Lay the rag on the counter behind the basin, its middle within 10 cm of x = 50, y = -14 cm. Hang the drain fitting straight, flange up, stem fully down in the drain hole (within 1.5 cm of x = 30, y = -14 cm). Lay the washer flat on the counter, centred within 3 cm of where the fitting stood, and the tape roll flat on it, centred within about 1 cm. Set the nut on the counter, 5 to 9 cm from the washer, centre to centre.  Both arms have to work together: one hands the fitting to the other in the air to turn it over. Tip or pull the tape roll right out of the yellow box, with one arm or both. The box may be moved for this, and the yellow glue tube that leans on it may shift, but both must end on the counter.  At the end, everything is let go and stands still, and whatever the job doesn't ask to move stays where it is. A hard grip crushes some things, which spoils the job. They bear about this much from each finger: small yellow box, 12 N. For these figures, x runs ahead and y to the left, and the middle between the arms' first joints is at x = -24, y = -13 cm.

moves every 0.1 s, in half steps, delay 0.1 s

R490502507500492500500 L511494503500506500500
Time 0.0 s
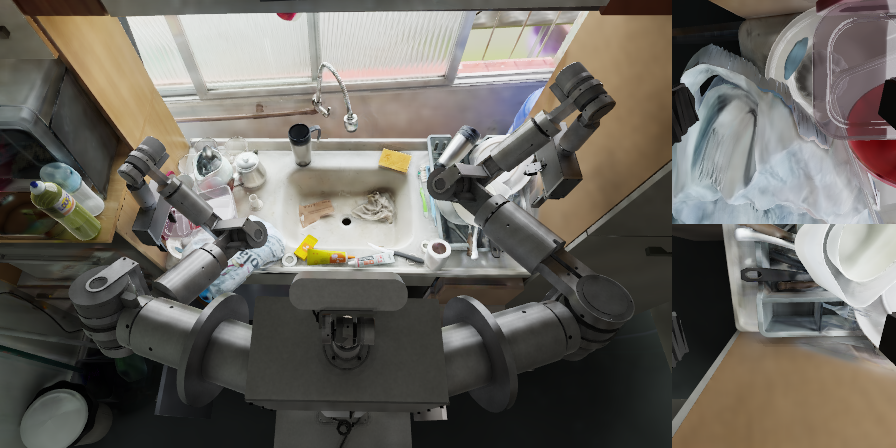C563 R634737393497600499503501600096e583720386 L372786382494600494507506600096e426771374

R479506516500484500500 L524486507500510500500
R455512531500466500500e443490465 L552474520499526498500e557462492
R433516545502452499500e428490454 L574464533496540497500e577450486
R408520558502438499500 L594464554496558497500
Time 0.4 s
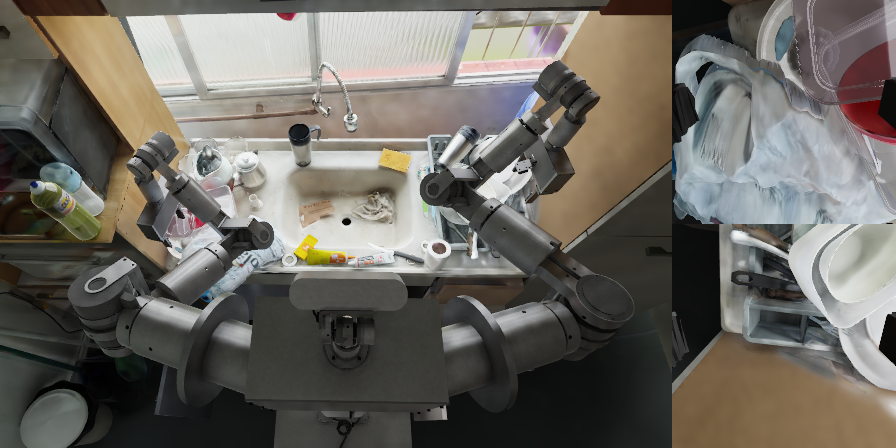C563 R627739398498600499483500599096e577720381 L380782385494600494521507597096e433766372

R398526568500426500500 L606468571499574498500
R394532568499422498500 L608478576495582498500
R395536567501422497500 L606484580492588498500
R400548560503424496500 L587502569487590498494
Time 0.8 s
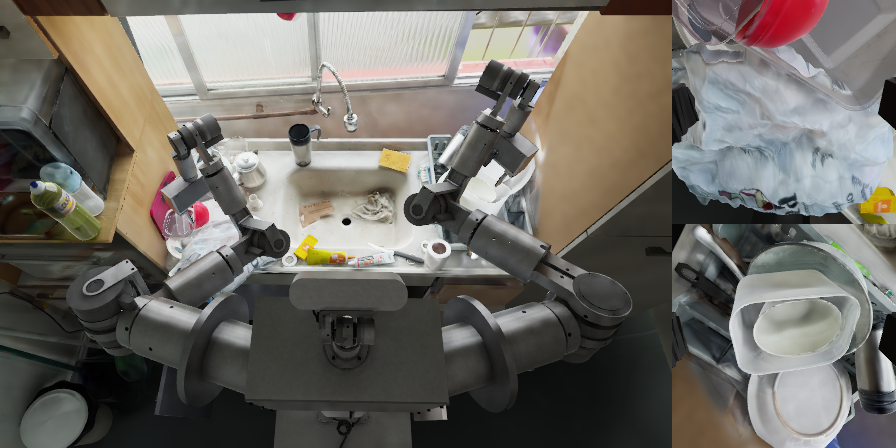C563 R604745413499600500433499574096e568727374 L402776400492600494571510569096e446758367

R402558554503424496500 L574518562481590499494
R405572544500426496492 L558534553476588502490
R408580536501426493492 L543546547474586502492e479514511
R416592525502430492492 L538550546471584502489e474516514
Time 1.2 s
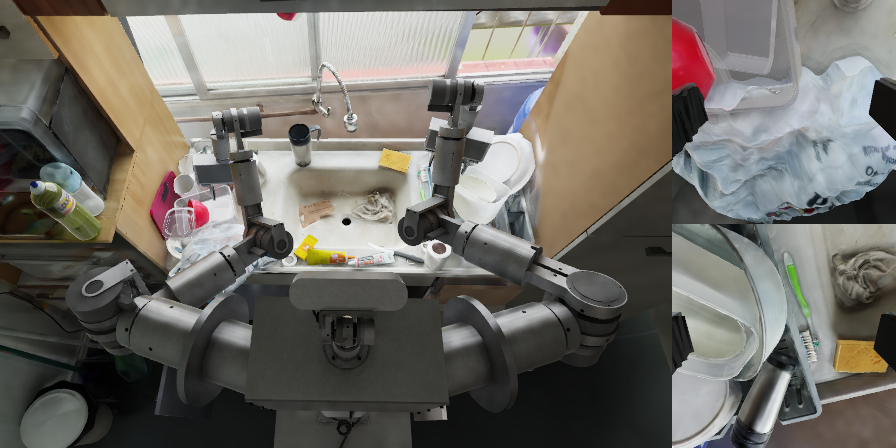C563 R582759425501600502403501524090e568741371 L418781414486598486599514504085e449756367

R418604516502432495494 L533554546471586504491
R426606510502436495491 L534552543472586503489
R428612505501436493492 L537552544471588504491
R429610504501438493491e528572480 L530544539477572503491
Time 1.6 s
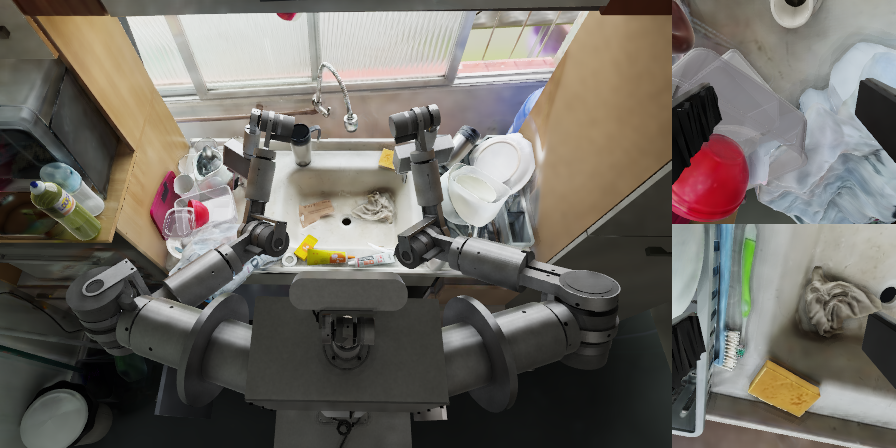C563 R564781429504600505404506472078e568756365 L426793424471593479578510438070e444758369

R429610504502440495493e539570488 L525536534480560501493
R433614506502438492491 L518524525485544501495
R432610504502438492493 L509512513492524502500e487500509
R432608504503438494491 L506506506496510502500e486504508
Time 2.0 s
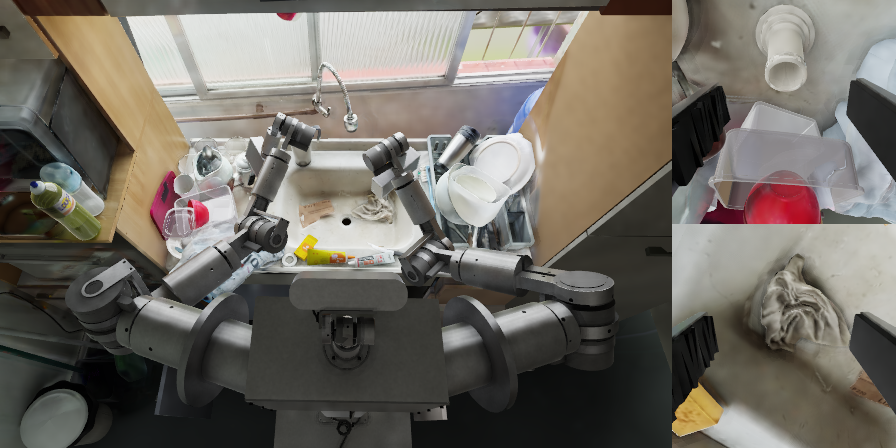C563 R548805431505599510429511430065e574768361 L431800431462590480547500412062e443756372

R432610504503438494493e538528512
R445592502501448493493e538516520
R458578506501458493495
R471550504501472497500
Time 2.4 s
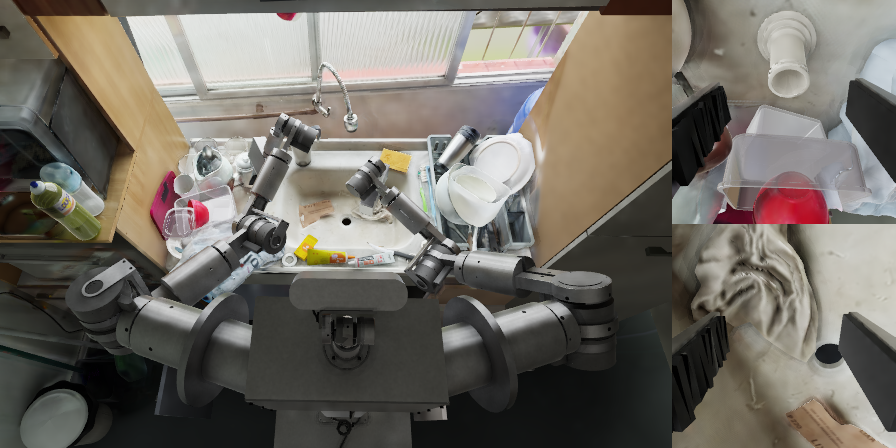C563 R534827432504599514466514407054e579773362 L431801431461590480545500411061e441756373

R482530500501482497500
R491514500501492497500e514498513
Re514500513 Le492506502
R504500503 Le492506502
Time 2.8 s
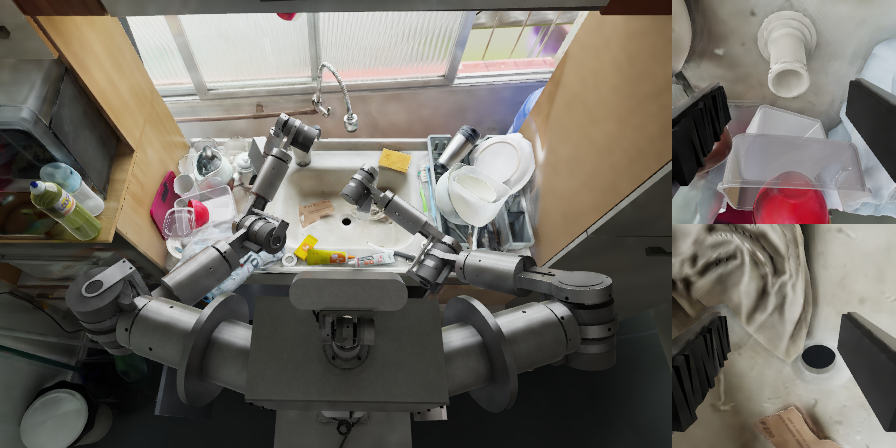C563 R530833432504599515477515404054e581773363 L432801431461590480545500411061e441756373

hold
hold
hold
hold
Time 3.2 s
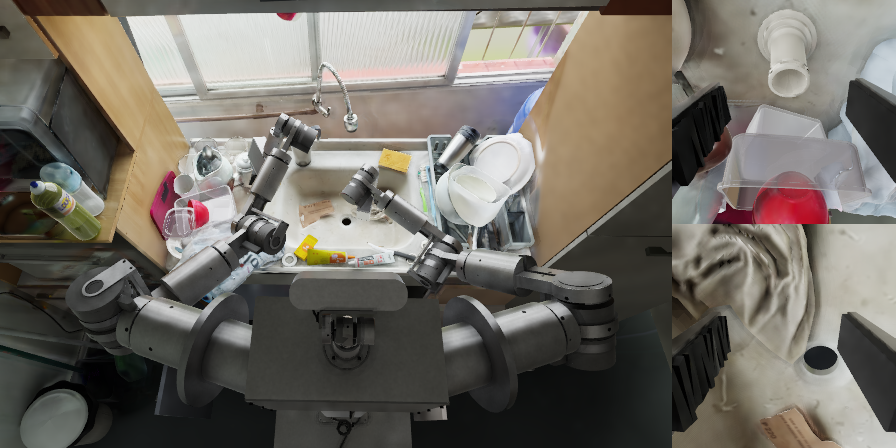C563 R530833432504599515477516404054e581773364 L431801431461590480545500411061e440756373

hold
hold
R496510502500502500500
R490518503500504500500
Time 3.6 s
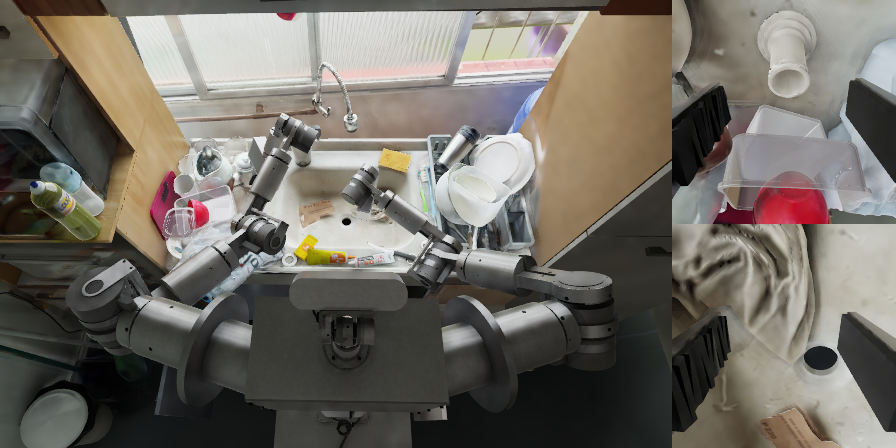C563 R530833433504599515476516404054e581772364 L432801431461590480545500411061e440757373

R481540503500506500495 L496514497500500500495
R475560504500508500495e495482512 L493528495502500499495
R485558501500506500495e503488514 L486552491500502500493
R501550502 L483570489498502501493
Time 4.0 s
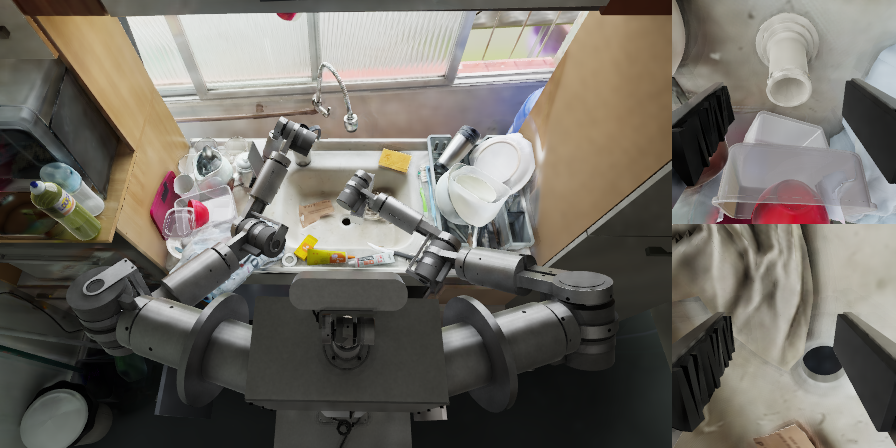C563 R526843433504599515472516405048e579770365 L430805430461590481545500411056e439760372

R502536499 L484554491500500500493e477540487
R500520500 L486532491500500500493e478528493
R500508500500500500495 L491514496500500500493
R500500500500500500495 L499504498500500500493
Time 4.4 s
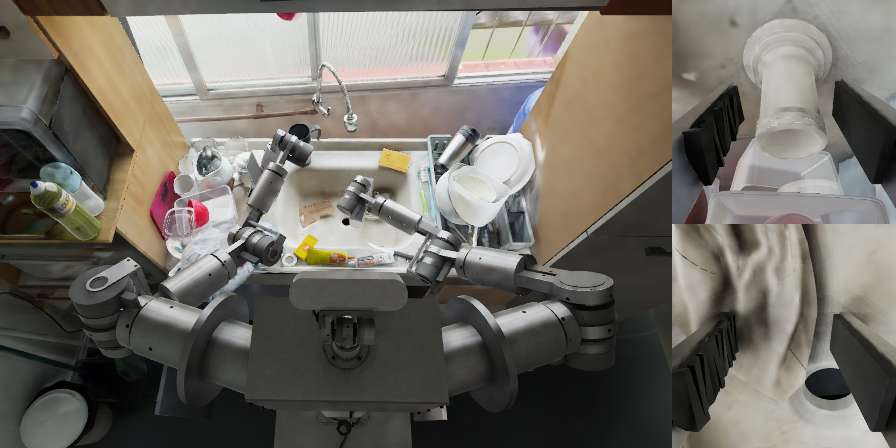C563 R526850434505599515471516406045e579769366 L427815429461590481544500410046e436767369

R500500500498500501493 L500500500500500500493
R500500500498500501493 L500500500500500500493
R500500500500500500493 L500500500500500500493
R499502498500500500493 L500500500500500500493
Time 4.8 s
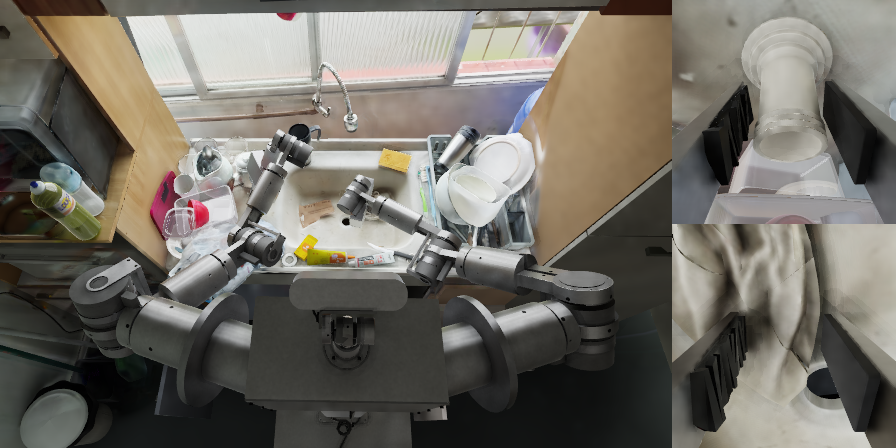C563 R526850434504599515471515406035e579769366 L427815429461590481544500410036e436767369

R499502498500500500493 L500500500500500500493
R500500500500500500493 L500500500500500500493
R500500500500500500493 L500500500500500500493
R500500500500500500493 L500500500500500500493
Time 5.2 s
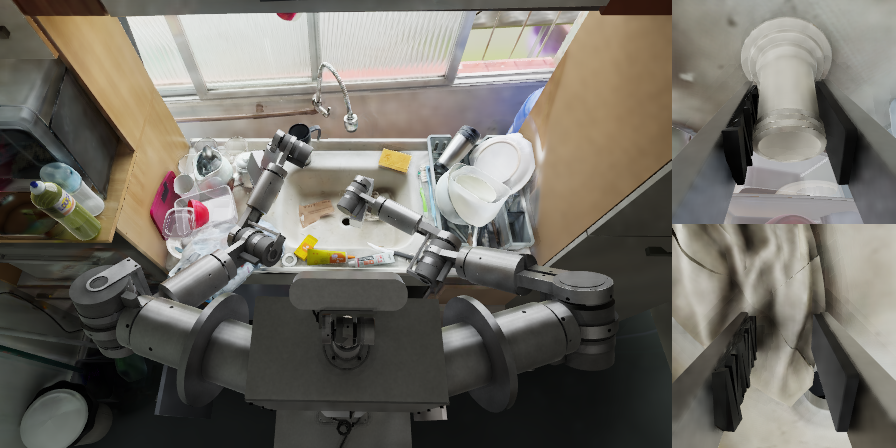C563 R526850434504599515471516406026e579769366 L427815429461590481544500410027e436767369

R500500500500500500493 L500500500500500500495
R500500500500500500493 L500500500500500500495
R500500500500500500493 L500500500500500500507
R501500497498500501493
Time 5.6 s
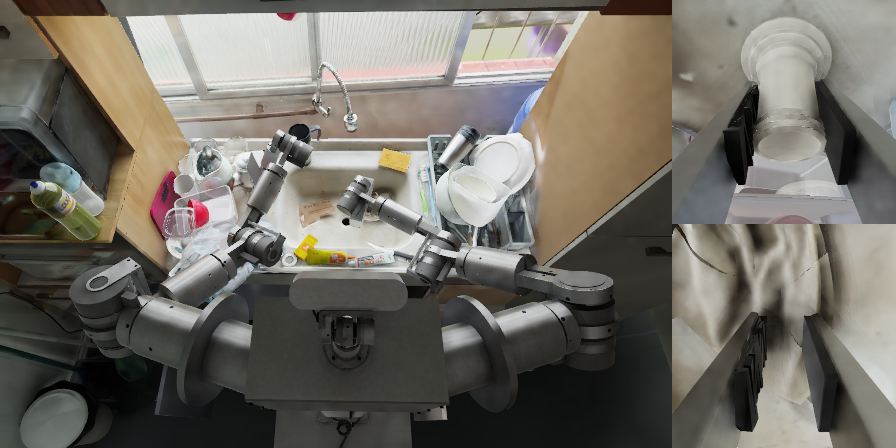C563 R526850434504599515472516406016e579769366 L427815429461590481544500410027e436767369

R501500497498500501494
R500502500500500500495
R500502500500500500495
R500500500500500500495
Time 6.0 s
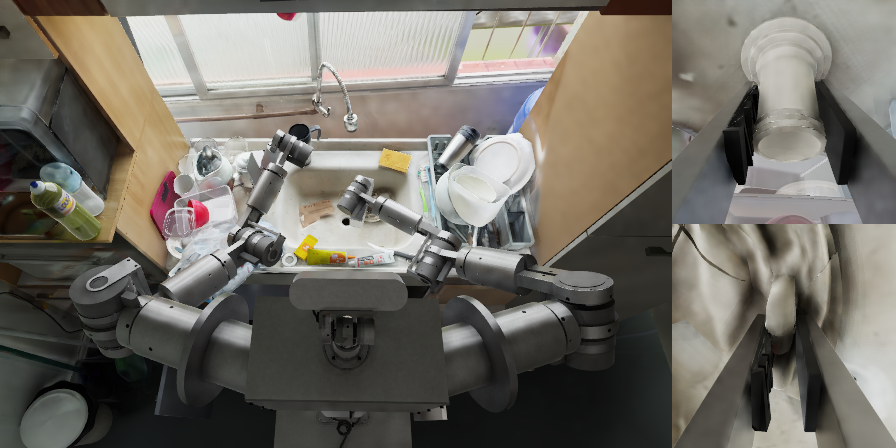C563 R526850434504599515471516405010e580770366 L427815429461590481544500410027e436767369

R500500500500500500495
R500500500500500500495
R500500500500500500507
hold
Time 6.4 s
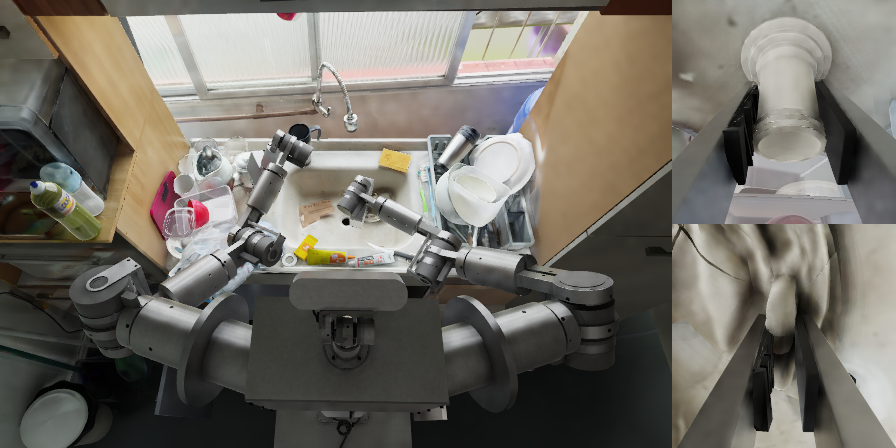C563 R526850433504599515472516405009e580770366 L427815429461590481544500410027e436767369

R502488499 L501484502
R503478501 L504468503
R504454503e518496517 L513442511
R505430502e523494522 L521420518
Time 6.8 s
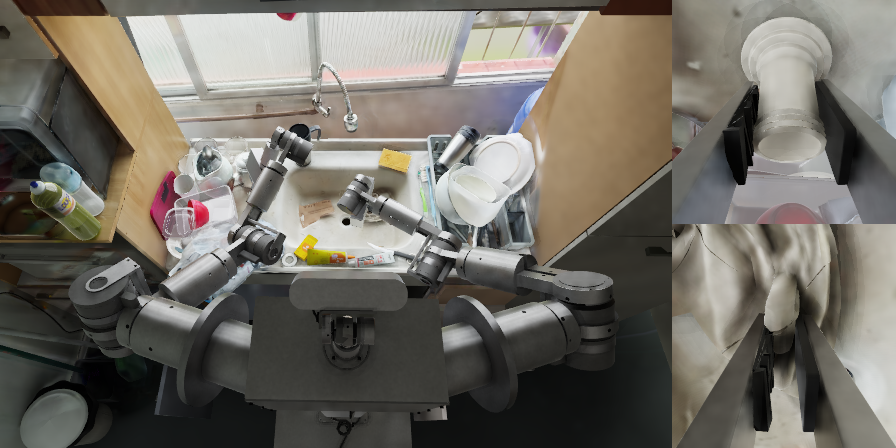C563 R526846433504599515471515405009e580770366 L428810429461590480545500411027e436765370

R507424505 L518438517
R506424503 L514460513
R504446503 L507480505
R502466504 L501496502e489500508
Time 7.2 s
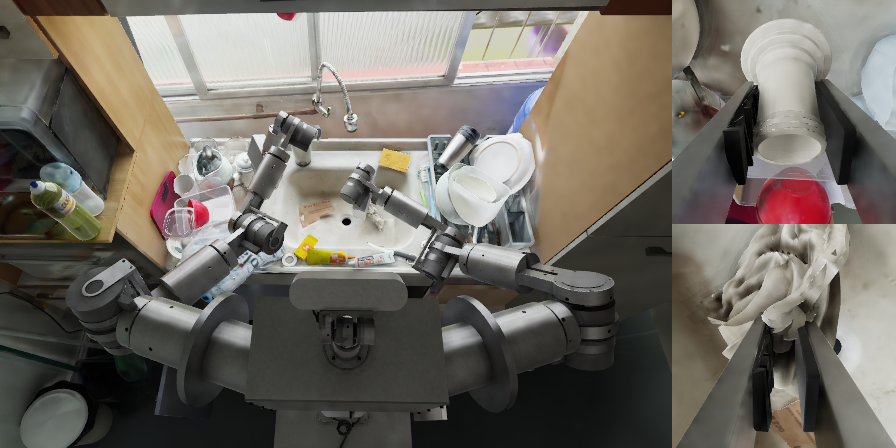C563 R528831433505599515471516405009e583769369 L431798432461590481544500410027e438756375

R501484502 Le488502507
Re507494510
Re507496510
hold
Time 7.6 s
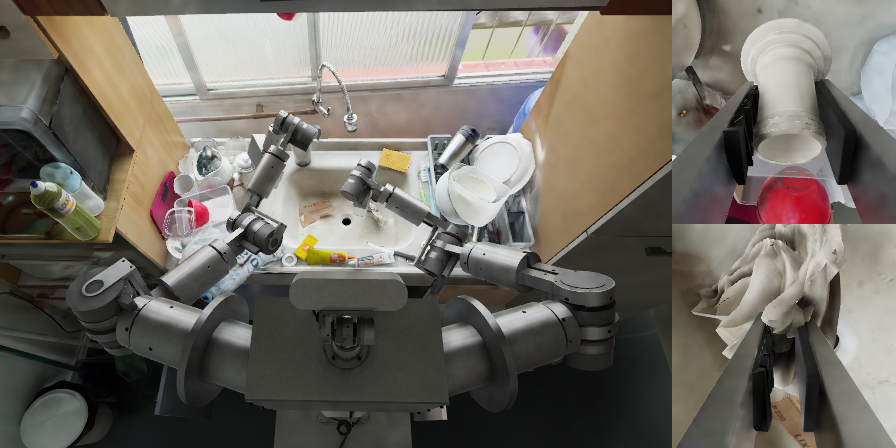C563 R528828433504599515472515405009e584768370 L431798432461590481545500410027e437756375

hold
hold
hold
hold
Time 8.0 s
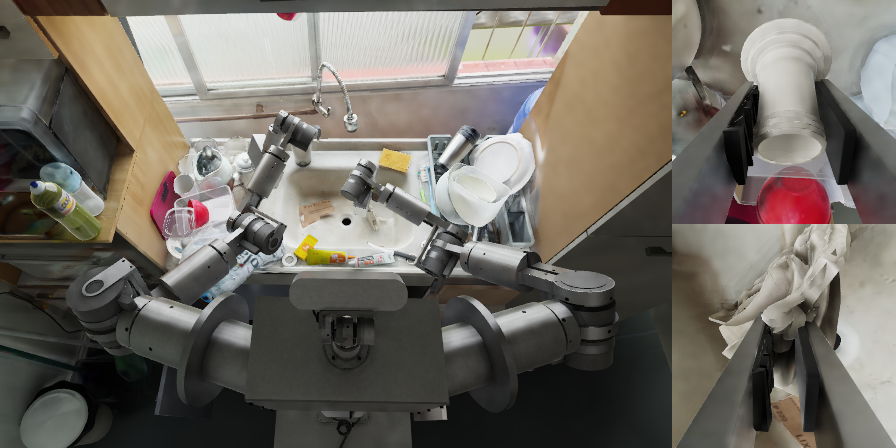C563 R528827433504599515471516405009e584768371 L431798432461590481544500410027e437756375

hold
hold
hold
hold
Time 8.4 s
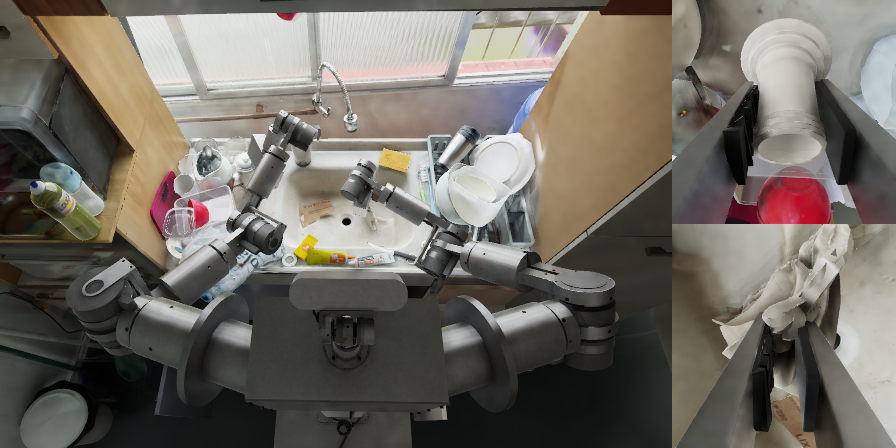C563 R528827433504599515471516405009e584768371 L431798432461590481544500410027e437756375

hold
hold
hold
hold
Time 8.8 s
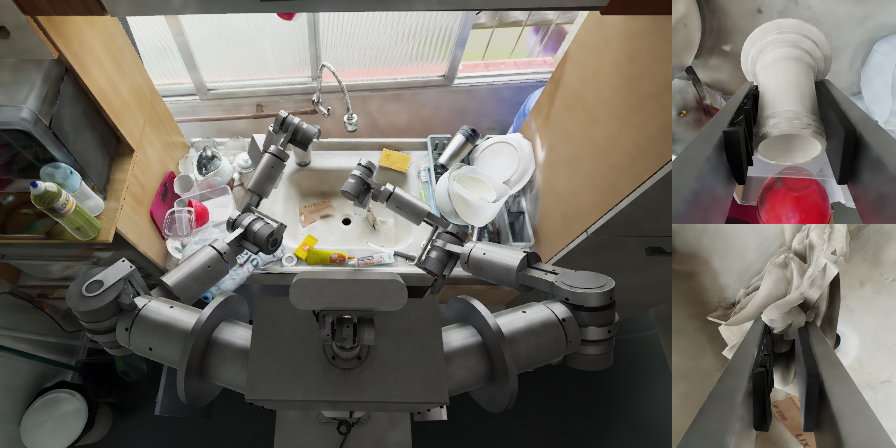C563 R528827433504599515472516405009e584768371 L431798432461590481544500410027e437756375

hold
hold
hold
hold
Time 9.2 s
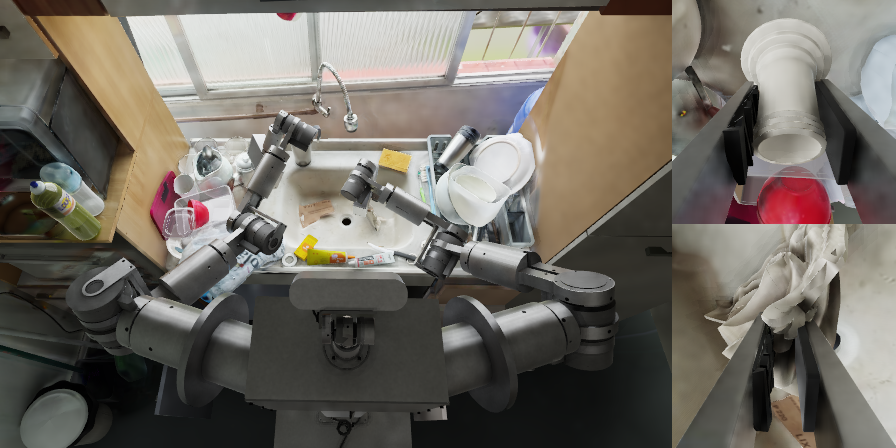C563 R528827433504599515472516405009e585767371 L431798432461590481544500410027e437756375

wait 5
R502488508500504504500
R504476516502510508500
R507448535505522518500
R508426550505530527500
R513406563506538533500e532488526
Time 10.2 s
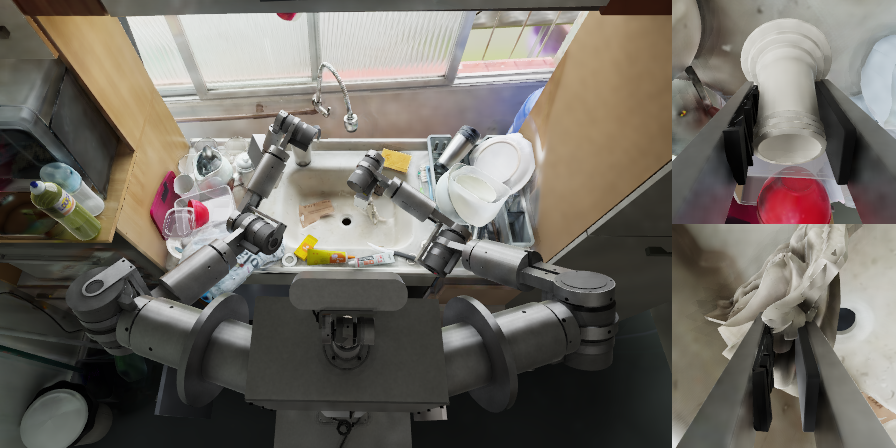C563 R529819439496598517459514410009e587767373 L431798432461590481544500410027e437756375

R516390573507546539500e532484526
R516410582509538534500
R512432586511530528500 Le488502507
R503476587511516521500 Le488502507
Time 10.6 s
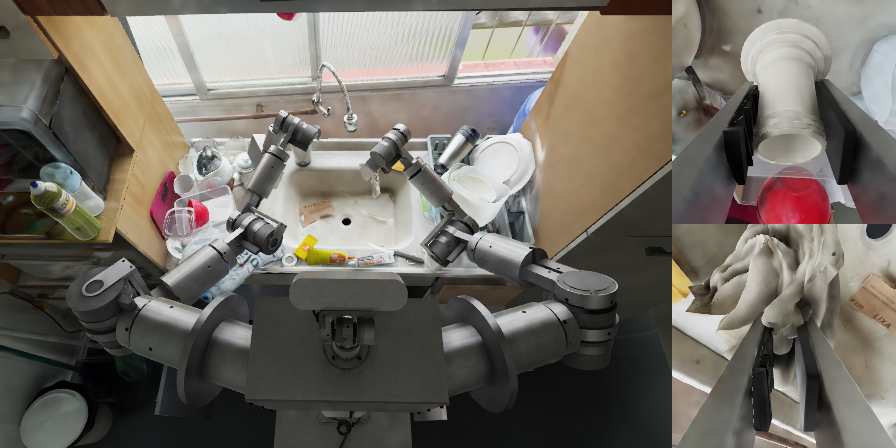C563 R531799455477593527432504427009e593764378 L432798432461590481544500410027e437756376

R493512590512504514500
R460528557510500510500
R429534529510500510500
R415542516509500509500
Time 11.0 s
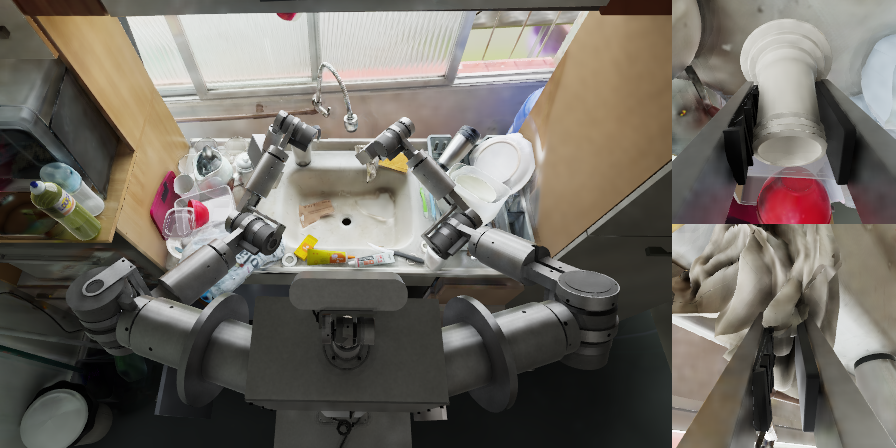C563 R525801471467587537428502431009e593760380 L431798432461590481544500410027e436757376

R409546512509500509500
R417548510508500507500
R430550508508500507500
R452536508507500505500 Le488502507
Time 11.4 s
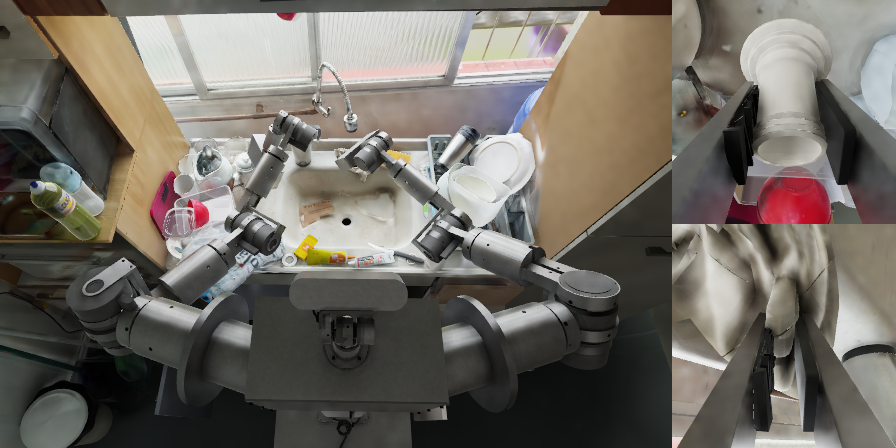C563 R507811474462582543428503431009e585757377 L431798432461590481544500410027e435757376

R472526503 Le486502508
R487512500501500502521e499488507
R496502500500500500521e508498507
R503502501499500498505
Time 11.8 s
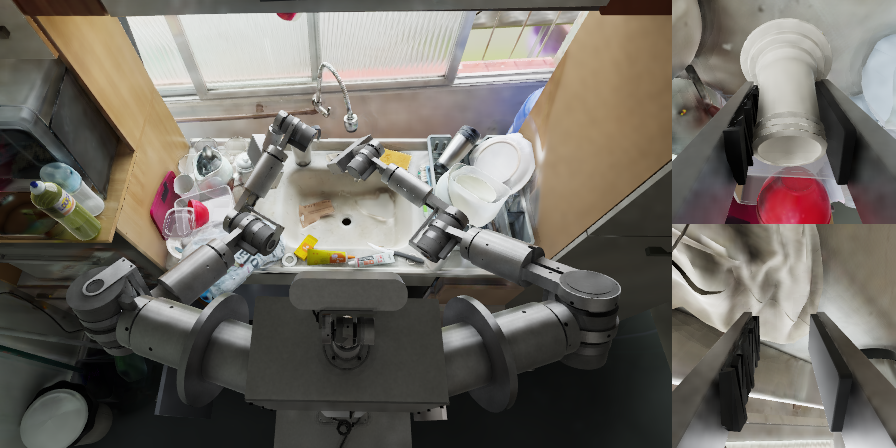C563 R501816475460580545428503431027e582754377 L431798432461590481545500411027e434757377

hold
hold
hold
R505488493 L508490502
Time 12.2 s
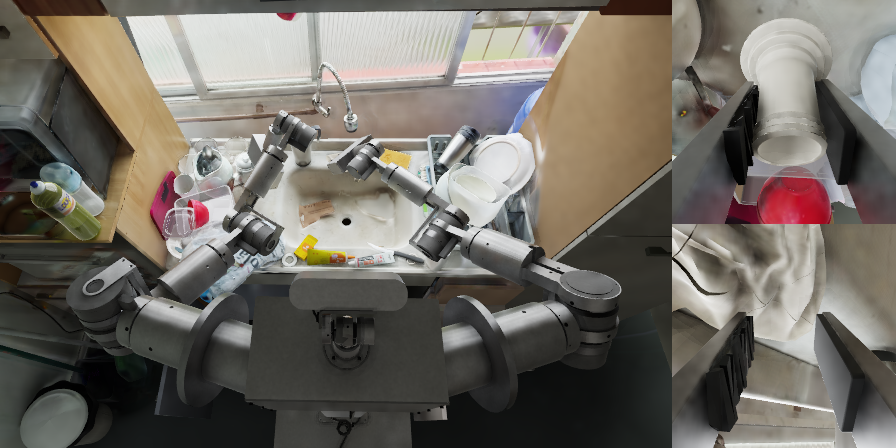C563 R502815475460580545428503431030e583754378 L431798432461590481544500410027e434756377

R510476488 L516482505
R523454474499502503500 L536464508499498489500
R534430462496504505500 L555448509499498480500
R550430437481518515500 L575436505501494459500
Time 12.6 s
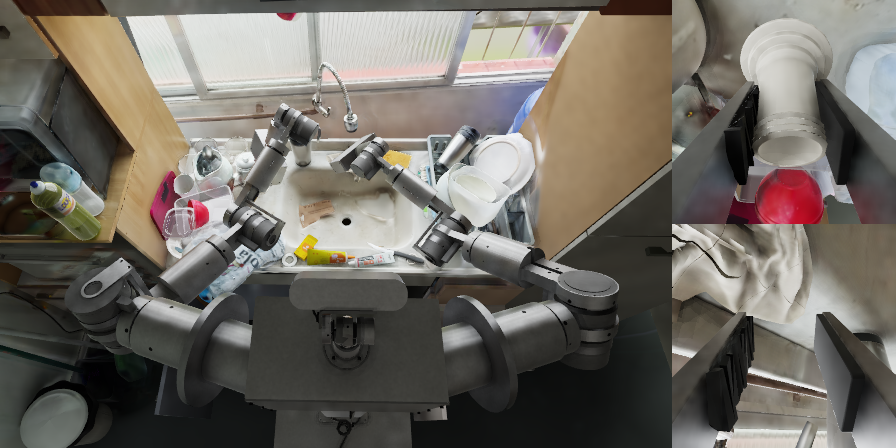C563 R505807471460580544427501432030e586761376 L437793433466592480545497411027e435751379

R561426415470532525500 L592430498501492438500
R557424411458540532500e520538482 L594430498501492434500
R552418411449544536500e508516489 L597428496500490432500
R533412435441542538510 L597428496500490432500
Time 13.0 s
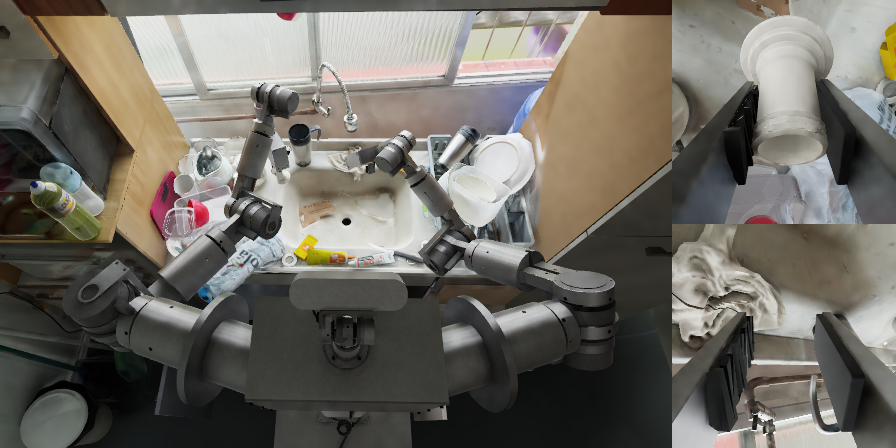C563 R518790452454583533415469457030e590770372 L457778433511597479545476414027e438744381

R510414456437538543510 L594428498500490432500e507504496
R500406466435538544511 L597424496499490430500e509514491
R495408473434538542508 L592428494501490434500
R493406474432536543510e487462514 L594428493500490432500
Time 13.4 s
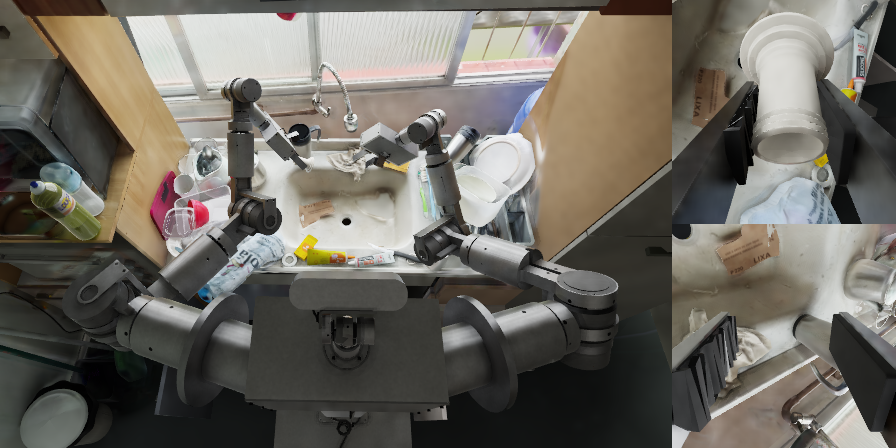C563 R521771442435575509425434508046e584763372 L478761432560578482533455417027e441745379

R493406474433536545508e490476507 L592428494498492433500
R498410476434536542510 L579438494499492444500
R495408473434536542509 L565450495500494453500e517534468
R495422478443532537508 L541468496500498470500e500534482
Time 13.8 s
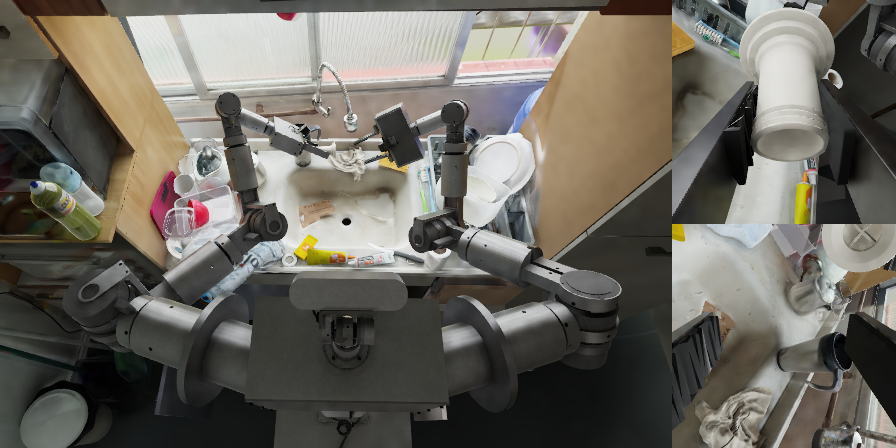C563 R520751436414551497458434562062e579757372 L497747431590542487514444418027e448749372

R495434482452526533506e479508477 L520486496499498485500
R495454487468516521500e501520488 L511492499500498491500
R500478491481510510500 L504498498
R501490497491504505500 Le484516504
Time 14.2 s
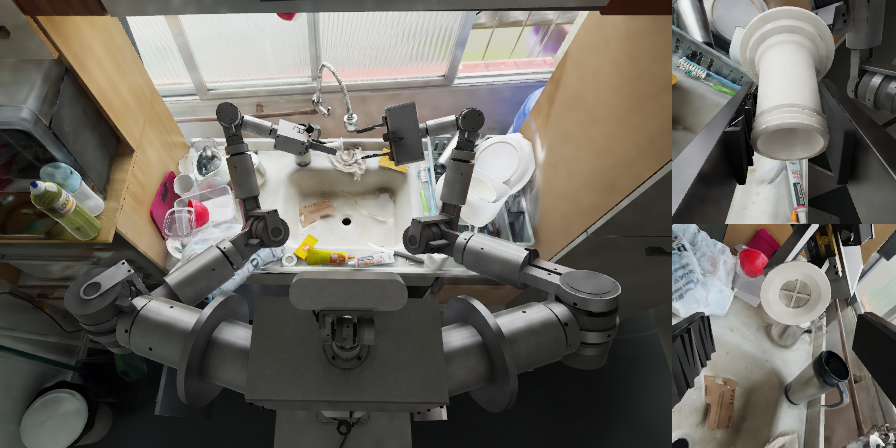C563 R519739433405532500483452586069e575758368 L501743431594531488509442419027e448753369

Re507508501 Le484516504
Re508508502
hold
hold
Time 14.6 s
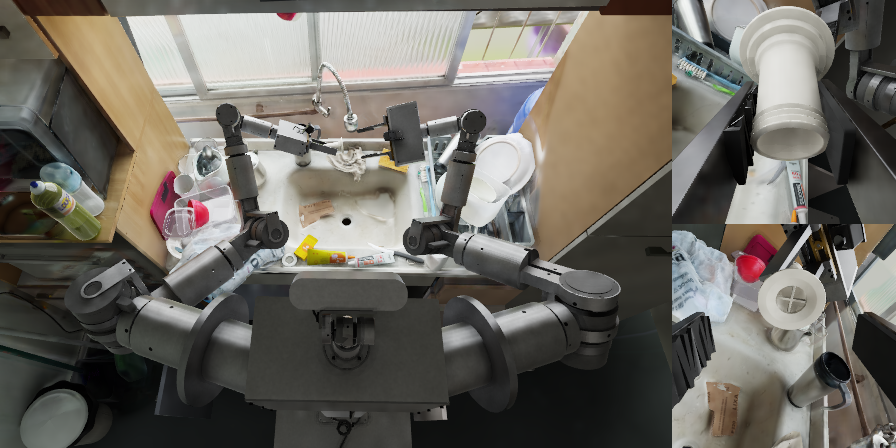C563 R519738432405531500485453587069e575759368 L501743431594531489509442419027e447754370

hold
hold
hold
hold
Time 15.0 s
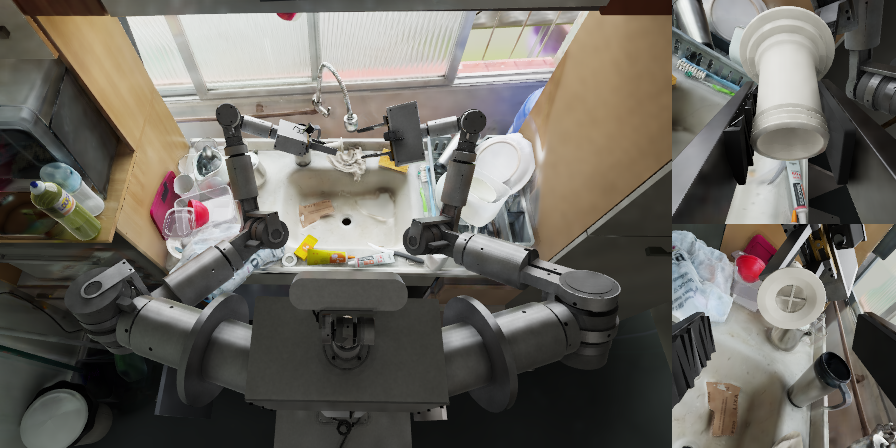C563 R519738432405531500485453587069e575759368 L501743431594531488509443419027e447755370

hold
R485502501
R472506503501500497500
R453514505500500496495e510514502
R436518507500500496495e513518502
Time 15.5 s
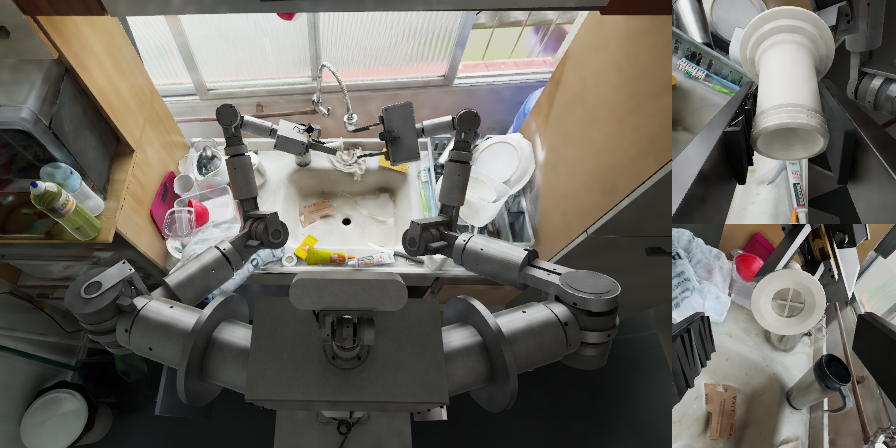C563 R514739433405532500484453587067e574758367 L501743431594531488509443419027e447755370

R449520502
R468514499
R484506500500500500495e513512502
R496502497500500500495e517512507
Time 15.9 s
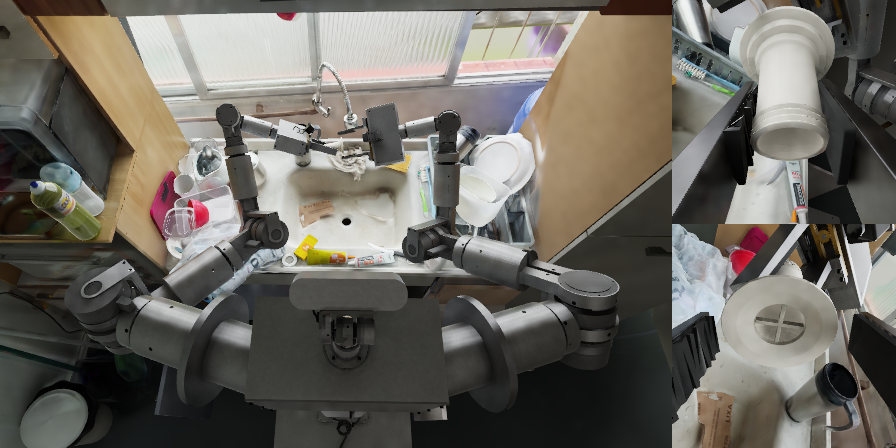C563 R505742434406533500484453587063e575761367 L501743431594531488509443419027e447755370

R502504499499500498493
R500500500500500500493
R500500500500500500493
R500502500500500500493
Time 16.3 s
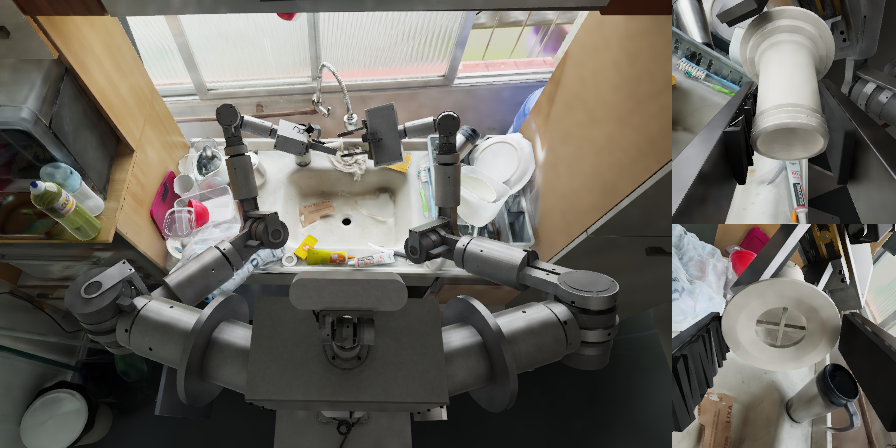C563 R505742434406533500484453587053e577762368 L501743431594531488509443419027e447755370

R500500500500500500493
R500500500500500500493
R500500500500500500493
R500500500500500500495
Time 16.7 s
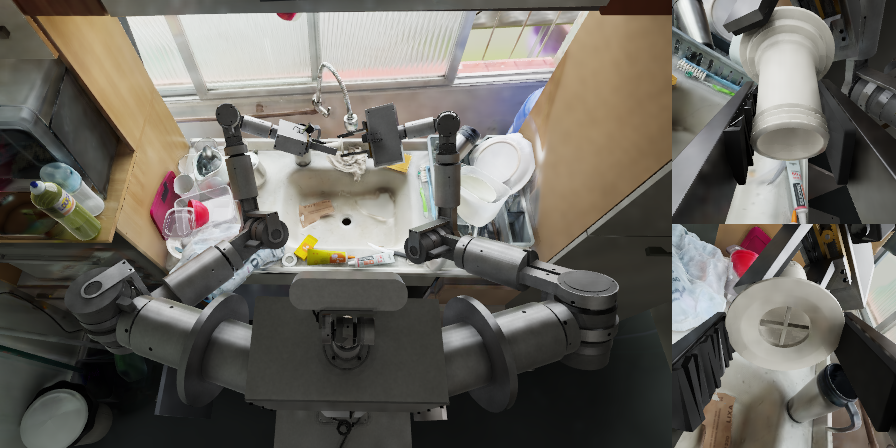C563 R505742434406534500483454587049e577762368 L501743431595531489509443419027e447755370

R500500500500500500507
hold
hold
hold
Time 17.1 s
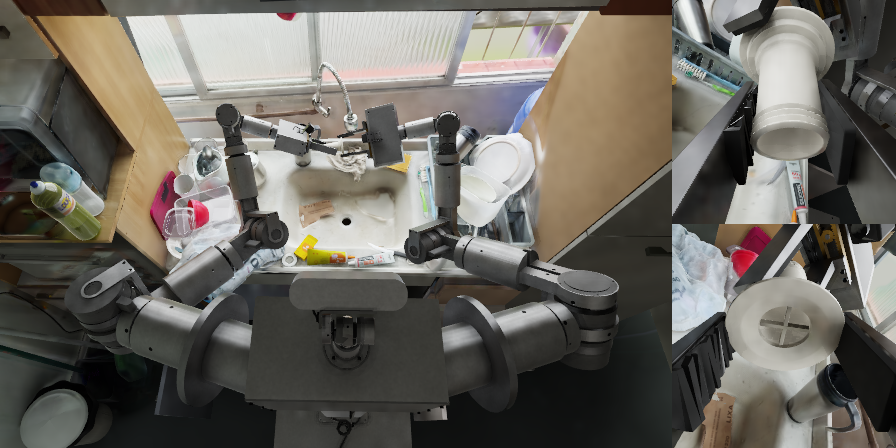C563 R505742434406534500483454587049e577762368 L501743431595531489509443419027e447755370

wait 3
L500500500500500500526
L500500500500500500526
L500500500500500500506
hold
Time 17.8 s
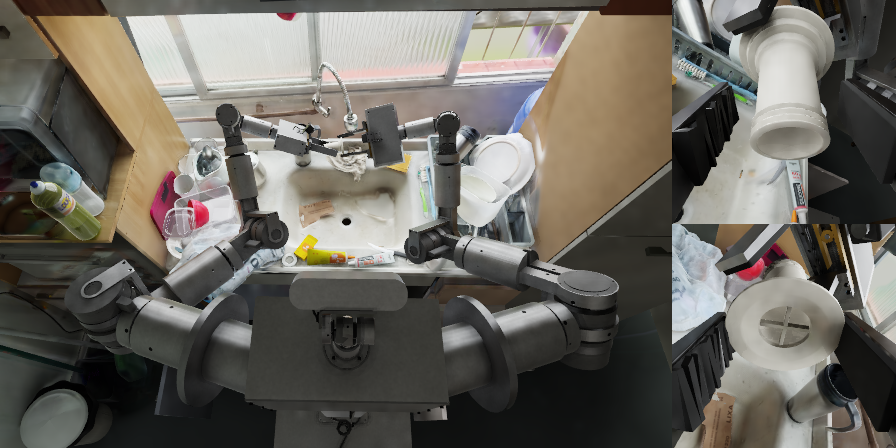C563 R505742434406534500483454587049e577762368 L501743431594531488509443419053e446755370

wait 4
L488496502
L477492503
R514496501e536516517 L449484507499498503500
R528492501e552520525 L426476510501498506500e455502535
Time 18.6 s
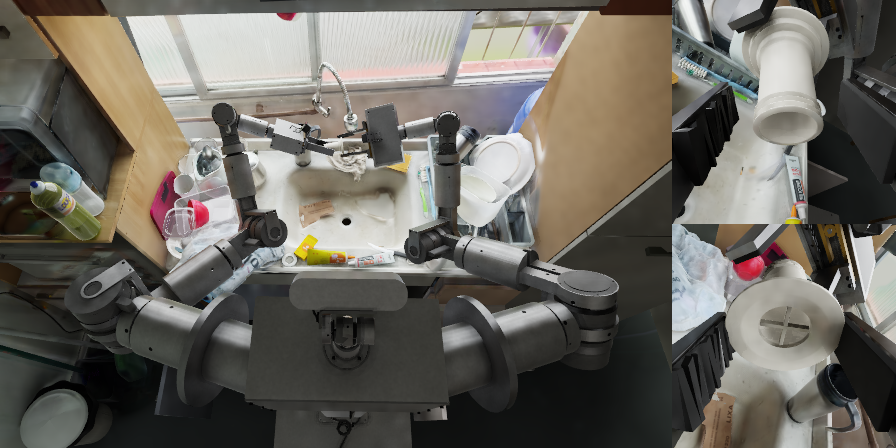C563 R505741434406533500484454587049e578762368 L497742431594531488509443419053e445754371

R538526500512492484500 L440486507506488528500e466500525
R539552497521482471500 L460502501509476552500
R521588498530474459500 L472502494514474560500
R502614499537468451500e542488532 L477502492514474560500
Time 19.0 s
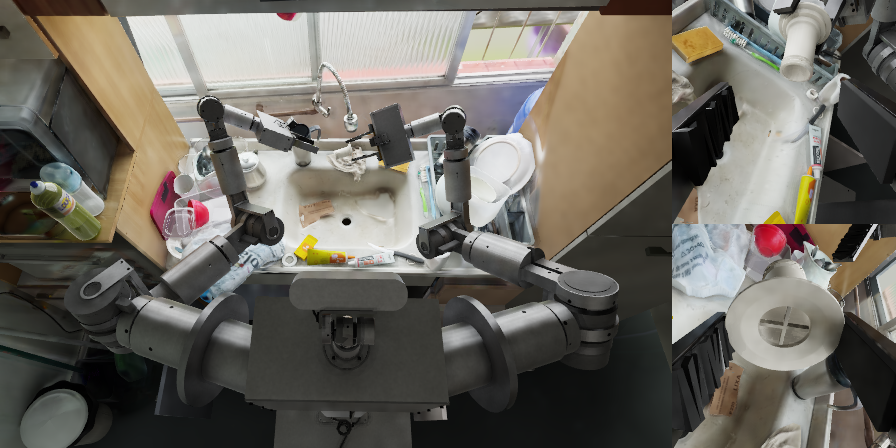C563 R512750433412548496467448579049e588763374 L485740432583556501534453419053e441752375

R497630495541464444500e528486526 L479502491512472561500e496480509
R500636496544464442500 L480502492513472563500e489478513
R497636495542464443500 L475506495513474563500
R497640495543462441500 L476504493514472565500
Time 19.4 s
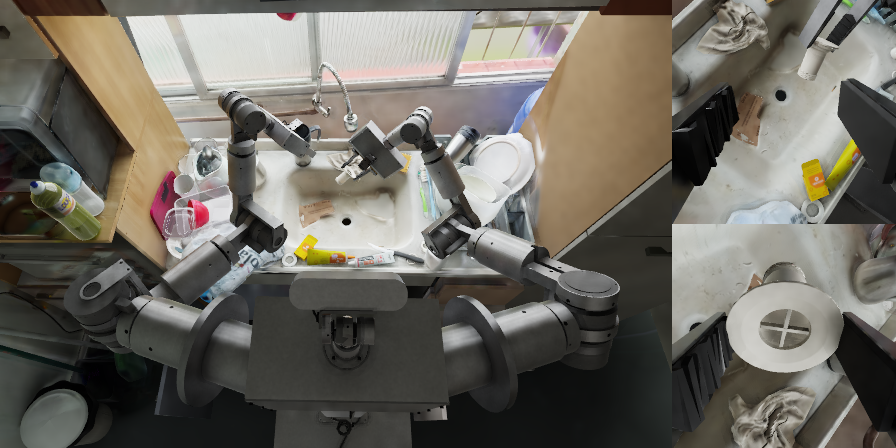C563 R512778432442581497427450547049e592761379 L480742430544587522566485426053e442746376

R494638494543460441500 L476502490513472563500
R494634494543462441500 L477500492512474561500e508462502
R496634493540466447500 L480500492511478555500e503466505
R496630493532468454500 L482500496510480544500
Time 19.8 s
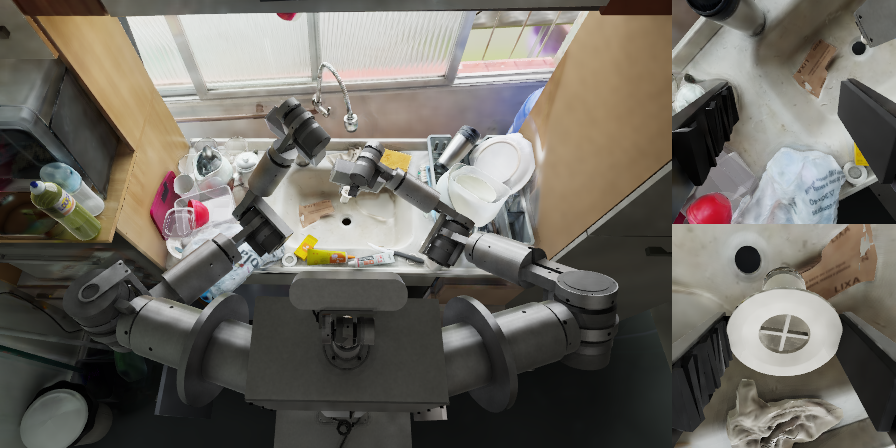C563 R511809432481597517403480509049e587762376 L475742428493594535577527442053e445739376

R497614495520480469500 L489498497506486528500
R497600495512490484500e475532461 L494500497502492517500
R501570497505496493500e483528468 L497500499502496508500
R499542494 Le483492516
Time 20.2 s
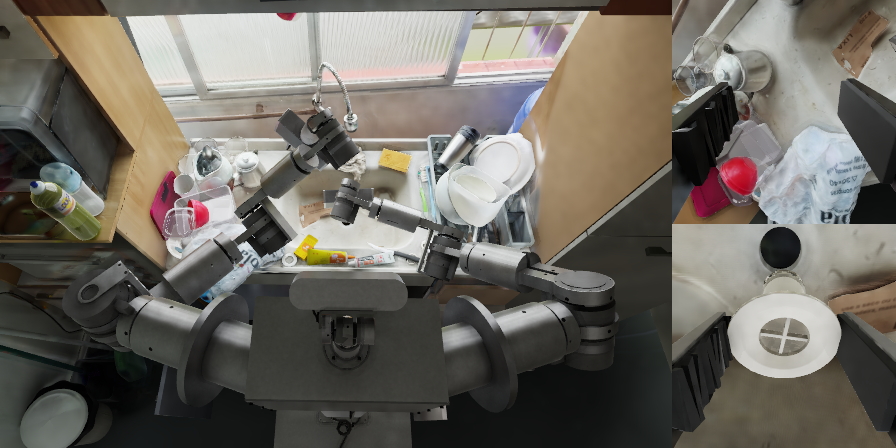C563 R511832432498595530400499495049e582767370 L473742427472589537575544450053e447735375

R499518498 Le482494517
R501504497 L495498503
hold
hold
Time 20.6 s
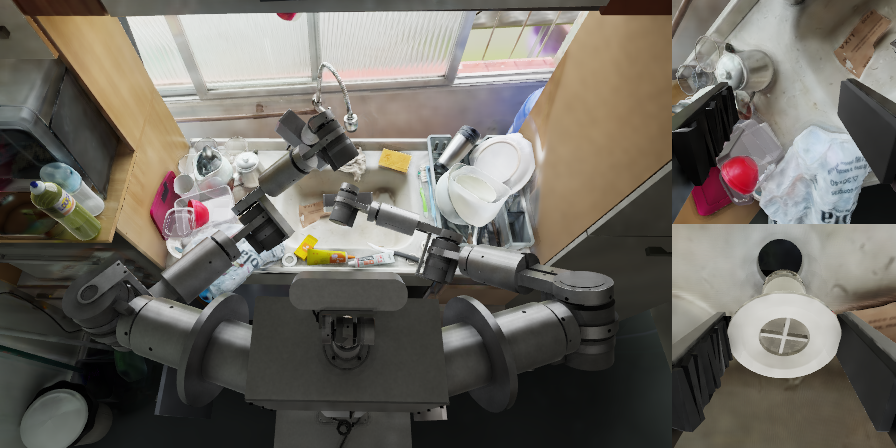C563 R510835431498596529400500495049e581768368 L473742427471588537575545451053e445734377

hold
hold
hold
R501508497
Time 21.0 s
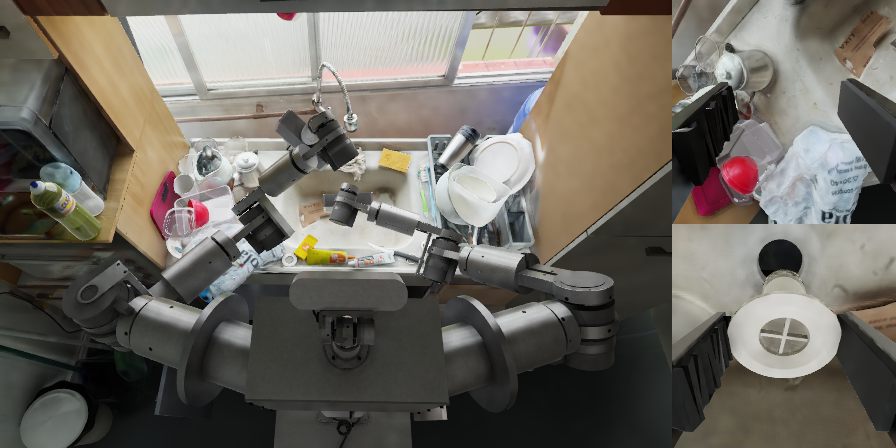C563 R510835431498596529400500495049e581768368 L473742427471588537575545451053e445734377

R503516496
R503518496
R503518496
R503516496
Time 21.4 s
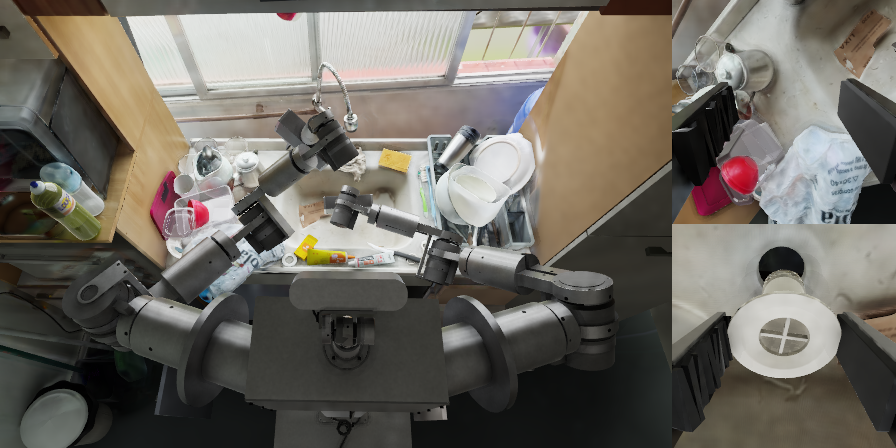C563 R511838430498596529400500494049e582769368 L473742427471588537575545451053e445734377

R502514499
R500518500
R500522500
R500528500
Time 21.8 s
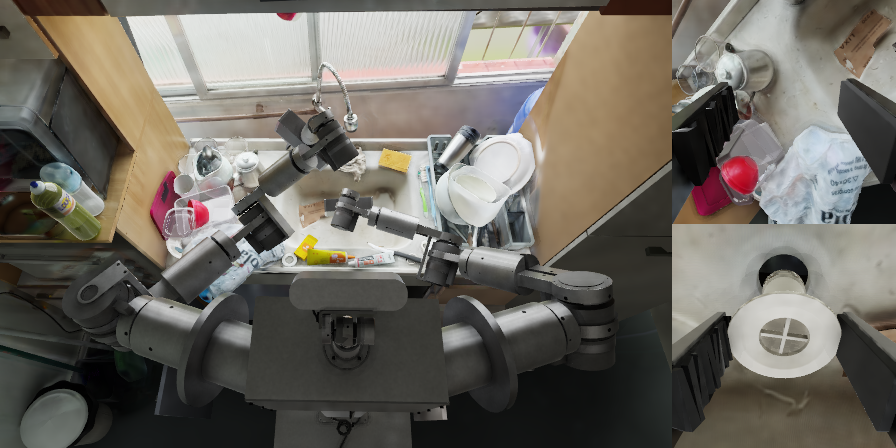C563 R511842430498596529400500495049e582770367 L473742427471588537575545451053e445734377

R500532500
R499528498
R499524498e489502488
R502512499497500499514
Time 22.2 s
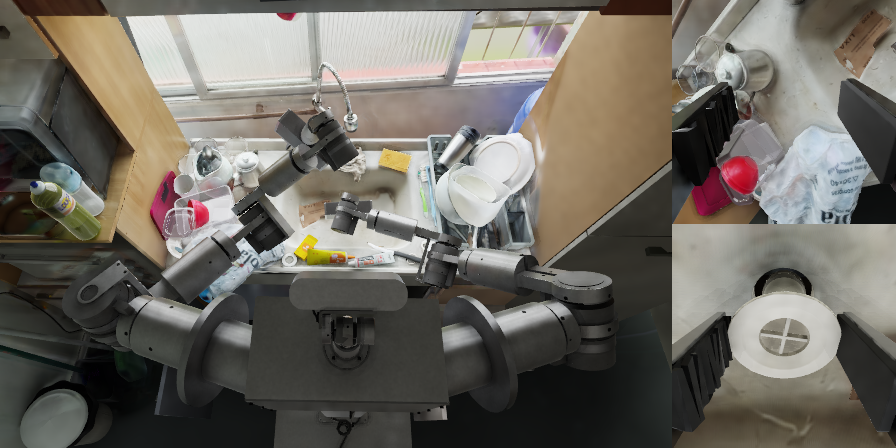C563 R511848430498596529400500495049e581771366 L473742427471588537575545451053e445734377

R501502497497500499514
hold
hold
hold
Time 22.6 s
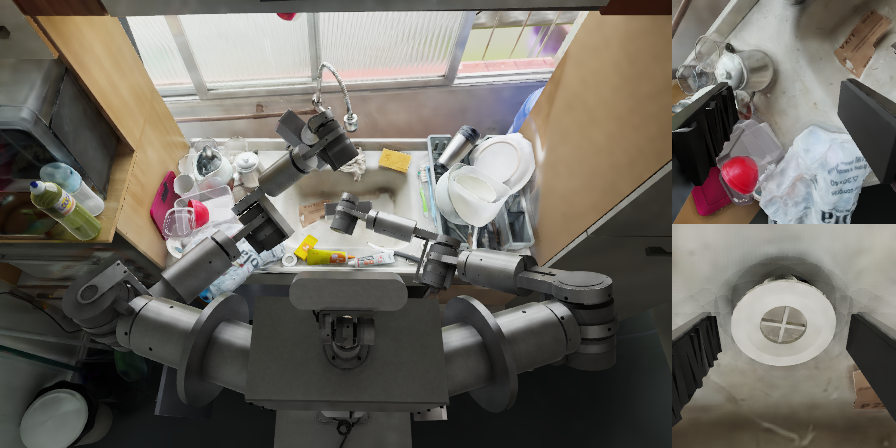C563 R511849430499596528400500495063e580771365 L473742427471588537575545451053e445734377

hold
R499488498
R500476496
R500448491
R501422486
R515402485494494501500
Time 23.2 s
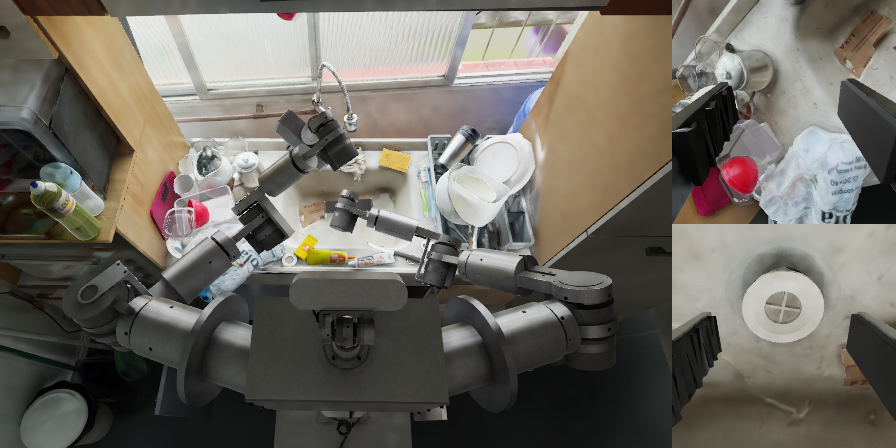C563 R511840428499596528400501495063e581771366 L473742427471588537575545451053e445734377

R528384485488488499500
R546384489484482495500
R560386489478478493500
R575396487477474494500
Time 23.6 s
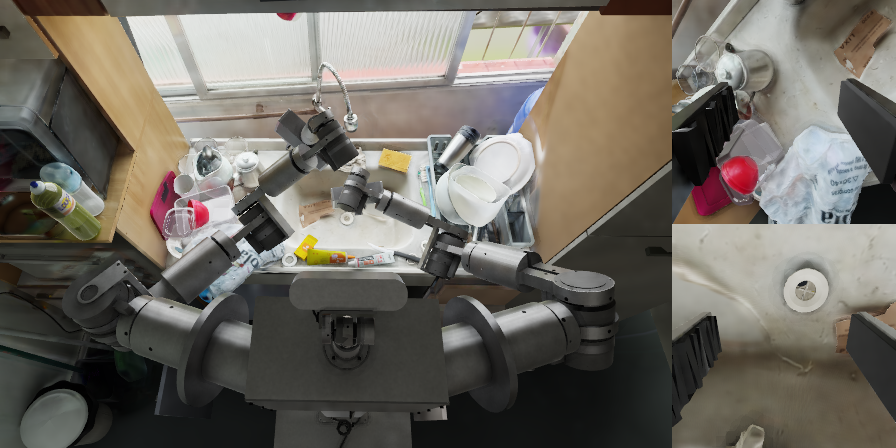C563 R520816424499599517401502483063e586767372 L473742427471588537575545451053e445734377

R586406486477470494500
R597424487478468493495
R608438486480466492495
R595452488483470493493e534494518
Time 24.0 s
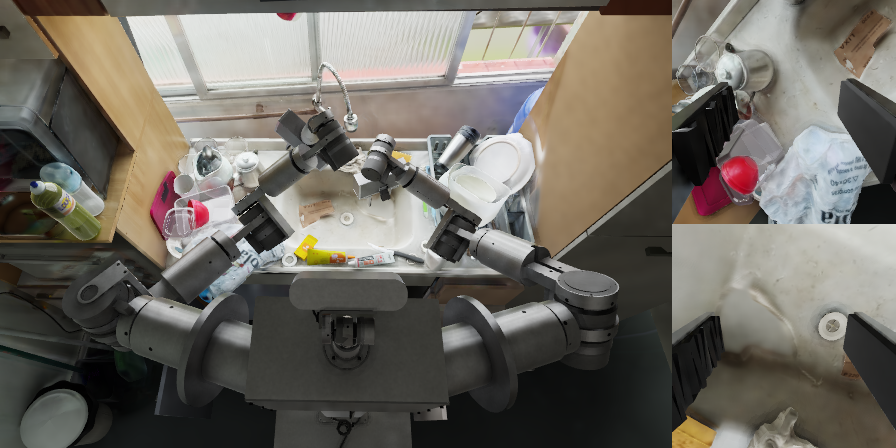C563 R540798420503600499409502460059e594760381 L473742427471588537575545451053e445734377

R578462490486474494493e524496510
R550476492489482497495
R532486496495490498500
R515494499
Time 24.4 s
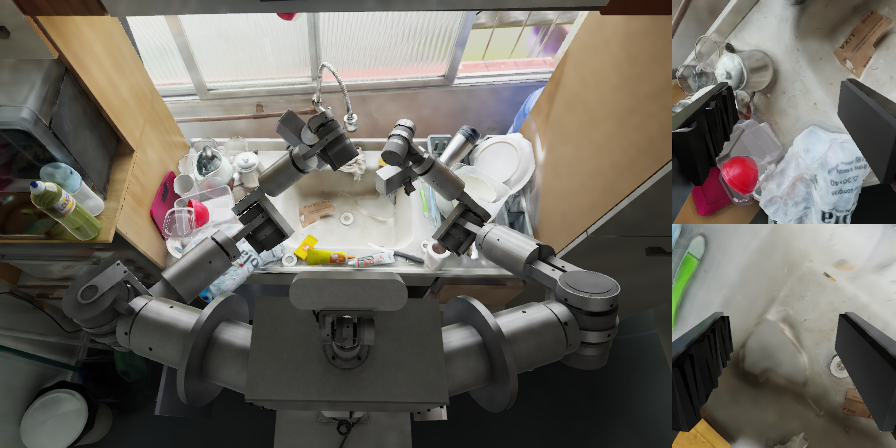C563 R555790418508599490417501444051e600759384 L473742427471588537575545451053e445734377

hold
hold
hold
L503500501e500500500
L510498502502504499500e498498501
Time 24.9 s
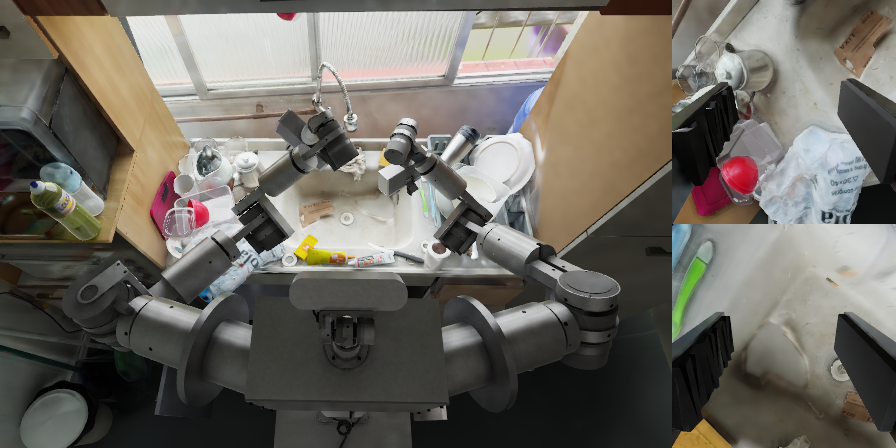C563 R556790418509599489418501443050e601759384 L473742427471588537575545451053e445734377

L517496502503508501500e499494503
L524494503503512501500e497490504
L533494503503514501500e497486506
L538496500503516501500e497482506
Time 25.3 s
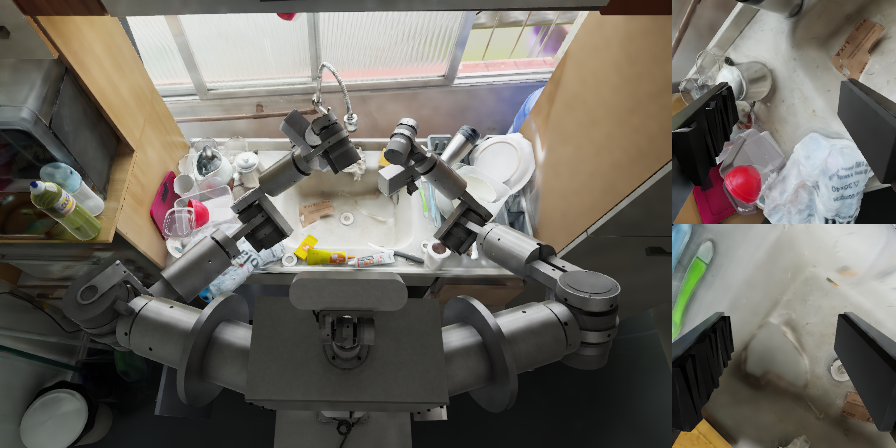C563 R556790418508599489418501443050e601759384 L477742428474588540571546446053e445732378

L544496497504518500500e495482507
L548498497503520501500e495478507
L553504492502522504500e497474506
L554510487500522504500e495474507
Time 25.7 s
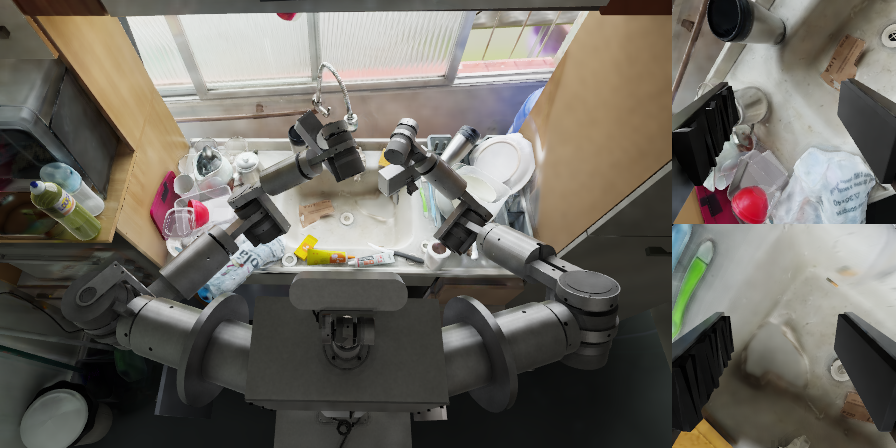C563 R556790418508599489418501443050e601759384 L488741427480587546562547437053e444728379

L551518482497522504500e495472507
L550526478496522505500e493472508
L545534474495522507500e493468508
L538542469490518507500e492468506
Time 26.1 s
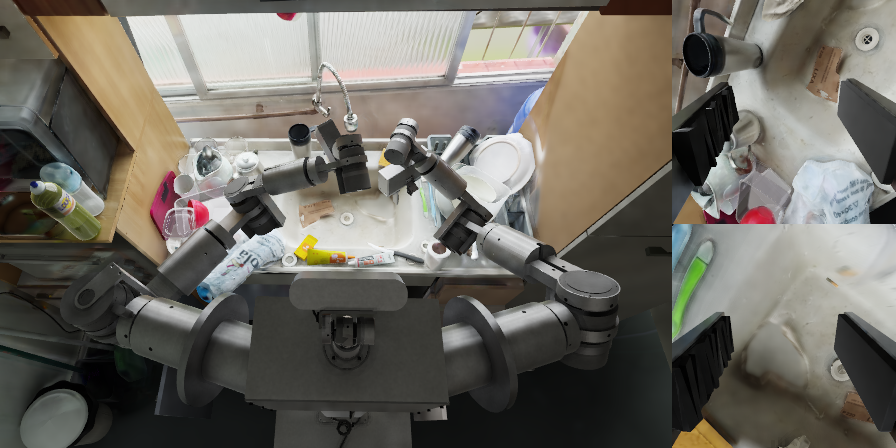C563 R556790418508599489418501443050e601759384 L500747422486588546548547426053e443721381

L528552467489516508500e494468506
L521560464487514509500e494468506
L510566463483510511500e495468503
L498570462481506510500e493468504
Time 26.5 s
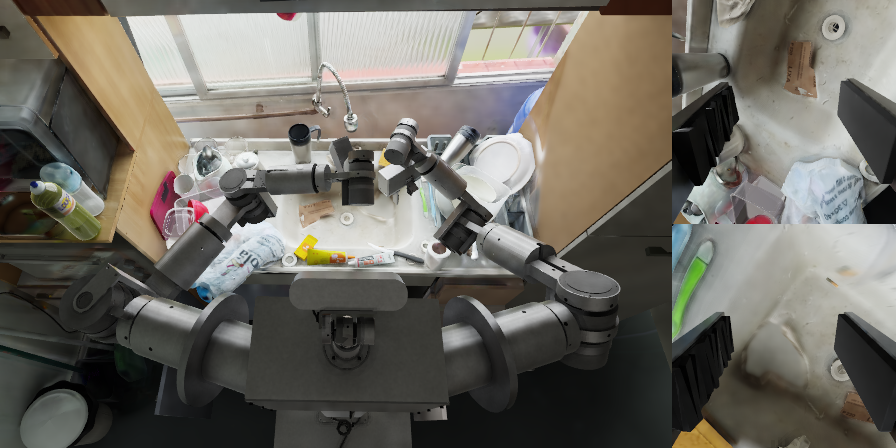C563 R556790418508599489418501443050e601759384 L506759414485591538535541416053e441714382

L487572464481500510500e491470505
L478574462480496509500e493470504
L470572464480492509500e491470505
L462568468478486510500e494472501
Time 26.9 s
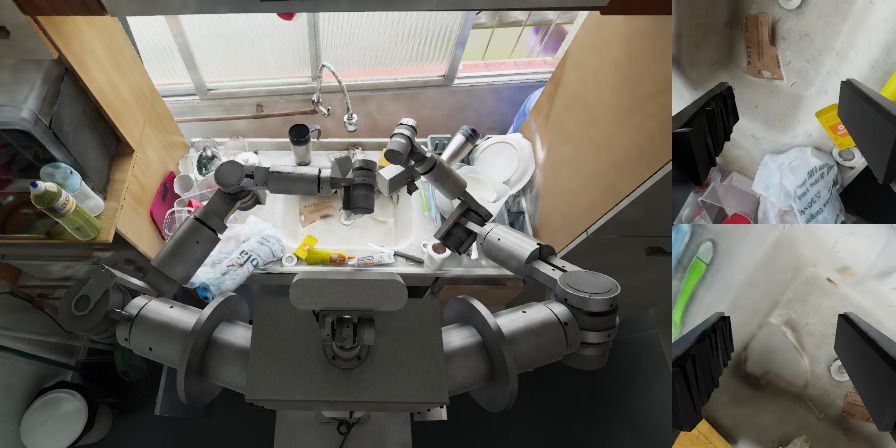C563 R556790418508599489418501443050e601759384 L503776404479595523533529410053e440708383

L461566469479482507500e494472501
L458560472480480506500e492474502
L456554476480476506500e494476501
L457548480484474504500e494478501
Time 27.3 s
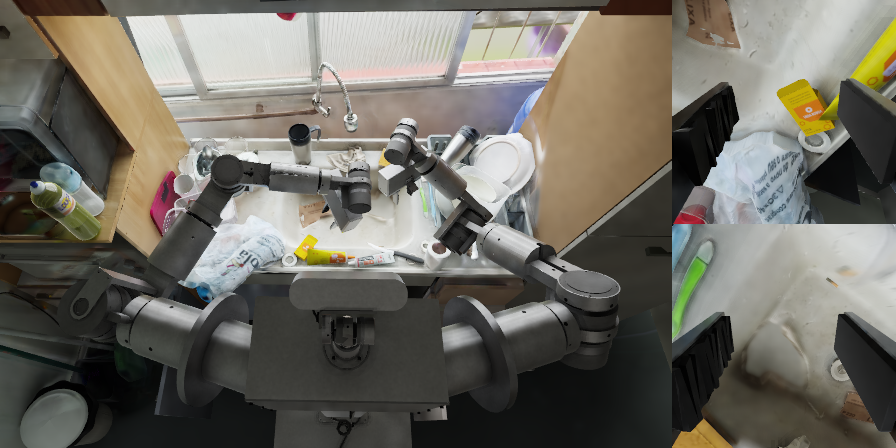C563 R556790418508599489418501443050e601759384 L494790397472596503544515412053e438702383

L461542482486472503500e494478501
L464536488486470503500e496482500
L468532492487470500500e494482501
L473528496491470500500e492484502
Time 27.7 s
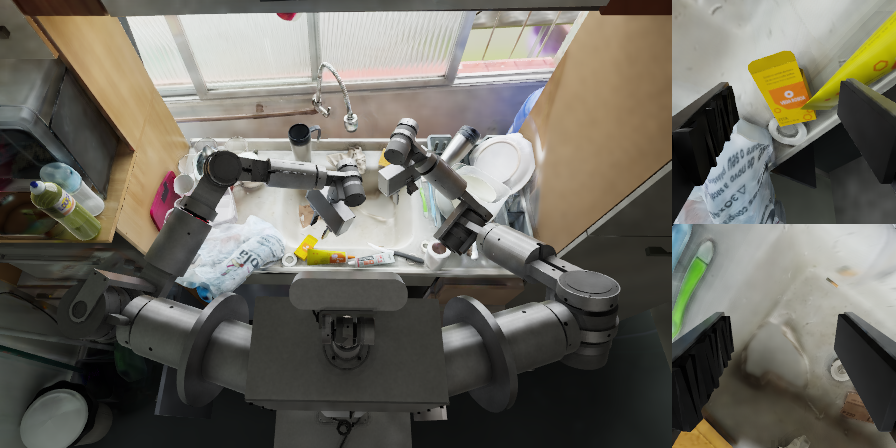C563 R556790418508599489418501443050e601759384 L486800392472595485562506422053e437698383

L477522499494472501500e494486501
L482518500495474498500e494486501
L484516504495476498500e494488501
L487512505497480499500e496492502
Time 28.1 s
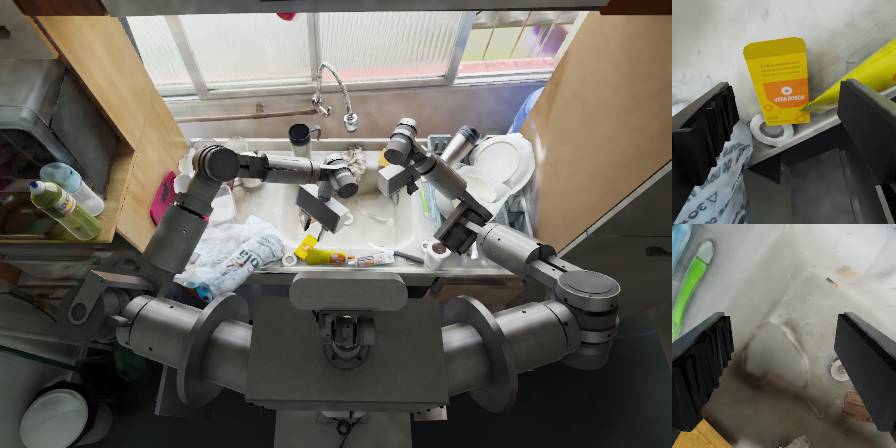C563 R556790418508599489418501443050e601759384 L482805392477594474577501437052e436695384

L492508506499486498500e496492502
L496504505497490499500e500496500
L497502504500494500500e500498500
Le500498500
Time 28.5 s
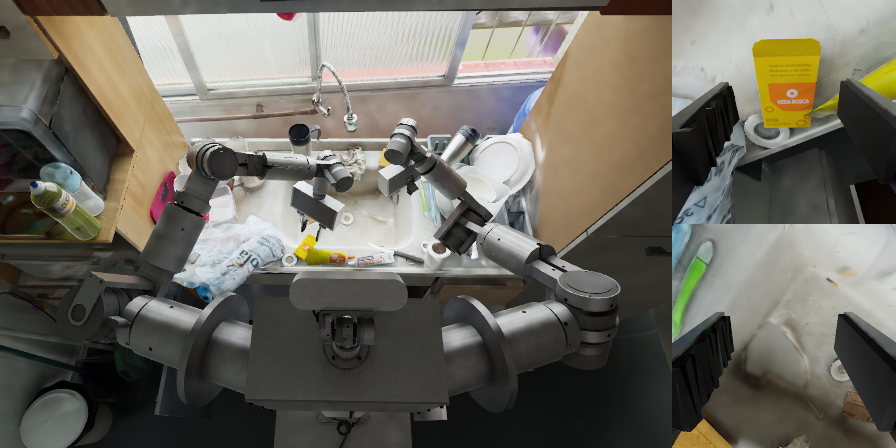C563 R556790418508599489418501443050e601759384 L480806392480593470583500445052e435693384

hold
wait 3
L497516495
L494530489501500497500
L492542484
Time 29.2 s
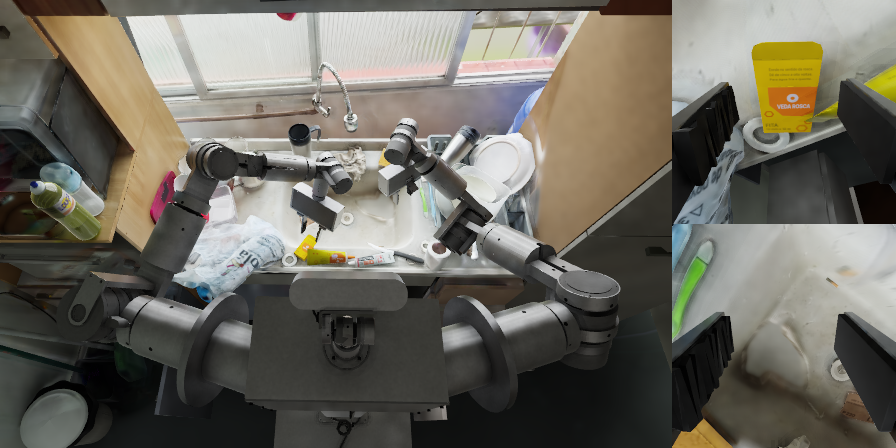C563 R556790418508599489418501443050e601759384 L480809392481594470584500445052e435694384

L487554480502502499500e485532515
L489544483e485532515
L493532488
L497516495
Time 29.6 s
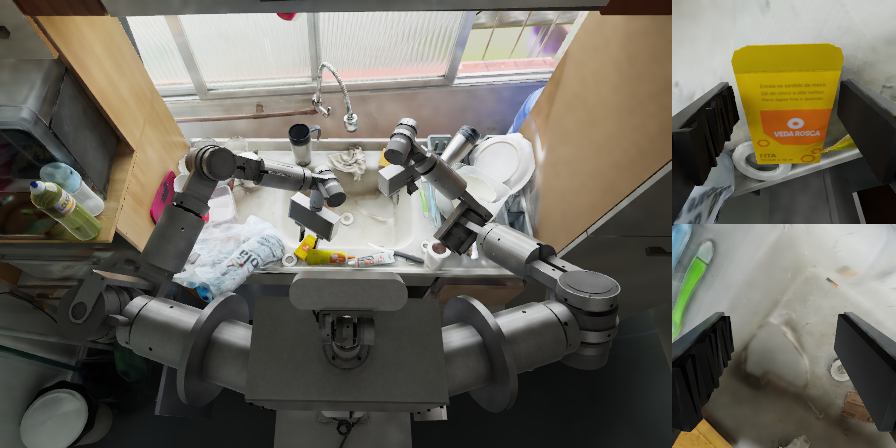C563 R556790418508599489418501443050e601759384 L478818389481594472583500444052e433698387

L499504498
L500500500500500500495
L500500500500500500495
hold
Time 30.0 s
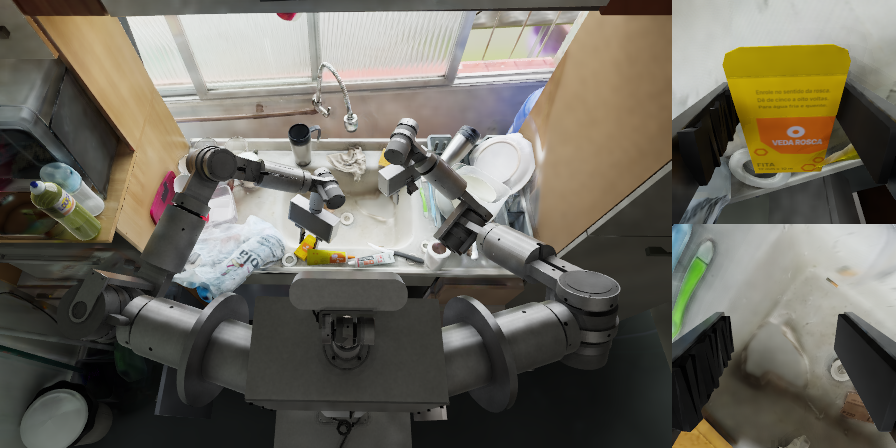C563 R556790418508599489418501443050e601759384 L477820388481594471583499444049e433699387

hold
L500500500500500500495
L500500500500500500495e492510506
Le492510506
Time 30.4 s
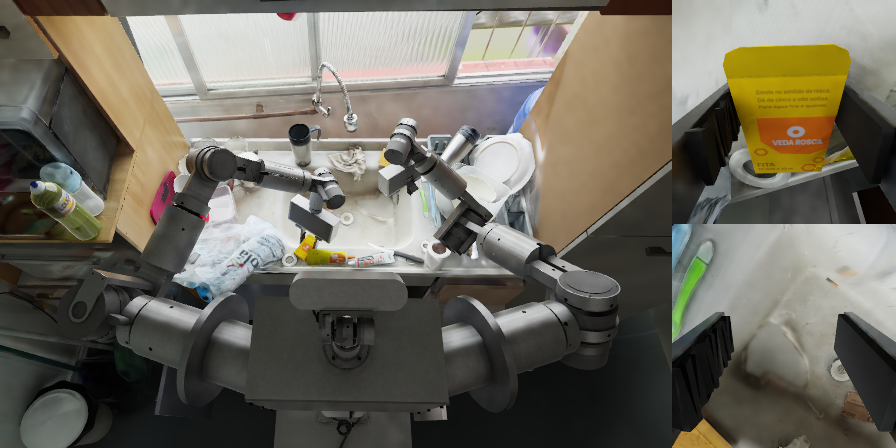C563 R556790418508599489418501443050e601759384 L477820388481594472583500444046e432699387

hold
hold
hold
L500502500500500500495
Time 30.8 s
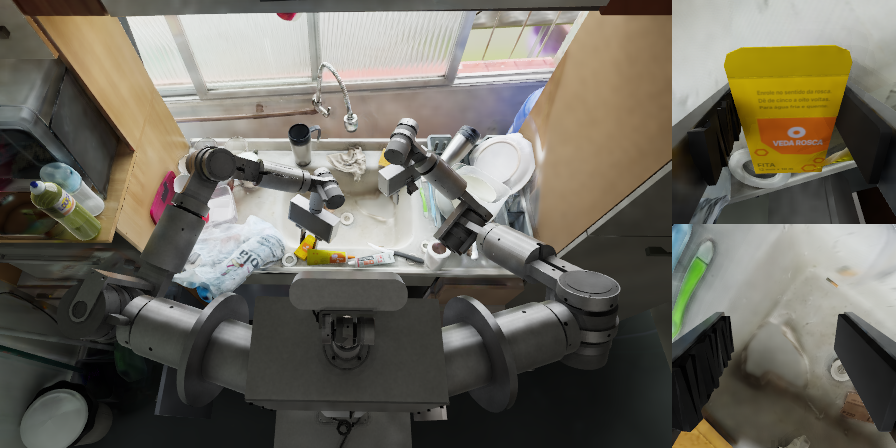C563 R556790418508599489418501443050e601759384 L477820388481594471583499444045e432700387

L500502500500498500495
hold
hold
L503496510
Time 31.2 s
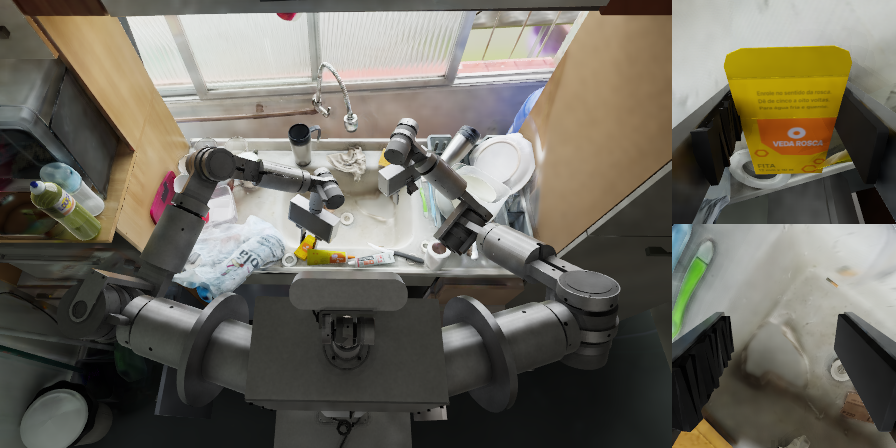C563 R556790418508599489418501443050e601759384 L477820388482594471583499445043e431701388

L504492520500500500508
L505472527e491504505
L503452528e488492504
L502462521
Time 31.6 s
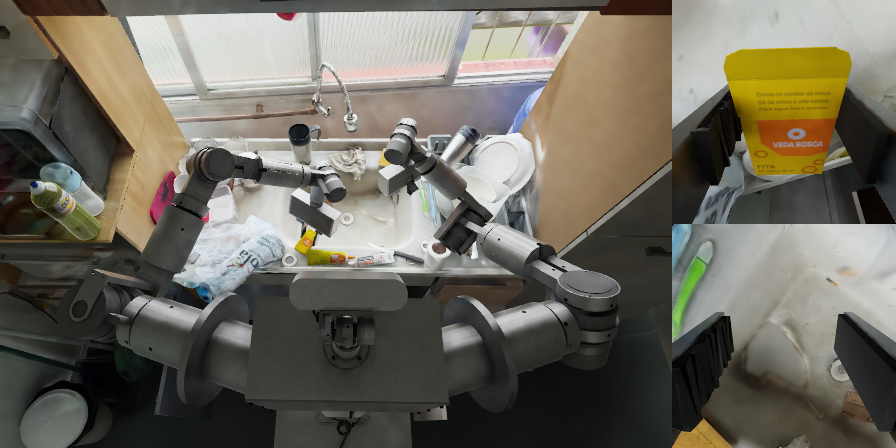C563 R556790418508599489418501443050e601759384 L478815392481594471583500445043e431701388

L501472515
L501486506
hold
hold
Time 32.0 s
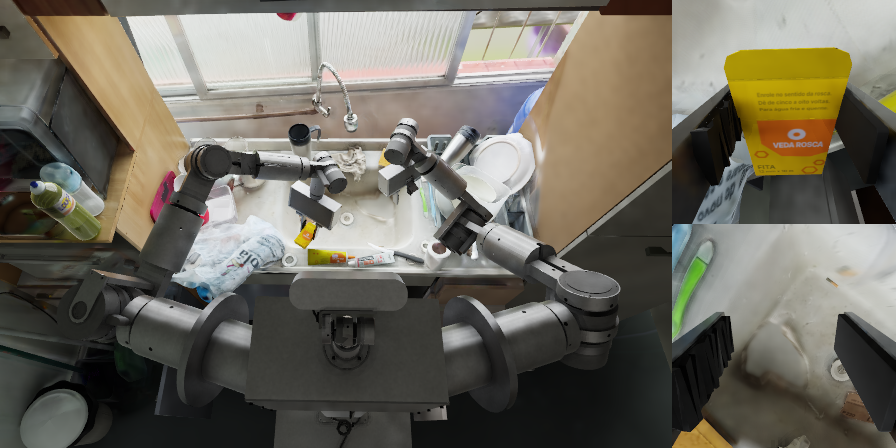C563 R556790418508599489418501443050e601759384 L478810395482594471583500445043e430699388

hold
L493500508500510500500
L487500518500518500500
L472500537500534500500
L459498556500552500500
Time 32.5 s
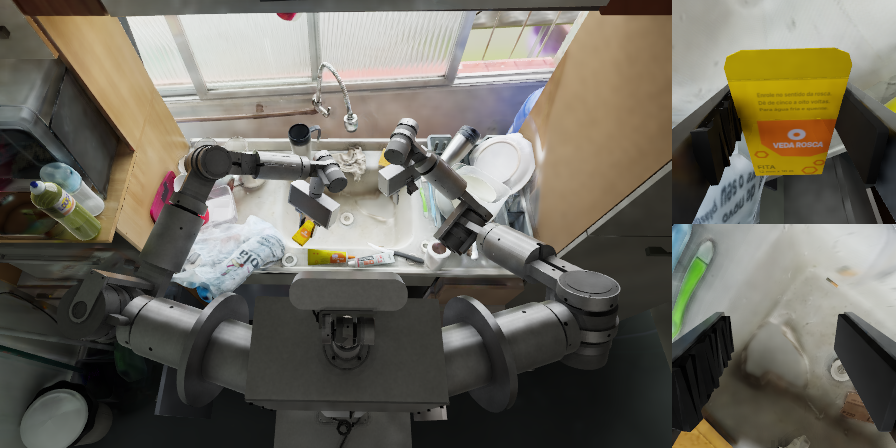C563 R556790418508599489418501443050e601759384 L476810398478594474576500435043e429699389

L448498573500568500500
L441498586500578500500
L431504596499582503500
L426510596500582504500
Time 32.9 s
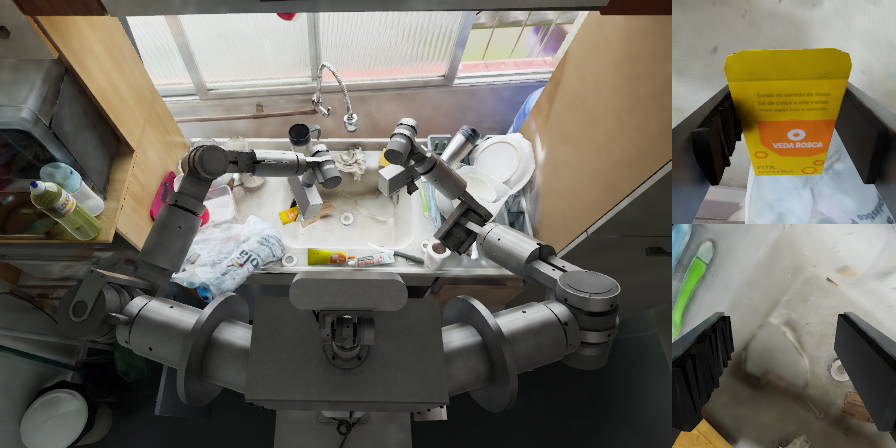C563 R556790418508599489418501443050e601759384 L464810416468594489530499405043e426701390

L426518594500574504500
L427524593501566506500
L440524566503544519500
L451522540507522530500
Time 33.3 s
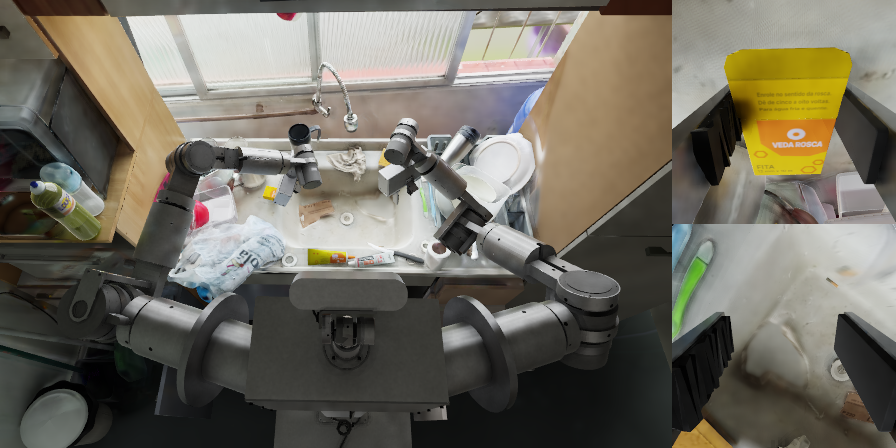C563 R556790418508599489418501443050e601759384 L448814436461592509477500403043e419704394

L474516519508510532500
L488508504509502529500
L496504502508502523500
L499502498506502520500
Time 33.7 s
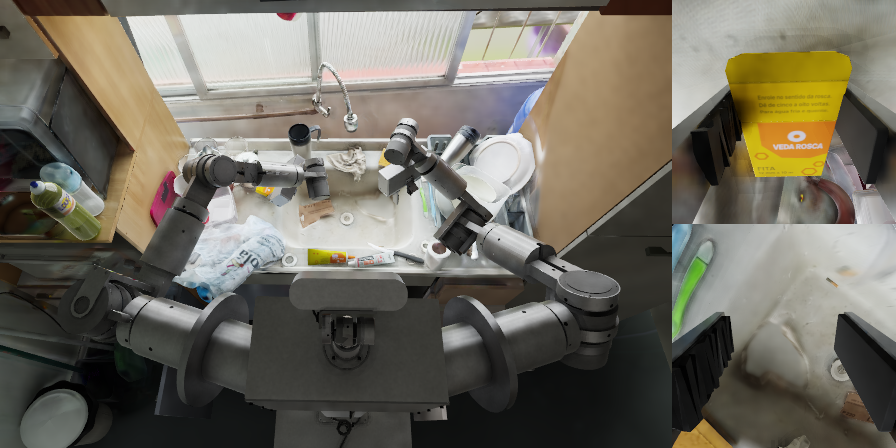C563 R556790418508599489418501443050e601759384 L442816440442580518470500405043e430712389

L502500499506500520500
L502502499505500518500
L502502499506500520500
L500500500506500520500
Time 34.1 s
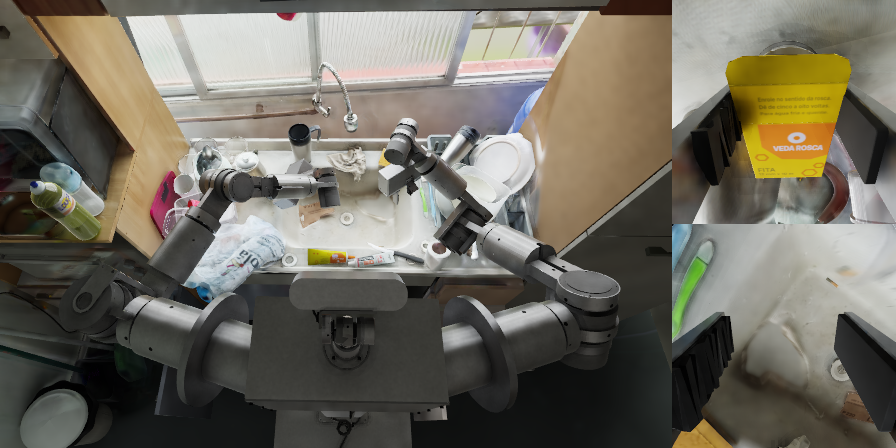C563 R556790418508599489418501443050e601759384 L442816440431569521470499405043e439721384

L501502497506502515500e524552473
L501502497505502513500
L502504499501500506500
hold
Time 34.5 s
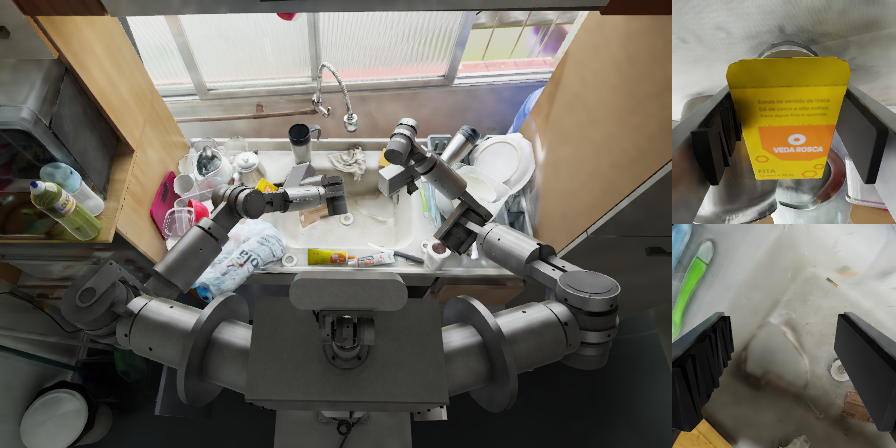C563 R556790418508599489418501443050e601759384 L442816440424561524470499405043e445730379

L497490499499498494500
L496478500497498486500
L493478499492496472500
L492484493491490462500
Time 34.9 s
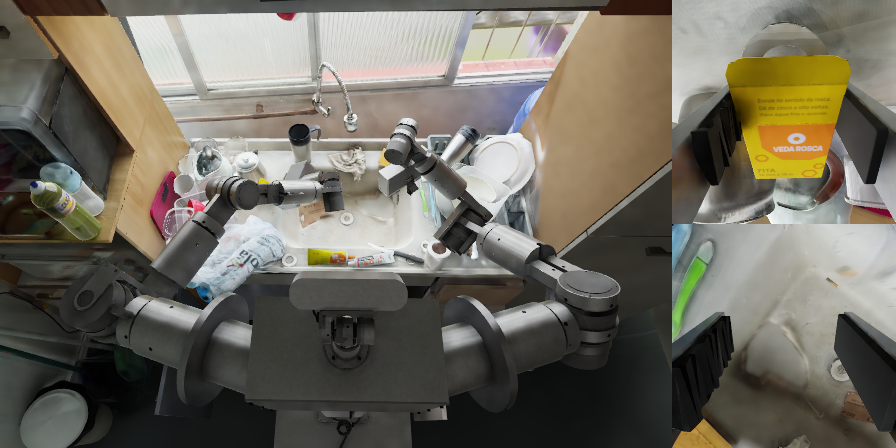C563 R556790418508599489418501443050e601759384 L442814439429568521470499404043e439722383

L491486491490486456500
L492488489487486450500
L491490491492488464500
L492492498496492480500
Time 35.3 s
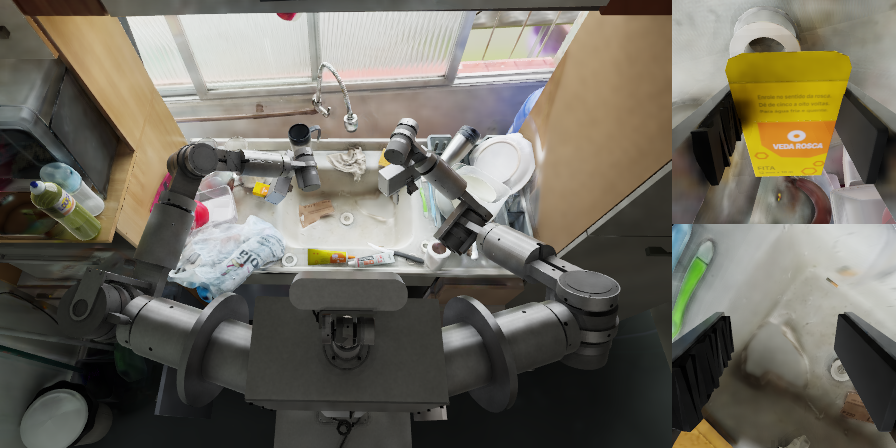C563 R556790418508599489418501443050e601759384 L441812437454588510479500402043e418705394

L497498499497496490500e464498510
hold
hold
hold
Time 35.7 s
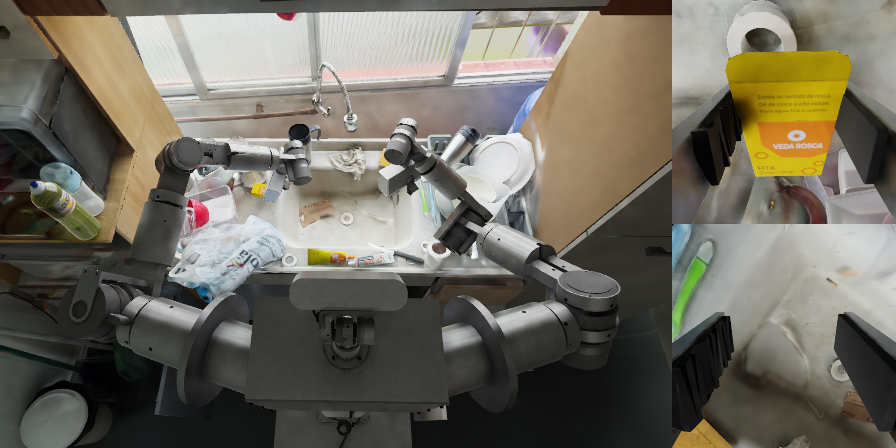C563 R556790418508599489418501443050e601759384 L440812437460591507482499402043e410703396

hold
L504502486501498497500
L508502473500494496500
L517504448499488494500
L528508424499482489500
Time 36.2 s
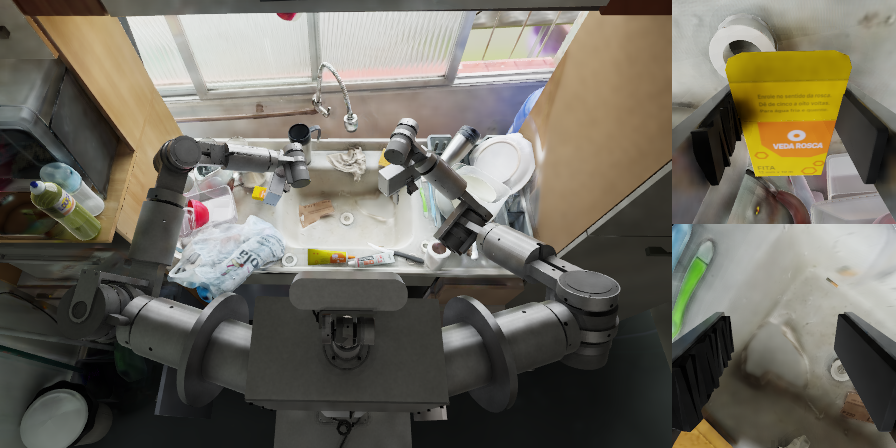C563 R556790418508599489418501443050e601759384 L442812432462592505485500401043e409701397

L522518431500486491500
L516526444499490494500
L507528467498494496500
L501530486
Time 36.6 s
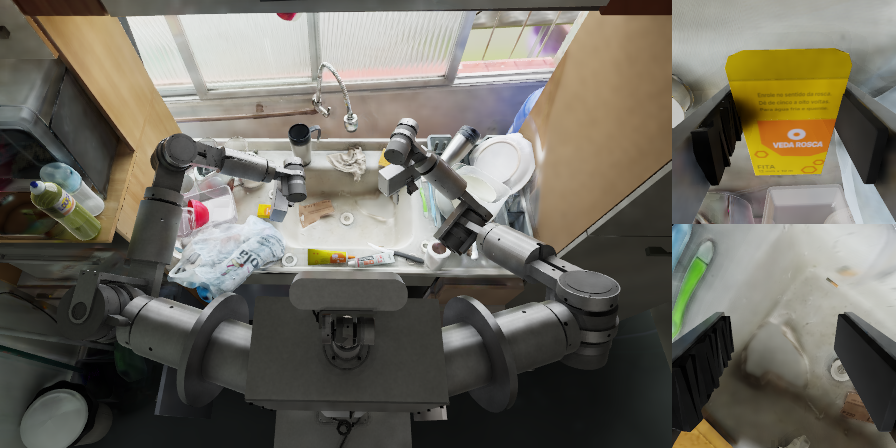C563 R556790418508599489418501443050e601759384 L446816418467595501495500400043e407700397

L500518496500500500514
L499504498500500500511
hold
hold
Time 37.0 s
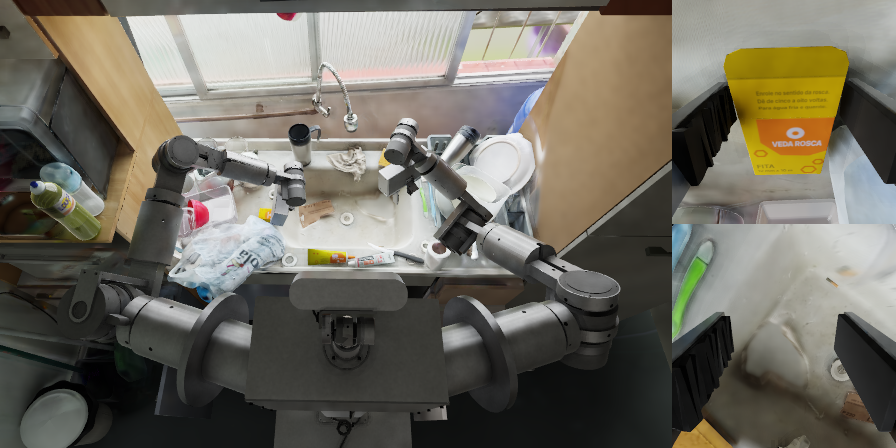C563 R556790418508599489418501443050e601759384 L446820417468595501496500400055e408702397

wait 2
L504486500
L509472500
L530454493495508498495
L549440485488516499495
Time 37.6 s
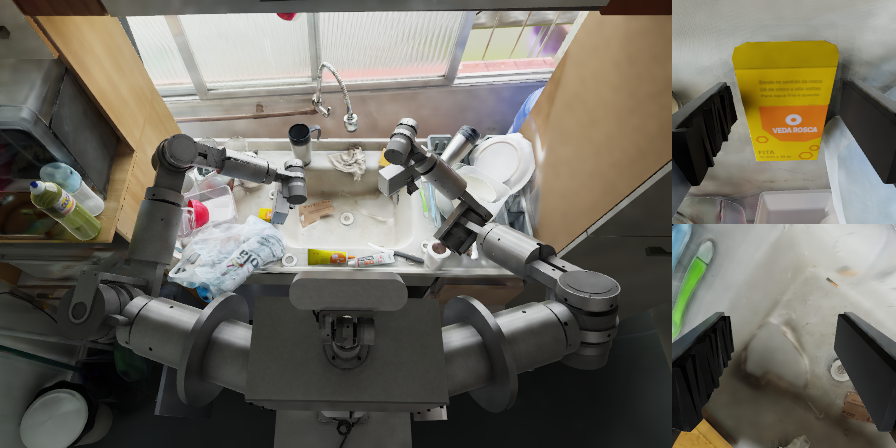C563 R556790418508599489418501443050e601759384 L448815417468595500495499400053e408700396

L570452458477532494495
L589470432464546488495
L574496404465548478495
L555514382472544469495
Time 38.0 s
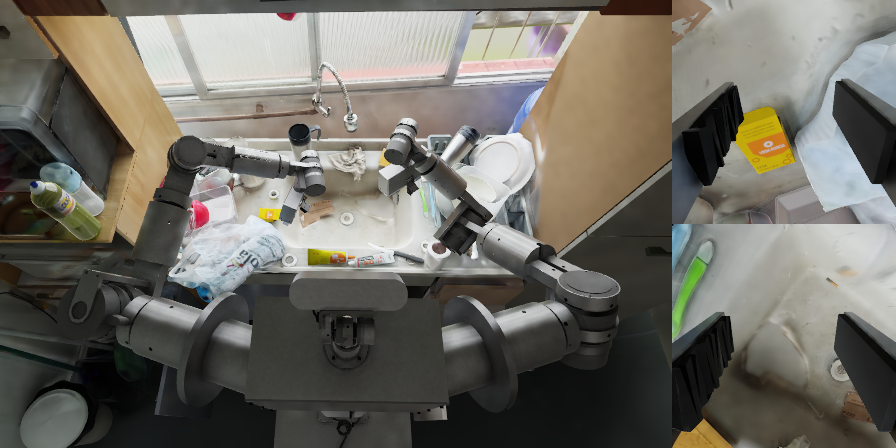C563 R556790418508599489418501443050e601759384 L463807405473596489467480408046e413699395

L519514388490534473495
L491514403507522476495
L482508437509512484495
L484504466510504493495
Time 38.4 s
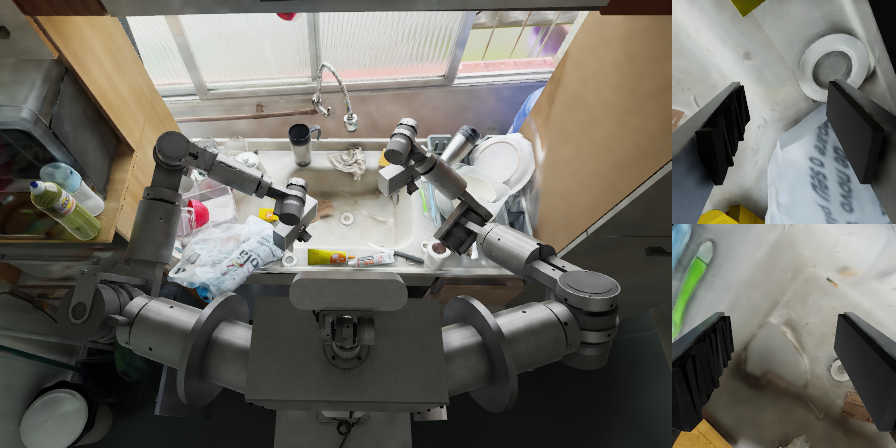C563 R556790418508599489418501443050e601759384 L467810383490599490444486419040e404698397

L492502484505502497495
L496500497500500500495
L500500500500500500495
L500500500500500500495
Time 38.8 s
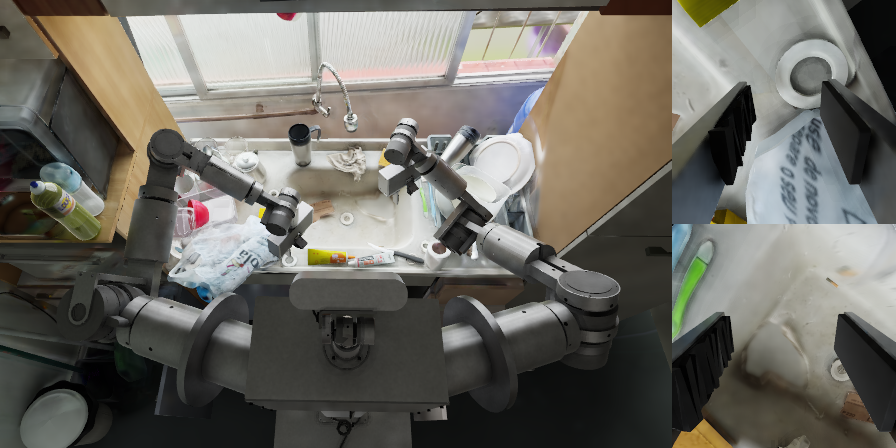C563 R556790418508599489418501443050e601759384 L465810380492599493443489419033e402697397

L500500500500500500495
L500500500500500500495
hold
hold
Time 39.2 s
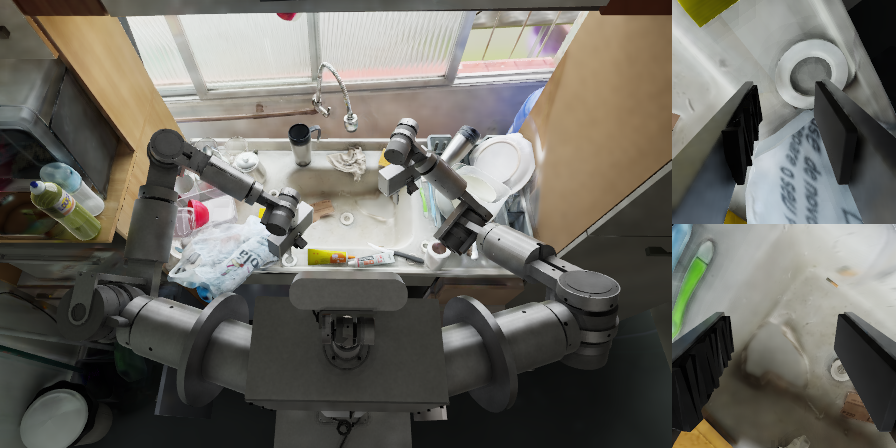C563 R556790418508599489418501443050e601759384 L465810380492599493443489419027e402697397

hold
L499510498
L498520496
L495534496
L496544497
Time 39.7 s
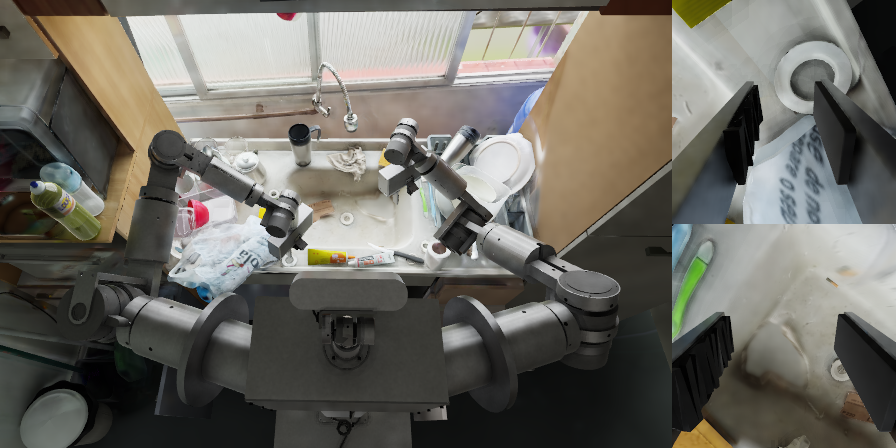C563 R556790418508599489418501443050e601759384 L465813379492599493443490419027e402699397

L496534497
L499520498e496526505
L500512500e493524504
L501510497
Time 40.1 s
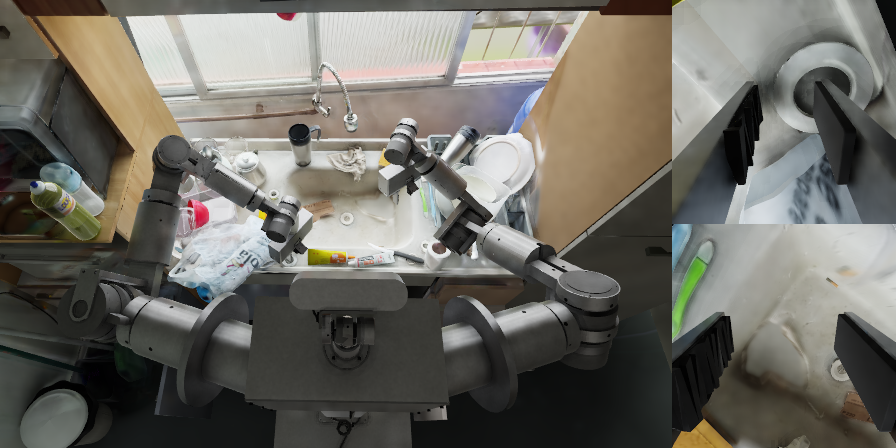C563 R556790418508599489418501443050e601759384 L464820379492599493442490419027e402704398

L500506500500500500495
L500502500500500500495
L500500500500500500493
L500500500500500500493
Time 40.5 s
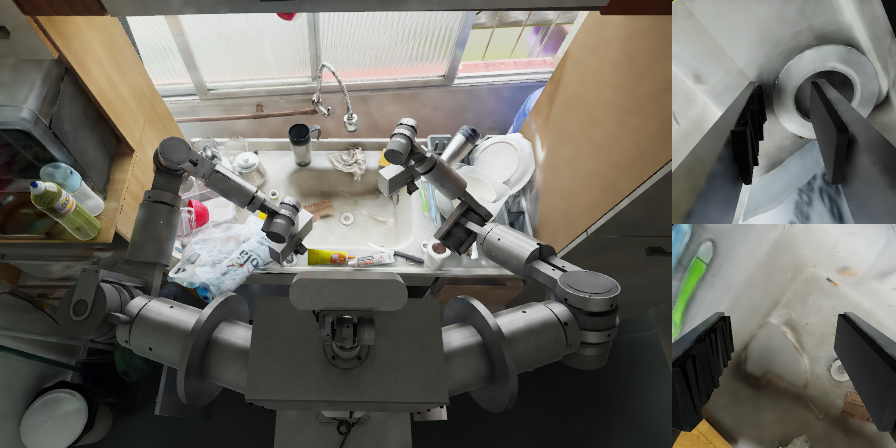C563 R556790418508599489418501443050e601759384 L465821379492599493443490419022e402705398

L500500500500502500493
L500500500500500500493
L500500500500500500494
L500500500500500500495
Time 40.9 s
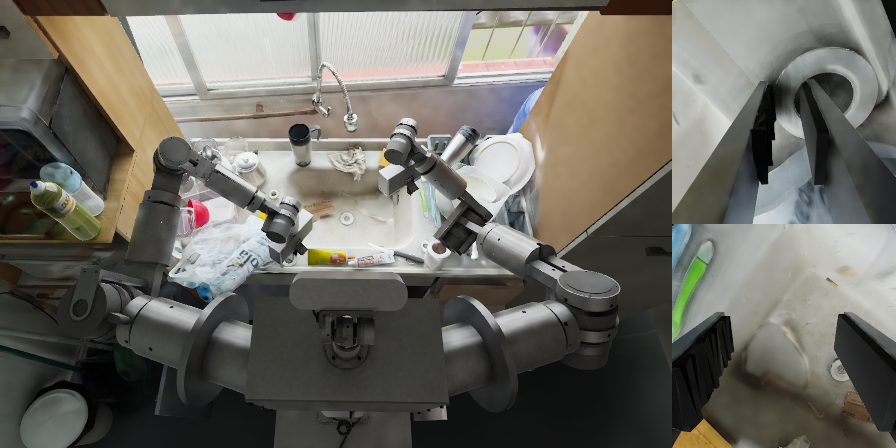C563 R556790418508599489418501443050e601759384 L465821379492599493443490419013e402705398

hold
hold
hold
L501492502500500500507
L504484503
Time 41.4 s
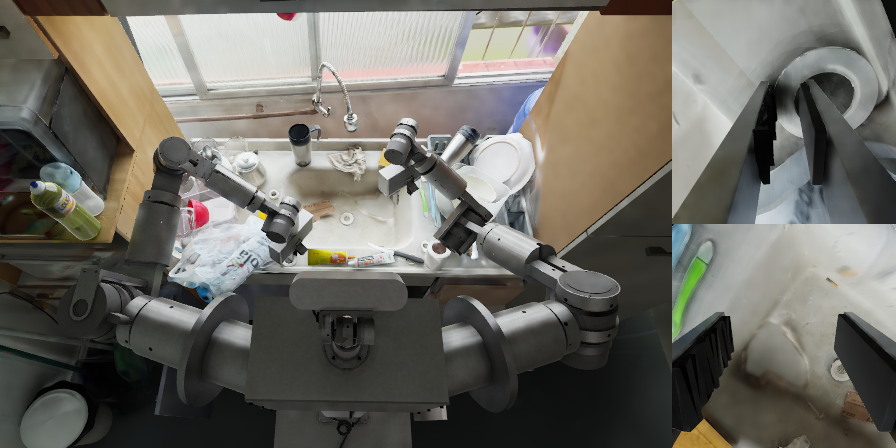C563 R556790418508599489418501443050e601759384 L465820379492599493443489419012e402705398

L507470505
L510458506
L510464506
L507478505e494500501
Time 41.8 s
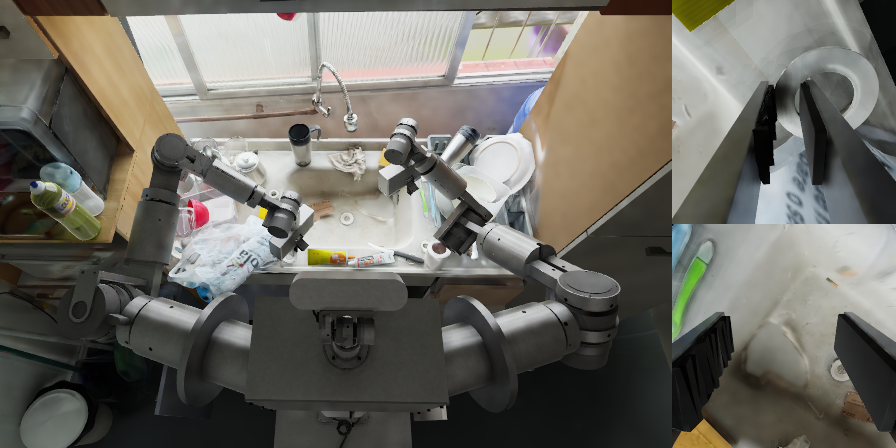C563 R556790418508599489418501443050e601759384 L466814380492599493443489419012e402702398

L504490503e492506502
hold
hold
hold
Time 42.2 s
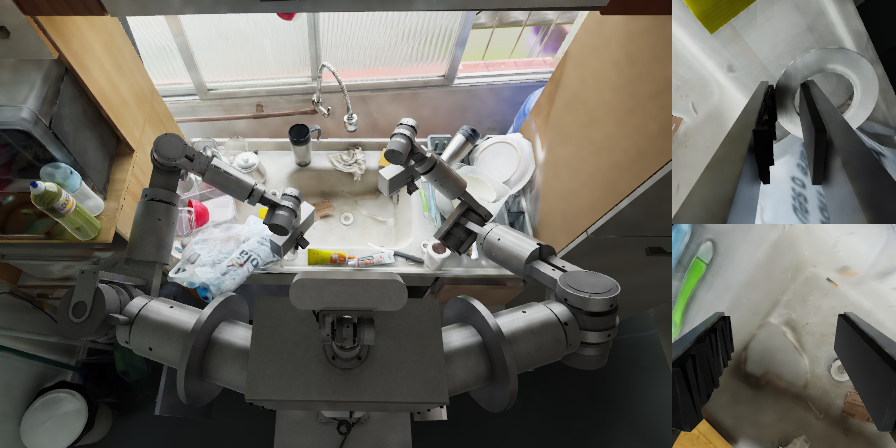C563 R556790418508599489418501443050e601759384 L467812381492599493443490419012e402701398

L499498512501496502500
L500494525501494506500
L498488556501484515500
L496484582502476521500
L480486603505474522500
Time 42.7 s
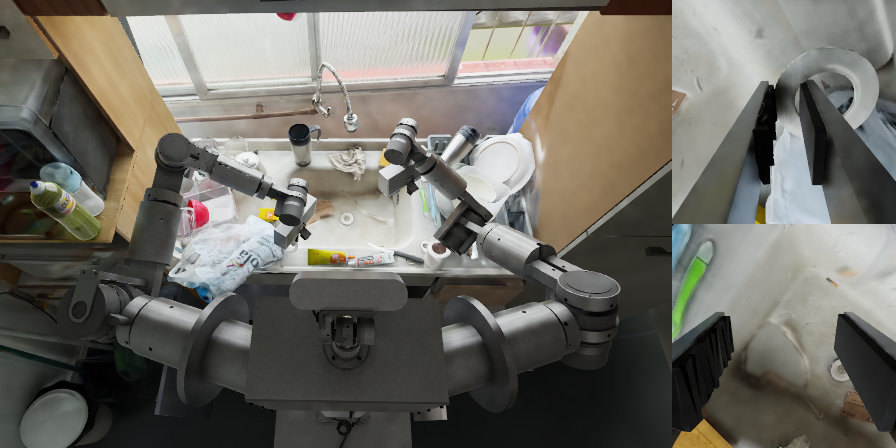C563 R556790418508599489418501443050e601759384 L466810390484598493451486414012e405701397

L466488618507470521500
L440496613511474512500
L420506601514480504500
L408510592513484500500
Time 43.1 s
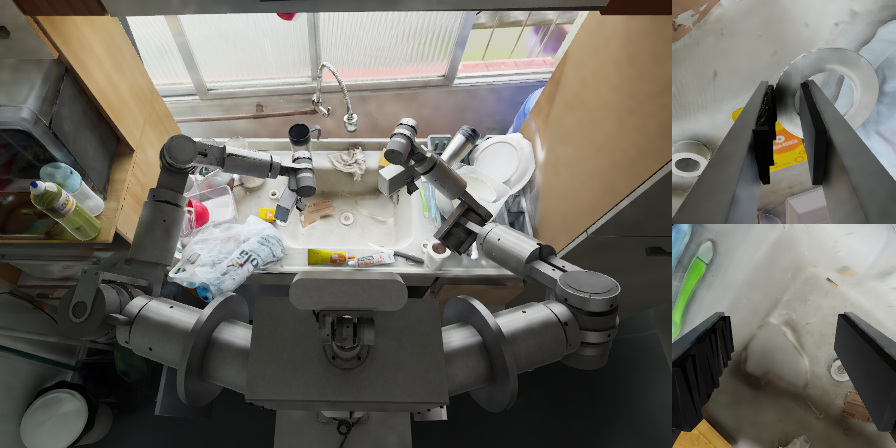C563 R556790418508599489418501443050e601759384 L456808414474596495471487405012e406701397

Re508494507 L404512588516488496500
Re508492507 L414512573514488497500
L428512561510490497500
L446532540505494497500
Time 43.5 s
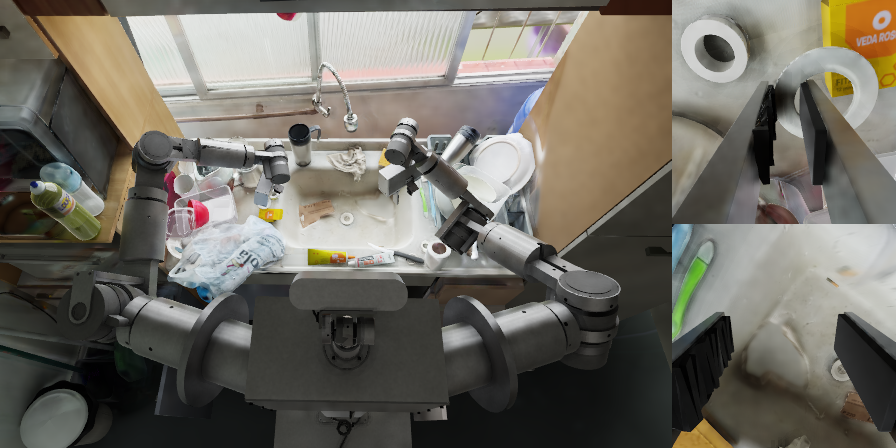C563 R556790418509599489417501444050e602758385 L437811432476597503479498402012e391702399

L463552520
L480542506
L491528500
L496512502501500502514
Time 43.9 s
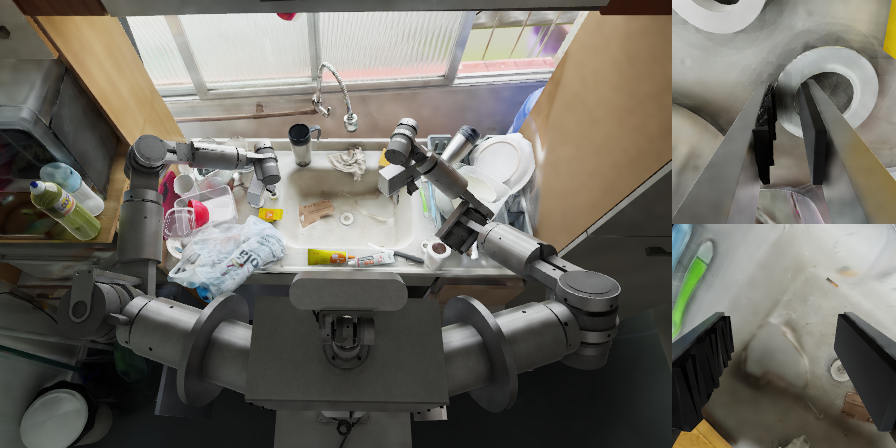C563 R556790418509599489418501443050e602758385 L430819436477597504481500402012e386706400

L498502501501500502512
hold
hold
hold
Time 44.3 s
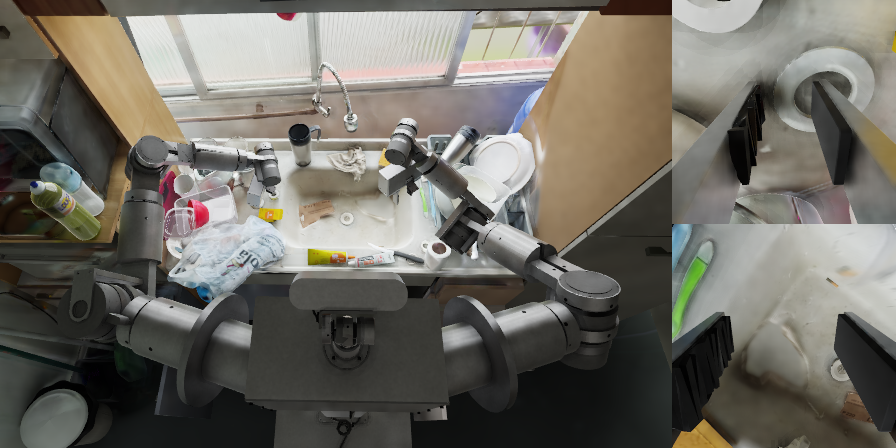C563 R556790418509599489418501443050e602758385 L430820436476597504481500402025e386707400

hold
R507506487495498496500
R514510475492494493500
R529524448481484485500 L504488498
R544536425473476478500 L506476499
R550552415463476470500 L530466505501494506509
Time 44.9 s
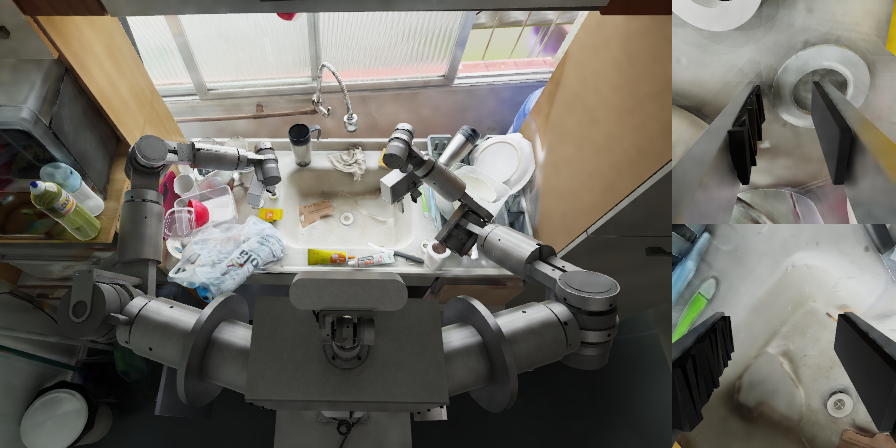C563 R561794409519596480423502436050e602761384 L430818436476597504481500402025e388706400

R552562411456478464500 L551460507502490512509
R540564438458486464500e483502493 L569466511502486517516
R524564469464496462500e467472506 L576478514503484519514
R519542485475500470500 L559486509501490515509
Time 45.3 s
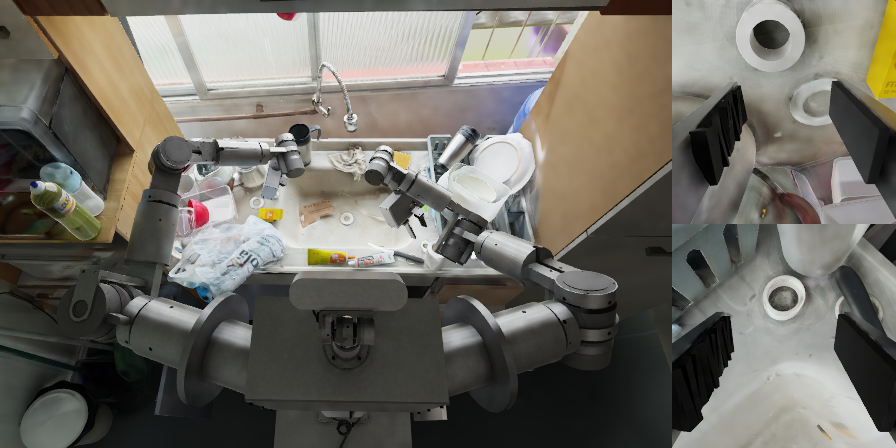C563 R571807394546577456432499427050e599764381 L441811438465594503491500400045e405705398

R509524491484500483500 L539492504500494509505e576520477
R503510496494498494500 L519498501
L504500500
hold
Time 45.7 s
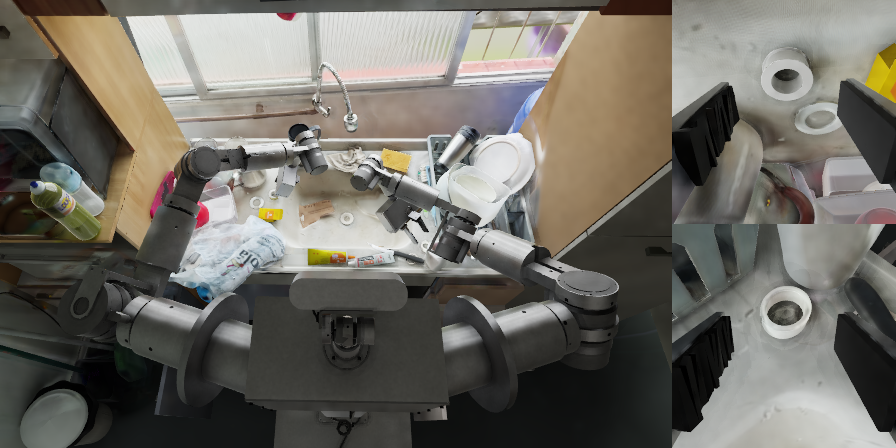C563 R573812392554567450432500426050e593760381 L448809439460592502495500400052e419709394

hold
hold
R508508494503506496500 L496512500
R515514485507512492500 L491522500
R521522480505510493500 L484534500
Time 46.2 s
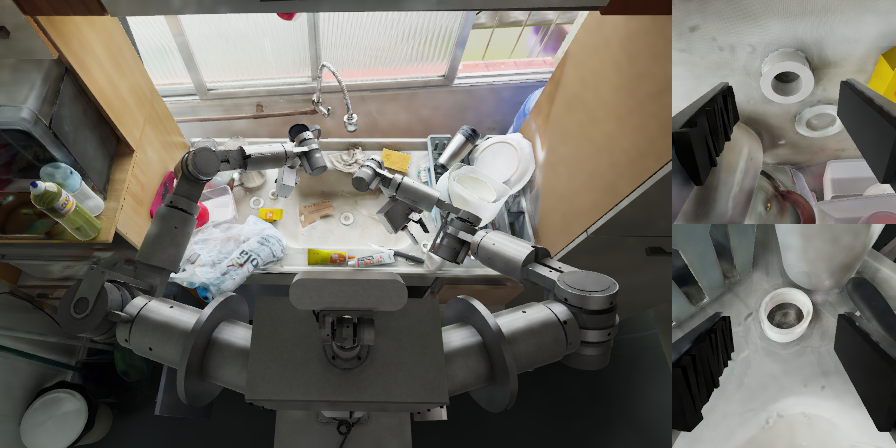C563 R574813391554567449430503429050e595762380 L448811439460592502495500400052e419710394

R524528478504506495500 L478544501
R521524480 L482536500
R515518485 L488524499
R508510494500500500495 L494512501501500502495
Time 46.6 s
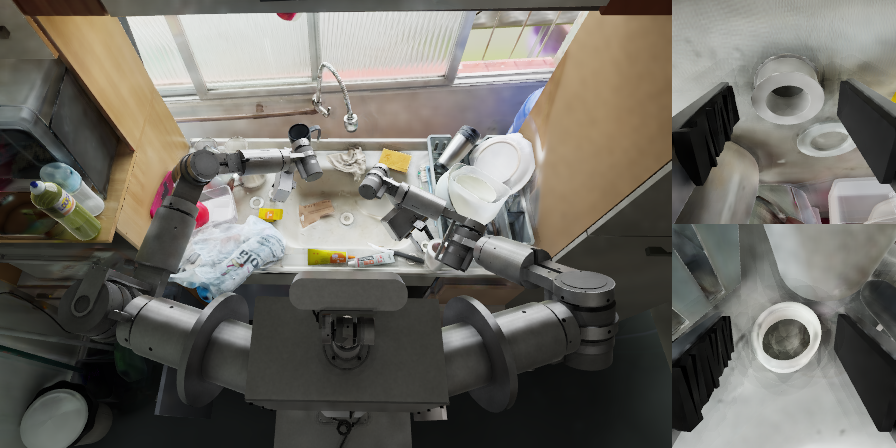C563 R578817387554567449427507432050e600769378 L444818439460592502495500400052e417713395

R502502499500500500495e507496505 L498504501501498502495
R500500500500500500493e506494506 L502500499500498500493
R503500501500500500493 L500500500500500500493
R500500500500500500493 L500500500500500500493
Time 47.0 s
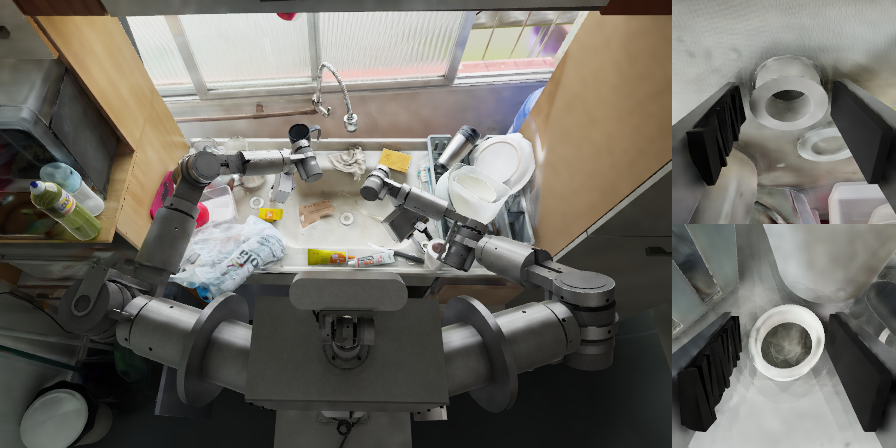C563 R579818386554567449427507432041e601770378 L444819439459591502496500400044e418714395

R500500500500500500493 L500500500500500500493
R500500500500500500493 L500500500500500500493
R500500500500500500493 L500500500500500500493
R500500500500500500493 L500500500500500500493
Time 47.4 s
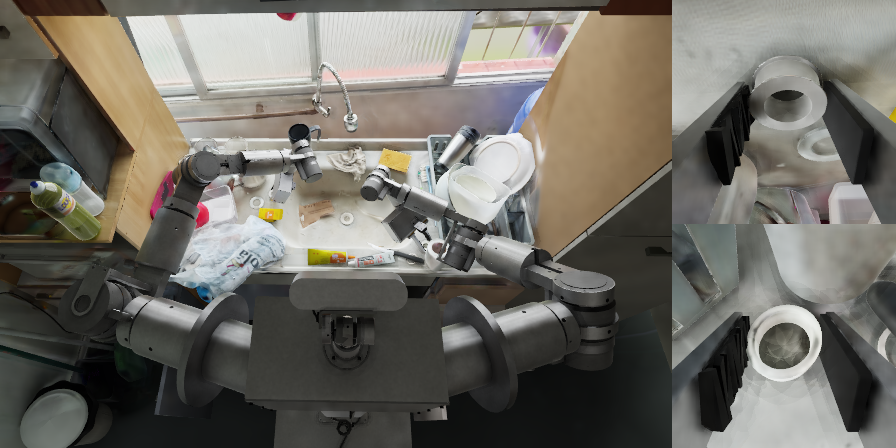C563 R579818386554567449427507432033e601770378 L444819439459591502495500400036e418714395

R500500500500500500495 L500500500500500500493
R500500500500500500495 L500500500500500500495
R500500500500500500507 L500500500500500500507
hold
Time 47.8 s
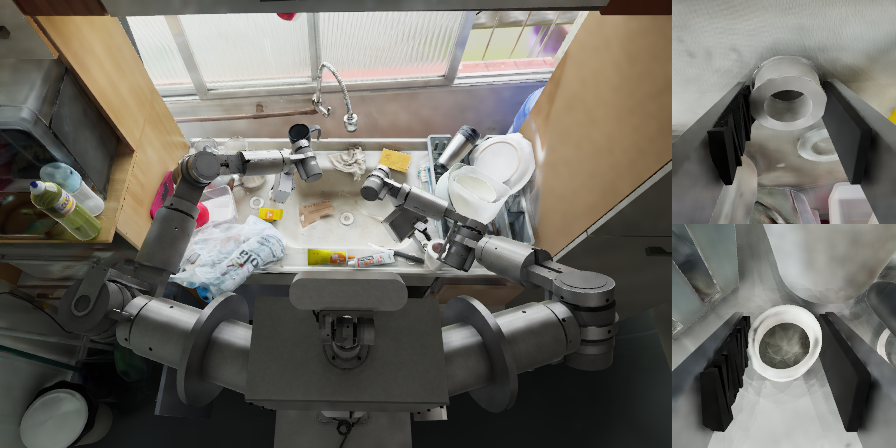C563 R579818386554567449427507432032e601770378 L444819439459591502495500400035e418714395

hold
R494490506 L504488498
R486480512 L504476495
R471454527505498509500 L483474489500516500500
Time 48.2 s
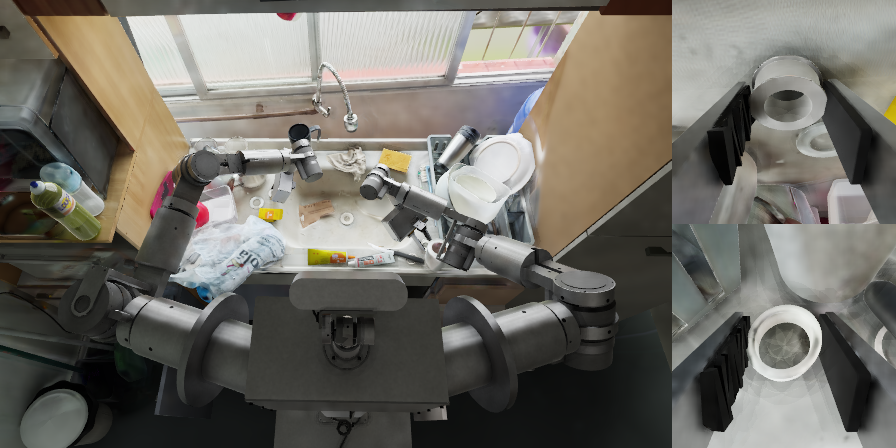C563 R578817387554567449427507432032e600768379 L444818439459591502495500400035e416712395

R461432537511498517500 L461476482500532500500
R468434533520500530500 L440484477500542500500
R478442527528498540500 L430494474500550500500
R489460517520498530500 L445498477500536500500
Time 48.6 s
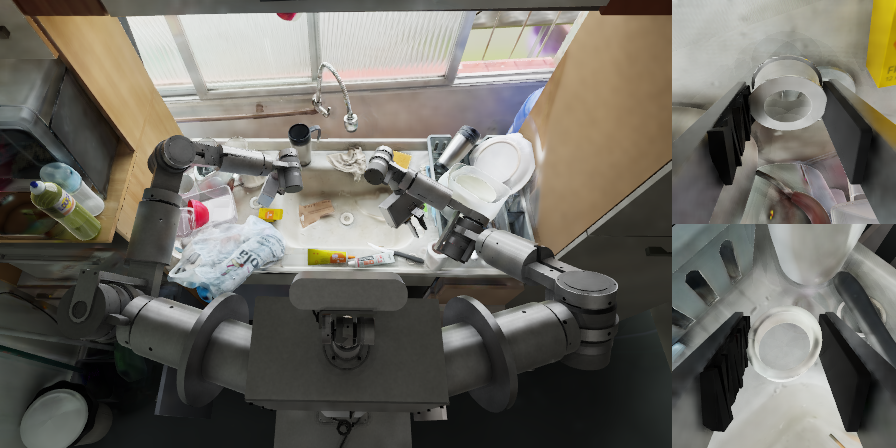C563 R571804394542581459427503432032e601763382 L435814434461591513468500405035e404702398

R494478510511500517500e539488518 L467498488500520500500
R496490505506500508500e527486517 L484500495500510500500
R504496503 L496500500
hold
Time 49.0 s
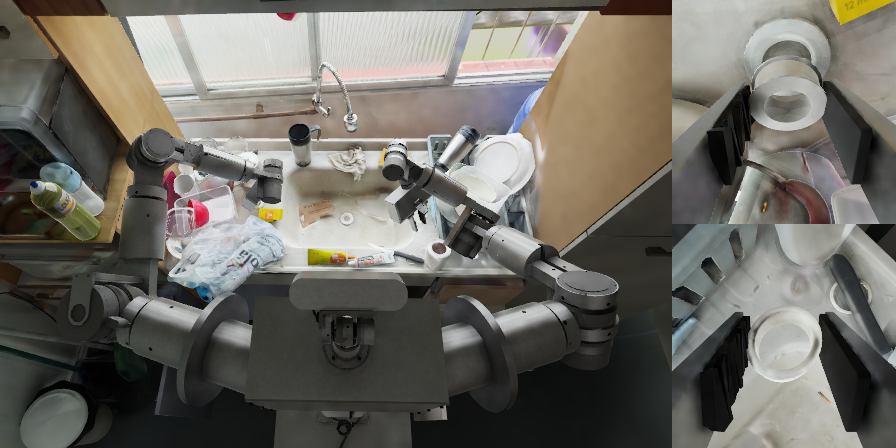C563 R569799396532588466427500431032e608763384 L428814432463591518455500411035e394698399

hold
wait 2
L501510497
L501520497
L499520498
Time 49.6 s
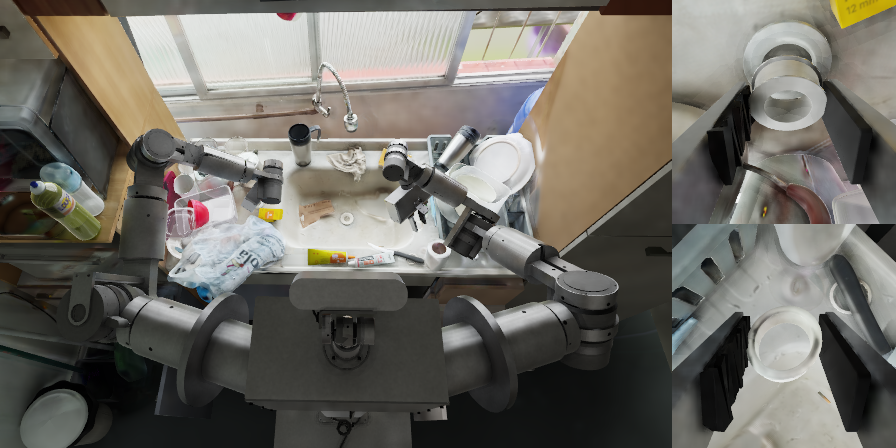C563 R569799396532588466427500431032e608763385 L428815432464591518455500411035e394699399

Re516482514 L500518500
R494498506497492504500e514474518 L500510500500500500514
R489496513498482505500 L500502500500500500514
R467492520496464514500
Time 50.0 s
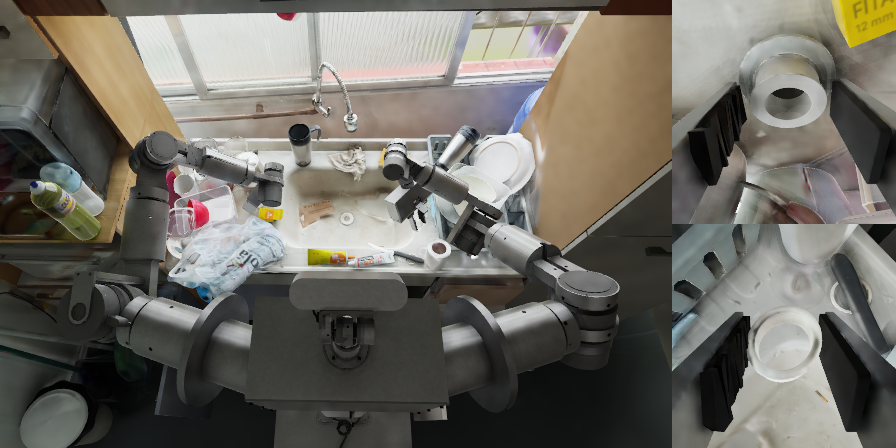C563 R569799397532589467431498428032e609760386 L428818432463591518455500411047e395701399

R454488529493446522500
R443484537492432527500 L502486499
R432480543489420531500 L504474498
R426480544492416532500e449468498 L505442504
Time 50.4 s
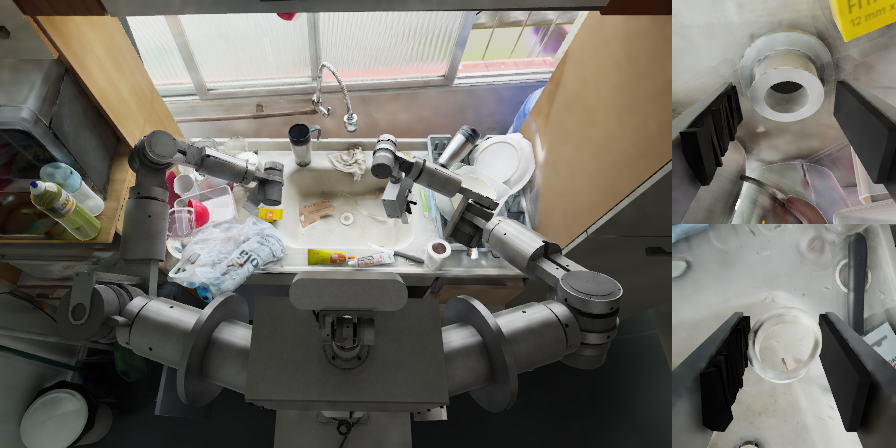C563 R558796404529593476472484405032e603752389 L429816431463591518455500411049e394699399

R425484542495418530500e449482489 L503416510
R418492533501418527500 L496392522501498497500
R417494535510416524500 L487374534
R416500534518418520500e472506486 L491372543501484497500
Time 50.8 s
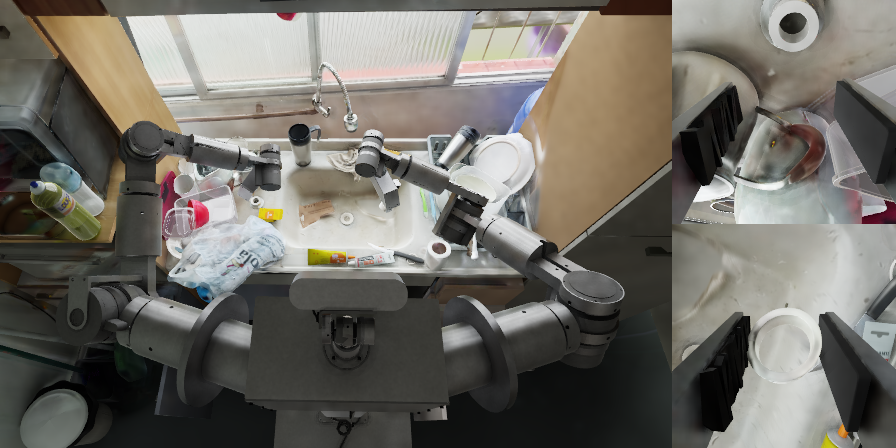C563 R541794413519598491539484409032e595746388 L428796435464591518455500411049e391688397

R418504528522420520500e475530479 L499376546501472497500
R411510520525420521500 L509392543500468496500
R416512520526422518500 L514412540500466496500
R412514522527422517500e502542483 L512442527499476498500
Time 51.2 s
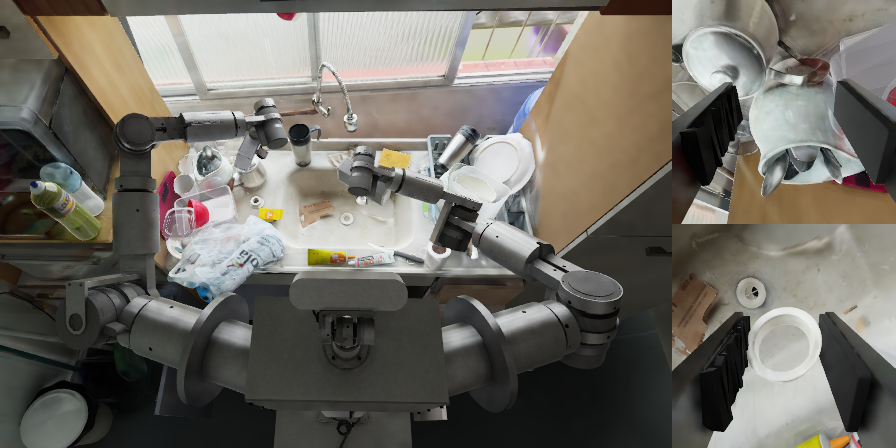C563 R522794420501599517586508450032e591750385 L428772444463592509476500403049e392679393

R409516521531424515500e498554474 L508468516499488498500
R389524514534424513500 L504484507499494498500
R386528516537426510500
R380532512541432505500e476538468
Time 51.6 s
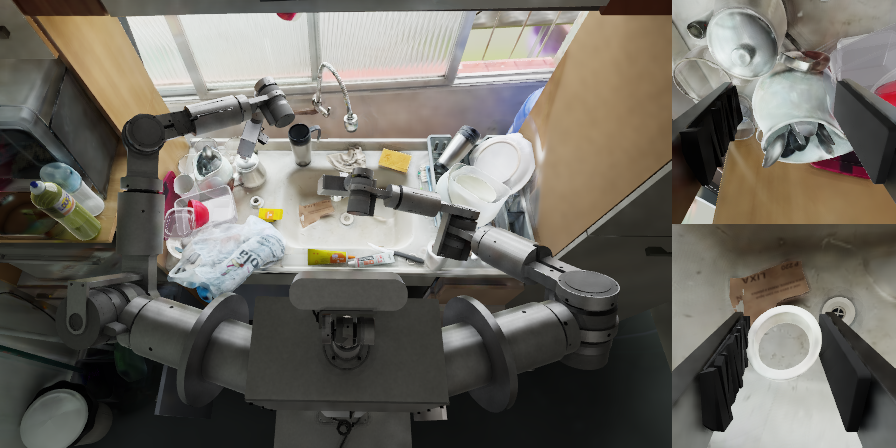C563 R499797425474590535596523512032e591758381 L429765447463593505485500401049e397678393

R372534511545436503500e461546453
R369538502540436503500
R372538507543438504500
R380542514539448504500e452510462
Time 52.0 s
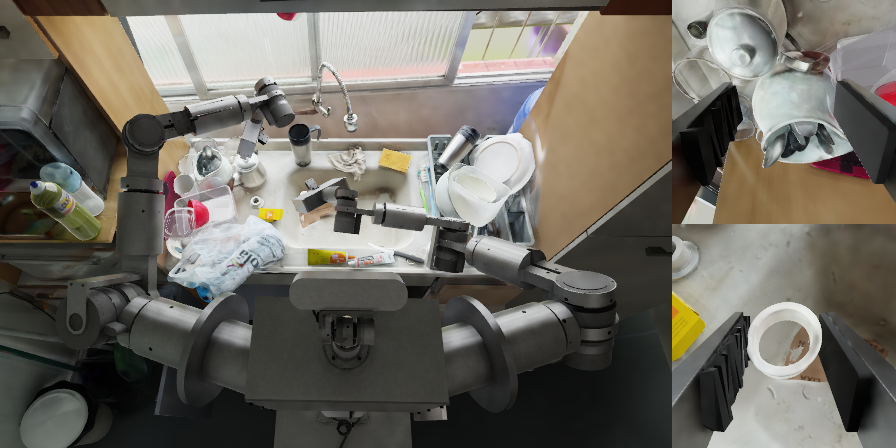C563 R470804429450574545576513564032e584763374 L429765447463593505485499401049e397678393

R393546516530456502500e433500454
R418548516514476501500
R444548527
R467532520
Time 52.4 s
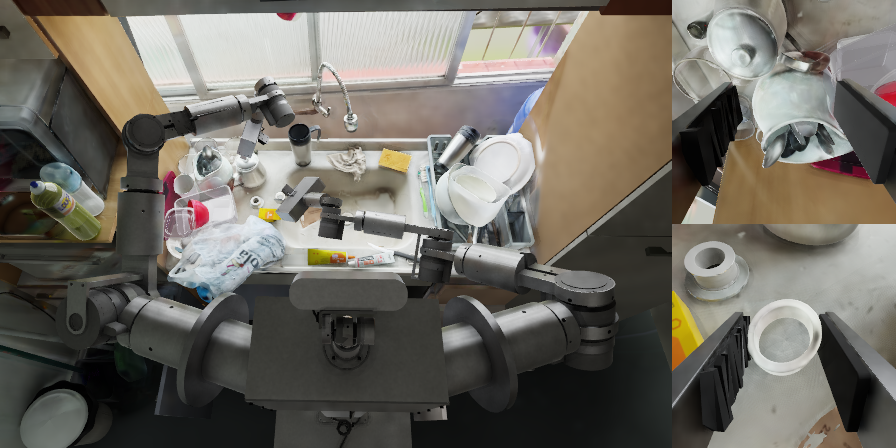C563 R450814434438565544557499582032e572761367 L429765447463593505485499401049e397678393

R486518508e464482476
R496508505499500503514e485498485
R496500497497500504511
hold
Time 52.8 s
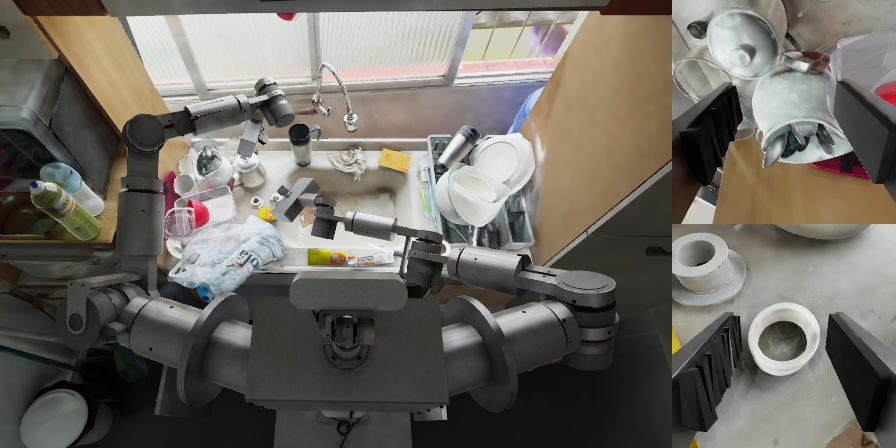C563 R446818435437565544557500582043e564756362 L429765447463593505485499401049e397678393

R500498504
R500498504
R499496503
R505488497
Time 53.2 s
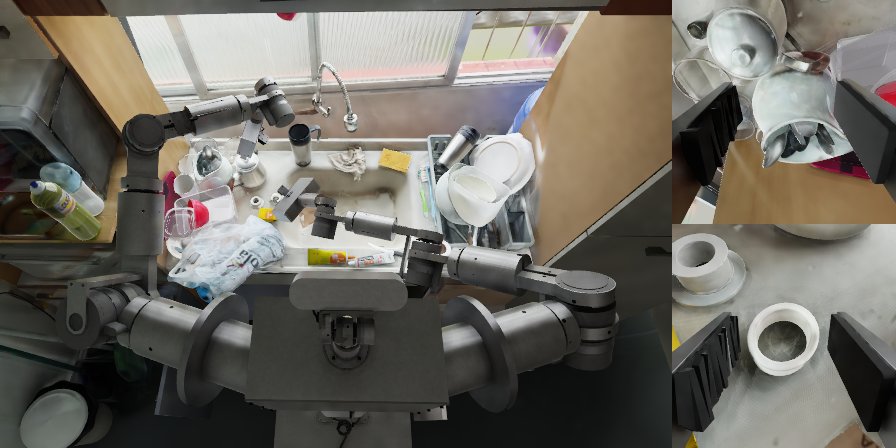C563 R446818435437564543557500582044e565757363 L429765447463593505485499401049e397678393

R514478492
R527454483500500500505
R539430475500500500505
R535418477500500500517
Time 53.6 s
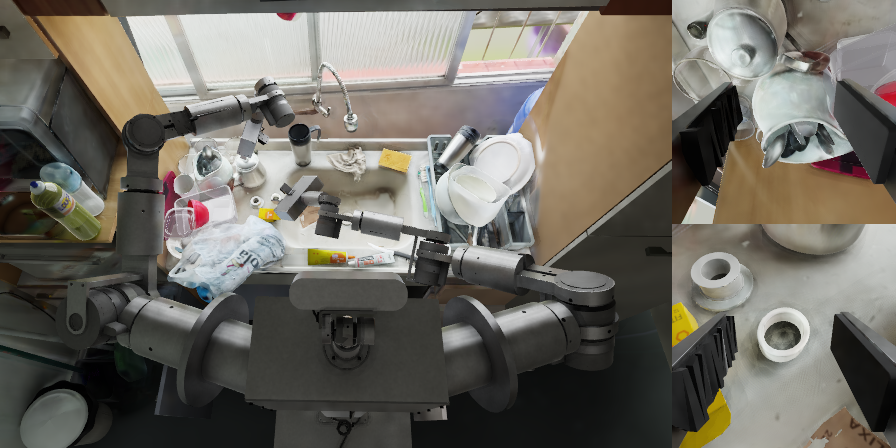C563 R451809432437565544557500582047e572762365 L429765447463593505485499401049e397678393

R527418483498500501516e524512512
R517438489499500503509e514506504
R510464493501500502506
R505486497
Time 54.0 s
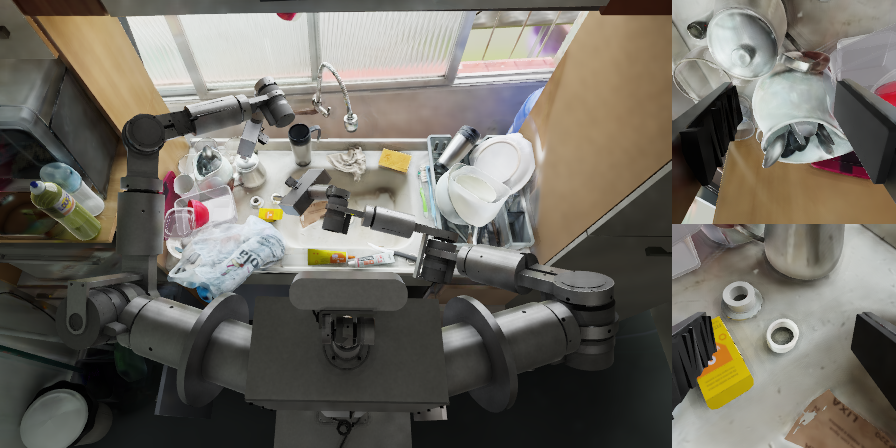C563 R456795429437564544557500582068e578765368 L429765447463593505485499401049e397678393

R499496498
hold
hold
hold
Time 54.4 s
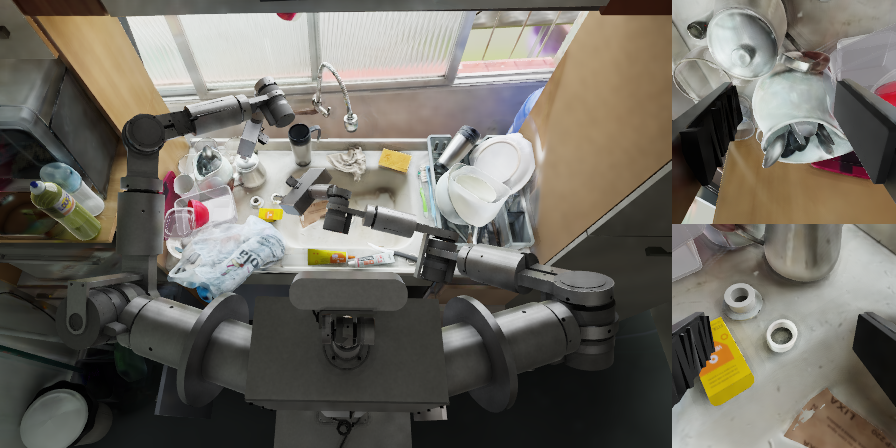C563 R457794429437564544557500582069e578766368 L429765447463593505485499401049e397678393

hold
hold
hold
hold
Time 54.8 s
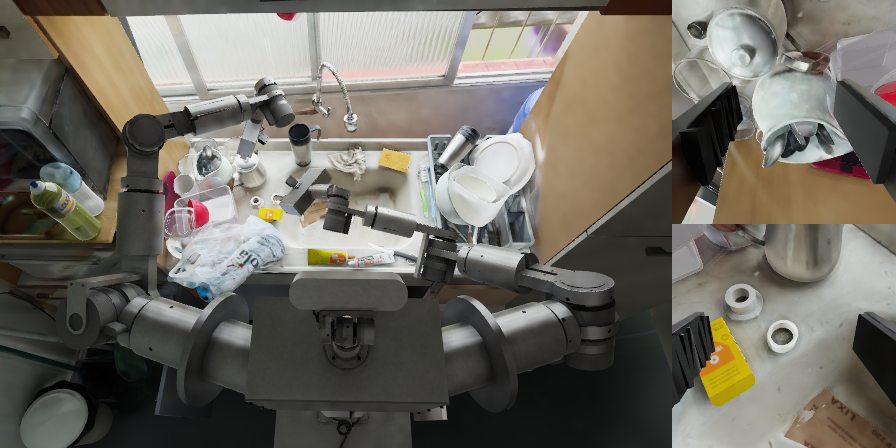C563 R457794429437564544557500582069e578765368 L429765447463593505485499401049e397678393

hold
hold
hold
hold
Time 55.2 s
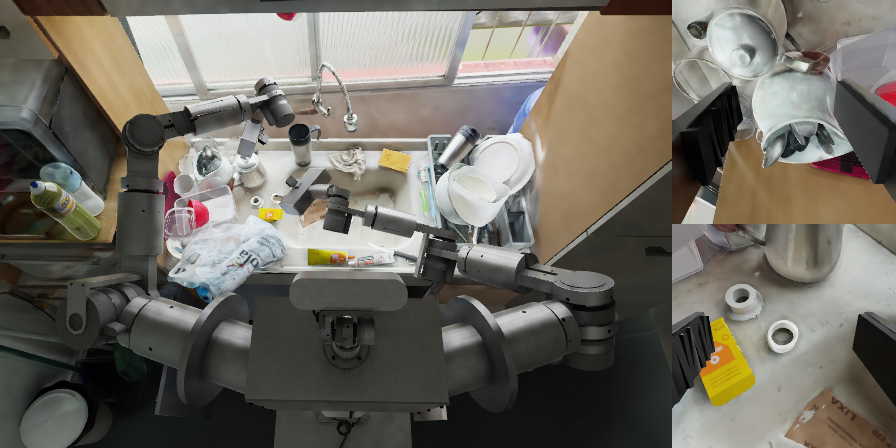C563 R457793429437564544557500582069e578765368 L429765447463593505485499401049e397678393

hold
hold
hold
hold
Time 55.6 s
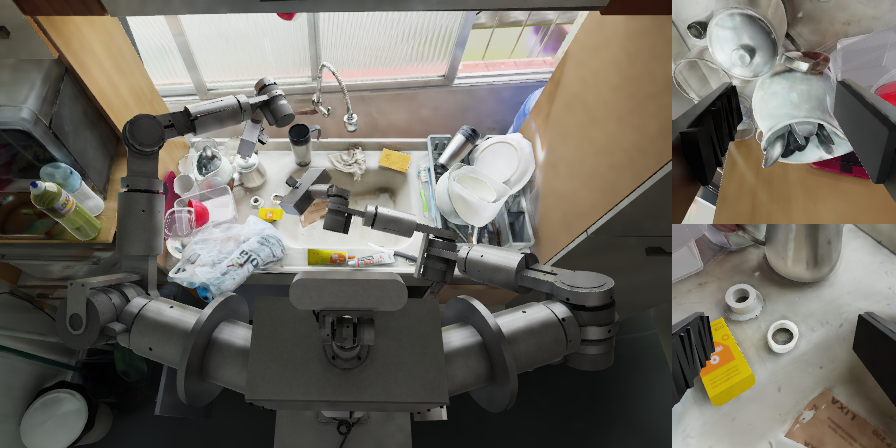C563 R457793429437564544557500582069e578765368 L429765447463593505485499401049e397678393

done
